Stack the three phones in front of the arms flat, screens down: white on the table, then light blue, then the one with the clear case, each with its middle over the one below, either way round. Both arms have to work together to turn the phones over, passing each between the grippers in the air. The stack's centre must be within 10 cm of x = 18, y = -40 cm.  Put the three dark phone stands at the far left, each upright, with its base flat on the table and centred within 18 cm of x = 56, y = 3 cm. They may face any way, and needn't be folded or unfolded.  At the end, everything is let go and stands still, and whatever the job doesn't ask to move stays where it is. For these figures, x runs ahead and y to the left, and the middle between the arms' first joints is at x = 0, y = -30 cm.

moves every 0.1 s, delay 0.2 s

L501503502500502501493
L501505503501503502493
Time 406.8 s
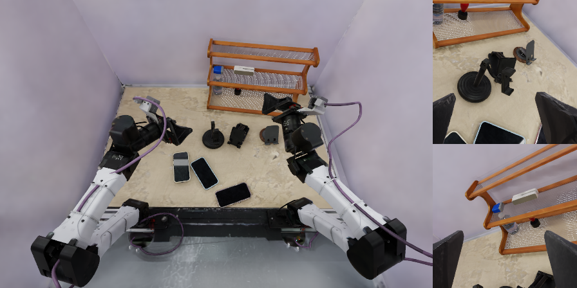C561 R552626370497481598583555513091 L468642352569514571570463439092

L503513508502508504487
L504517512504513506492
L507523516506519508487
L510524518509524509492
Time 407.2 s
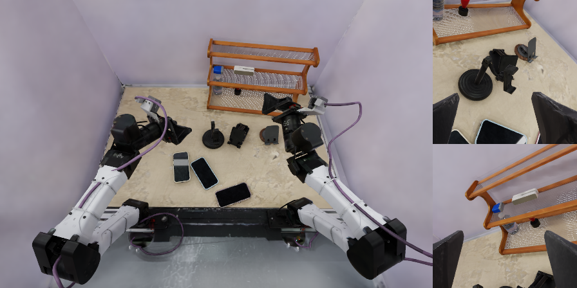C561 R552626370497481598583555513091 L468645353570516570570463439081

L512523518512527510487
L513516518516530509492
L513508521519531509487
L513505523520531508492
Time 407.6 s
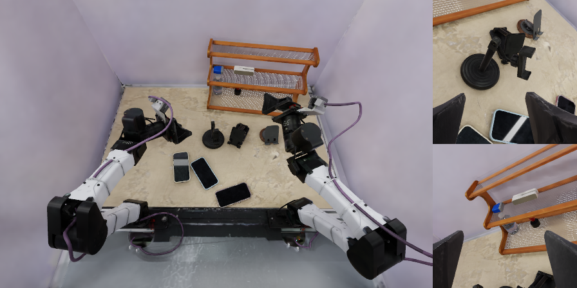C561 R552626370497481598583555513091 L469661359578527556562465430067

L512509522519531508487
L512516518515531508492
L511521516513530509490
L511524515511530509495
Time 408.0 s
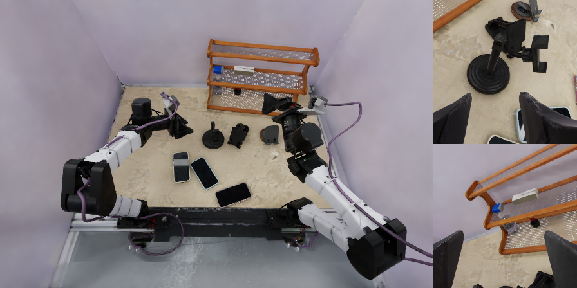C561 R552626370497481598583555513091 L472668367588530538545479413052

L512525512510530508500
L513525508508530508500
L511517499505524504500
L514513493504522503500
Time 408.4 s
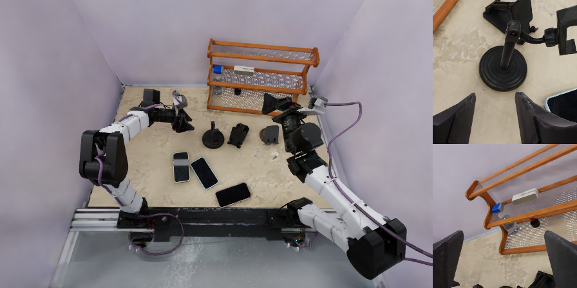C561 R552626370497481598583555513091 L473678376590539519524491403045

L515508491503519502500
L516505496503517501500
L517504496502514500500
L516504493500510499500
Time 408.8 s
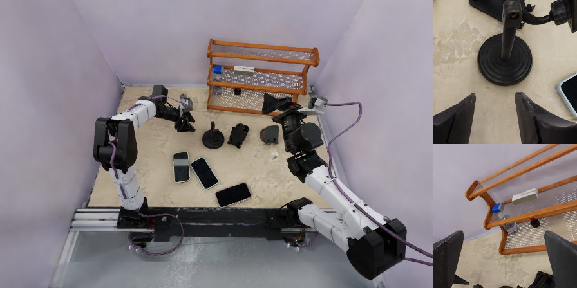C561 R552626370497481598583555513091 L475685378589545504507497400045

L514501493500507499500
L514499496500506499500
L513498498500505499500
L513499499500504499500
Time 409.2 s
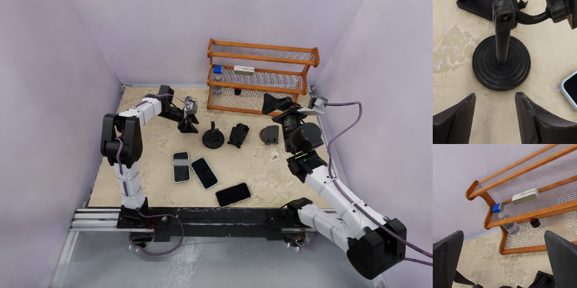C561 R552626370497481598583555513091 L479688377588547497498497400045

L513499498500503499500
L511498498
L509497500
L507497500
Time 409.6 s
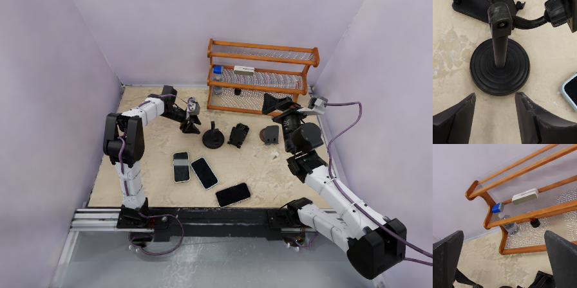C561 R552626370497481598583555513091 L481689377588547495496498400045

L506497500
L506497499
L506497499
L505497499
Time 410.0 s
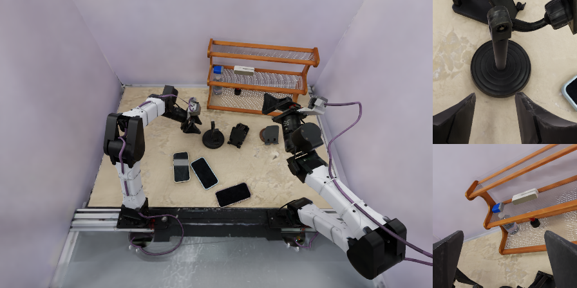C561 R552626370497481598583555513091 L482689377588547495495499400045

L504497500
L503496501
L502496501
L502496500
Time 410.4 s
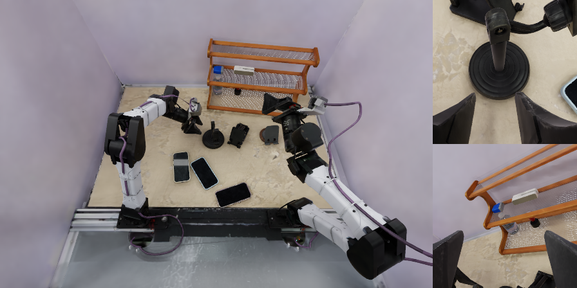C561 R552626370497481598583555513091 L483689377588547494495498400045

L502497499
L502497498
L501497499
L501498499
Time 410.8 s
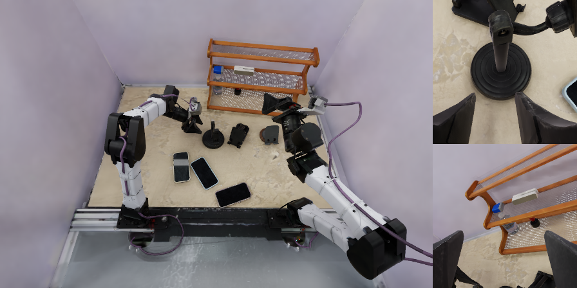C561 R552626370497481598583555513091 L483689377588547495495499400045

hold
hold
hold
hold
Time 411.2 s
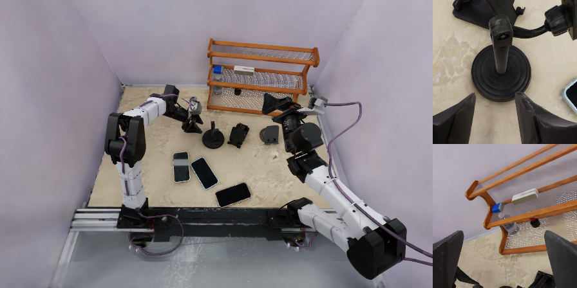C561 R552626370497481598583555513091 L483688377589546494494499400045

hold
L503503499
L506504499
L513507498500501500500
L519511499
L522515500
L521517500500500500500
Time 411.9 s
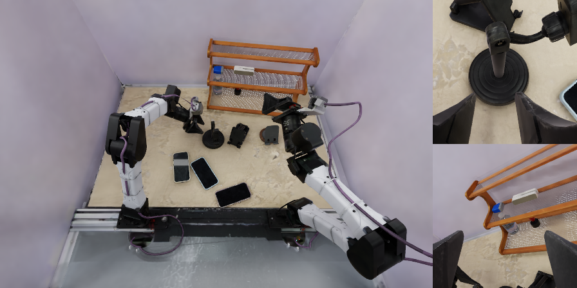C561 R552626370497481598583555513091 L486688376589546493493498400045

L513517500
L509517501
L507516501
L507515500
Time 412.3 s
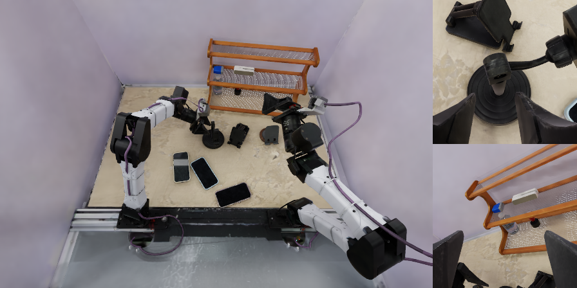C561 R552626370497481598583555513091 L493690376589545491491498400045

L507516499
L504515500
L503515501501498503500
L503516501501498503500
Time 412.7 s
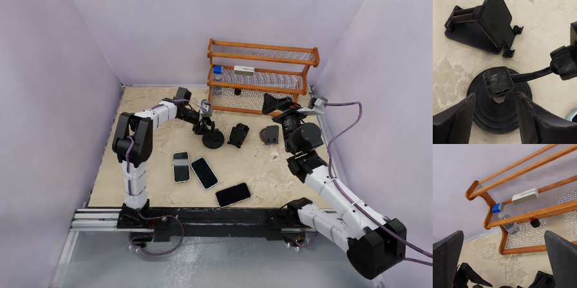C561 R552626370497481598583555513091 L496691376589544491491498400045

L502516500501498503500
L501516500501498503500
L499516501500498504500
L497515502501498504500
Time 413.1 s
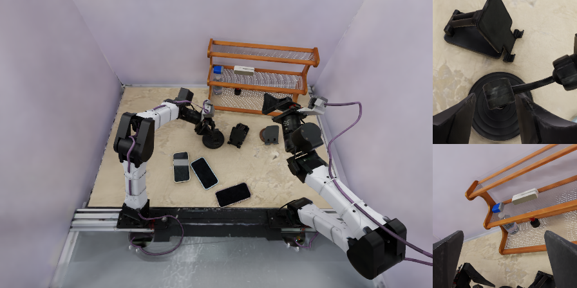C561 R552626370497481598583555513091 L498691376590543491491498400045

L497514502501498504500
L497512502501498503500
L497511502502498503500
L496511502502498503460
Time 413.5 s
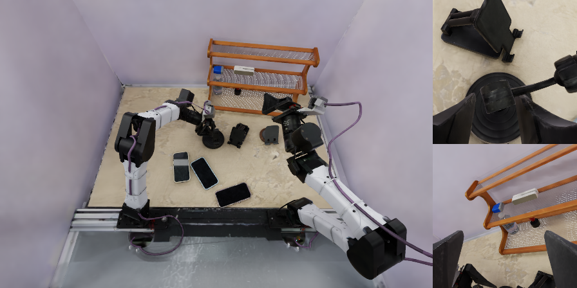C561 R552626370497481598583555513091 L498693375590543490491497400045

L496511502501498503460
L497508501501498503470
L497507501500498503484
L497507500499498503484
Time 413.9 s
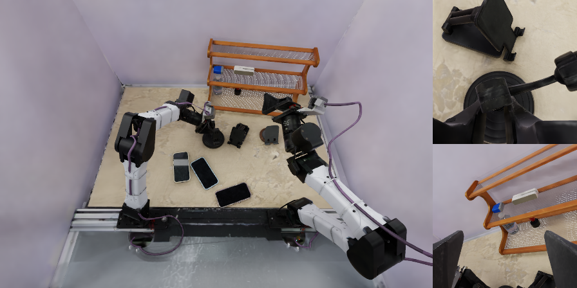C561 R552626370497481598583555513091 L498694376590544491491499400017

L496507499499498503484
L496506499499499503490
L496506499499499503490
L497506499499499503490
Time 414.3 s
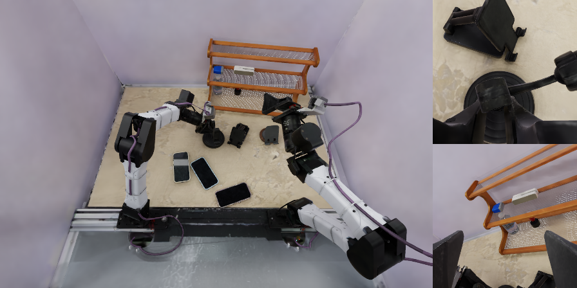C561 R552626370497481598583555513091 L498694376590543492491499400017

L497506499499499503490
L497506498499499503490
L497506499499499503490
L497505499499499503490
L497505499499499503490
L497499499499499503490
L497492499499499503490
L493476500499496503490
L489461500498493503490
L476455504498487502490
L465451507499482501490
L464449508502482497490
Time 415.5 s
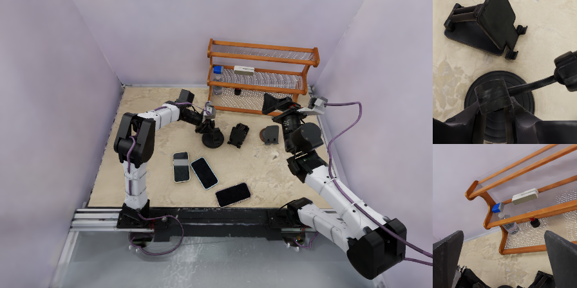C561 R552626370497481598583555513091 L497693376588547494494498400017

L460449514505481495490
L462449519509482493490
L468451520511484492490
L467453522512484492490
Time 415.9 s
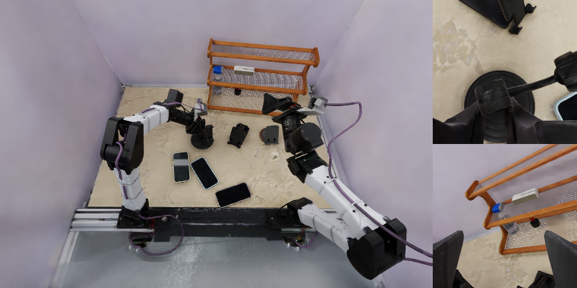C561 R552626370497481598583555513091 L484691375584554508515490402017

L466454523513484492490
L468455522513486492490
L466455523514485493490
L464454524515484493490
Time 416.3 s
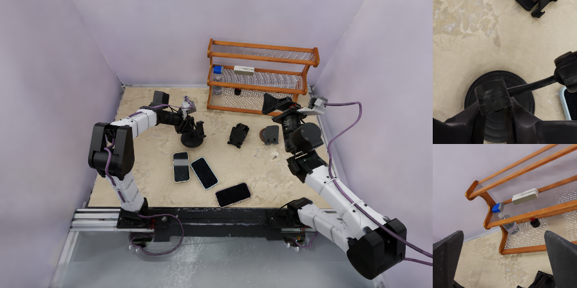C561 R552626370497481598583555513091 L471691378580555523535489407017

L467454523515485494490
L465454525516485494490
L463454527516484495490
L466455525516486496490
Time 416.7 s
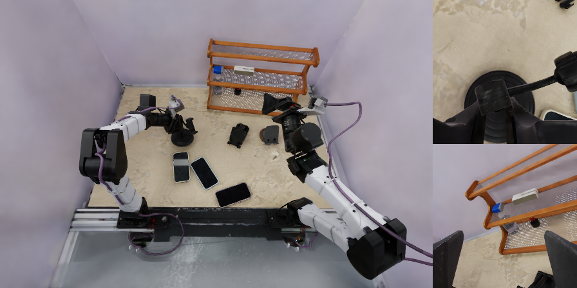C561 R552626370497481598583555513091 L458691380574556538552489415017

L463455525516485497490
L461454526517484497490
L463454525517485497490
L460453526517484498490
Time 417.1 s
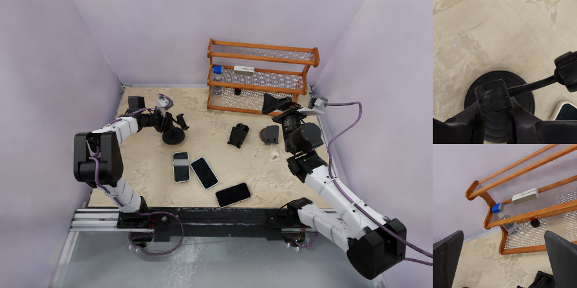C561 R552626370497481598583555513091 L446691383565557551567489427017

L459453528518484499490
L462452527518485500490
L459453527518485500490
L457452528518484501490
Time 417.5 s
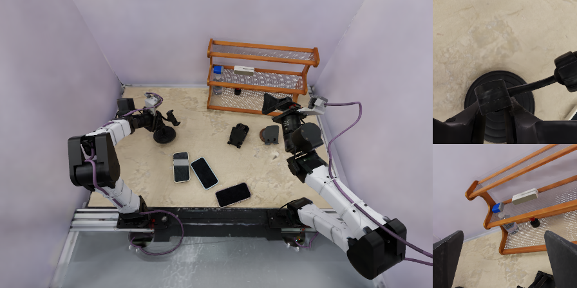C561 R552626370497481598583555513091 L433691386553557562580490441017

L458451527518485501490
L456452528518484502490
L454453528518483502490
L457453528518485502490
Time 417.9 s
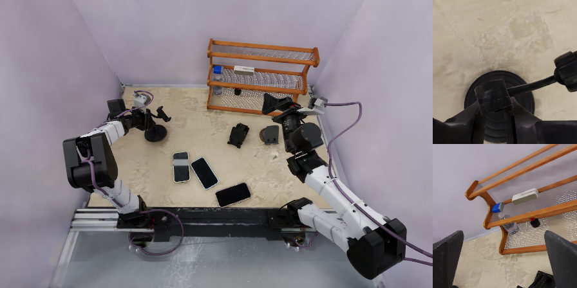C561 R552626370497481598583555513091 L421691388540558571590491457017

L454456529518484503490
L451459531517483504490
L454461531517484504490
L455470532516483504490
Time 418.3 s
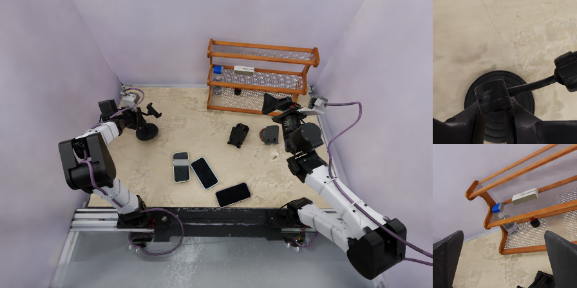C561 R552626370497481598583555513091 L409691390526558577596492474017

L458472532517484505490
L461475531516485505490
L468475527515489505490
L475481522513492504490
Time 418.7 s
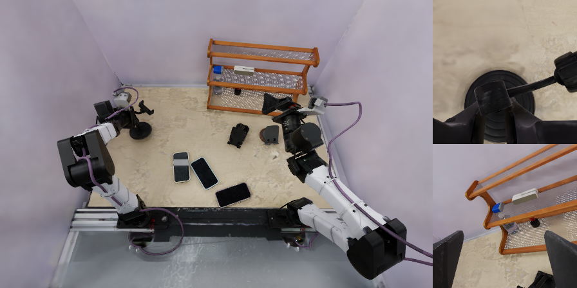C561 R552626370497481598583555513091 L399692393511557581599494490017

L482485518512495504490
L485489515511497503490
L488492512509498503490
L490493510508499502490
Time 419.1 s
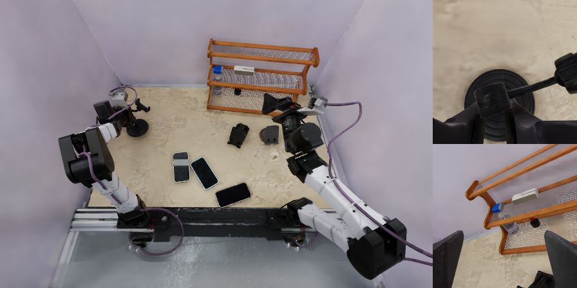C561 R552626370497481598583555513091 L394693396504553585600497498017

L491495509506499502490
L492498507505500501490
L493500506504500501490
L494500505504500501490
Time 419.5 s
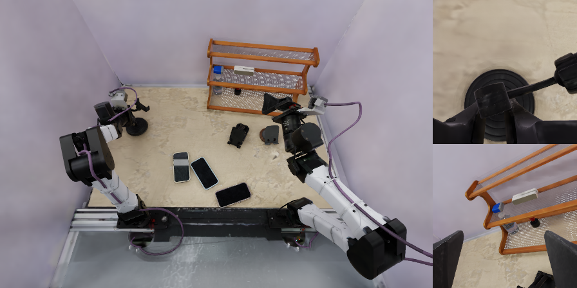C561 R552626370497481598583555513091 L393693398502550587600498499017

L495501503
L495502502
L495502502
L495502502
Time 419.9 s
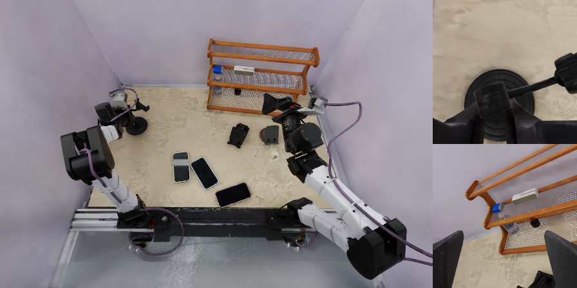C561 R552626370497481598583555513091 L392694399501547588600499499017

L496502501
L496502501
L496501501
L496502501
L497502500
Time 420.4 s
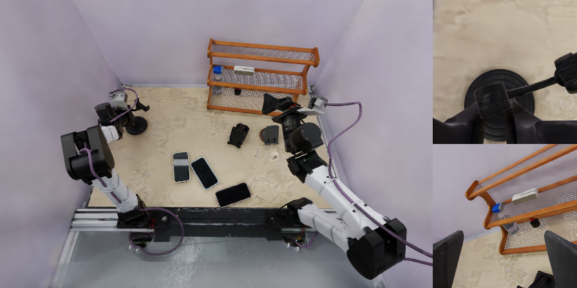C561 R552626370497481598583555513091 L392694399501547588600500499017

L497501500
L498502499
L499502499
L499502499
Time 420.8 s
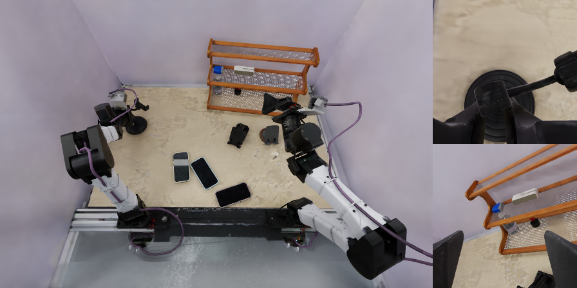C561 R552626370497481598583555513091 L392694399501545589600500499017

L499502499498500500528
L499502499498500500528
L499501499498500500526
L500493501
L500486504503501502500
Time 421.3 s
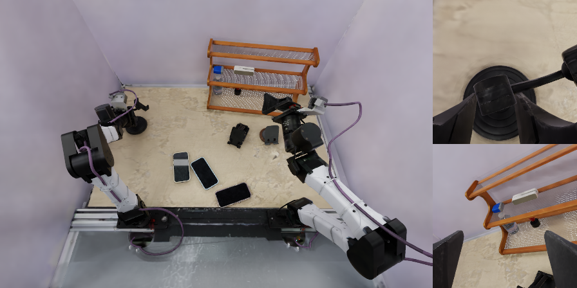C561 R552626370497481598583555513091 L391697398501548588600498499043

L500485505504501502500
L500485505504501502500
L500482500504501502500
L499480495504501502500
L501475481504501502500
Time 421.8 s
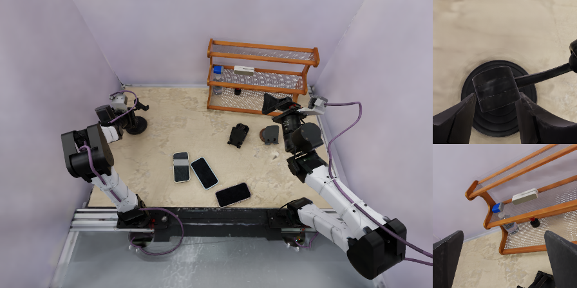C561 R552626370497481598583555513091 L391698398501550587600498500044

L504477467
L506486465499502500500
L519492468498504499500
L531498472497506498500
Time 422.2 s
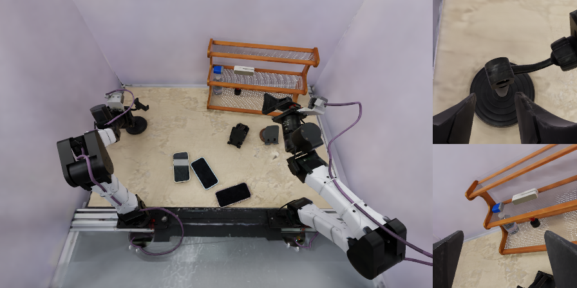C561 R552626370497481598583555513091 L391689393499546589600500501044

L542505468496507498500
L536505476496507498500
L539504483497506499500
L540507487497505499500
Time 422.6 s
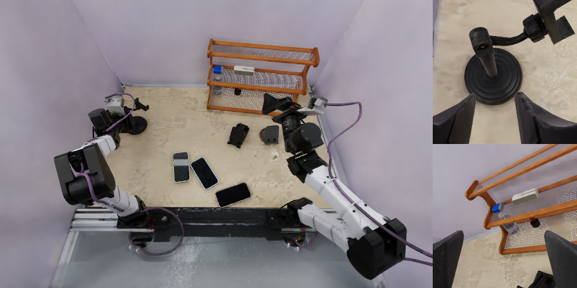C561 R552626370497481598583555513091 L397685385501546589600501498044

L548512484495505498500
L538511486496503498500
L535509488496501498500
L535510488496500498500
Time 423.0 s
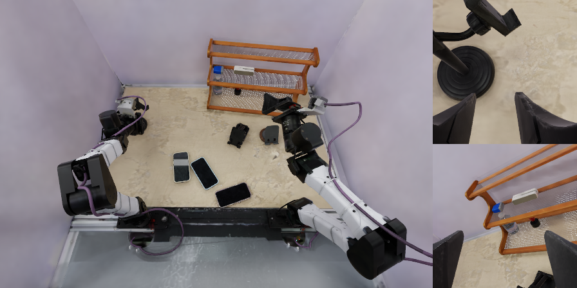C561 R552626370497481598583555513091 L410684382508546588599502490044

L544512487496501498500
L535511488496500498500
L532510489496499499506
L532510489496499499506
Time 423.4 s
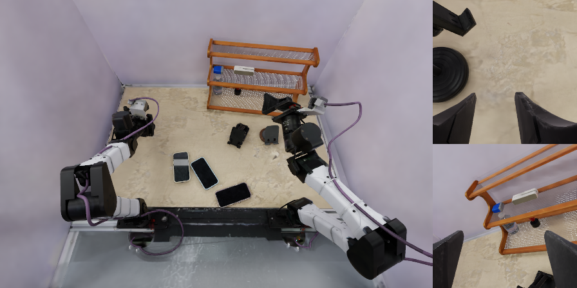C561 R552626370497481598583555513091 L422684380512547587599501485044

L541511488496500499500
L533512488496500499500
L531511488496499499507
L530511488497498499507
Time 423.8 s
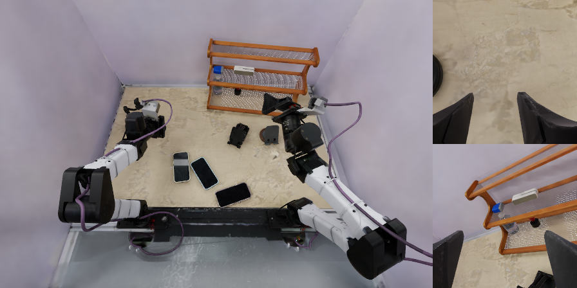C561 R552626370497481598583555513091 L435684378516548586598501481050

L539510487497500500505
L532510488497500500500
L529509490497499500508
L529509491497498500508
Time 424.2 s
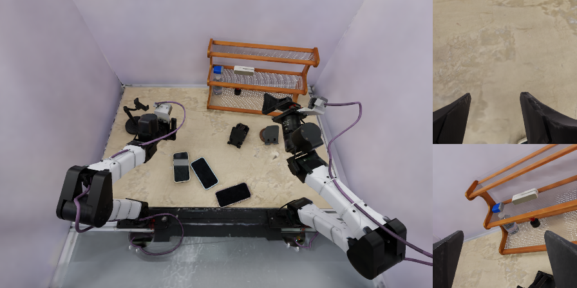C561 R552626370497481598583555513091 L447685376519549585597501477056

L538509491497499500506
L533509493497499500500
L531507497497498500507
L531504499498498499507
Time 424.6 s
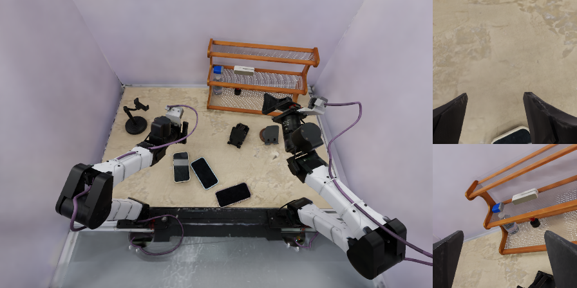C561 R552626370497481598583555513091 L458686372522550584596502474064

L541501498499499499505
L534502498
L533503498498499500508
L533504499498498500508
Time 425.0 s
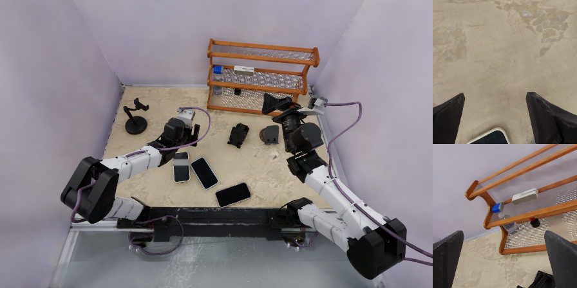C561 R552626370497481598583555513091 L470687370524551582596501471071

L541503498498500500505
L534504497
L532505497498499500507
L534505497498498500507
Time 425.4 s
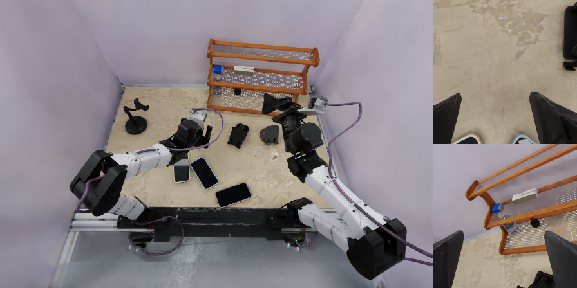C561 R552626370497481598583555513091 L482687369527552581595501467079

L543505496498500501506
L535505496
L533506496498499501507
L533507497498499501507
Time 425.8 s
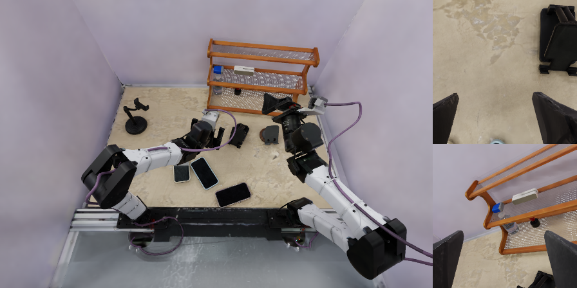C561 R552626370497481598583555513091 L494687367530553579593501464085

L541507496498500501505
L534508496
L532509498499499501500
L529510500499499501500
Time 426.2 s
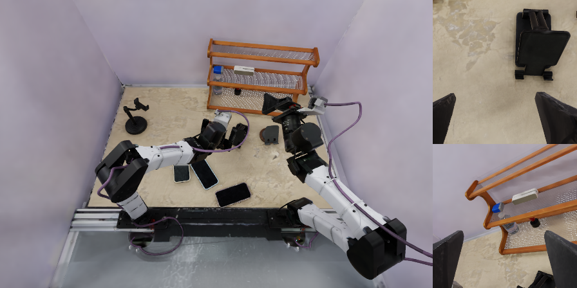C561 R552626370497481598583555513091 L505687366532554578592501461092

L531510502
L527510500499500501500
L520512503
L515512507
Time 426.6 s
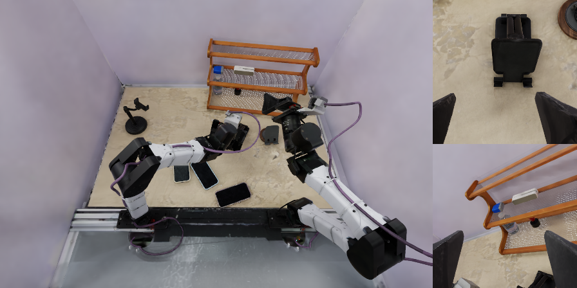C561 R552626370497481598583555513091 L515688366534554577591501459092

L512513509
L511513508
L509512507
L507509506499498501500
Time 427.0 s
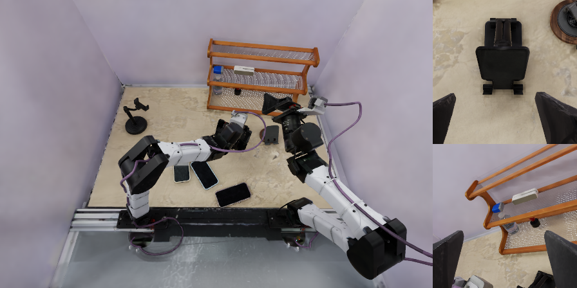C561 R552626370497481598583555513091 L519690367535554577591501458092

L506509506
L505510507
L505511508
L503511506
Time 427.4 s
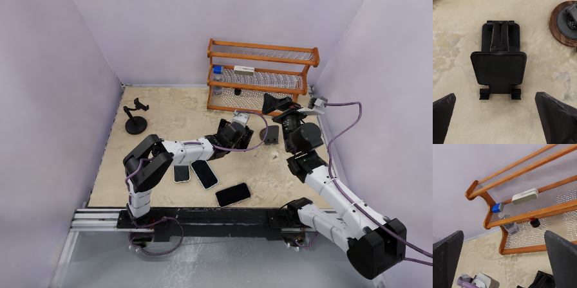C561 R552626370497481598583555513091 L521691369534555576591501458092

L502509505
L502507503
L502507503
L502507503
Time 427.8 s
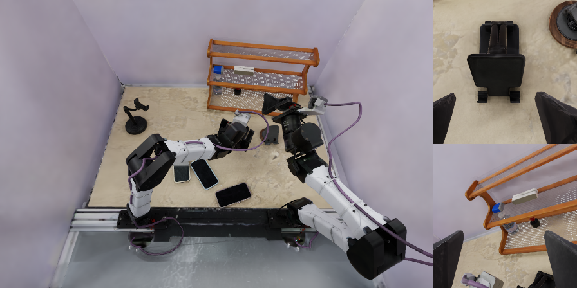C561 R552626370497481598583555513091 L522692369534555576591501458092

L502507503
L501506503
L500504502
hold
hold
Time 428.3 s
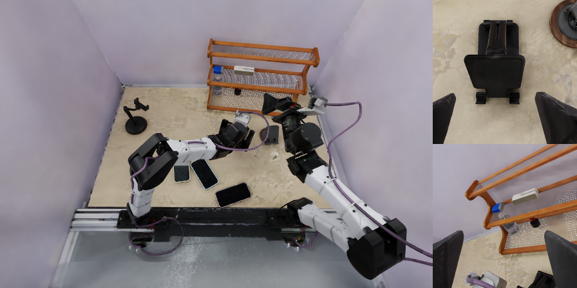C561 R552626370497481598583555513091 L523694370534556576591501459092

hold
hold
hold
hold
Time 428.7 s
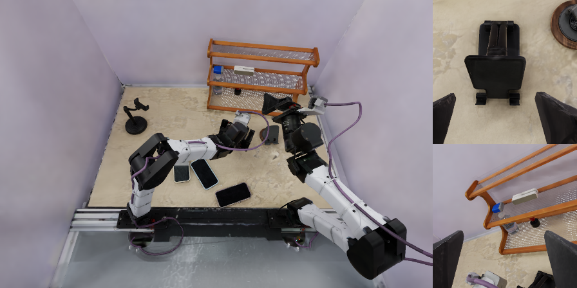C561 R552626370497481598583555513091 L523693370533555576591501460092

L500502503
L501504505500501500500
L503508511500502500500
L505511516500503500500
L508512519500503499500
L511509518501504498500
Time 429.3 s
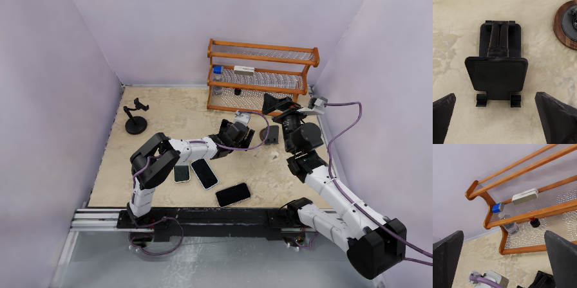C561 R552626370497481598583555513091 L523695372532556576592502460092

L513504513501505498500
L513501510502505498500
L513500510502505498500
L511501509502505498500
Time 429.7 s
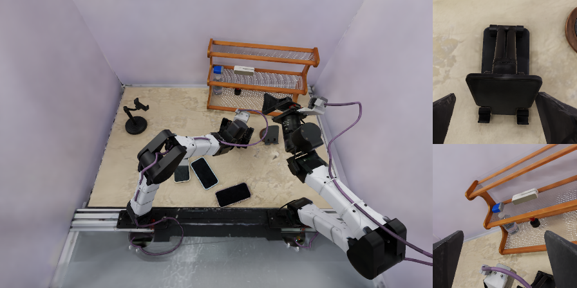C561 R552626370497481598583555513091 L523700377531557576592502461092

L510502509501504498500
L509502509501504498500
L509501509501504498500
L508500506501504498500
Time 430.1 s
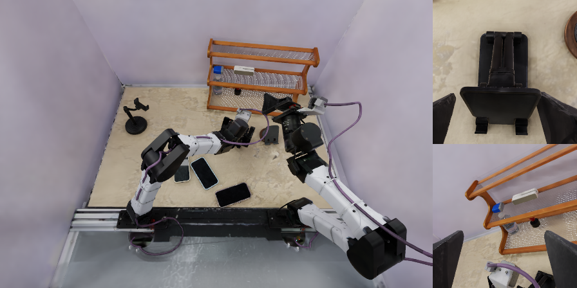C561 R552626370497481598583555513091 L525701379531557576592502461092

L507500504501504499500
L507499503502504499500
L507498503502504498500
L507497502502504498500
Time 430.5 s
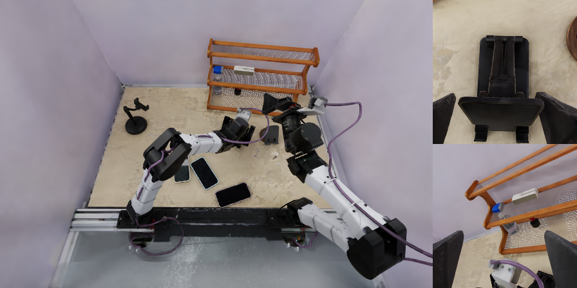C561 R552626370497481598583555513091 L526702381531557576592501461092

L506497502501504498500
L506498501501504499500
L506498501501504499460
L505498501501503499460
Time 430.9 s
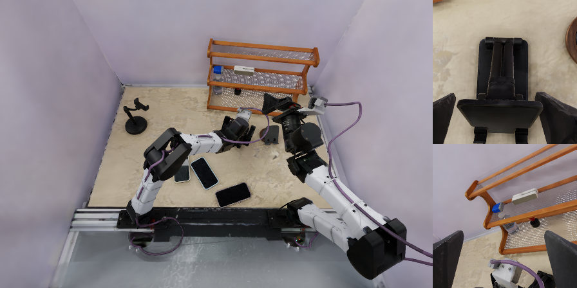C561 R552626370497481598583555513091 L526702381532557576592501460092

L504498501501503499460
L502498501501501499460
L502498501501501499460
L501498501501500499460
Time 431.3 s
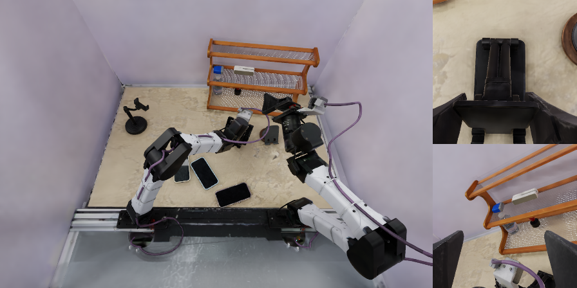C561 R552626370497481598583555513091 L527702381534556575591501458067

L501498501
hold
hold
hold
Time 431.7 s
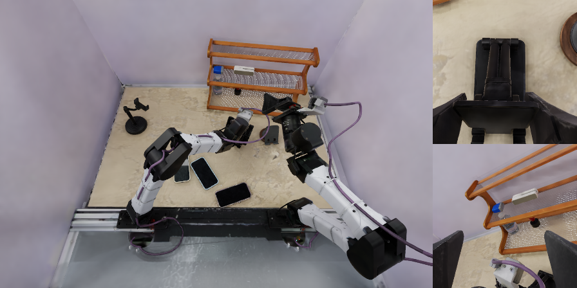C561 R552626370497481598583555513091 L527702381535556575590501457067

hold
L500493500
L500487500
L495471501500496500490
L489455502500493500490
L475451504501488500490
L461449506502484498490
L450450509503480497490
L455461507503482498490
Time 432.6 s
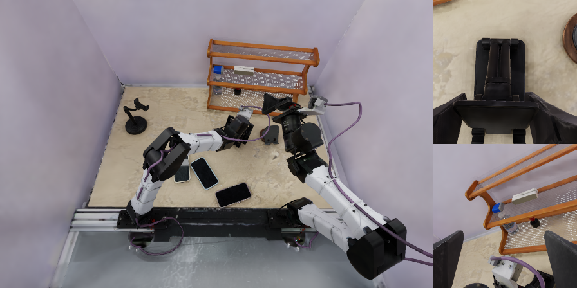C561 R552626370497481598583555513091 L525699381532558575591502460067

L451477503501481500490
L449490499499482501490
L442495497498480502490
L451491497499483501490
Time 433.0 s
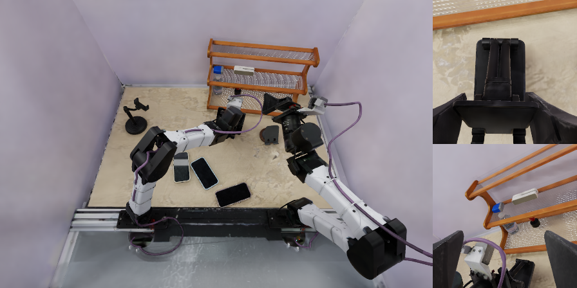C561 R552626370497481598583555513091 L514689386522554581597500474067

L449484502501482500490
L448482503502481499490
L443484501502480500490
L451486499502482500490
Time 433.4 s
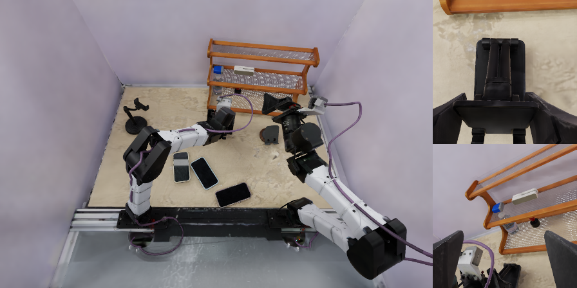C561 R552626370497481598583555513091 L502691386510557582599502487067

L451488501501482501490
L450489502501481501490
L444490504501480501490
L450490501501482501490
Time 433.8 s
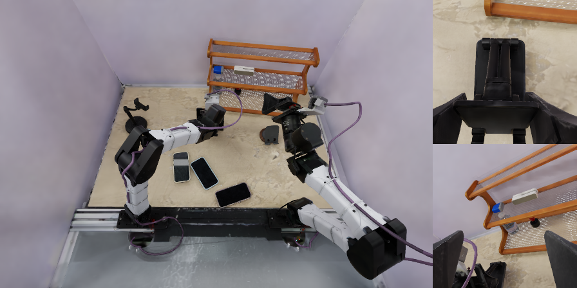C561 R552626370497481598583555513091 L490689389498556583600501501067

L449489504501482501490
L451489506501481501490
L447489509501480501490
L456488506501483502490
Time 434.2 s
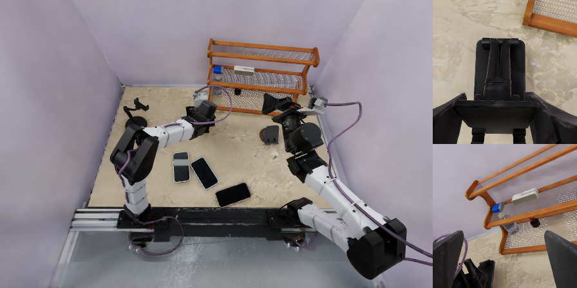C561 R552626370497481598583555513091 L478690393486556582599501516067

L456487511501482502490
L458486516501482502490
L457486522502480501490
L464492517501483502490
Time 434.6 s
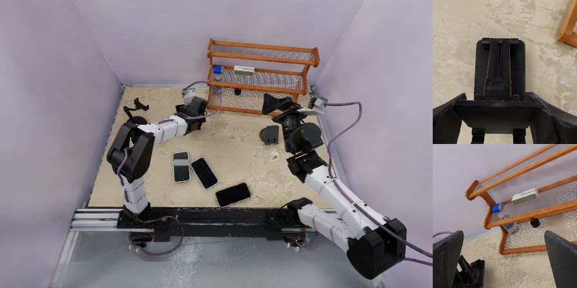C561 R552626370497481598583555513091 L465689397475556579595501530067

L460499515499482503490
L459501514498481504490
L457498520498480503490
L463496515499483503490
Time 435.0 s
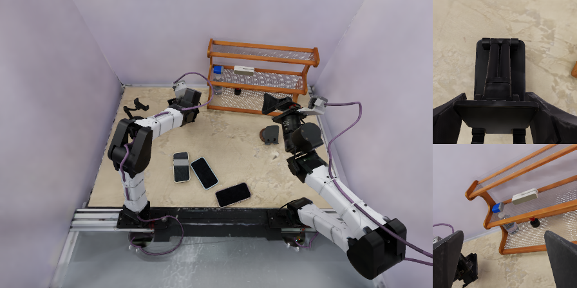C561 R552626370497481598583555513091 L456687404465555576590499543067

L460497514499482503490
L459499513498481504490
L457500518498479504490
L463501512498482504490
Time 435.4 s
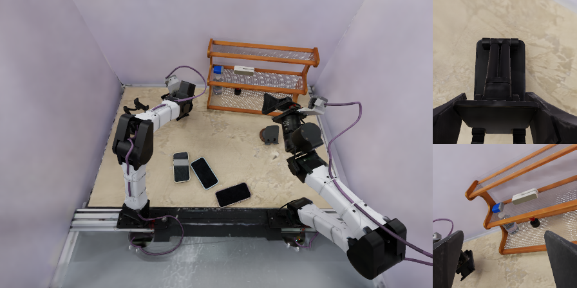C561 R552626370497481598583555513091 L446688412455555570583498555067

L462508507497482504490
L465513503496482505490
L469514505497482504490
L475512501497485504490
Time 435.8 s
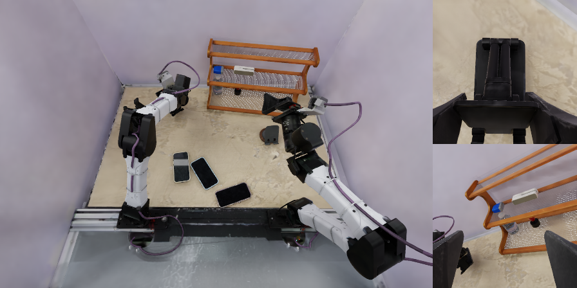C561 R552626370497481598583555513091 L437690420446556563575498566067

L479511493497488505490
L484508490498491505490
L487506491499493505490
L489506491499494505490
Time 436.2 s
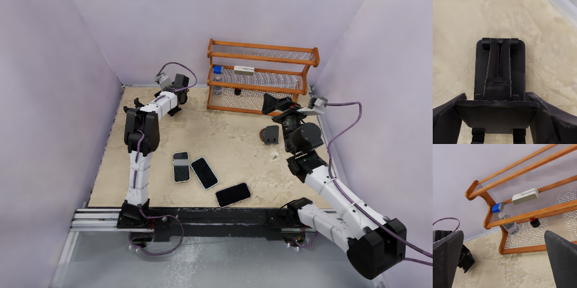C561 R552626370497481598583555513091 L432697423440557557568498573067

L489507492499494505490
L489509491499494505490
L489510490498494505490
L489511490498494505490
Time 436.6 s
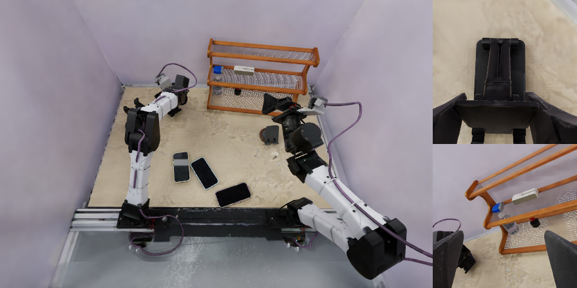C561 R552626370497481598583555513091 L432698424440557556567498574067

L488510489498495505490
L488509489498495505490
L488507489498495505490
L488504490498495505490
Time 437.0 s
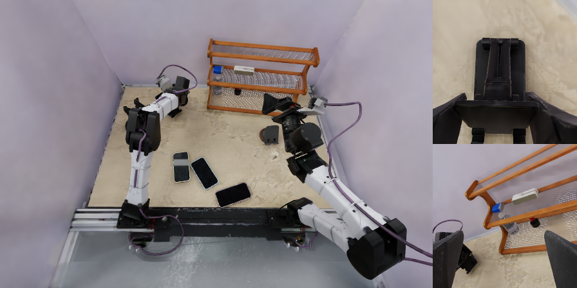C561 R552626370497481598583555513091 L432701424440557556567498574067

L488504490498495505490
L489504489498495506490
L489504489498495506490
L488504488498495506490
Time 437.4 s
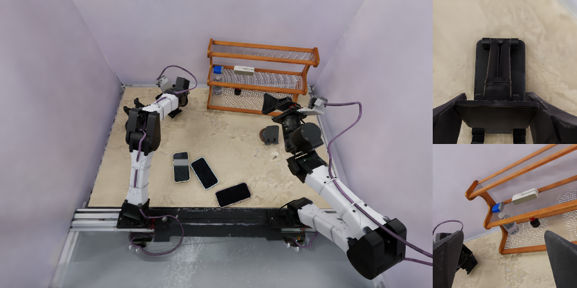C561 R552626370497481598583555513091 L432701424440557556567497574067

L490504489497496505490
L493502492498497503490
L496500494498498502490
L497501495
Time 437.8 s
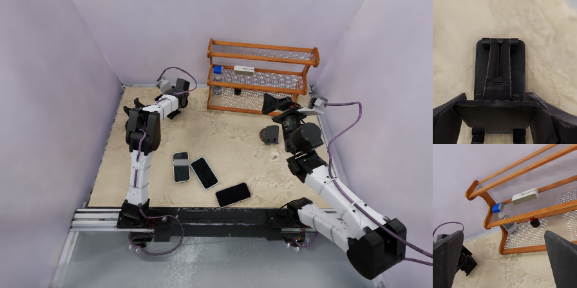C561 R552626370497481598583555513091 L430702422436555554565500576067

L498501496
L499501497
L500501498
L500501498
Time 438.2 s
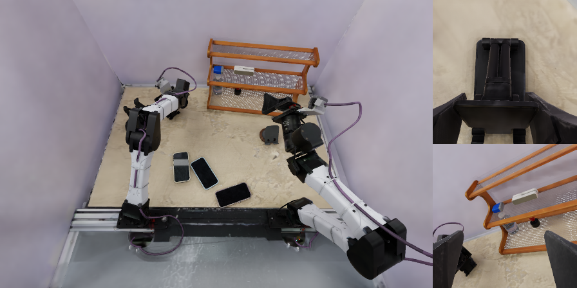C561 R552626370497481598583555513091 L429702422434554553563501578067

L500501498
L500500498
L500501498
hold
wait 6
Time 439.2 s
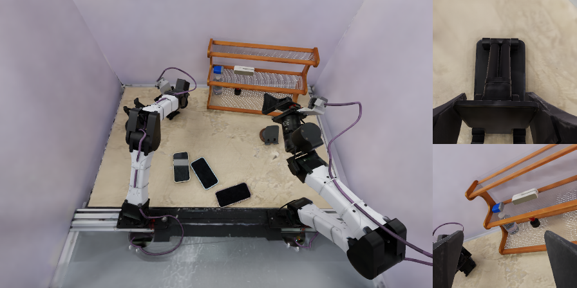C561 R552626370497481598583555513091 L429702421434554552563501578067

hold
R501505500499500499500 L501500500500501500527
R503510500498499497500 L501500500500501500527
R506525499495499493500 L504497497500501500525
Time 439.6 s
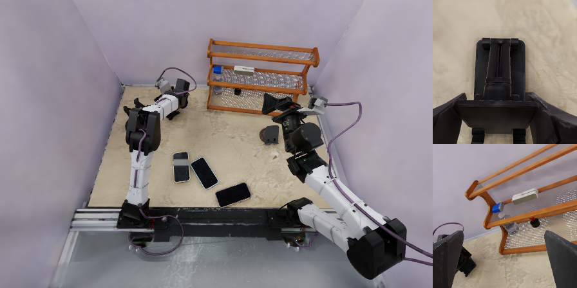C561 R552626370497481598583555513091 L429702421434554552563502578067

R508539498492498489500 L509493498
R509537498493498490500 L509492499503500498500
R509538497492497489500 L513485494504499498500
R509538496492496488500 L519477490505498498500
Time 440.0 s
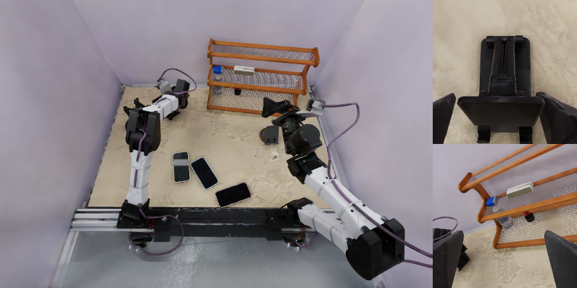C561 R553633370495486599585551511091 L429703419434555550563506577092

R510545495491496486500 L525470486507498497500
R507535496493497489500 L523469491508498497500
R506536496493496488500 L513457489509496497500
R508537497493496487500 L502452486509493497500
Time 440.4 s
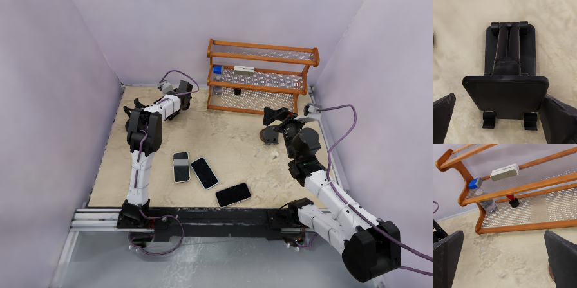C561 R556644369492495600590543509091 L432702415433557548564510576092

R512545497491497486500 L496446482508491497500
R509535497493497489500 L498452488509493497500
R507536498493497489500 L493451490509493498500
R508538498493496488500 L488450492510493498500
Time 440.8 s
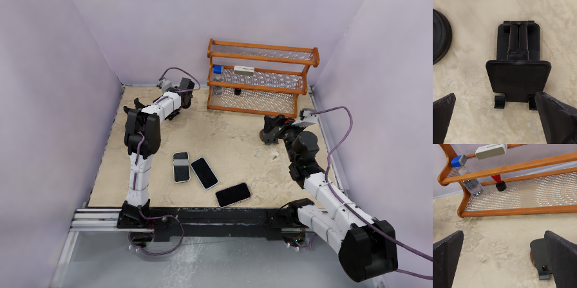C561 R559655368490504599594534508091 L433693410432557546561510579092

R511546498492497486500 L482446491510492498500
R509535498494497489500 L486451495510493497500
R508531499496497489500 L481448496511492497500
R509528501497496488500 L478449496510491497500
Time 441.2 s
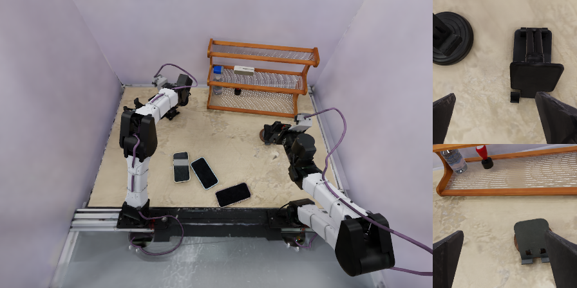C561 R562668367489515598597525507091 L430685405430557543558511581092

R512537501495497487500 L474448492509491498500
R510529500496497489500 L480455495509492498500
R507524503498497490500 L478455492510493498500
R507520506499497490500 L476455491510493498500
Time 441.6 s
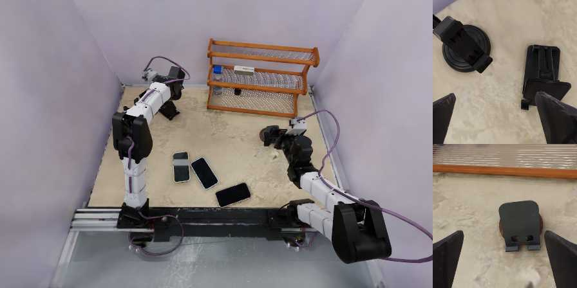C561 R565680367488525596599515508091 L423675402427556539553510584092

R508525508498497489500 L471453489509492498500
R508521506499498491500 L476459492509493498500
R506512509501498493500 L474464491509493499500
R503504514503498495500 L472470488508494499500
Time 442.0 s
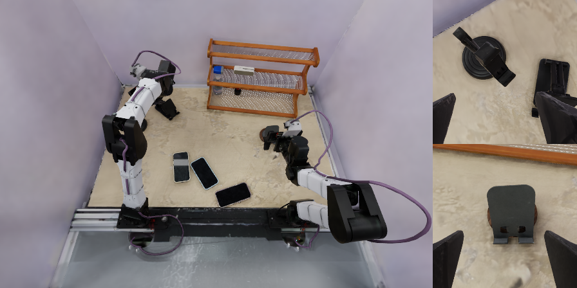C561 R566690368488533594599507510091 L415666399425556535548509587092

R503503518503499496500 L465471484508493499500
R502498517503499497500 L472477487507495499500
R502490518506499498500 L470485487507495499500
R502484518507500499500 L470493489506496499500
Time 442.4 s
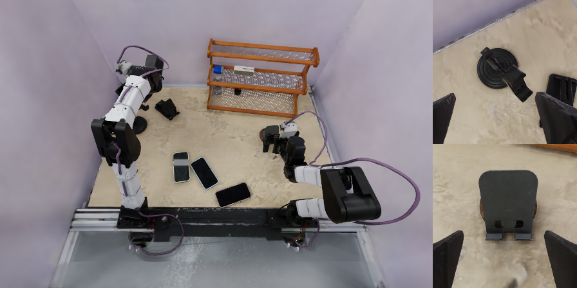C561 R567697369488538592599502511091 L405659394423555531542507591092

R502487517507500499500 L466499487506495499500
R502489514506500499500 L475496495508497498500
R502489512505500500500 L475496497510496498500
R502488510505500500500 L479497500511498498500
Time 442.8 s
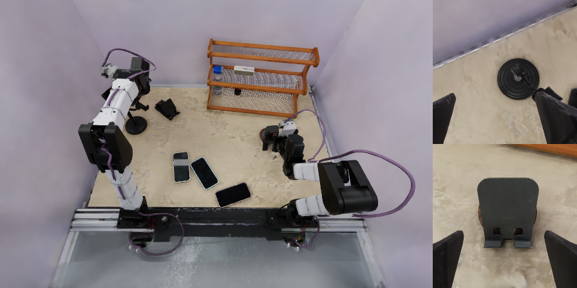C561 R567697371488537592599501512091 L394659386420555524536511593092

R502487510505500500500 L480501500510498497500
R502488509505500500500 L484500502510499497500
R502488509505500500500 L485497505511499497500
R502489508504500500500 L490497506511500498500
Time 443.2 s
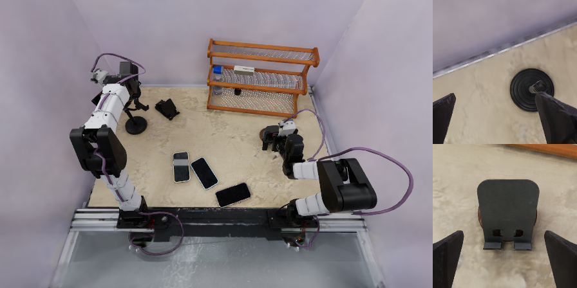C561 R567697372488536592599501512091 L386661382419555520531511594092

R501493505 L493496507510500498500
R500497502 L493496507510500498500
L494495508510500498500
L496496507510500497500
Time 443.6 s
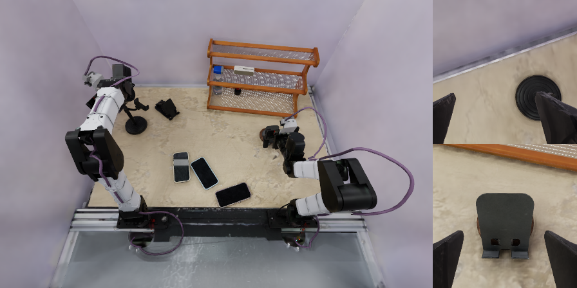C561 R567694374488533594599501512091 L381662380418554519529511595092

L496495507510500497500
L496495507510500498500
L496496507510500498500
L499495508510501498500
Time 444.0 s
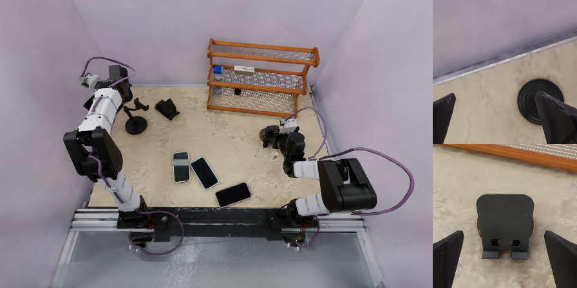C561 R567694374488533594599501512091 L379663379418555518528510596092

L501494510510501498500
L503493510510501498500
L503493510510501498500
L503493510509501498500
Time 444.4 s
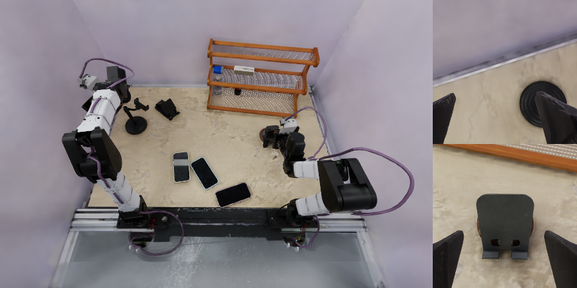C561 R567694374488533594599501512091 L377663378418555517527510596092

L502493509509501498500
L502495508507501499500
L501498506504500499500
L500501503
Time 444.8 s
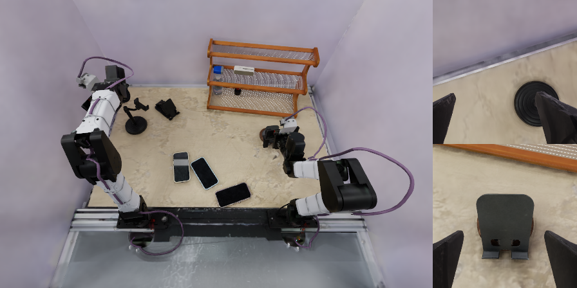C561 R567694374488533594599501512091 L378662379419555521528505596092

L500502502
L500501501
L499501501
hold
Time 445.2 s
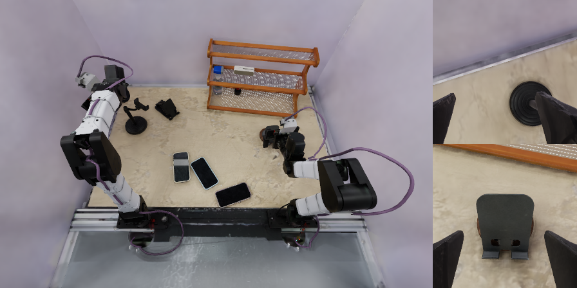C561 R567694374488533594599501512091 L378661380419554523529502596092

hold
hold
hold
hold
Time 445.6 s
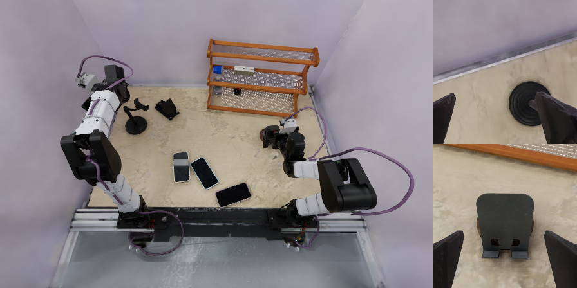C561 R567694374488533594599501512091 L378661380419554523528501596092

R500501503
R500502506
R499504513
R499507520
R498508524
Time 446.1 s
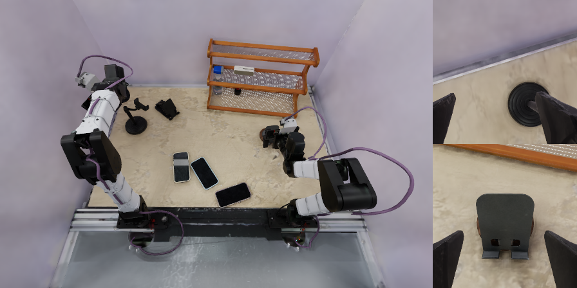C561 R567694375488533594599501512091 L378661381419555523528501596092

R498505524503501500500
R499500519504501500500
R499498516504501500500
R499496515504500500500
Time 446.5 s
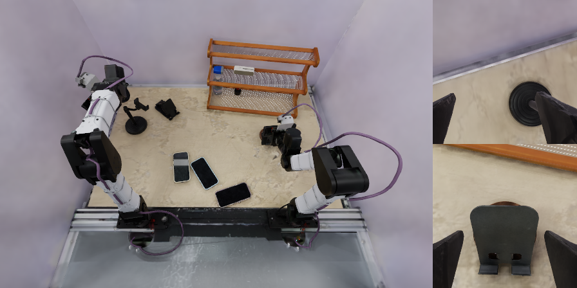C561 R566698380488536593599501512091 L378662381419555523528502596092

R499498515503500500500
R499500513
R498501512
R498501512
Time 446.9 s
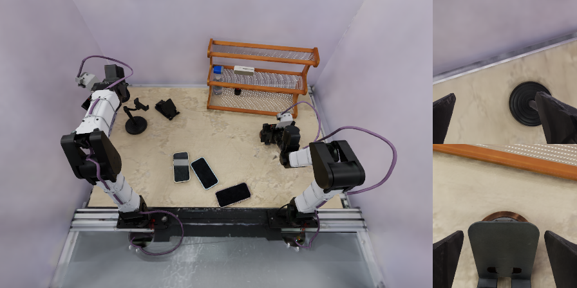C561 R566698384488535593599501512091 L378662381419555523528502596092

R499500510
R499500507
R499500505
R499499505
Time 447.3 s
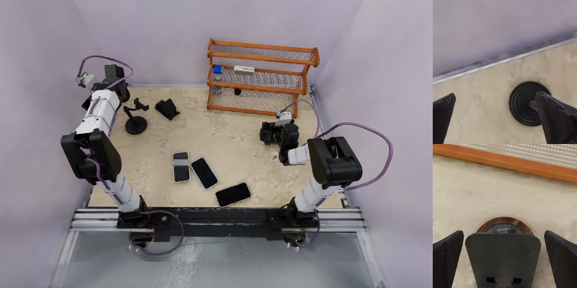C561 R566699386488535593599501512091 L378662381419555523528502596092

R499499505
R499498504
R499499503
R499499502502500500460
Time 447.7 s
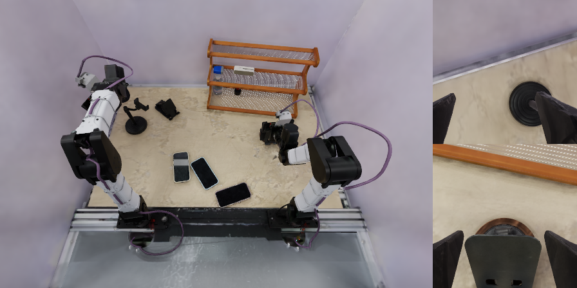C561 R566699387488535593599501512091 L378662381419555523528502596092

R500499501501500500460
R500500501501501500460
R500500500500501500460
R500500500500501500460
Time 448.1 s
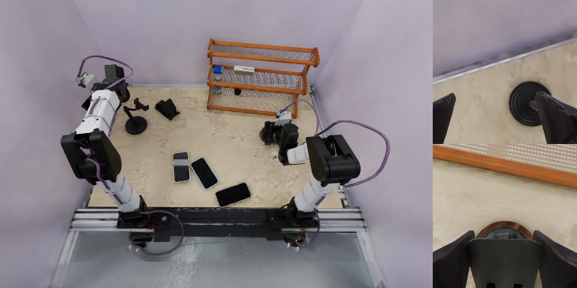C561 R566699388488533594599501512066 L378662381419555523528502596092

R502500500500501500460
hold
hold
hold
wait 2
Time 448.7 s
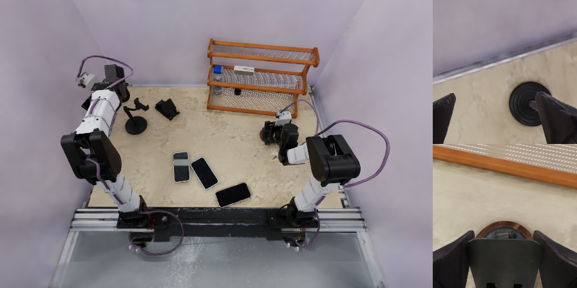C561 R566699388488533594599501512066 L378662381419555523528502596092

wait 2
R499494500
R499489500
R495473500500499500490
R492458500500497500490
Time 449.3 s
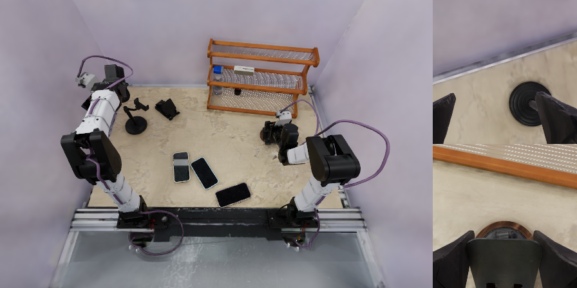C561 R566699388489533594599501512066 L378662381419555523528502596092

R477454500501495500490
R464455502503492501490
R454467501502491501490
R466483498499493500490
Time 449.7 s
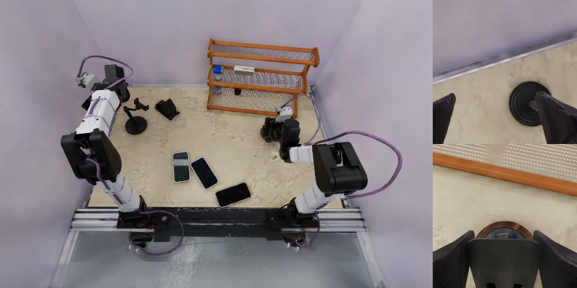C561 R563691388487534593599500513066 L378662381419555523528502596092

R469487499500495501490
R467484501502495501490
R459481504504494502490
R464482505504495503490
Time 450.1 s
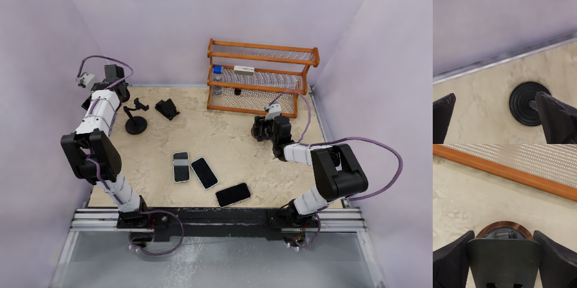C561 R551689387479536591597499522066 L378662381419555523528502596092

R463486505503495503490
R464492504501495502490
R458492505501494502490
R464491504502495502490
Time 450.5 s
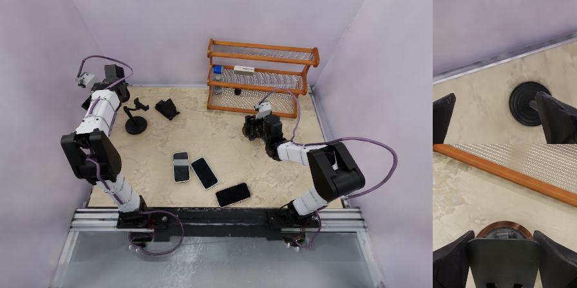C561 R539686387473534590596499529066 L378662381419555523528502596092

R463490503502495503490
R463491504502495502490
R456490505502494502490
R464490505502495503490
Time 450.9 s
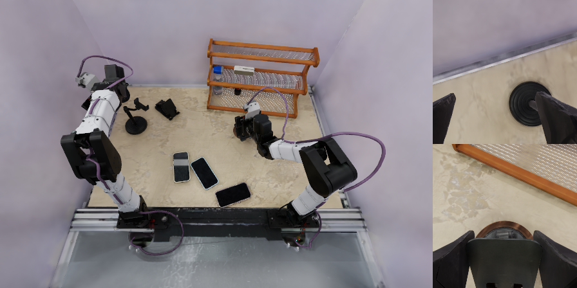C561 R528687387467535588593499536066 L378662381419555523528502596092

R463490503501494503490
R463491503501495503490
R456490504501494502490
R463491502501495502490
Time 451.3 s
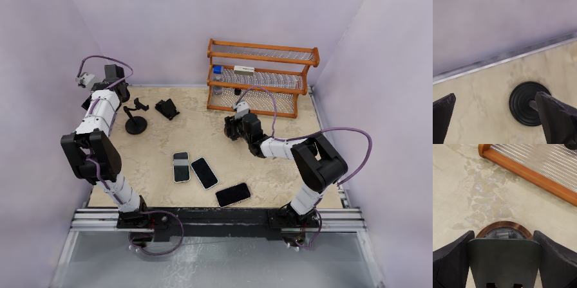C561 R516687387461535585591499542066 L378662381419555523528502596092

R461491500501494502490
R462492502501494502490
R456491504501493503490
R465491504501495503490
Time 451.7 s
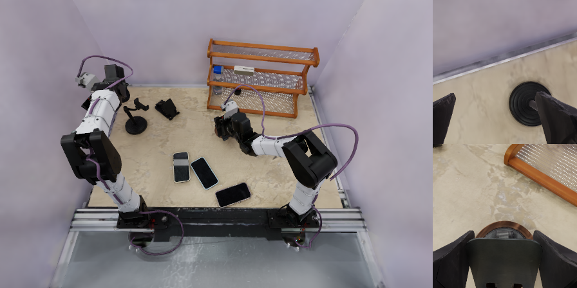C561 R504687387455535582588499548066 L378662381419555523528502596092

R462491500501494503490
R460491500500493502490
R454490502501493502490
R462490501501494502490
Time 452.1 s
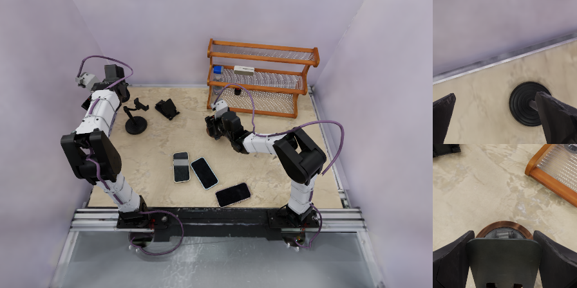C561 R493687388451535580585499553066 L378662381419555522528502596092

R462492499500493502490
R462492500500493502490
R454491501500492502490
R462491499500493502490
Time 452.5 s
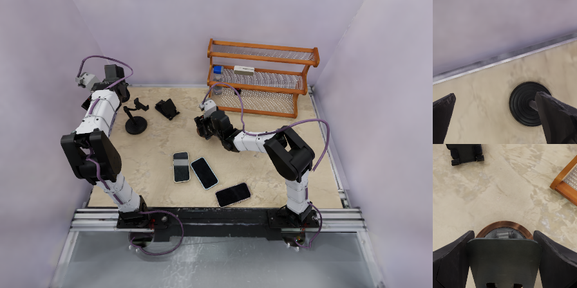C561 R481687388446534577581499558066 L378662381419555522528502596092

R459491496500492502490
R458492496500491502490
R452491499500490502490
R461491498500491502490
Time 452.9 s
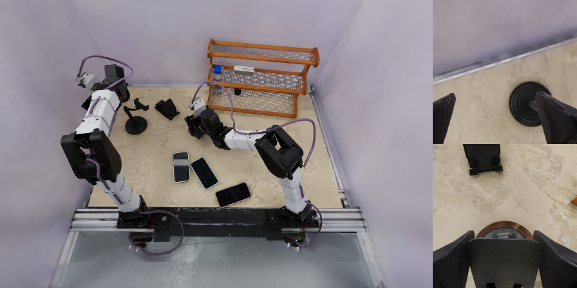C561 R470688388442534574578499562066 L378662381419555522528502596092

R460492495500490501490
R458491495500490501490
R451490497500489502490
R461491496500491501490
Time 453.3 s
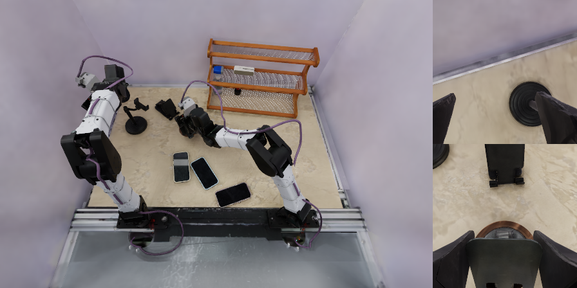C561 R458688389437534570574500567066 L378662381419555522528502596092

R461495493500490500490
R460497494500490500490
R452497496501489501490
R463496495501490501490
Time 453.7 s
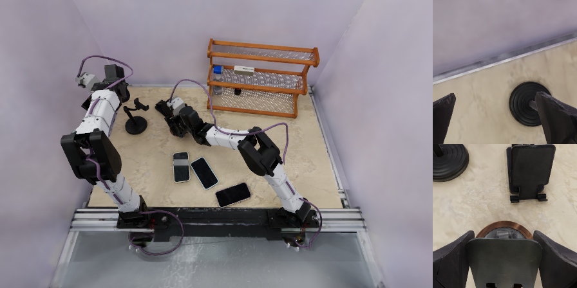C561 R446688389433534566570501571066 L378662381419555522528502596092

R468504492500489500490
R474508492500490499490
R474507496501490501490
R479503496501492501490
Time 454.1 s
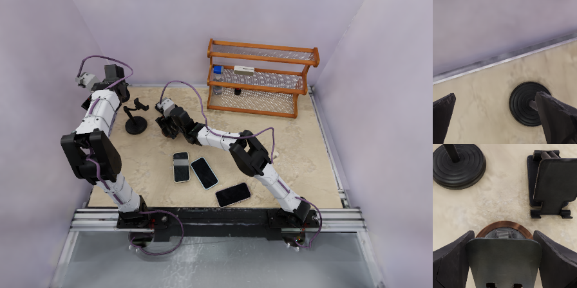C561 R435692389429534561565501576066 L378662381419555522528502596092

R485503494501493501490
R489499494501494501490
R490495495502495502490
R491497495502495503490
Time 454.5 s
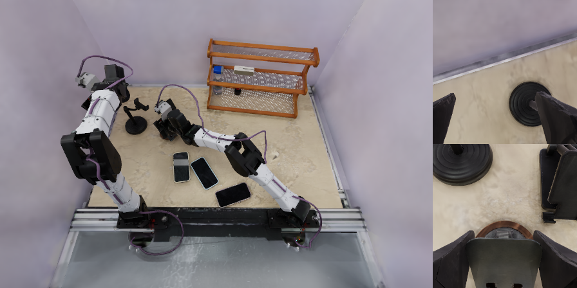C561 R431699389427536558563501578066 L378662381419555522528502596092

R491499495502495502490
R492501495502495502490
R493504494501495502490
R493506494501496501490
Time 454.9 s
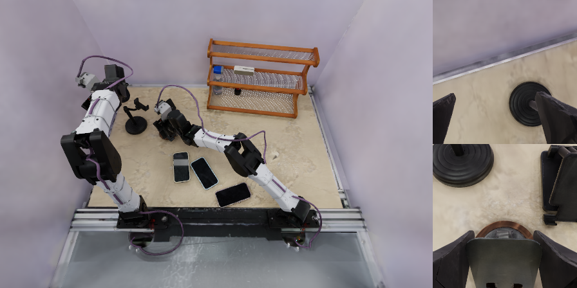C561 R431699389426535558562501578066 L378662381419555522528502596092

R494507494501496500490
R495508493500496500490
R496508493500496500490
R496508493500496499490
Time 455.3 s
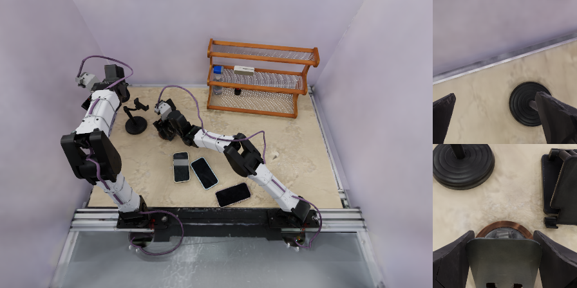C561 R430699390426533558562501578066 L378662381419555522528502596092

R496508493500496499490
R496508493500496499490
R496508493500496499490
R497508493499496499490
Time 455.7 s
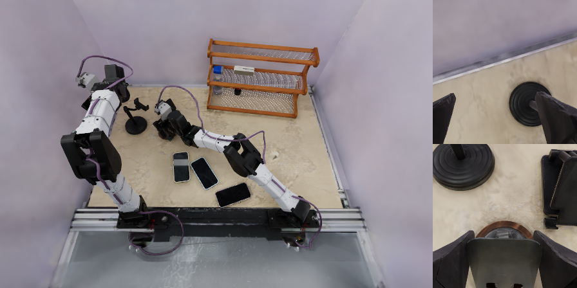C561 R430699390426532558562501579066 L378662381419555522528502596092

R498509493499497499490
R499509494498498499490
R500509495
R500509495498499498490
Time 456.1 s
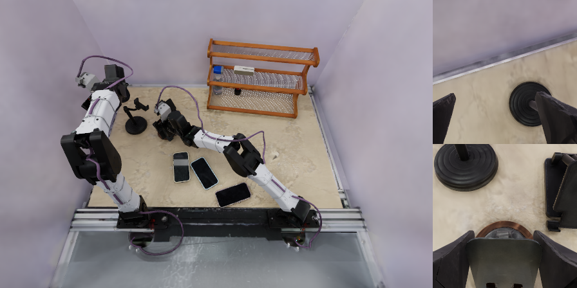C561 R429699389424531557560500580066 L378662381419555522528502596092

R501509496498499498490
R501509496498499498490
R501509497498500498490
R502509497498500498490
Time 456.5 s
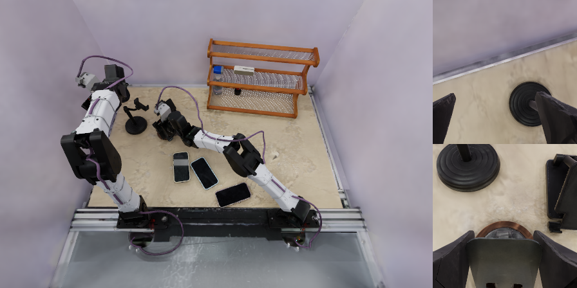C561 R429699389423530557559500580066 L378662381419555522528502596092

R502508497498500498490
R502508497498500498490
R502509498498500497490
R502508498498500497490
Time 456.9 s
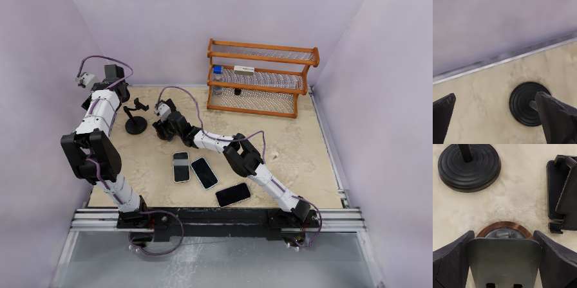C561 R428698389423530556559500581066 L378662381419555522528502596092

R502508498498500497527
R502508498498500497527
R502508498498500497526
R501496503
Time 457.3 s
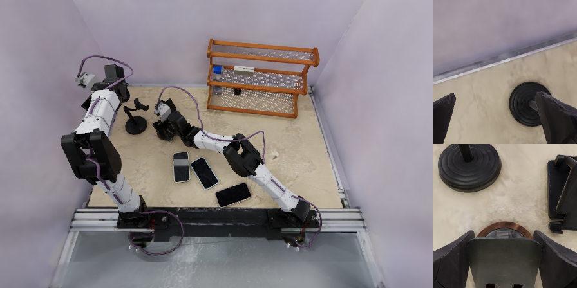C561 R429700388423532556559500581078 L378662381419555522528502596092

R500481510503502504500
R500476511504502506500
R499476510504502506500
R502475505504502505500 L505502498500502500500
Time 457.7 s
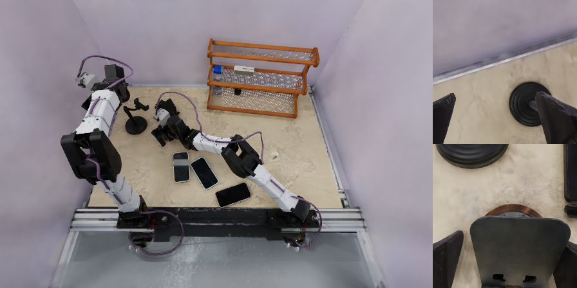C561 R429707385424538553557500582092 L378662381419555522528502596092

R507474501503502505500 L509504496499504499500
R519471492501501506500 L520508491497508497500
R528464485499501507500 L530512484494512495500
R525463488499501507500 L531508485495512495500
R524458492496502511500 L539507485495515493500
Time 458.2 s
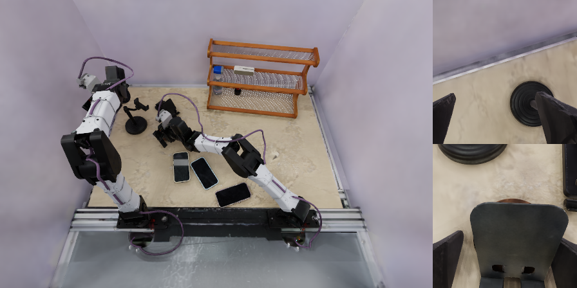C561 R432707382424538553558500582092 L379663380420555522529504596092

R523453495493502516500 L543510484494517491500
R525454494491502517500 L544516481492518491500
R527449495489502519500 L548518479490519490500
R526446495489502521500 L549519476490520490500
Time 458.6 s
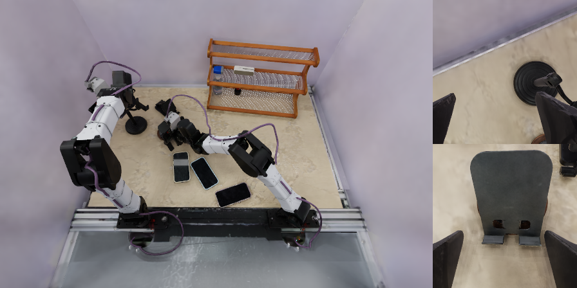C561 R442705377424541551559509580092 L388665376425559529540506592092

R524449493489501520500 L547519476489519490500
R525451492488501520500 L548521473488519490500
R526452492488500520500 L548521473488520490500
R526456492488500519500 L546522472488519490500
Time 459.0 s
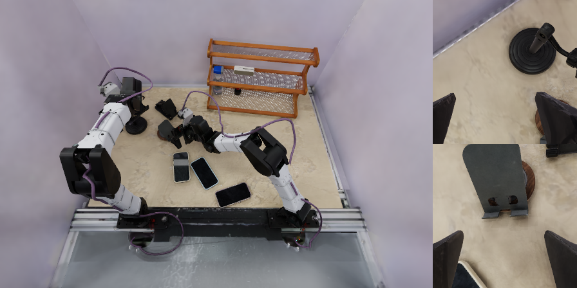C561 R452698374421538548559527576092 L400668372434565537554508584092

R527456492488500519500 L547522471488519490500
R528455492488500519500 L547521471488519490500
R526457491488500518500 L545520471488519490500
R528457491488500518500 L546521469487519490500
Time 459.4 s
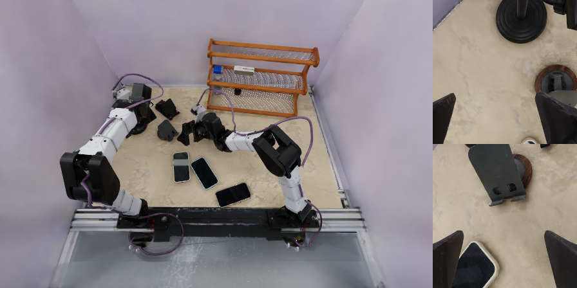C561 R462692372417535545556546569092 L412673368444572541567510573092

R529457491488499518500 L547521468487519490500
R528460490488499517500 L545521468487518491500
R529461490488499517500 L546522467487519490500
R530461488487499518500 L545522466487519490500
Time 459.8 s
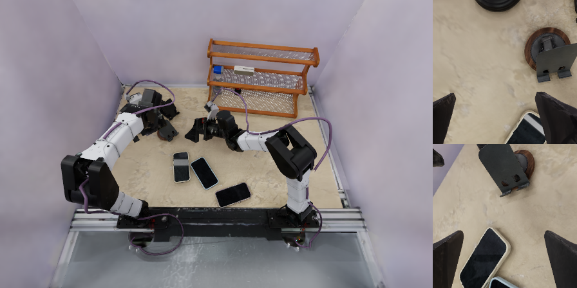C561 R472686370414530542551563559092 L424677363456579544579510561092

R528463487488499517500 L542520467487518491500
R530463488488499517500 L544521466487519491500
R530462488488499517500 L544522466486519491500
R529464488488498516500 L541524466486518491500
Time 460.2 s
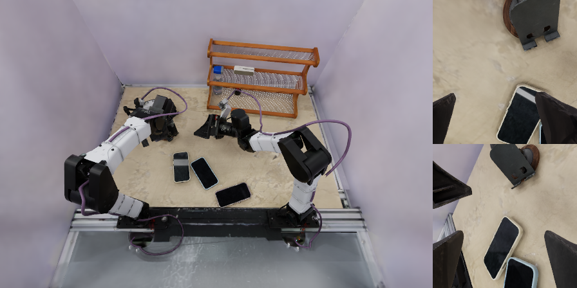C561 R481680367412525539543577547092 L437681358469584544588509547092

R532464487487498516500 L539527467486518491500
R535463486486498517500 L537531468486518491500
R530468486488498515500 L531530472488516492500
R531468485487498516500 L525531479490513493500
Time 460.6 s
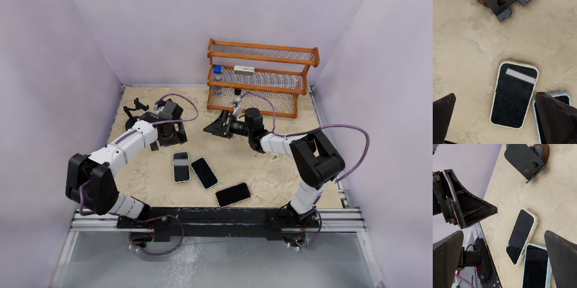C561 R491673365409519538533588534092 L448685353481589541595506532092

R532467484486498516500 L518532484492510494500
R529471485488497514500 L514530486493508495500
R529471487489498513500 L512526487494507496500
R524473487491497512500 L511519489495506496500
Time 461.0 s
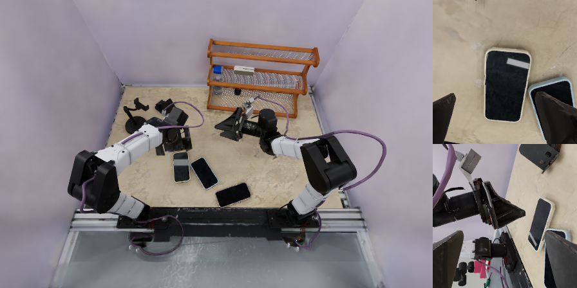C561 R502667362408513536521596519092 L453692349488592537597504523092

R522478486491497511500 L509516490496505497500
R518481489493498509500 L508515489496504497500
R515482490494498508500 L506514487495504498500
R513484491496498507500 L506512486495504498500
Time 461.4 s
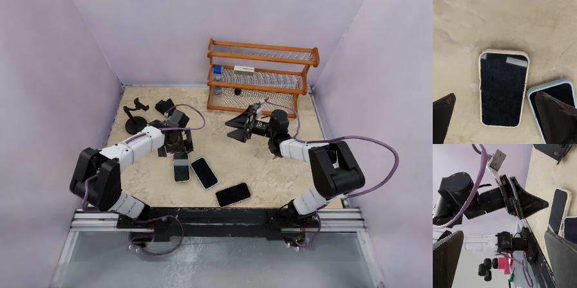C561 R510662360407507536511599508092 L454696349490593537598502521092

R512485492497498506500 L506511486495504498500
R511486493498499505500 L506511486494504498500
R510487493498499504500 L506511486494504498500
R508489494499499503500 L505509488495504498500
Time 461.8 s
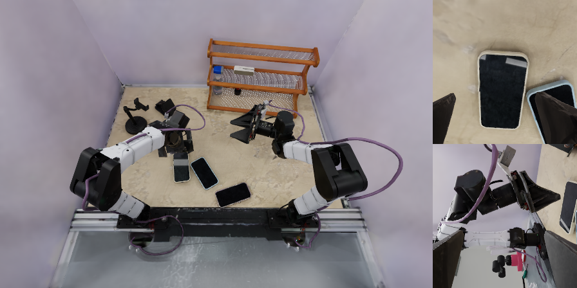C561 R513659359406504534505600501092 L454697349490592537598502521092

R508490495499500503500 L503506491497503499500
R509491495499500503500 L502502496
R508492495 L501500499
R506492496 L500498501
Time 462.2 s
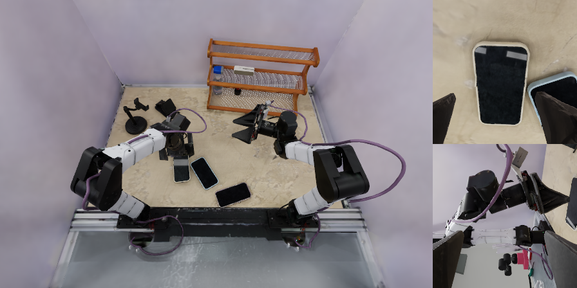C561 R515657358406503534502600498092 L456699346493594533598502517092

R504493497 L500498501
R503494497 L499498501
R503495497 L499498501
R503495498 L499498501
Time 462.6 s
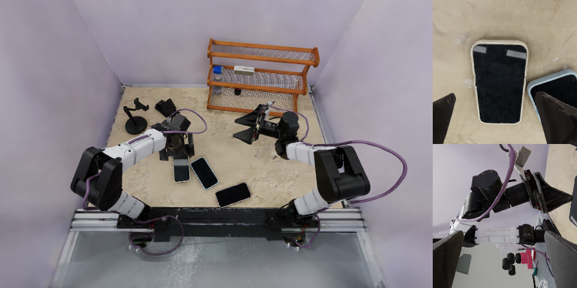C561 R516656358406502534501600496092 L456699346493594532599501517092

R502496498 L499499501
R501497499
L499498501
L499498501
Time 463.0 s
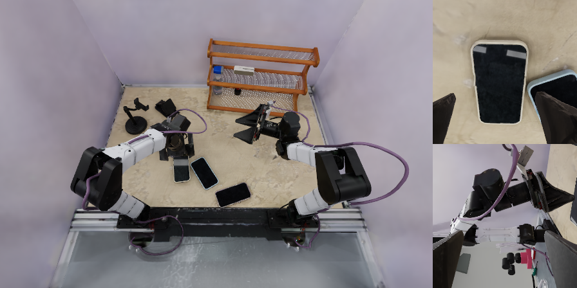C561 R517655357406501534500600498092 L456699346493594532599501517092

hold
hold
hold
hold
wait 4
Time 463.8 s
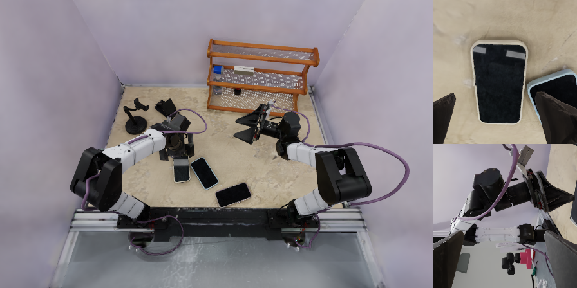C561 R517655357406501534500600498092 L456699346493594533599501517092

hold
L499509500
L499517500500501500500
L500524500
L500525500
L502523502
L502522503
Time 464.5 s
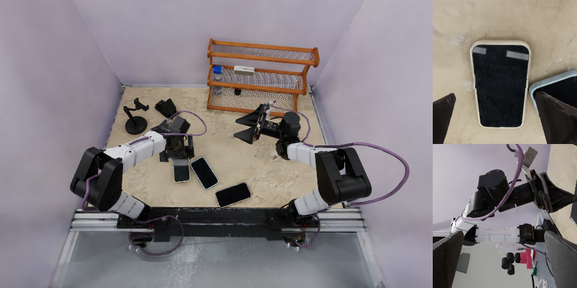C561 R517655357406501534500600498092 L456702345494594533599501516092

L502519502
L501517502
L501516501
L500517500
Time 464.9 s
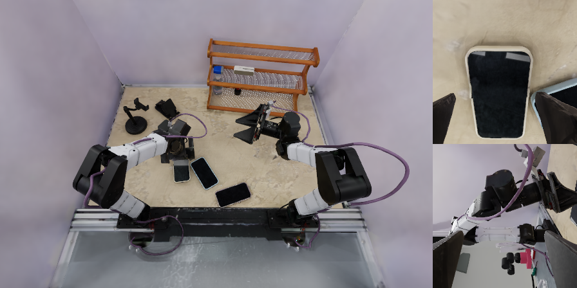C561 R517655357406501534500600498092 L456707346494594534599500516092

L500516499
L500515498
L500513499
L500511498
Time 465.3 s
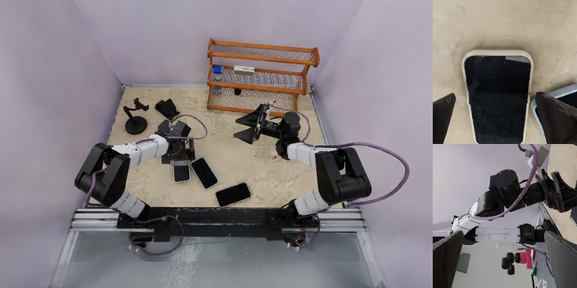C561 R517655357406501534500600498092 L456709346494594535599500516092

L499511498
L499510497497501501500
L499509497497500501500
L499509497497500501500
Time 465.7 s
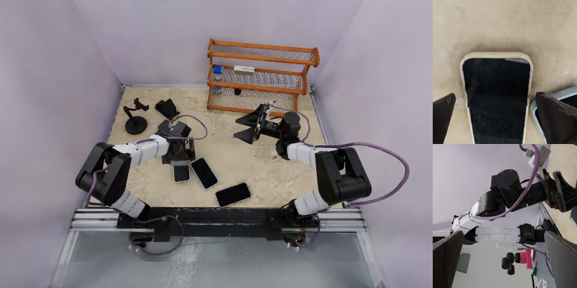C561 R517655357406501534500600498092 L456710346495593535599500516092

L499509497497500501500
L499508497
L500505498
L501502499
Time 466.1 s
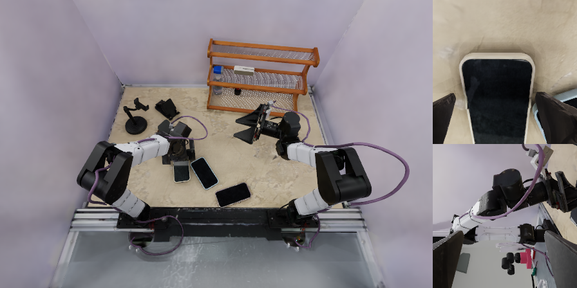C561 R517655357406501534500600498092 L456711346494594534599501515092

hold
hold
L500500500500500500460
L501500500500500500460
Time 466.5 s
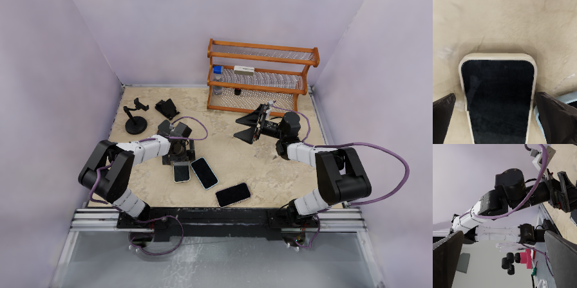C561 R517655357406501534500600498092 L456712346494594533599501515092

L501500500500500500460
L500500499500500500460
L499500500500500500460
L499500500500500500460
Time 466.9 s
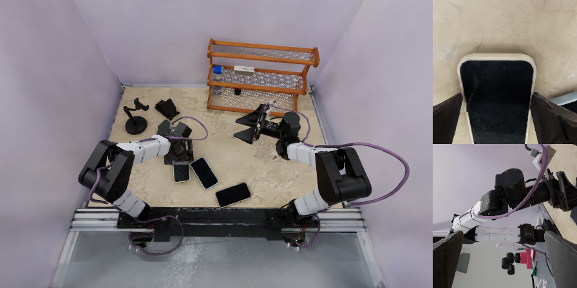C561 R517655357406501534500600498092 L456712346494594533599501515076

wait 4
L500494499
L500488499
L502475500500500497490
L503461500500500494490
L509451504501501485490
L516444510504502477490
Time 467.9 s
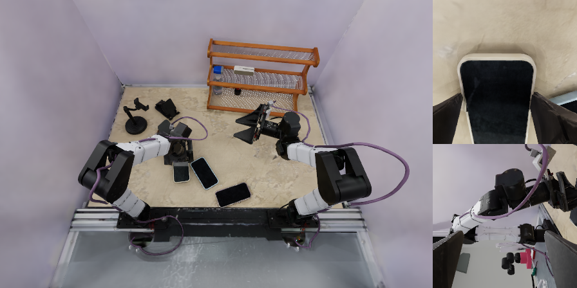C561 R517655357406501534500600498092 L456711345494595532599502515076

L523446513505502472490
L529449512504504470490
L535452512503505468490
L539451514504505467490
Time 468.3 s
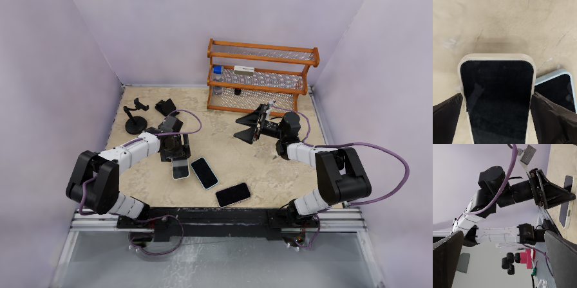C561 R517655357406501534500600498092 L457701346509594533597485517076

L541449515506505466490
L544445519508505465490
L546442522509504463490
L546440524510503462490
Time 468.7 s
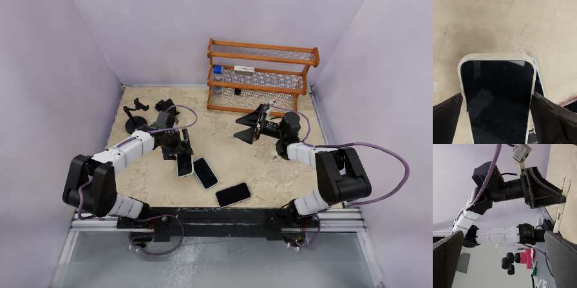C561 R517655357406501534500600498092 L464695347532590530591462516076

L546438525510503461490
L545437524510503461490
L545438521509503461490
L543441519508504461490
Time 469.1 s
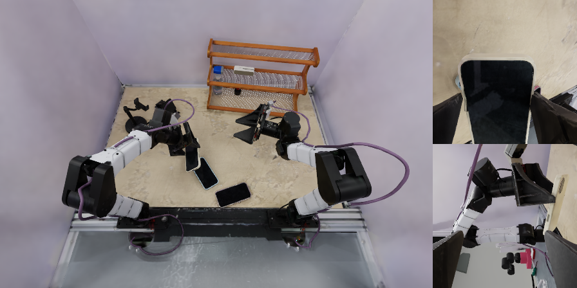C561 R517655357406501534500600498092 L473687351555577533577438515076

L542444516507504461490
L540447514506505462490
R499502503 L539447513506505462490
R498503506 L537444512507506464490
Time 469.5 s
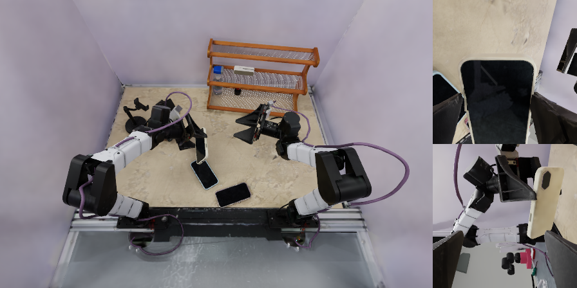C561 R517655357406501534500600498092 L483677357574556538556418512076

R498503507 L530448509508506470490
R492503505 L528449505509507473490
R487501503 L524452502509507476490
R484498501 L522456501508506478490
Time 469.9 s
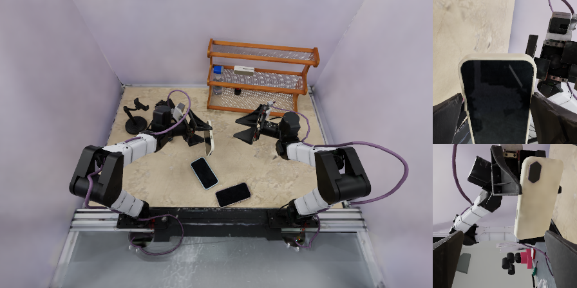C561 R517656357406501534500600497092 L490671362585535540532406512076

R484498502 L518461499507506482490
R487498503 L515464498507506484490
R490498505 L513465497508505485490
R492498505 L513468497507505486490
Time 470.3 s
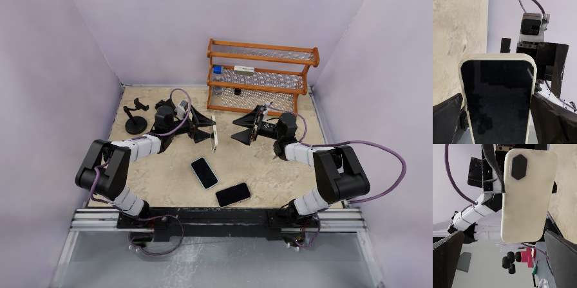C561 R514657356406502533500600496092 L495665364589520540518402510076

R492498504 L513470496507505487490
R493498504 L512471496507505488490
R493498504 L510471496507505489490
R494498504 L508473496507504491490
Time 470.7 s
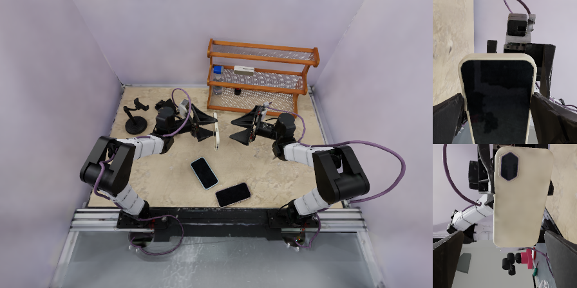C561 R512657356406502533501600496092 L498663365591512540510401509076

R495498504 L506475495507504493490
R495498504 L505477494506504494490
R495498504 L505479494506504495490
R496498504 L505480494506504495490
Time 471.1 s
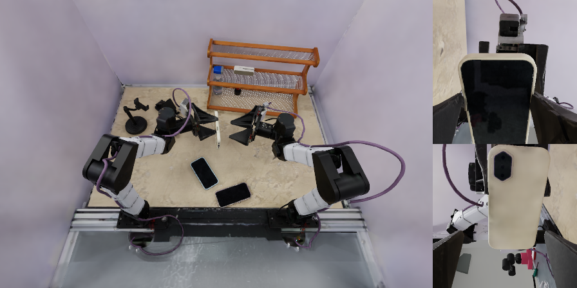C561 R512657356406502534501600496092 L499661365592508540505400508076

R497497504 L505480494506504495490
R499495504 L504482495506504496490
R500496502 L503485497505503497490
R500498500 L501489500503501498490
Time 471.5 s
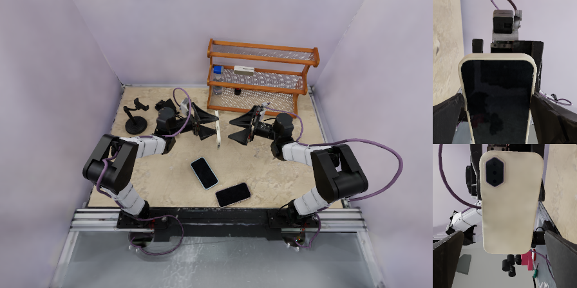C561 R511657357406502534501600496092 L499659364592505538503400506076

L501491501
L501493502
L501494503
L500494503
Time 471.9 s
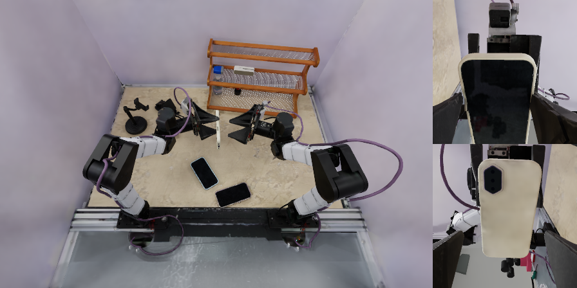C561 R511656358406501534500600498092 L500657363593503536501400504076

L500495503
L499497502
L499499501
hold
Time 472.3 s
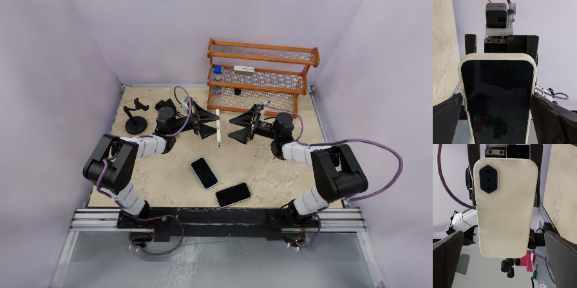C561 R511656358406501534500600498092 L500656363593502536501400503076

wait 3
R496500500
R493500501499499500500
R485500498499498500500
R481500498
R484499499500499500500
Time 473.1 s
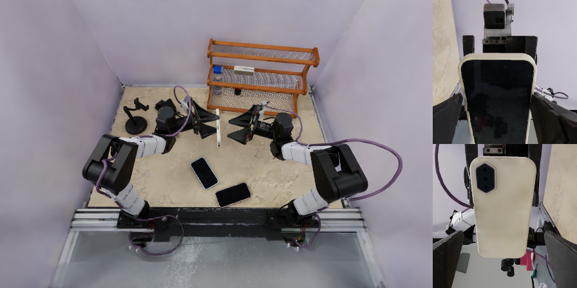C561 R510656357406501533500600498092 L500655363593501536501400502076

R486498500
R489497502
R489497502
R489497501
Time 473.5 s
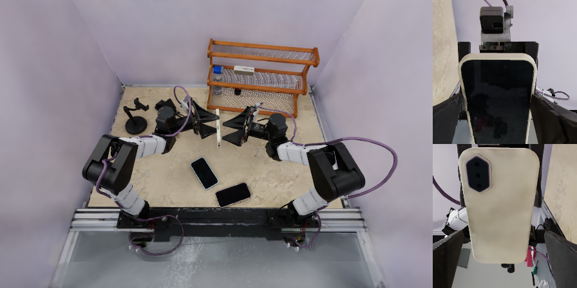C561 R504657355405501530500600497092 L500655363593502536501400503076

R493497503
R494498504
R493498503
R493498503
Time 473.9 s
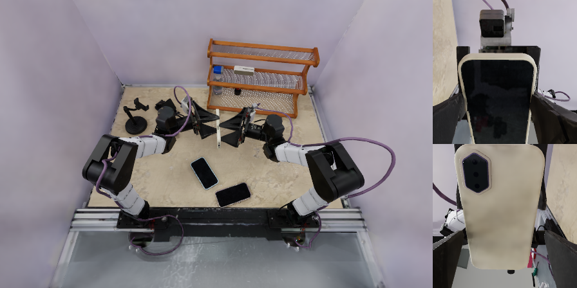C561 R501657353405501530500600498092 L500656363593502536501400503076

R494498503
R495497504
R497497504
R498497504
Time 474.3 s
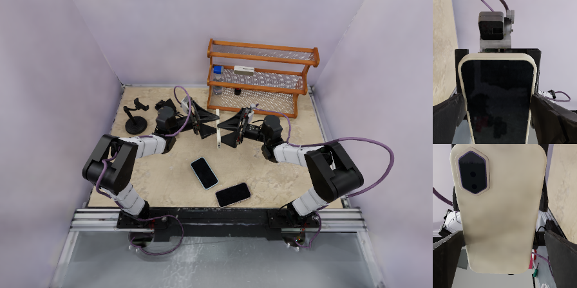C561 R500657353405501530501600497092 L500656363593502536501400503076

R499498504
R499498504
R499498504
R499498503
R500499502
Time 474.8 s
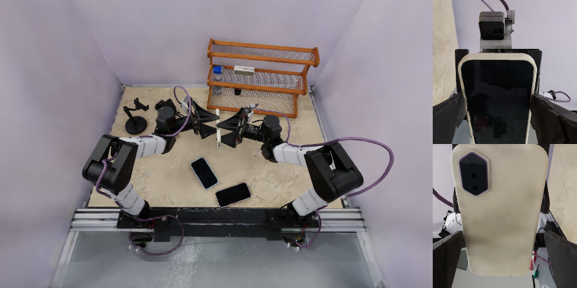C561 R499656353405501531500600498092 L500656363593502536501400503076

hold
hold
hold
R500501500499500500460
R500501500499500500460
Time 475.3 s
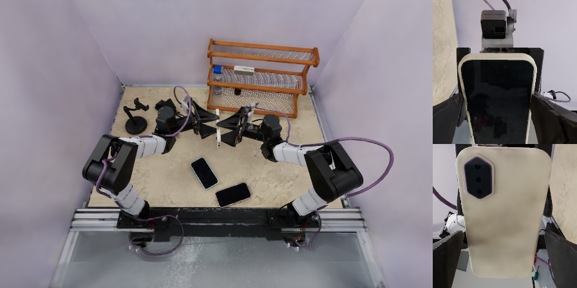C561 R499656354405501532500600498092 L500656363593502536501400503076

R500500500500500500460
R500501500500500499460
R500501500500500499460
R500501500500500500460
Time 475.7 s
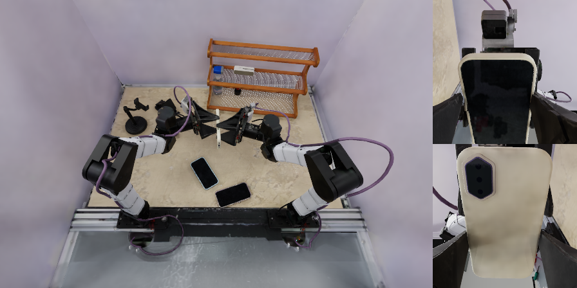C561 R499656354405501532500600498076 L500656363593502536501400503076

hold
hold
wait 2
L500500500500500500517
L500500500500500500518
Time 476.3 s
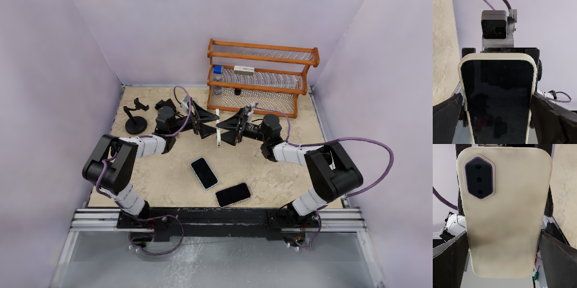C561 R499656354405501532500600498076 L500656363593502536501400503076

L500500500500500500517
R501498499
R501494499
R501495499
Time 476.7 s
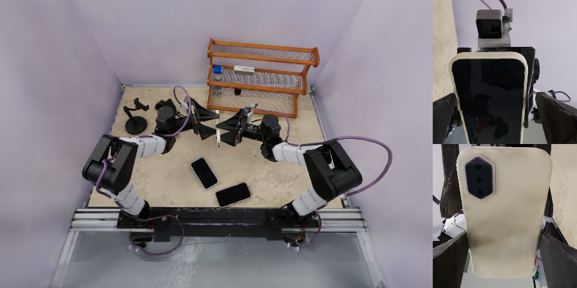C561 R499658354405503532501600496076 L500656364593502536501400503092

R501495499
R506495499 L495500500
R512495499 L490500500
R518498497499502497490 L475500499
R523502496496504493490 L463500499
R521503495495504492490 L466502497
R516506494494504490490 L465503493499503500500
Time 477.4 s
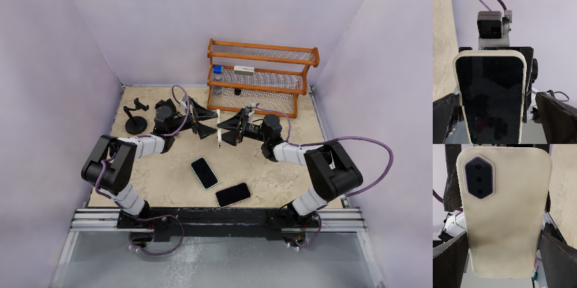C561 R501657355406503533502600497076 L497654365593501538500400502093

R513512493493505488490 L466506489497505501500
R514517494491507486490 L460507488496506501500
R512513496493506489490 L469506490496505501500
R512514495492507487490 L470506488495506501500
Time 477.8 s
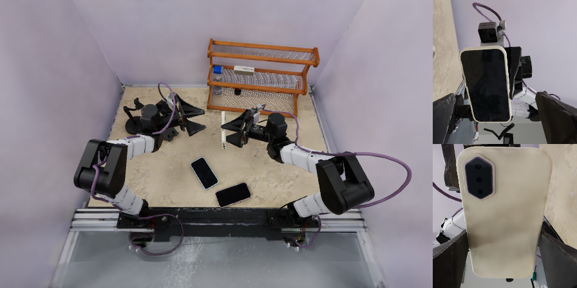C561 R505658353408513537511599492076 L485652366592499540500400499093

R512517495491508485490 L470507487494506501500
R512515495492508486490 L471508488493506501500
R512513494492509484490 L468507490493504501500
R511513494491510482490 L472508490492505500500
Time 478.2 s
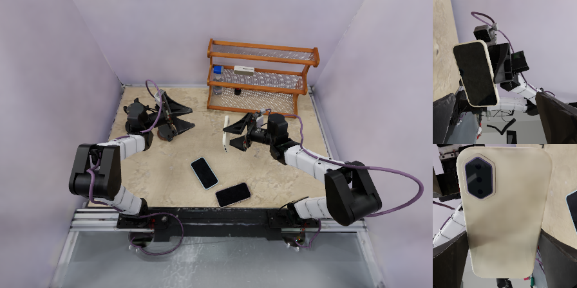C561 R508664353414528543522596482076 L474649366592498539500400496093

R511515493489511480490 L478508490492505500500
R511515492489511478490 L484508491492505500500
R513518492488512478490 L492508492492505500500
R514520492488513477490 L497508493493505499500
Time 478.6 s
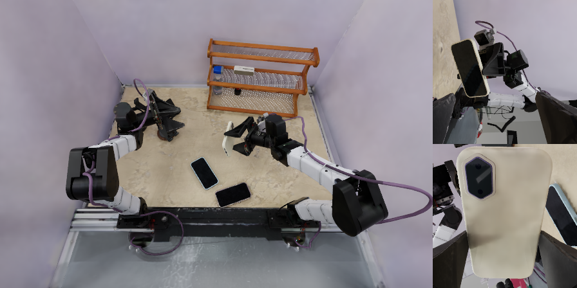C561 R511670351425547547536588470076 L464648365592499540500400496093

R515520492488513477490 L500507495493504499500
R516519492488514477490 L499507496494503499500
R516518493488515477490 L499507497495502500500
R516521493486516477490 L499507498495502500500
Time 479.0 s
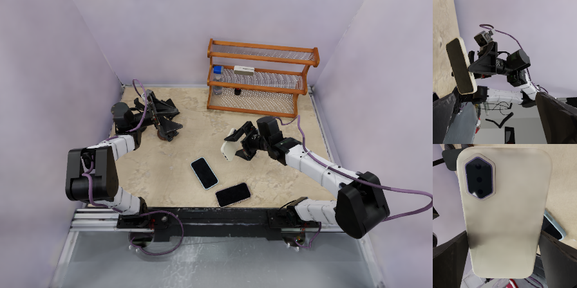C561 R514678348443567547552574457076 L463648364593499538500400498093

R516525493485517477490 L499507498495502500500
R518527492484518476490 L500506499496501500500
R519527492485518476490 L500505500497501500500
R519525492485518476490 L500504501
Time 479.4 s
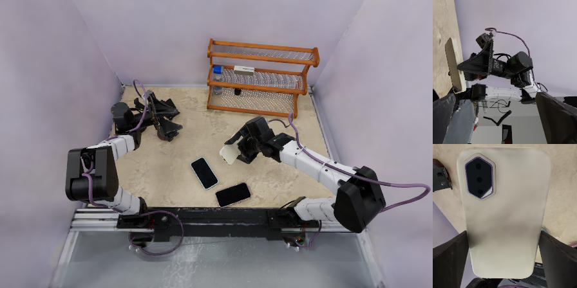C561 R516683346464582545560557445076 L463649363593500536500400500093

R520524491486518476490 L500504501
R521524490486518475490 L500503501
R522524489486518474490 L500503501
R522524488486518473490 L500502501
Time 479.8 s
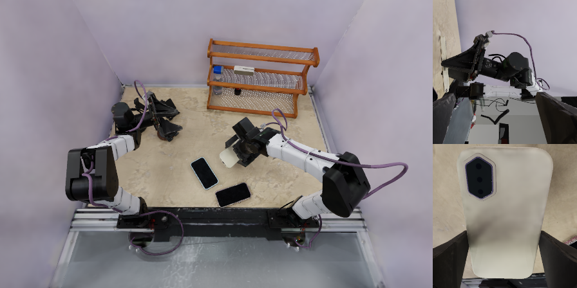C561 R518691344487592537562537431076 L463649363594501535500400503093

R523522488486518474490
R524520488487517474490
R523520488490514478490
R523519488492510482490
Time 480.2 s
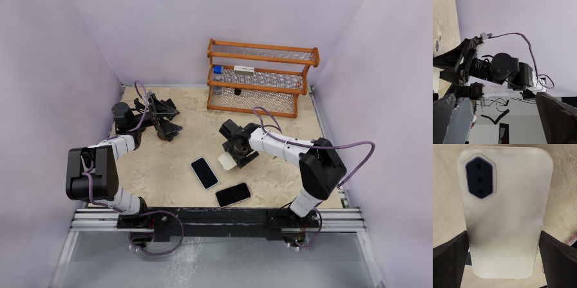C561 R519699344510596527558516420076 L463650363594501535500400503093

R522513488494507486490
R520510490495505489490
R518510491496504490490
R518509491496503491490
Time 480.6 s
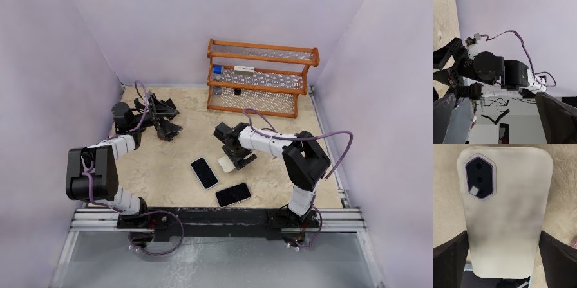C561 R520705343522596520552506415076 L463650363594501535500400503093

R517510491497503491490
R517510491497502492490
R518512490497502492490
R519514489496502491490
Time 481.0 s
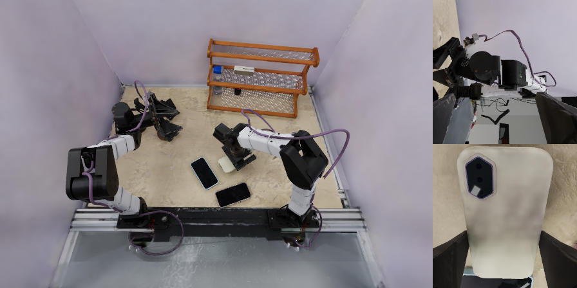C561 R520707343522595520551506414076 L463650363594501535500400503093

R518514489496502491490
R518513490496502491490
R518511490496502491490
R518510489496502491490
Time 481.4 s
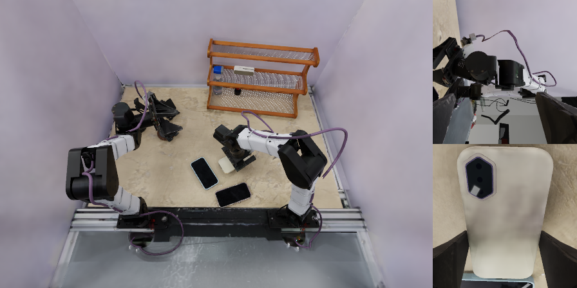C561 R520709343522595520551506414076 L463650363594501535500400503093

R518508489496502491490
R519507489496502491490
R519506489496502491490
R519505489496502491490
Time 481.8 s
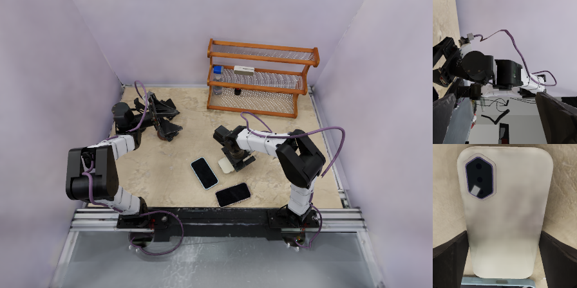C561 R520710343522595520551506414076 L463650363594501535500400503093

R519506488496502491490
R519506488496502491490
R518505488496501492490
R515502490496501493490
R512501491497500495490
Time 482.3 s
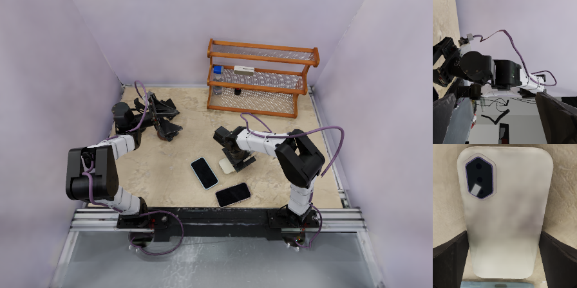C561 R521711343525595520550505414076 L463650363594501535500400503093

R509501492497500496490
R505500495
R502500497
hold
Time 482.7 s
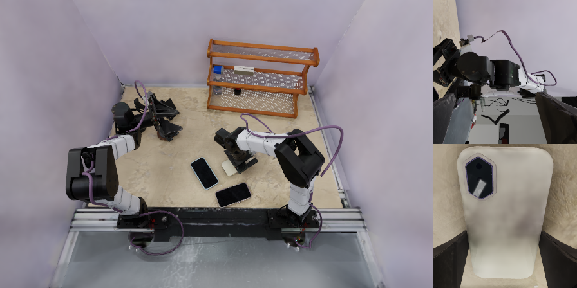C561 R524712341529594517550500413076 L463650363594501535500400503093

hold
R500499499499500500518
R500499499499500500518
R500499499499500500517
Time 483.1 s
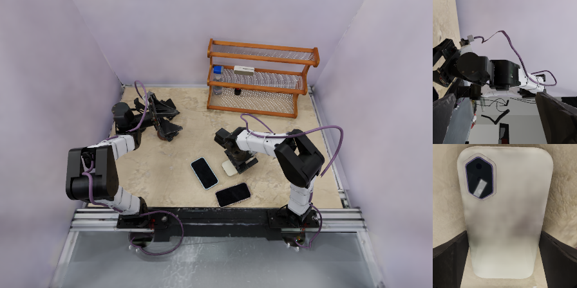C561 R524712341530594517550500413076 L463650363594501535500400503093

R497500502
R497500503
R497500503
R497500503
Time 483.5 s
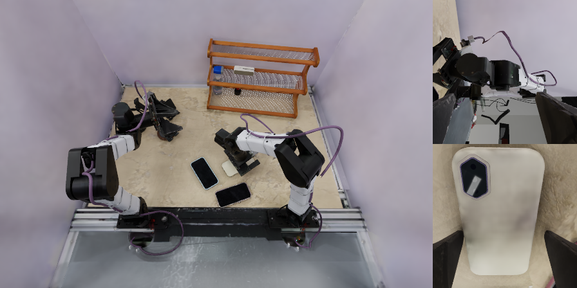C561 R525712340531594516550498413091 L463650363594501535500400503093

R496495503
R496489503
R495476502501497502500
R494464502501495502500
R489460502502487503500
R487459501502480503500
R483463498502474503500
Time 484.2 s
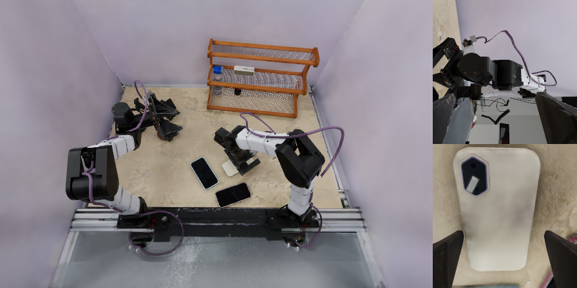C561 R525709340532594515551496414091 L463650363594501535500400503093

R480468497502470502500
R478472497502469502500
R477474498502469502500
R475475499503469503500
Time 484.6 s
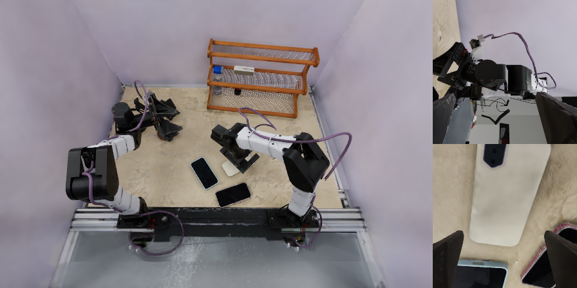C561 R521701338527594520568496427091 L463650363594501535500400503093

R473475500503469503500
R471476499504468504500
R468476500504468505500
R468479500504468506500
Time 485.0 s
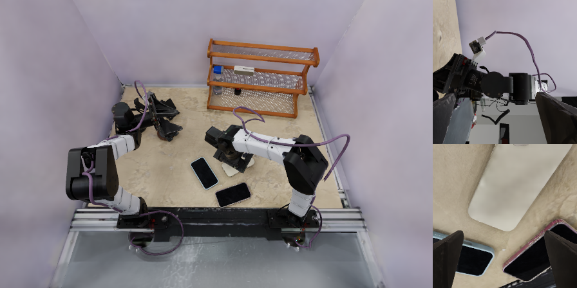C561 R516699335522594525586494449091 L463650363594501535500400503093

R465479501504469507500
R463480502504469508500
R461481501503469508500
R460483499502468508500
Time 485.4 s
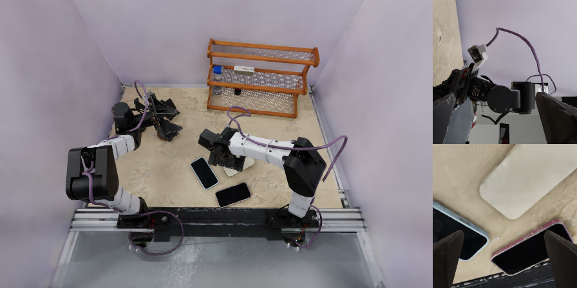C561 R510696333515594530597492475091 L463650363594501535500400503093

R460485498501468508500
R459489497501468507500
R459492496500468507500
R458495496500468507500
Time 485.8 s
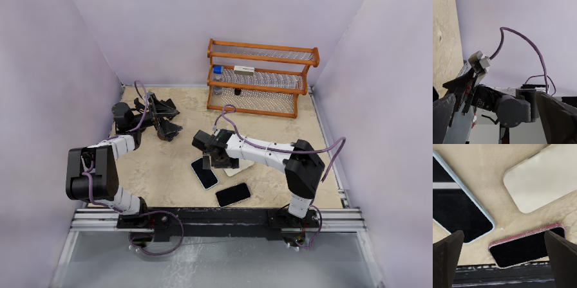C561 R504693331505594532600493503091 L463650363594501535500400503093

R458497495500468507500
R460499496500469507500
R461501497500471508500
R468500500500478508500
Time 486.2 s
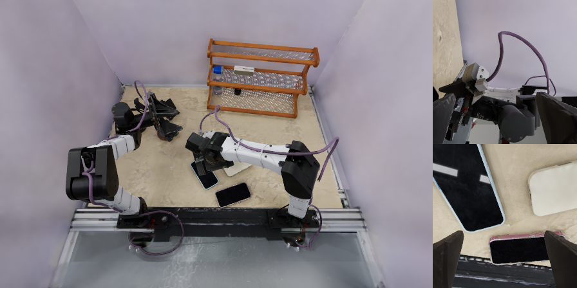C561 R497693328496595531595494530091 L463650363594501535500400503093

R472502502501484508500
R475502503501489508500
R477504503501491508500
R479506502501492507500
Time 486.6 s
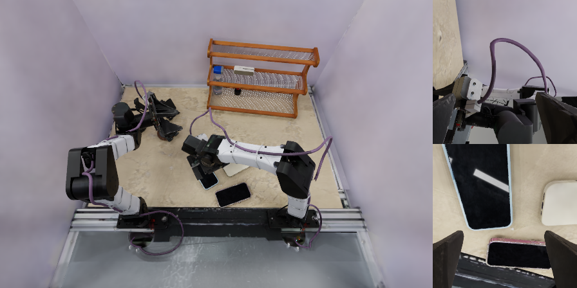C561 R493695327491595529588494547091 L463650363594501535500400503093

R481506501500493507500
R483508500500495506500
R485510499500496506500
R486510499500496506500
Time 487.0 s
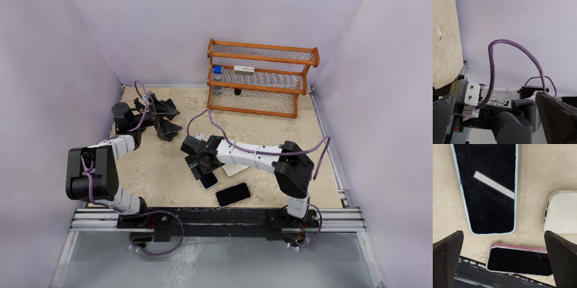C561 R491696328488595529586495551091 L463650363594501535500400503093

R486507499500496506500
R485504500500496506500
R484501500500497506500
R485502500500497506500
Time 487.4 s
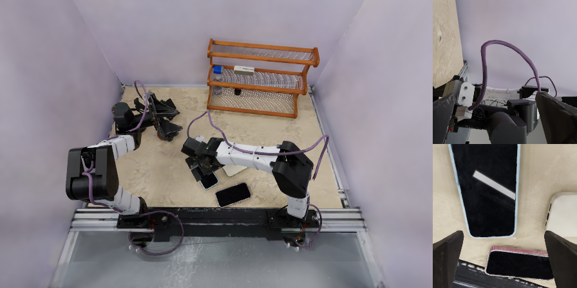C561 R491699328488595529586495551091 L463650363594501535500400503093

R486501500499497506500
R486501500499497506500
R488501500500497505500
R491501500500498503500
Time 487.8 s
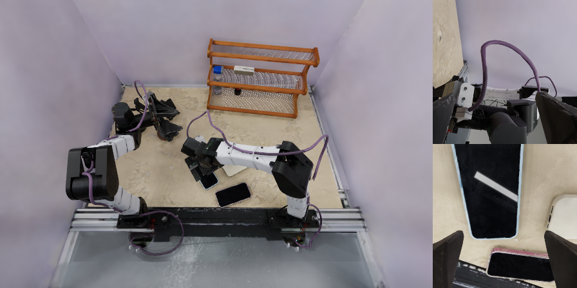C561 R490699328486595529585497552091 L463650363594501535500400503093

R495500500
R498500500
hold
hold
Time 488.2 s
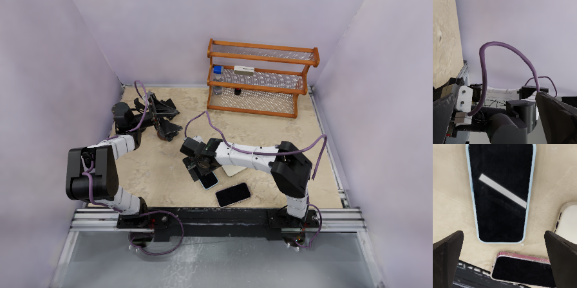C561 R487699328482594528584500554091 L463650363594501535500400503093

hold
R499506501
R497513502500502500500
R497519502
R499522501
R500520500
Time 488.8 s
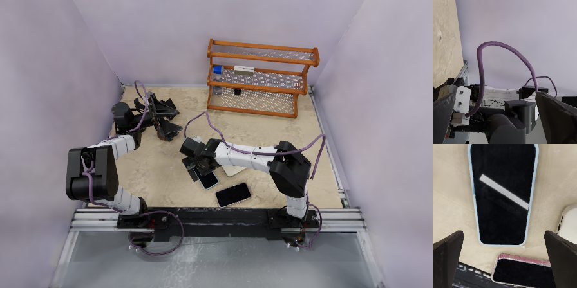C561 R486701328482594528584500554091 L463650363594501535500400503093

R499515501
R498510502
R499509502
R500509501
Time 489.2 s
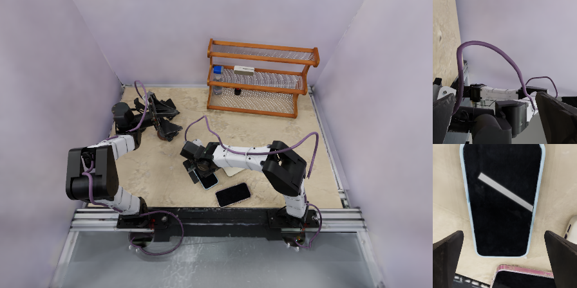C561 R486707328483595527584499554091 L463650363594501535500400503093

R501511501
R501509500
R501507500
R501505501
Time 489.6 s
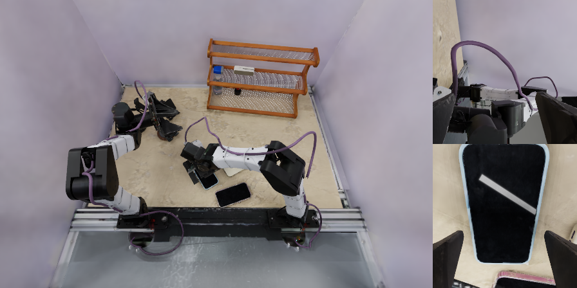C561 R486709328482594528584500554091 L463650363594501535500400503093

R501504501
R502504500
R502503500
R502503500
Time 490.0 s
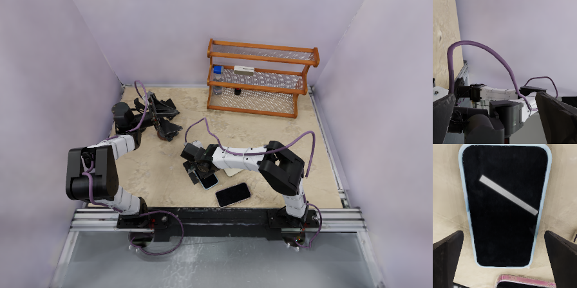C561 R486710328482594528584500554091 L463650363594501535500400503093

R502502500
R502502500
R502502500
R502502500
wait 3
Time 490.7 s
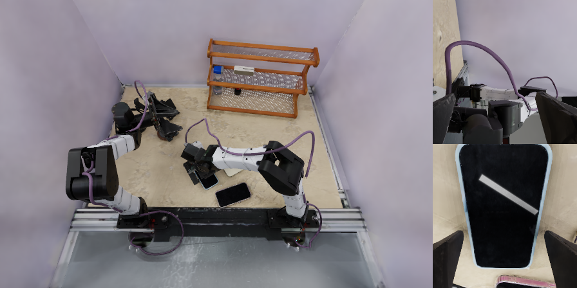C561 R486711328482594528584500554091 L463650363594501535500400503093

hold
R500500501501500500460
R500500501500500500460
R500500501500500500460
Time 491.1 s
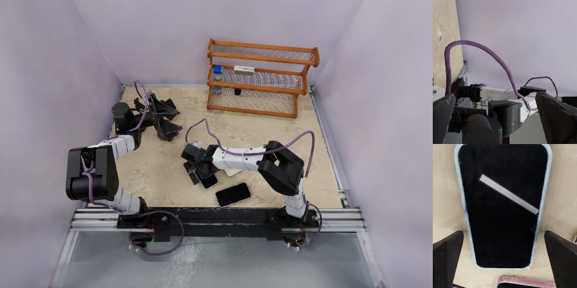C561 R486711328482594528585500553091 L463650363594501535500400503093

R501499501501500500460
R500499500501500500460
R501499500501500500460
hold
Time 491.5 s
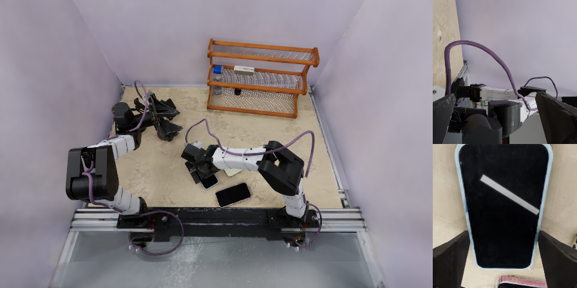C561 R486711328482594528585500553075 L463650363594501535500400503093

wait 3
R501494501
R501488501
R501476501500501502490
R501464502499501505490
R502455504497503512490
R501447505496505520490
R499442510495507527490
R498443512495508531490
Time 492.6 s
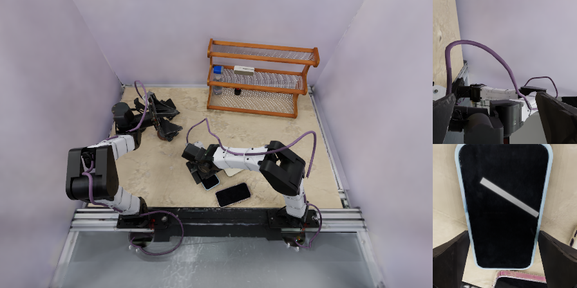C561 R488709327482595525585502552075 L463650363594501535500400503093

R493447513495507533490
R491450512495506534490
R490450512495505535490
R489447514496505536490
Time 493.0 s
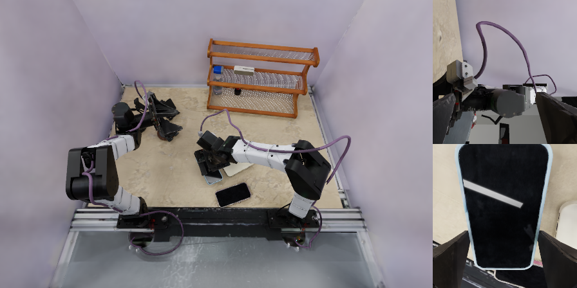C561 R492699330465591522588523542075 L463650363594501535500400503093

R489444515497505537490
R489442516498505537490
R489441516499504538490
R490440516499504538490
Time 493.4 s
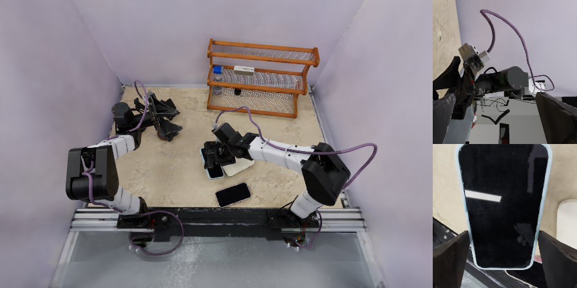C561 R495693334447583520583547529075 L463650363594501535500400503093

R491439516499503538490
R491437516500503538490
R492436516501503539490 L505501501
R493434515502503539490 L511503501
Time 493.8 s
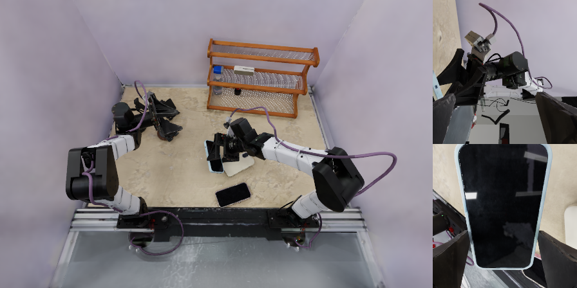C561 R497687338430569521572568516075 L463650363594501535500400503093

R495433515503502538490 L524506503
R495432515504502537490 L537509504
R494436511506500531490 L535510505
R496437509507499530490 L535510506
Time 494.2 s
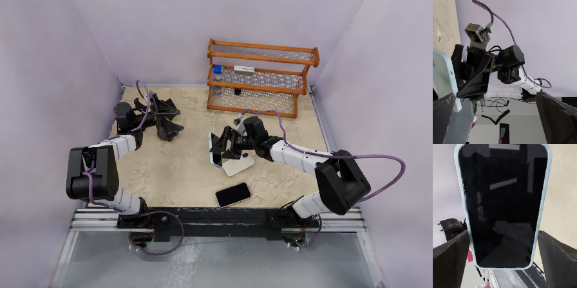C561 R498680343418551525553585503075 L466650363594501535500400503093

R497439508508499528490 L531509508501496500500
R500442508508499526490 L533508507502496500500
R500448505509498522490 L526506505502497500500
R500450504509498520490 L520503504502497500500
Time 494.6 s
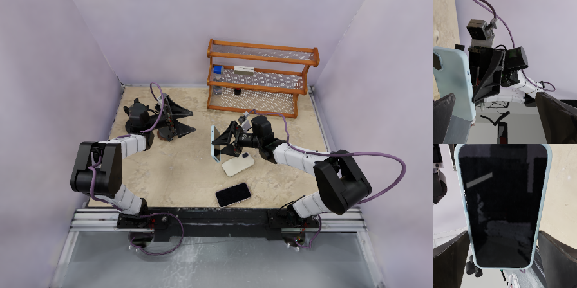C561 R498674346411535529535593496075 L478653364594502533500400505093

R500454503508498519490 L516501503503497500500
R501458503508498517490 L517500502503497500500
R502461503508499516490 L516501500502498500500
R502466503508498514490 L513501501
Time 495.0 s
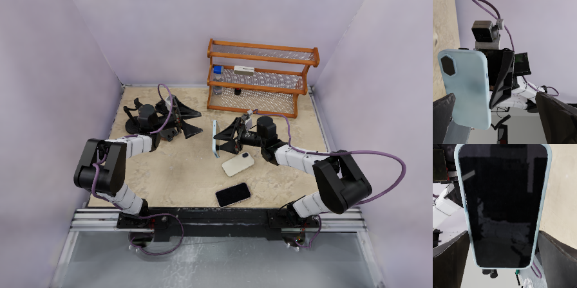C561 R499667348408523532522597494075 L484655364594502534500400505093

R502468503507498513490 L510501501
R502468503507499513490 L510501500
R503468503508499513490 L510501499
R503469502508499512490 L508501499
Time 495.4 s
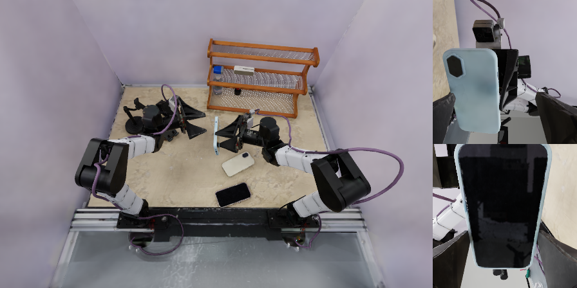C561 R499664350407515534513599492075 L488655364594502535500400505093

R503470502509499511490 L505501499
R503472501509498509490 L503501500
R502474499509498508490 L503501500
R502477499509498506490 L503501499
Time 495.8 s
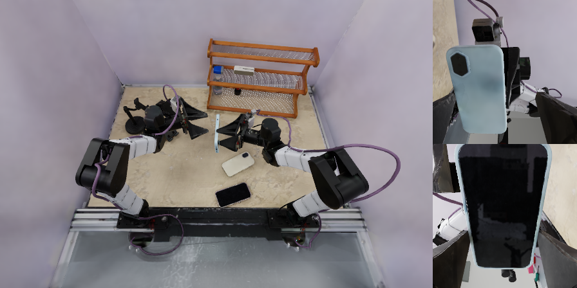C561 R500662351407510535507599490075 L489655364593502536500400505093

R501479498509498505490 L503501499
R501480498509498505490 L502501499
R501480498509498504490
R501481498509498504490
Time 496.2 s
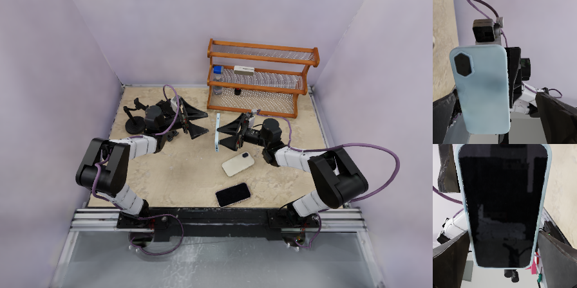C561 R500660351407508536504599490075 L490655364593502536500400504093

R501485499507498503490
R501487499506499502490
R500490500504499501490
R500493501
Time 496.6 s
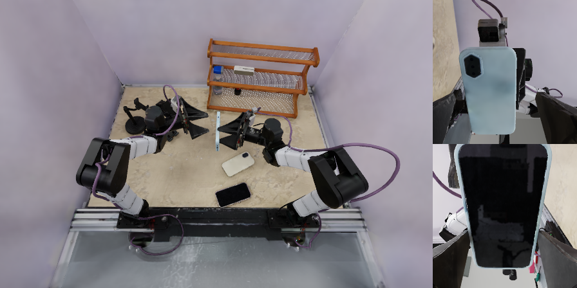C561 R500658351406503534502600495075 L490655364593501536500400503093

R500494501
R500494502
R500494502
R500494501
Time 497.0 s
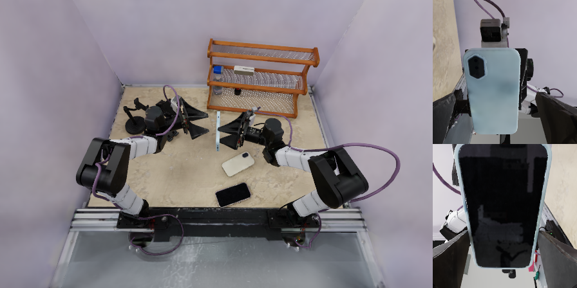C561 R500657350406503533501600496075 L490655364593501536500400503093

R500495501
hold
R500502501
R500504501
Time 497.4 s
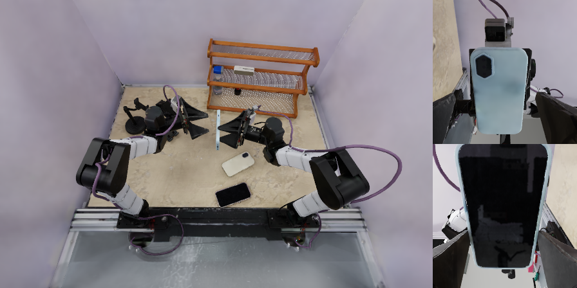C561 R500655351406501533500600498075 L490655364593501536500400503093

R500504501
R500504501
R500503500
R500502500
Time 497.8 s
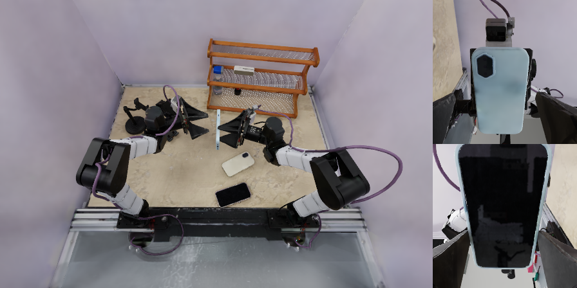C561 R500655351406501533500600498075 L490655364593501536500400503093

R500502500
hold
L504500498
L507500496500501500500
L514500493500502500500
L518499493
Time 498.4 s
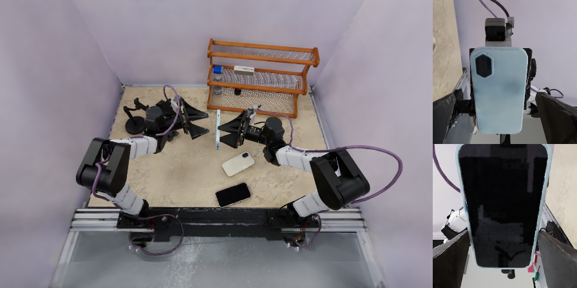C561 R500655351406501533501600498075 L490655363593501536500400503093

L515499495500501500500
L513499497
L510499500
L510499500
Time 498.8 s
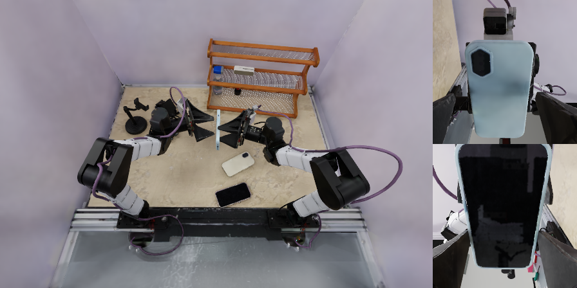C561 R500655351406501533501600498075 L496655360595502532501400503093

L510499500
L506499501
L506499502
L506499502
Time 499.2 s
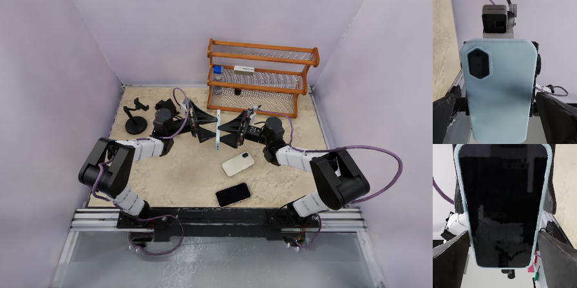C561 R500655351406501533501600498075 L499655359595502532501400503093

L507499501
L506499501
L504499502
L502499503
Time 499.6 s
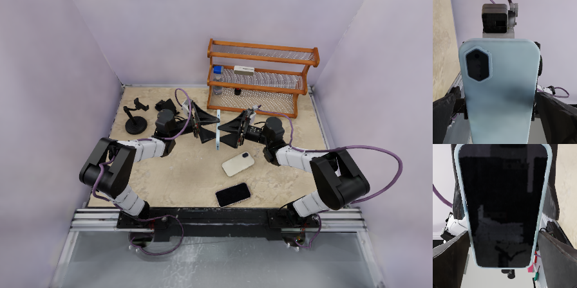C561 R500655351406501533501600498075 L501655358595502533501400503093

L501498503
L500498503
L500498502
L500498502501500500460
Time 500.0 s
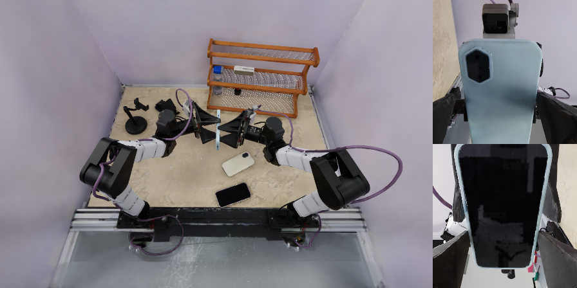C561 R500655351406501533501600498075 L502655358594502533501400503093

L500498502501500500460
L500498501501500500460
L500499501500500500460
L500499501500500500460
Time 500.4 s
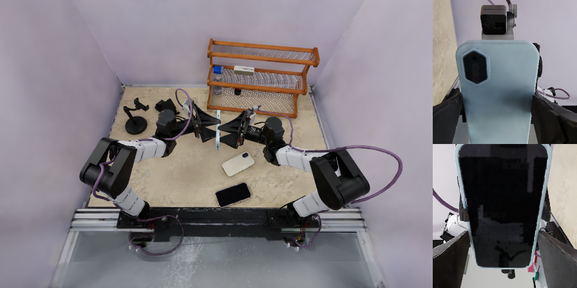C561 R500655351406502533501600497075 L502655359594502533501400503075

L500499501500500500460
hold
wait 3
R500500500500500501518
R500500500500500501518
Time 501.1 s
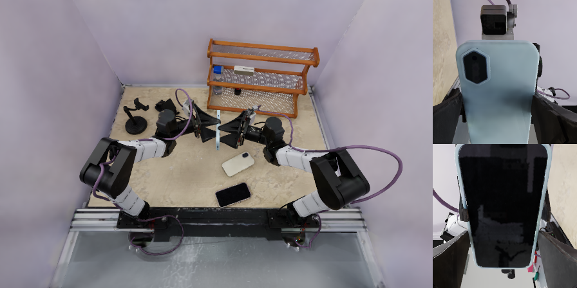C561 R500655351406502533501600497075 L502655359594502533501400503075

R499500500500500501517
R499504500 L500496501
R499504500 L500495500
R499504500 L500495500
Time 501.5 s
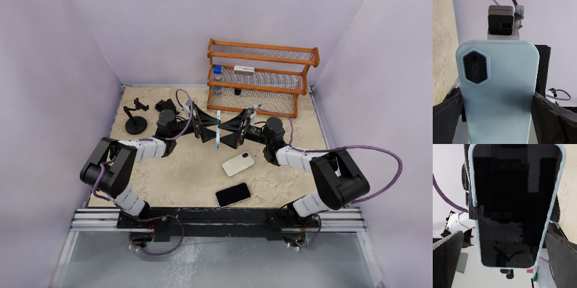C561 R501654351406500533500600500092 L502656359594503533502400504075

R499504500 L500496500
R504504500 L494496500
R509504499 L488496500
R523504501498502499500 L486501498504502503490
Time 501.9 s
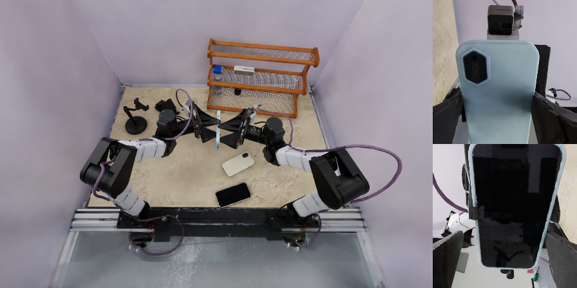C561 R500654351406499533499600500092 L502656359594503534502400504075

R536503504498504499500 L485506494506505507490
R543498509499508499500 L494510489508508511490
R543490512501509500500 L502510485510511513490
R539488513501510500500 L507505485512512513490
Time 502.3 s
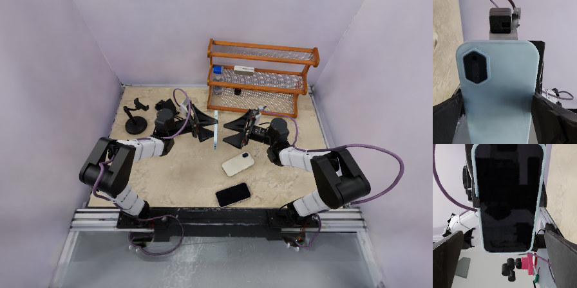C561 R508657353407501538500600497092 L499659360594507534506400503075

R537491516499510499500 L509503485513513513490
R536494520497511499500 L512505482513513513490
R535495521496511499500 L512506481512514513490
R534492525497512499500 L512507481511513514490
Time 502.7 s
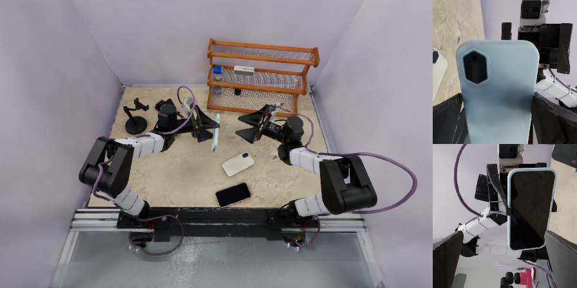C561 R521653360413499549499600501092 L500664360594518528520402495075

R534487527498512499500 L512508483511513514490
R533484529499512500500 L511510485510512514490
R534484530500512500500 L511513486510511515490
R535487531499513500500 L511518487509510516490
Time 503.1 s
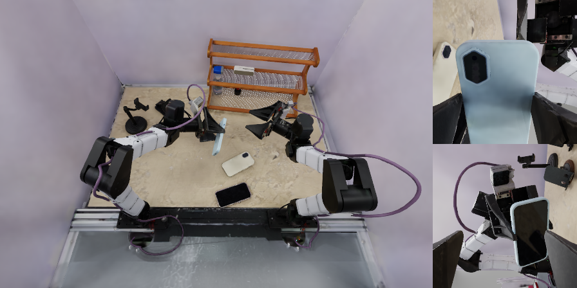C561 R531652367420500560499600499092 L504666357594528520532407482075

R534490532497513500500 L511520488508510516490
R536493534496514500500 L512523487508510518490
R537494536495515500500 L513524487509511519490
R529496529496512500500 L509519489507509515490
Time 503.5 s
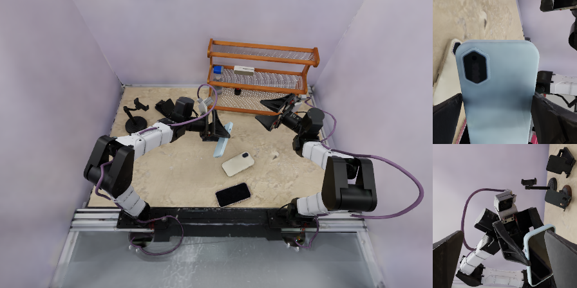C561 R541647375427498569499600502092 L509669354591540515542415469075

R526497526496511500500 L510519489508510516490
R524498523496510500500 L510521489509511518490
R521498521496509500500 L514522489511512521490
R519497518497509500500 L515523486512514522490
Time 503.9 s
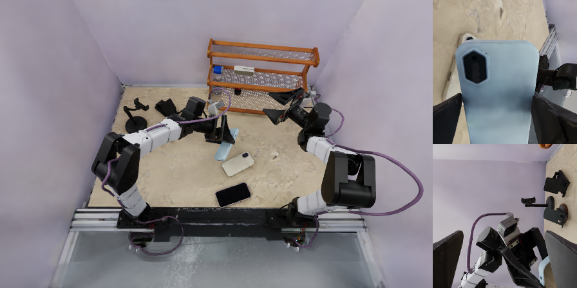C561 R549646383435499576499600501092 L513675352584553511552426458075

R512499513497506500500 L513525486512513523490
R508500510497505500500 L510526487512513524490
R507500508497504500500 L509526489512512524490
R507500508497503500500 L508526489512513525490
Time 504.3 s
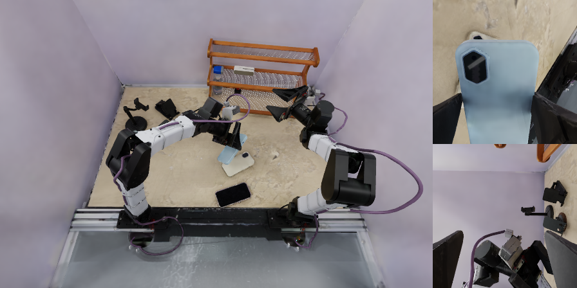C561 R553645386439499579499600501092 L520681350573568508559443442075

R506500507497503500500 L507526490512512525490
R506499507497503500500 L506525490512512525490
R505500505498503500500 L504526490512512525490
R503501503 L503526491512512525490
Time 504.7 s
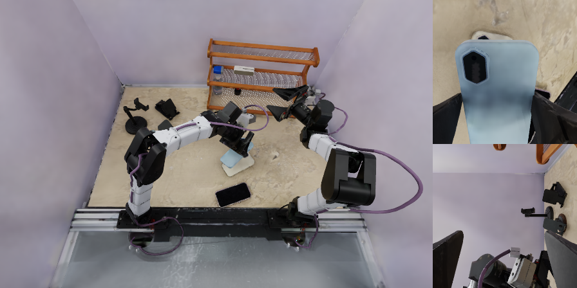C561 R554645387440500580499600500092 L526688347558581509561465429075

R502501502 L500526493512511524490
L497525494511511523490
L493525495508508519490
L491523497506506515490
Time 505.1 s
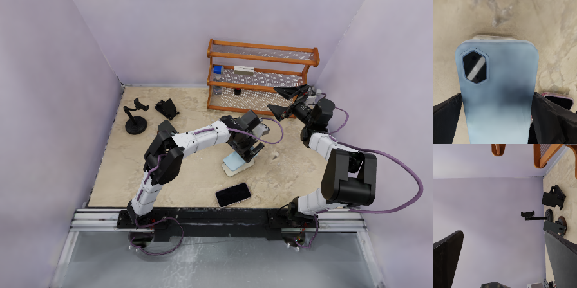C561 R555645388441501581499600497092 L531696345541590513556487418075

L489517498504503510490
L491514499502502506490
L493512498501501504490
L494512496500501503490
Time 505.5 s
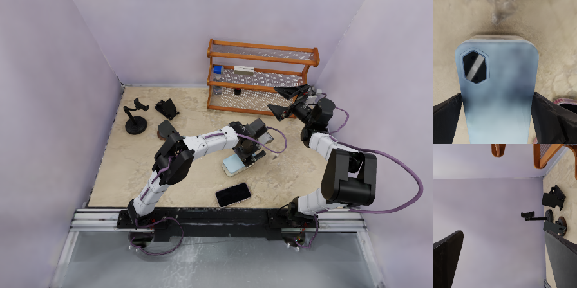C561 R555645388442501581499600497092 L530702345531594516552498415075

L494514496500501503490
L493517495499501503490
L492520494499501504490
L493520494499500504490
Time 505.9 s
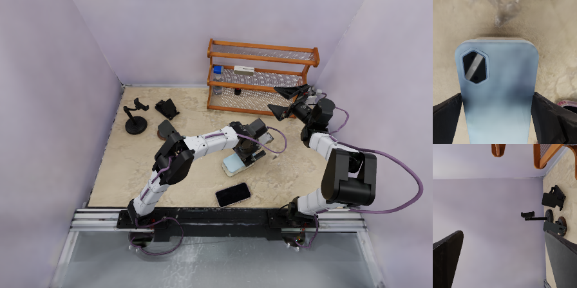C561 R555645388442501581499600497092 L531703346531593518552499414075

L493519494499500503490
L493518495499500503490
L493516494499500503490
L494515494
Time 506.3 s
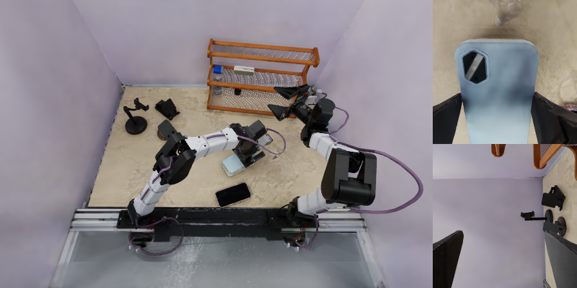C561 R555645388442501581499600498092 L530706345530594518552500414075

L494513494
L493513494499500503490
L493512494499500503490
L493512493498501503490
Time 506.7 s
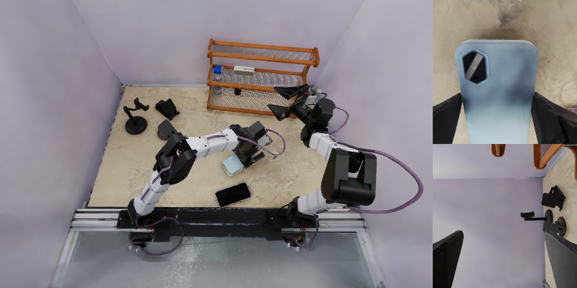C561 R555645388442501581499600498092 L531707346530594518552500414075

L492511493498500503490
L493511493498501503490
L493509494498500503490
L496504496
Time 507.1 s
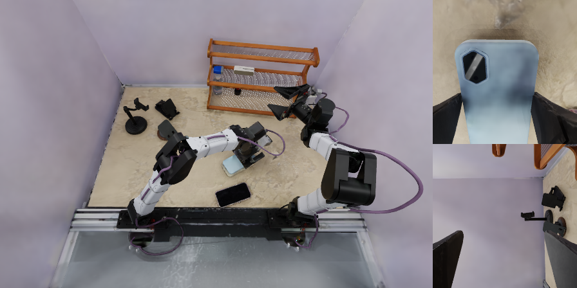C561 R555645388442501581499600498092 L530708345530594518552500414075

L498502497
L499502497
L499501497
L499501497
L498502497
L498502498
L498501498
L499501498500501501518
L499501498500501501518
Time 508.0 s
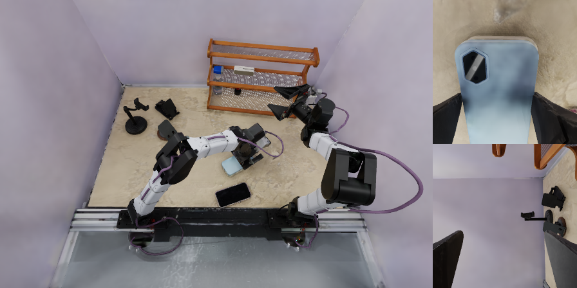C561 R555645388442501581499600498092 L529709345529594517552500414075

L498501498500500501517
L499501498
L500498502
L500497505
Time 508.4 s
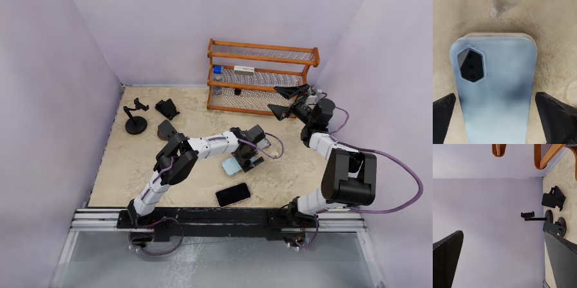C561 R555645388442501581499600498092 L529710343527595517551501414092

L500497505
L500492505
L501487504
L501472501
L501456500500501499500
L497446483501503498500
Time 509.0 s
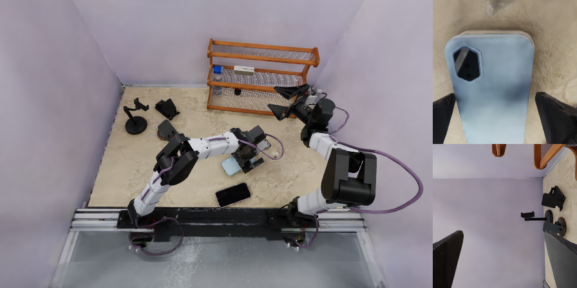C561 R555645388442501581499600498092 L528710343526595516550501414092

L490442466501505497500
L483451454501506498500
L483462447500507498500
L485475449500506499500
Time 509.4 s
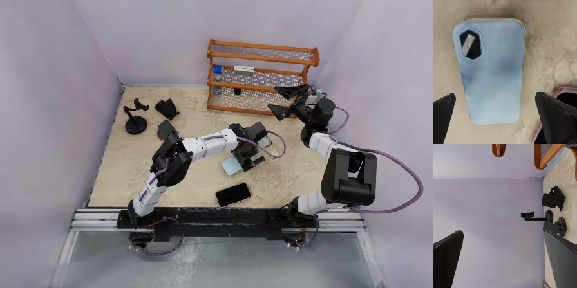C561 R555645388442501581499600498092 L527700339527595516549501413092

L483488453500505500500
L484492455500504500500
L486490456501504498500
L492490460502503496500
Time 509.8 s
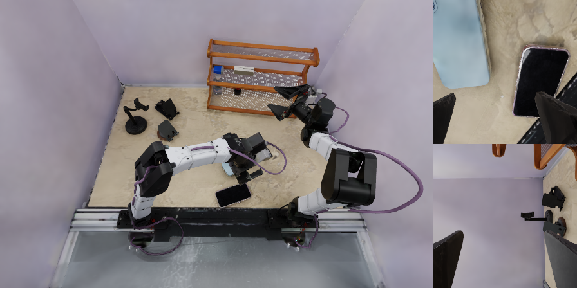C561 R555645388442501581499600498092 L521694323527596512541500409092

L494493467502503495500
L496496474503502495500
L498497482502501495500
L501500490503500495500
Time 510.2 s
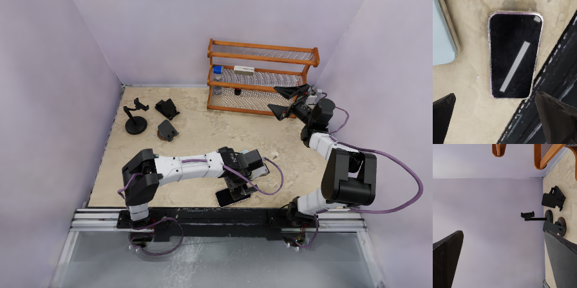C561 R555645388442501581499600498092 L516694309526596510536500407092

L504501495503499495500
L505503498503499495500
L505503499502499495500
L506502499502499495500
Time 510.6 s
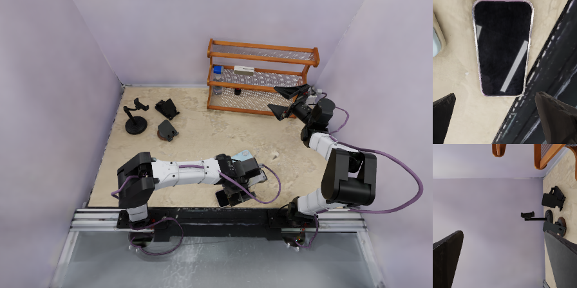C561 R555645388442501581499600498092 L515696305527596510535500406092

L506500499502499496500
L506500500502500496500
L506501500502500496500
L504502500502500497500
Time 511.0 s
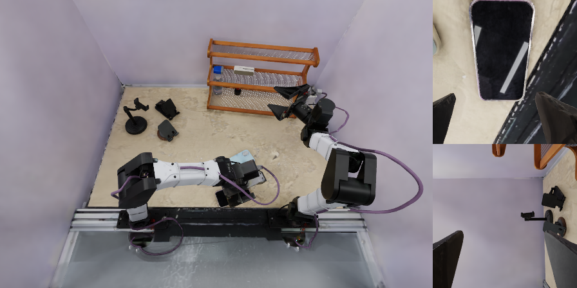C561 R555645388442501581499600498092 L515699305528596510535500406092

L504501500502500497500
L504499500502500497500
L504498500502500497500
L503497500
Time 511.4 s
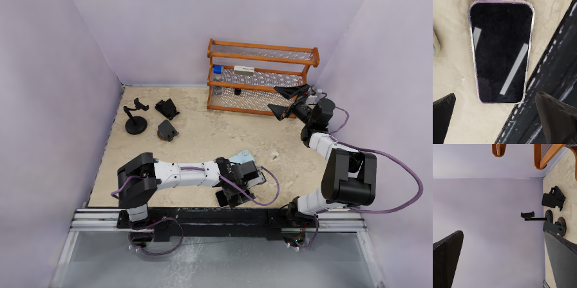C561 R555645388442501581499600498092 L515700305529595510535499406092

L503497500
L503497499
L503496499
L503496500
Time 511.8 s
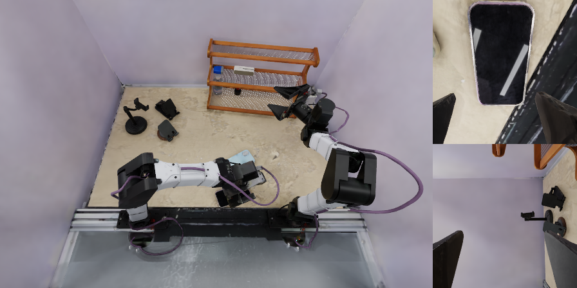C561 R555645388442501581499600498092 L515700305529595510535500406092

L502495501
L501496501
L500498501
hold
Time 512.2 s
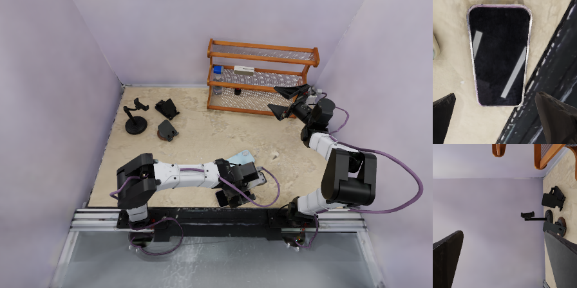C561 R555645388442501581499600498092 L516700304531594512535500406092

hold
hold
L499509499
L499518499500502501500
L499523499
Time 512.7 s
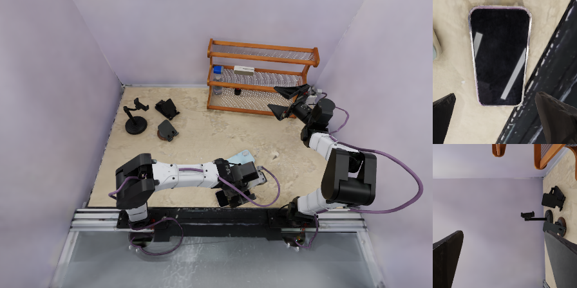C561 R555645388442501581499600498092 L516699304531594512535500406092

L501524500
L503523500
L504523500
L502521500
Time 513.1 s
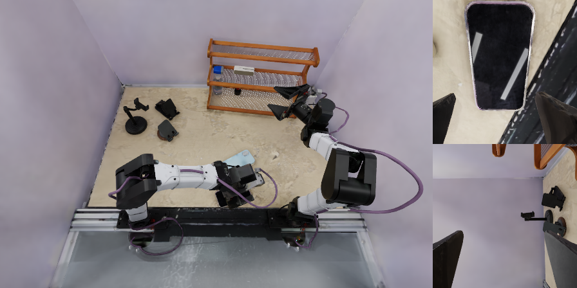C561 R555645388442501581499600498092 L515703304532594512535500406092

L502520500
L501519500
L500520500
L499519499499501503500
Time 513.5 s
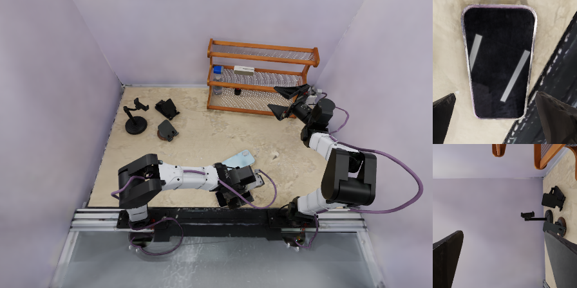C561 R555645388442501581499600498092 L516706304533594512535500406092

L499517499499501503500
L500515500
L499513500
L498513499499502503500
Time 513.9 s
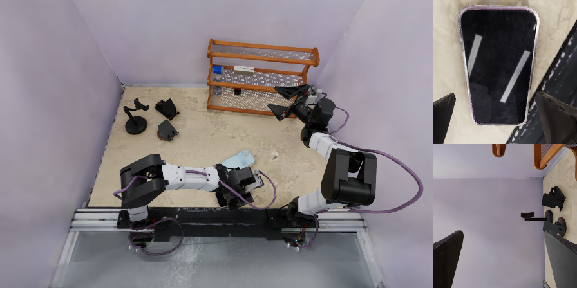C561 R555645388442501581499600498092 L516709304533594512535500406092

L498512499499502503500
L498512499499502503500
L498512499499501503500
L497510499499501503500
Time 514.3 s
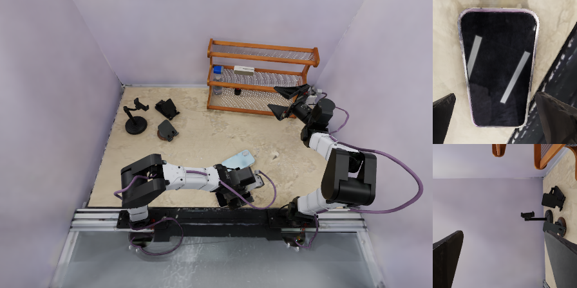C561 R555645388442501581499600498092 L516709304533594512535500406092

L498506499
hold
hold
hold
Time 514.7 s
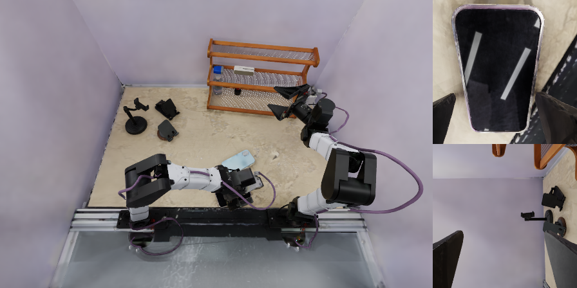C561 R555645388442501581499600498092 L516712304531595512535500406092

L500500500500500500460
L500500500500500500460
L500500500500500500460
L500500500500500500460
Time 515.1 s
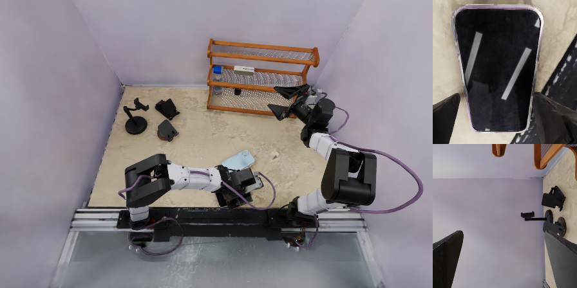C561 R555645388442501581499600498092 L516712304531595511534500406078

L500500500500500500460
L500500500500500500460
hold
hold
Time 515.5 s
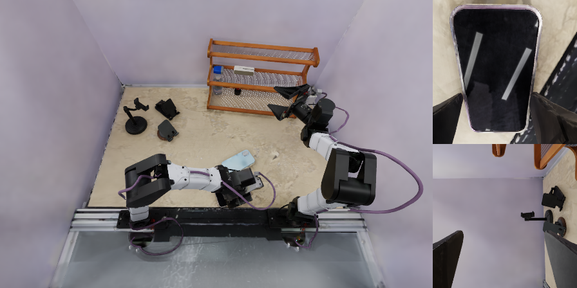C561 R555645388442501581499600498092 L516712304531595511534500406075

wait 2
L500494500
L500489500
L500476501499499498490
L500464502498498496490
L499455506494494491490
L501447509490490484490
L505443515488486478490
L504447516486485476490
L502455513485486476490
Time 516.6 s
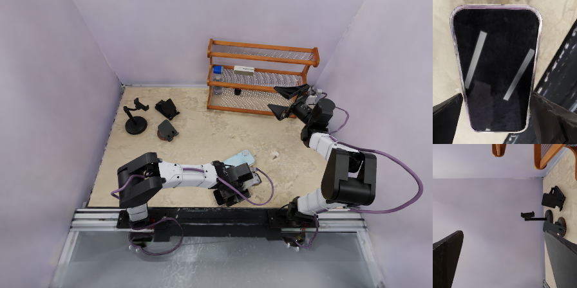C561 R555645388442501581499600498092 L513705306534594509538495408075

L504460511484487475490
L506460513484487474490
L509456515485487472490
L510454517486487470490
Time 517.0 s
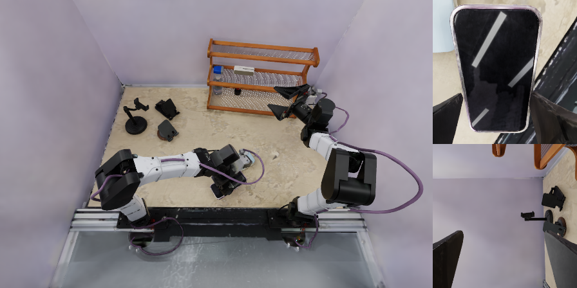C561 R555645388442501581499600498092 L510697312547588504551477417075

L510453518486487470490
L510453518486488470490
L510451519486488469490
L510451520487489469490
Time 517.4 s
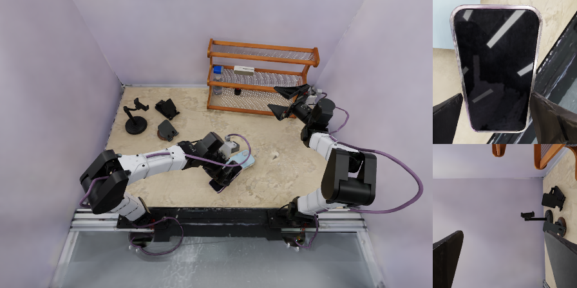C561 R555645388442501581499600498092 L507692319562578503558457431075

L509449519488489469490
R495502497500498500500 L509447520488489469490
R490503494500496500500 L508446520489490468490
R478507486500490500500 L507445520490490469490
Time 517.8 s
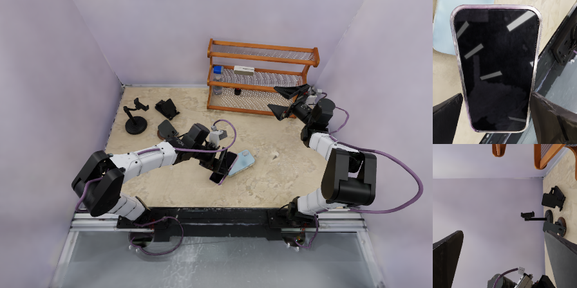C561 R555645388442501581499600498092 L506687326575566505558437448075

R466510480500486500500 L506445520491491470490
R466511479500486500500 L507449514494494474490
R462515476499484500500 L507449512496496475490
R462517474499484500500 L506451511497496476490
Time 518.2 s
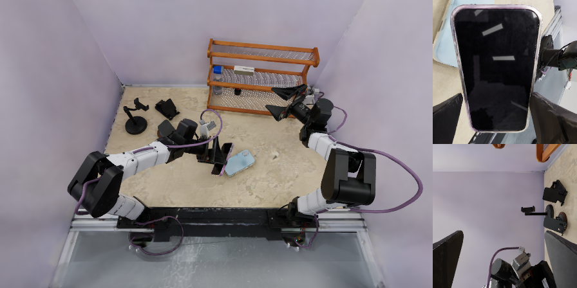C561 R551645386437500577499600499092 L504681333585551511552421467075

R458518472499482500500 L503451512497496477490
R467516476499485500500 L503456510499497480490
R468515476499485500500 L502455511500497481490
R467515475500485500500 L502456510499497480490
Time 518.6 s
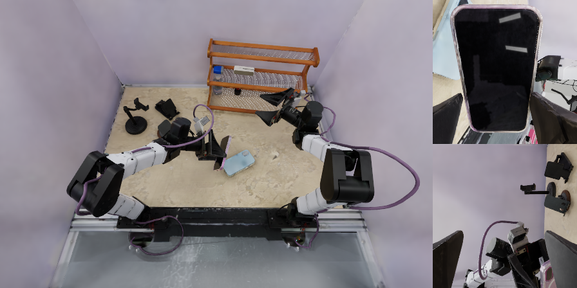C561 R539648380425501566499600498092 L504676338590540515543412478075

R460517472500483500500 L500456512498496479490
R467516476499486500500 L500460510500497482490
R468515476499486500500 L500459512499497482490
R471513477500486500500 L500461512498496482490
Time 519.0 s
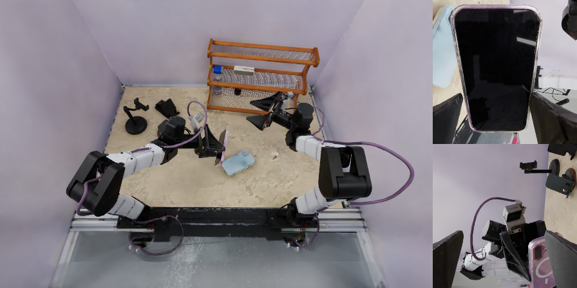C561 R529651374416500555499600498092 L503672341593531521534407486075

R469513476500486500500 L498462513497496482490
R474512479499488500500 L499468510499497485490
R478509482500491500500 L499468509500497485490
R483507486500493500500 L499468508500498485490
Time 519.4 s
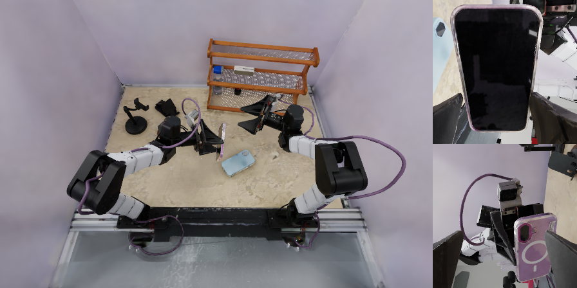C561 R521654369410500544499600498092 L502667345594522526524403494075

R483507487500494500500 L498469509500497486490
R483507487499494499500 L498470509501497487490
R487506489499495499500 L498471507503498489490
R489505491500497500500 L498471507503498489490
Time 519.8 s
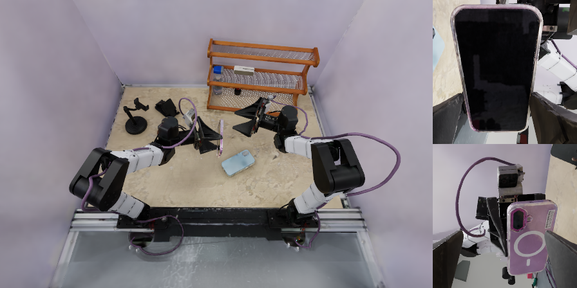C561 R515655366407500538500600498092 L502665348594516530516401501075

R490505493 L497473508502497489490
R490505494 L497474509502496489490
R492505494 L497475508502497490490
R495504496 L498475508503497491490
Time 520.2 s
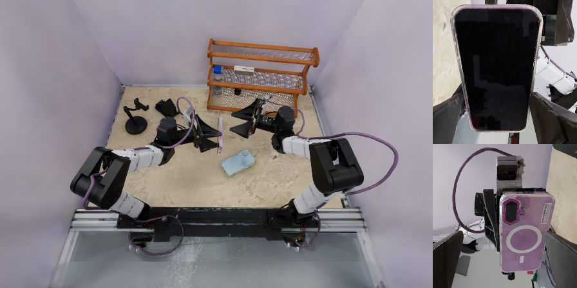C561 R513655364406500535500600498092 L501662349594511532510401504075

R497504497 L497475508504497492490
R497504498 L498476507505497493490
R497504498 L498478506505498494490
R497504498 L498480505506498494490
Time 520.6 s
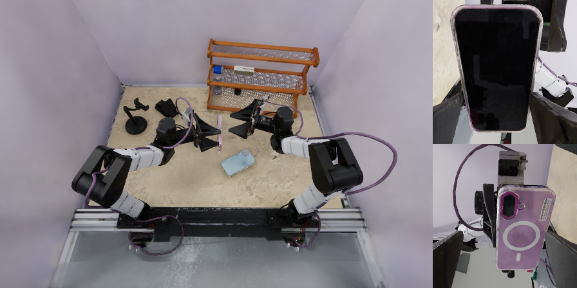C561 R512655363406500534499600499092 L501661351594509534507400507075

R498504498 L498480504506498495490
R499505498 L498480504506498495490
R500504499 L498481504506499495490
R500502499 L499481503506499495490
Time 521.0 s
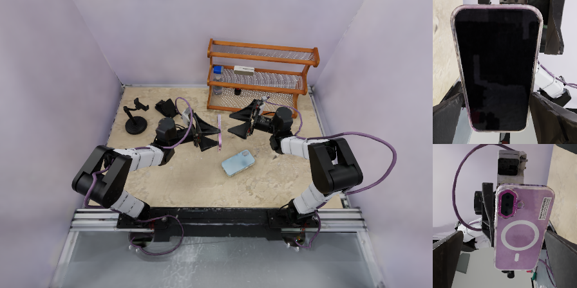C561 R511655363406500534499600499092 L501660351594508534505400508075

L499484502505499496490
L500488501504500497490
L500492500503500499490
L500494500
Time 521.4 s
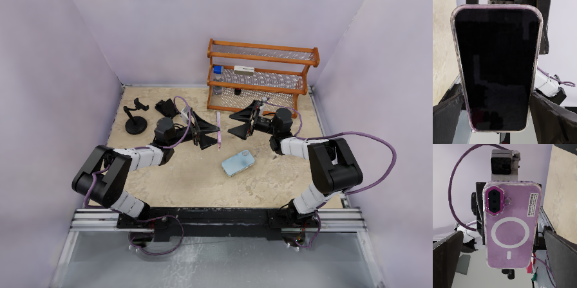C561 R511656363406500534500600498092 L501657352594504535502400505075

L500496500
L500496500
L500496500
L501497500
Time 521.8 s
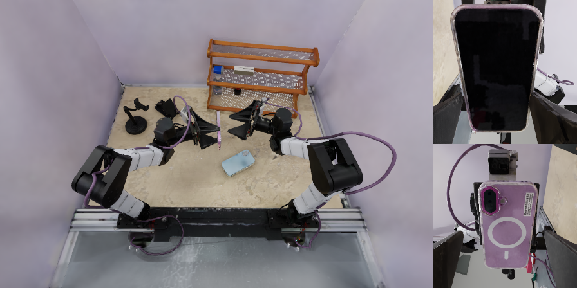C561 R511656363406500534500600498092 L501657352594502535501400503075

hold
hold
hold
hold
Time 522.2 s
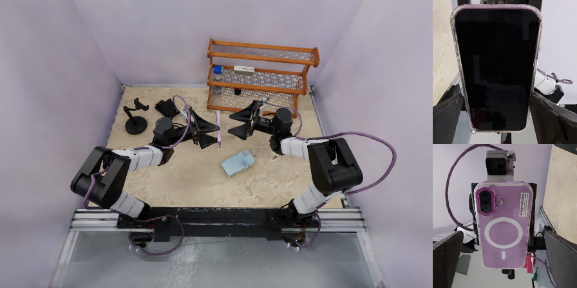C561 R511656363406500534500600498092 L500655351594502535501400502075

hold
hold
hold
hold
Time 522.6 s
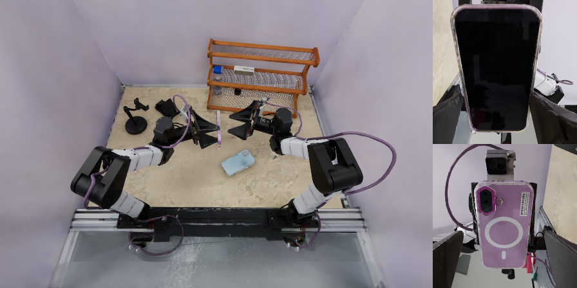C561 R511656363406500534500600498092 L501656352594502535501400503075

hold
R497500499
R493500498
R486500495500499500500
R482500495
R485500497
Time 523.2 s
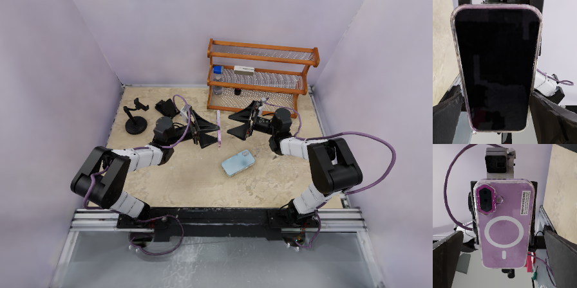C561 R510656362406500533500600498092 L501656352593502536502400503075

R488500499
R491500501
R491500501
R491500501
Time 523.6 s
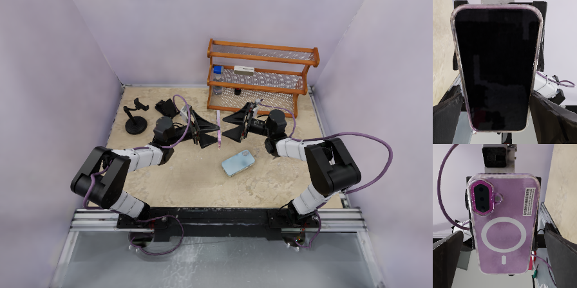C561 R504656359405500531500600498092 L501656352593502536502400503075

R494500502
R495500502
R494500502
R494500502
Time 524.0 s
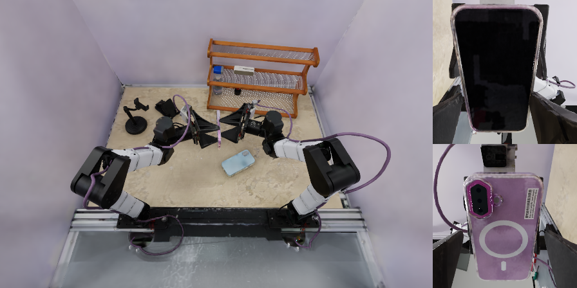C561 R501656358405500532500600498092 L501656352593502536502400503075

R495500502
R497500503
R499500504
R499500503
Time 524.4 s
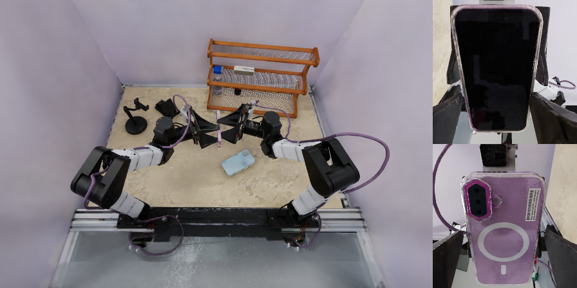C561 R500656358405500532500600498092 L501656352593502536502400503075

R500500503
R500500503
R500500503500501499460
R500500502500500499460
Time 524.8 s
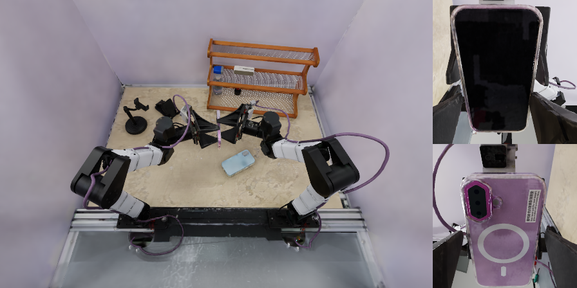C561 R499656358405500533500600498092 L501656352593502536502400503075

R500500502500500500460
R500500502500500500460
R500500501500500500460
R500500501500500500460
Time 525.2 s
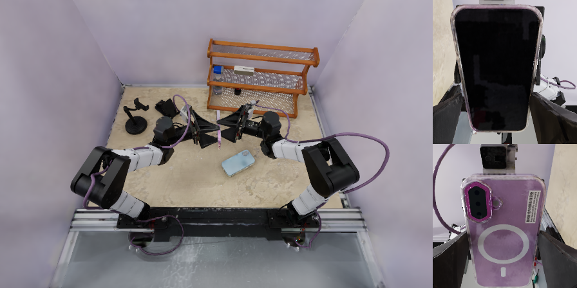C561 R499656358406500533500600498075 L501656352593502536502400502075

hold
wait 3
L499500500500500500518
L500500500500500500518
L500500500500500500518
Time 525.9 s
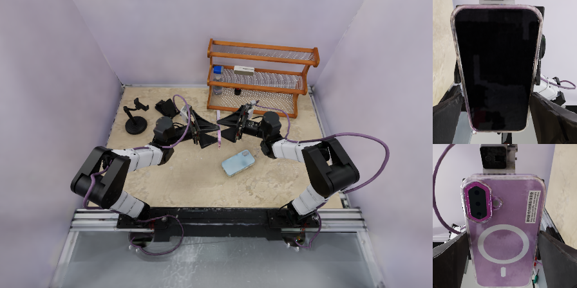C561 R499656358406500533500600498075 L501656352593502536502400502075

R500495500 L500503499
R500494500 L499503499
R500494500 L499503499
R500494500 L500503499
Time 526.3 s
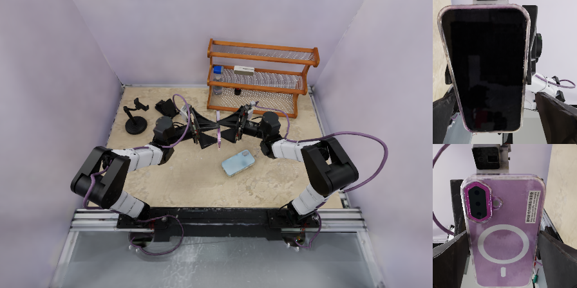C561 R499658358406502533501600497075 L501655352593502536501400501093

R506494500 L494503499
R512495500 L489503499
R517497498498502496490 L475503499
R523500497496504492490 L462503498
R524505492493507486490 L457504494
R523507489492509483490 L461509489497504501500
R521514487489510480490 L474513485495506501500
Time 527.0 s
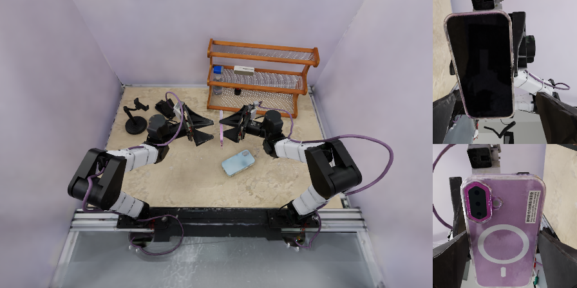C561 R503658360407507536505600494075 L493653355592500540500400499093

R521523489486512478490 L483515485494506501500
R520527491485513476490 L492514485494506501500
R519526491485513476490 L496513487494505501500
R518522489487513476490 L498512489494504501500
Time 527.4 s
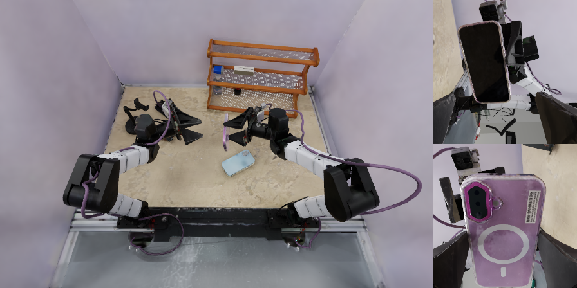C561 R509661357414527543522596484075 L484652355592499539500400498093

R517521487487512477490 L499512490494503501500
R517520487488512477490 L499512491494502500500
R518519488488513477490 L499512492494502500500
R518519488488513477490 L499512493494501500500
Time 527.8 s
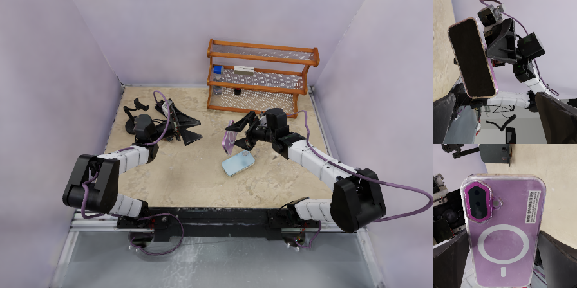C561 R514668355429552548540585467075 L483652354593499537500400498093

R518517488488514477490 L499507496496501501500
R518517488488514478490 L499504499
R519518489487515478490 L499502500
R519521489486516478490
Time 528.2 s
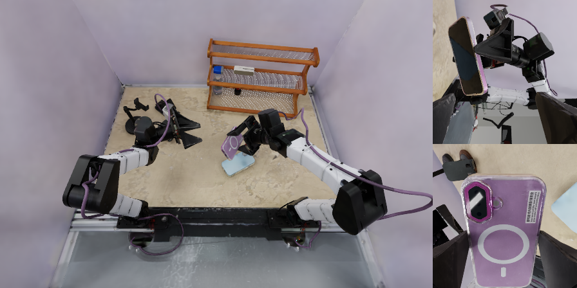C561 R517674352449572548554570453075 L483655352593501536500400502093

R520526489485517477490
R520527489485517477490
R521527488485518476490
R521525489486518476490
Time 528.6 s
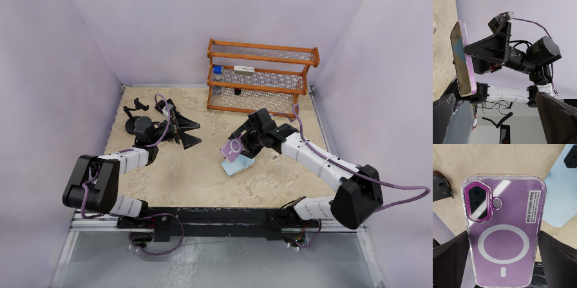C561 R520679349470585544561552441075 L483655352593502535501400503093

R521524488486518476490
R523524487486518475490
R524524486486518475490
R524523486487517475490
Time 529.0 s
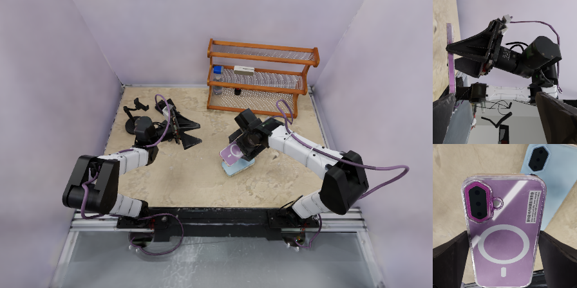C561 R522685347494594535562531428075 L483655352593502535501400504093

R523522486487516475490
R522523487490513479490
R521523488492510483490
R521516487495507487490
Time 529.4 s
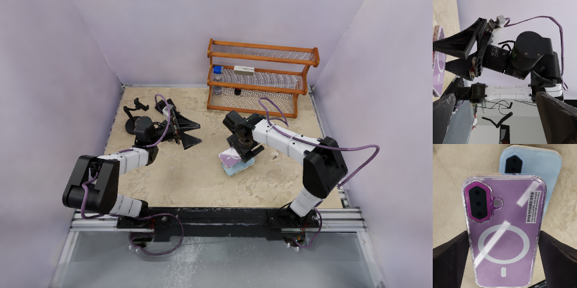C561 R524692347516596524556511418075 L483655352593502535501400504093

R519514489496505490490
R517515489497504492490
R517514488496503492490
R516517488496503492490
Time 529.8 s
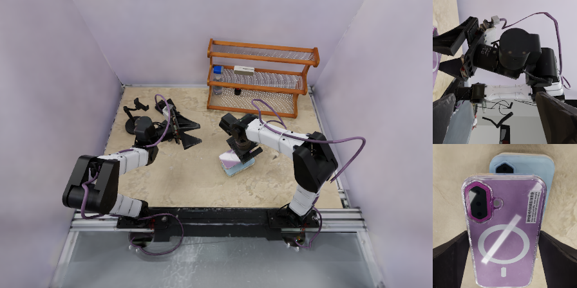C561 R525696346523595520552506415075 L483655352593502535501400504093

R516517489496502492490
R516518489497502492490
R516518488497502492490
R516517489497502493490
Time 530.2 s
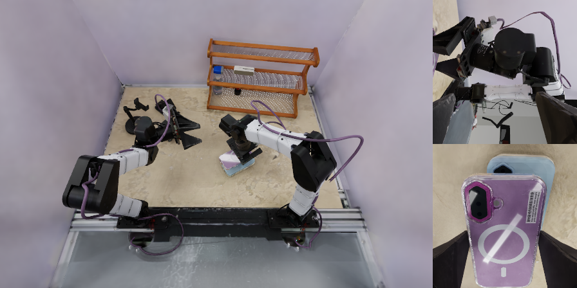C561 R525698346523595520551505414075 L483655352593502535501400504093

R515515489497502493490
R515515489497502493490
R515514489497502493490
R515513489496502493490
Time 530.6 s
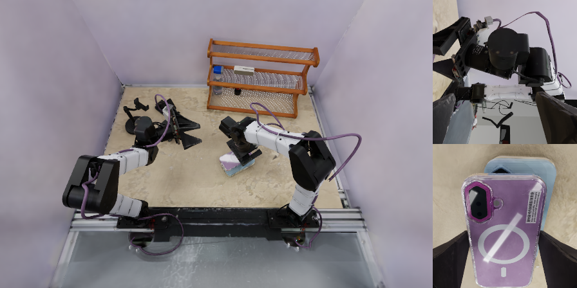C561 R525701346524595520551505414075 L483655352593502535501400504093

R516511488496501493490
R516510488496501493490
R516509488496501493490
R516509488496501493490
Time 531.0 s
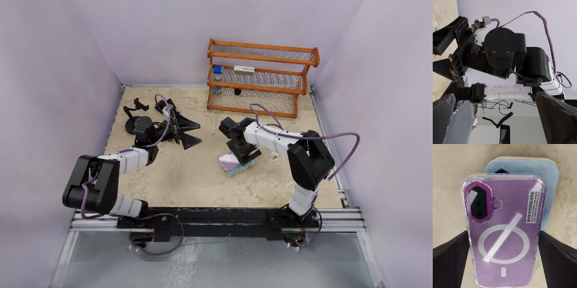C561 R525702346523595520551505414075 L483655352593502535501400504093

R515507489497501493490
R512504492497501494490
R508502494498501496490
R505501496499501497490
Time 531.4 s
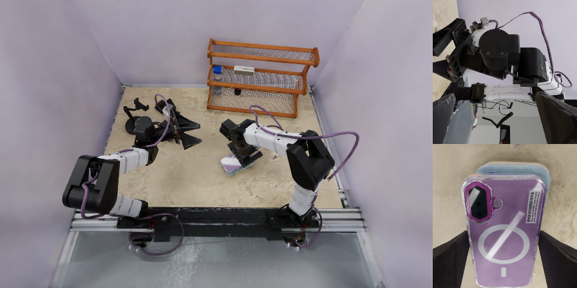C561 R527704345527595518551502414075 L483655352593502535501400503093

R502500497
R501500498
hold
hold
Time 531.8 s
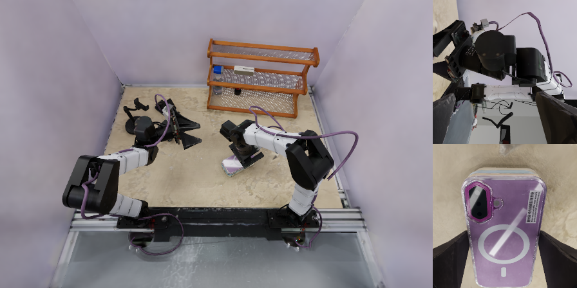C561 R529704344530594517550500413075 L483655352593502535501400503093

hold
hold
R499500500500500501518
R499500500500500501518
R499500500500500501518
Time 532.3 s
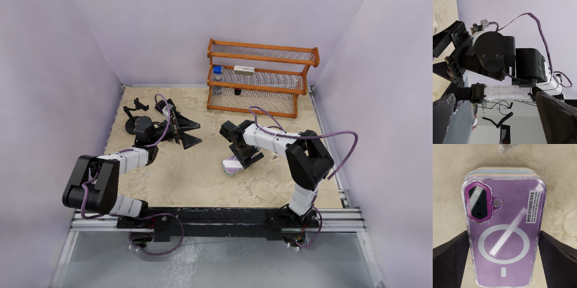C561 R529704343530594517550500413075 L483655352593502535501400503093

hold
hold
hold
hold
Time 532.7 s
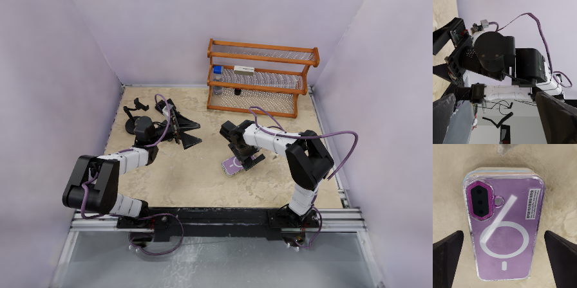C561 R529704343530594517550499413091 L483655352593502535501400503093

R499496501
R499493501
R499483501
R499474501
R498460502
R497448503
R498446502
R500449499
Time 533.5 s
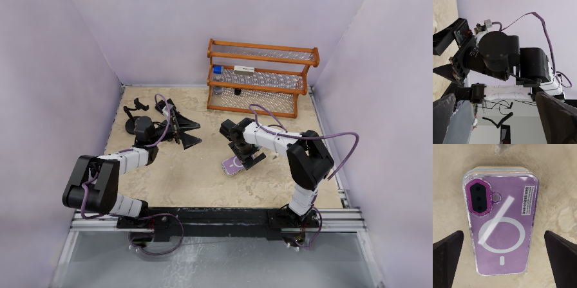C561 R529700343531594516550498413091 L483655352593502535501400503093

R502462497
R503472496
R502480497
R501484499
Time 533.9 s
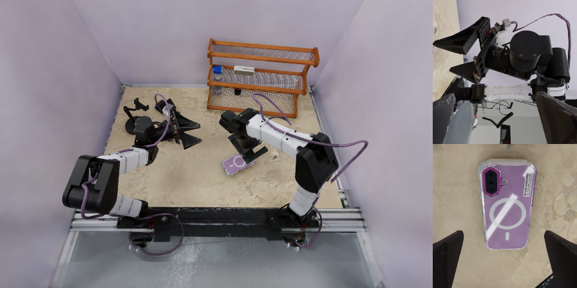C561 R529689344530594517550499413091 L483655352593502535501400503093

R498485501
R498486502
R497486502502500503500
R497487503502500503500
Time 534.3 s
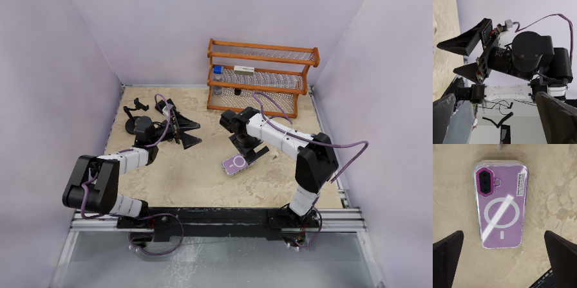C561 R530688343532594515550497413091 L483655352593502535501400503093

R497488502502500503500
R498492501
R499496499
hold
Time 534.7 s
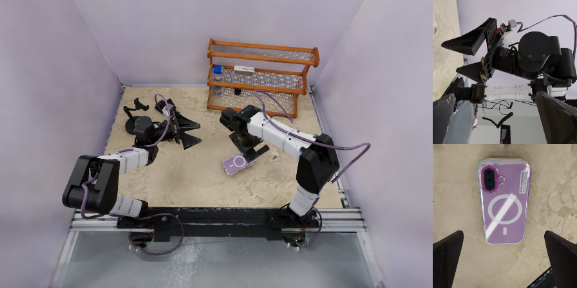C561 R529685344530594517550499413091 L483655352593502535501400503093

R499502499
R499502500
R499502500
hold
hold
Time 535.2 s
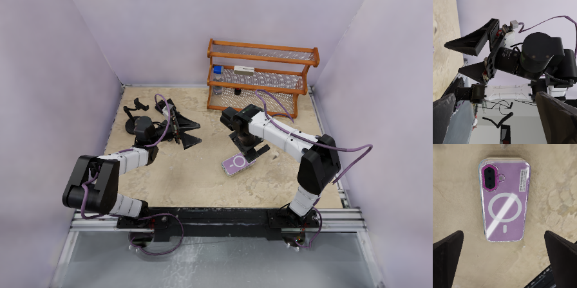C561 R529684344530594517550500413091 L483655352593502535501400503093

hold
hold
hold
hold
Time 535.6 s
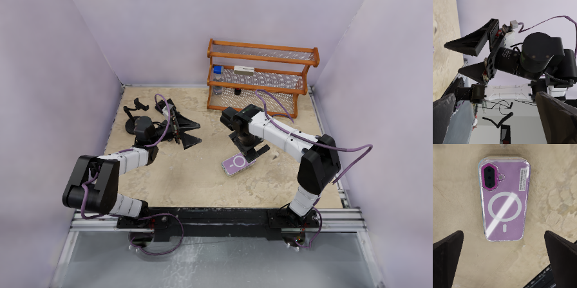C561 R529684343529594517550500413091 L483655352593502535501400503093

hold
hold
hold
hold
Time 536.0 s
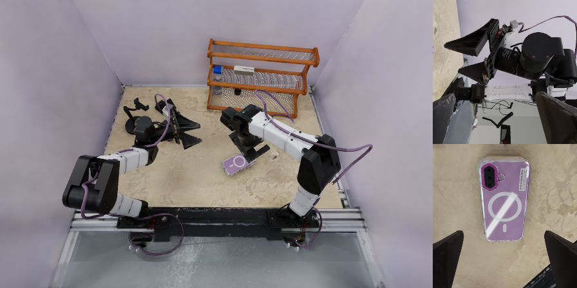C561 R529684343529594517550500413091 L483655352593502535501400503093

hold
hold
hold
hold
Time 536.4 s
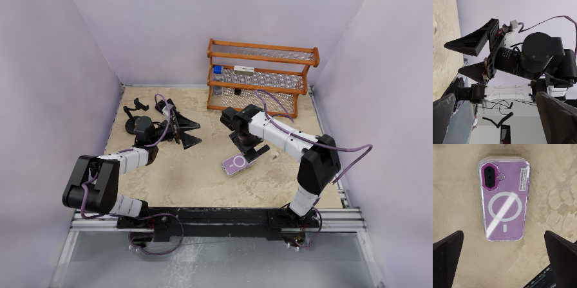C561 R529684344529594517550500413091 L483655352593502535501400503093

done
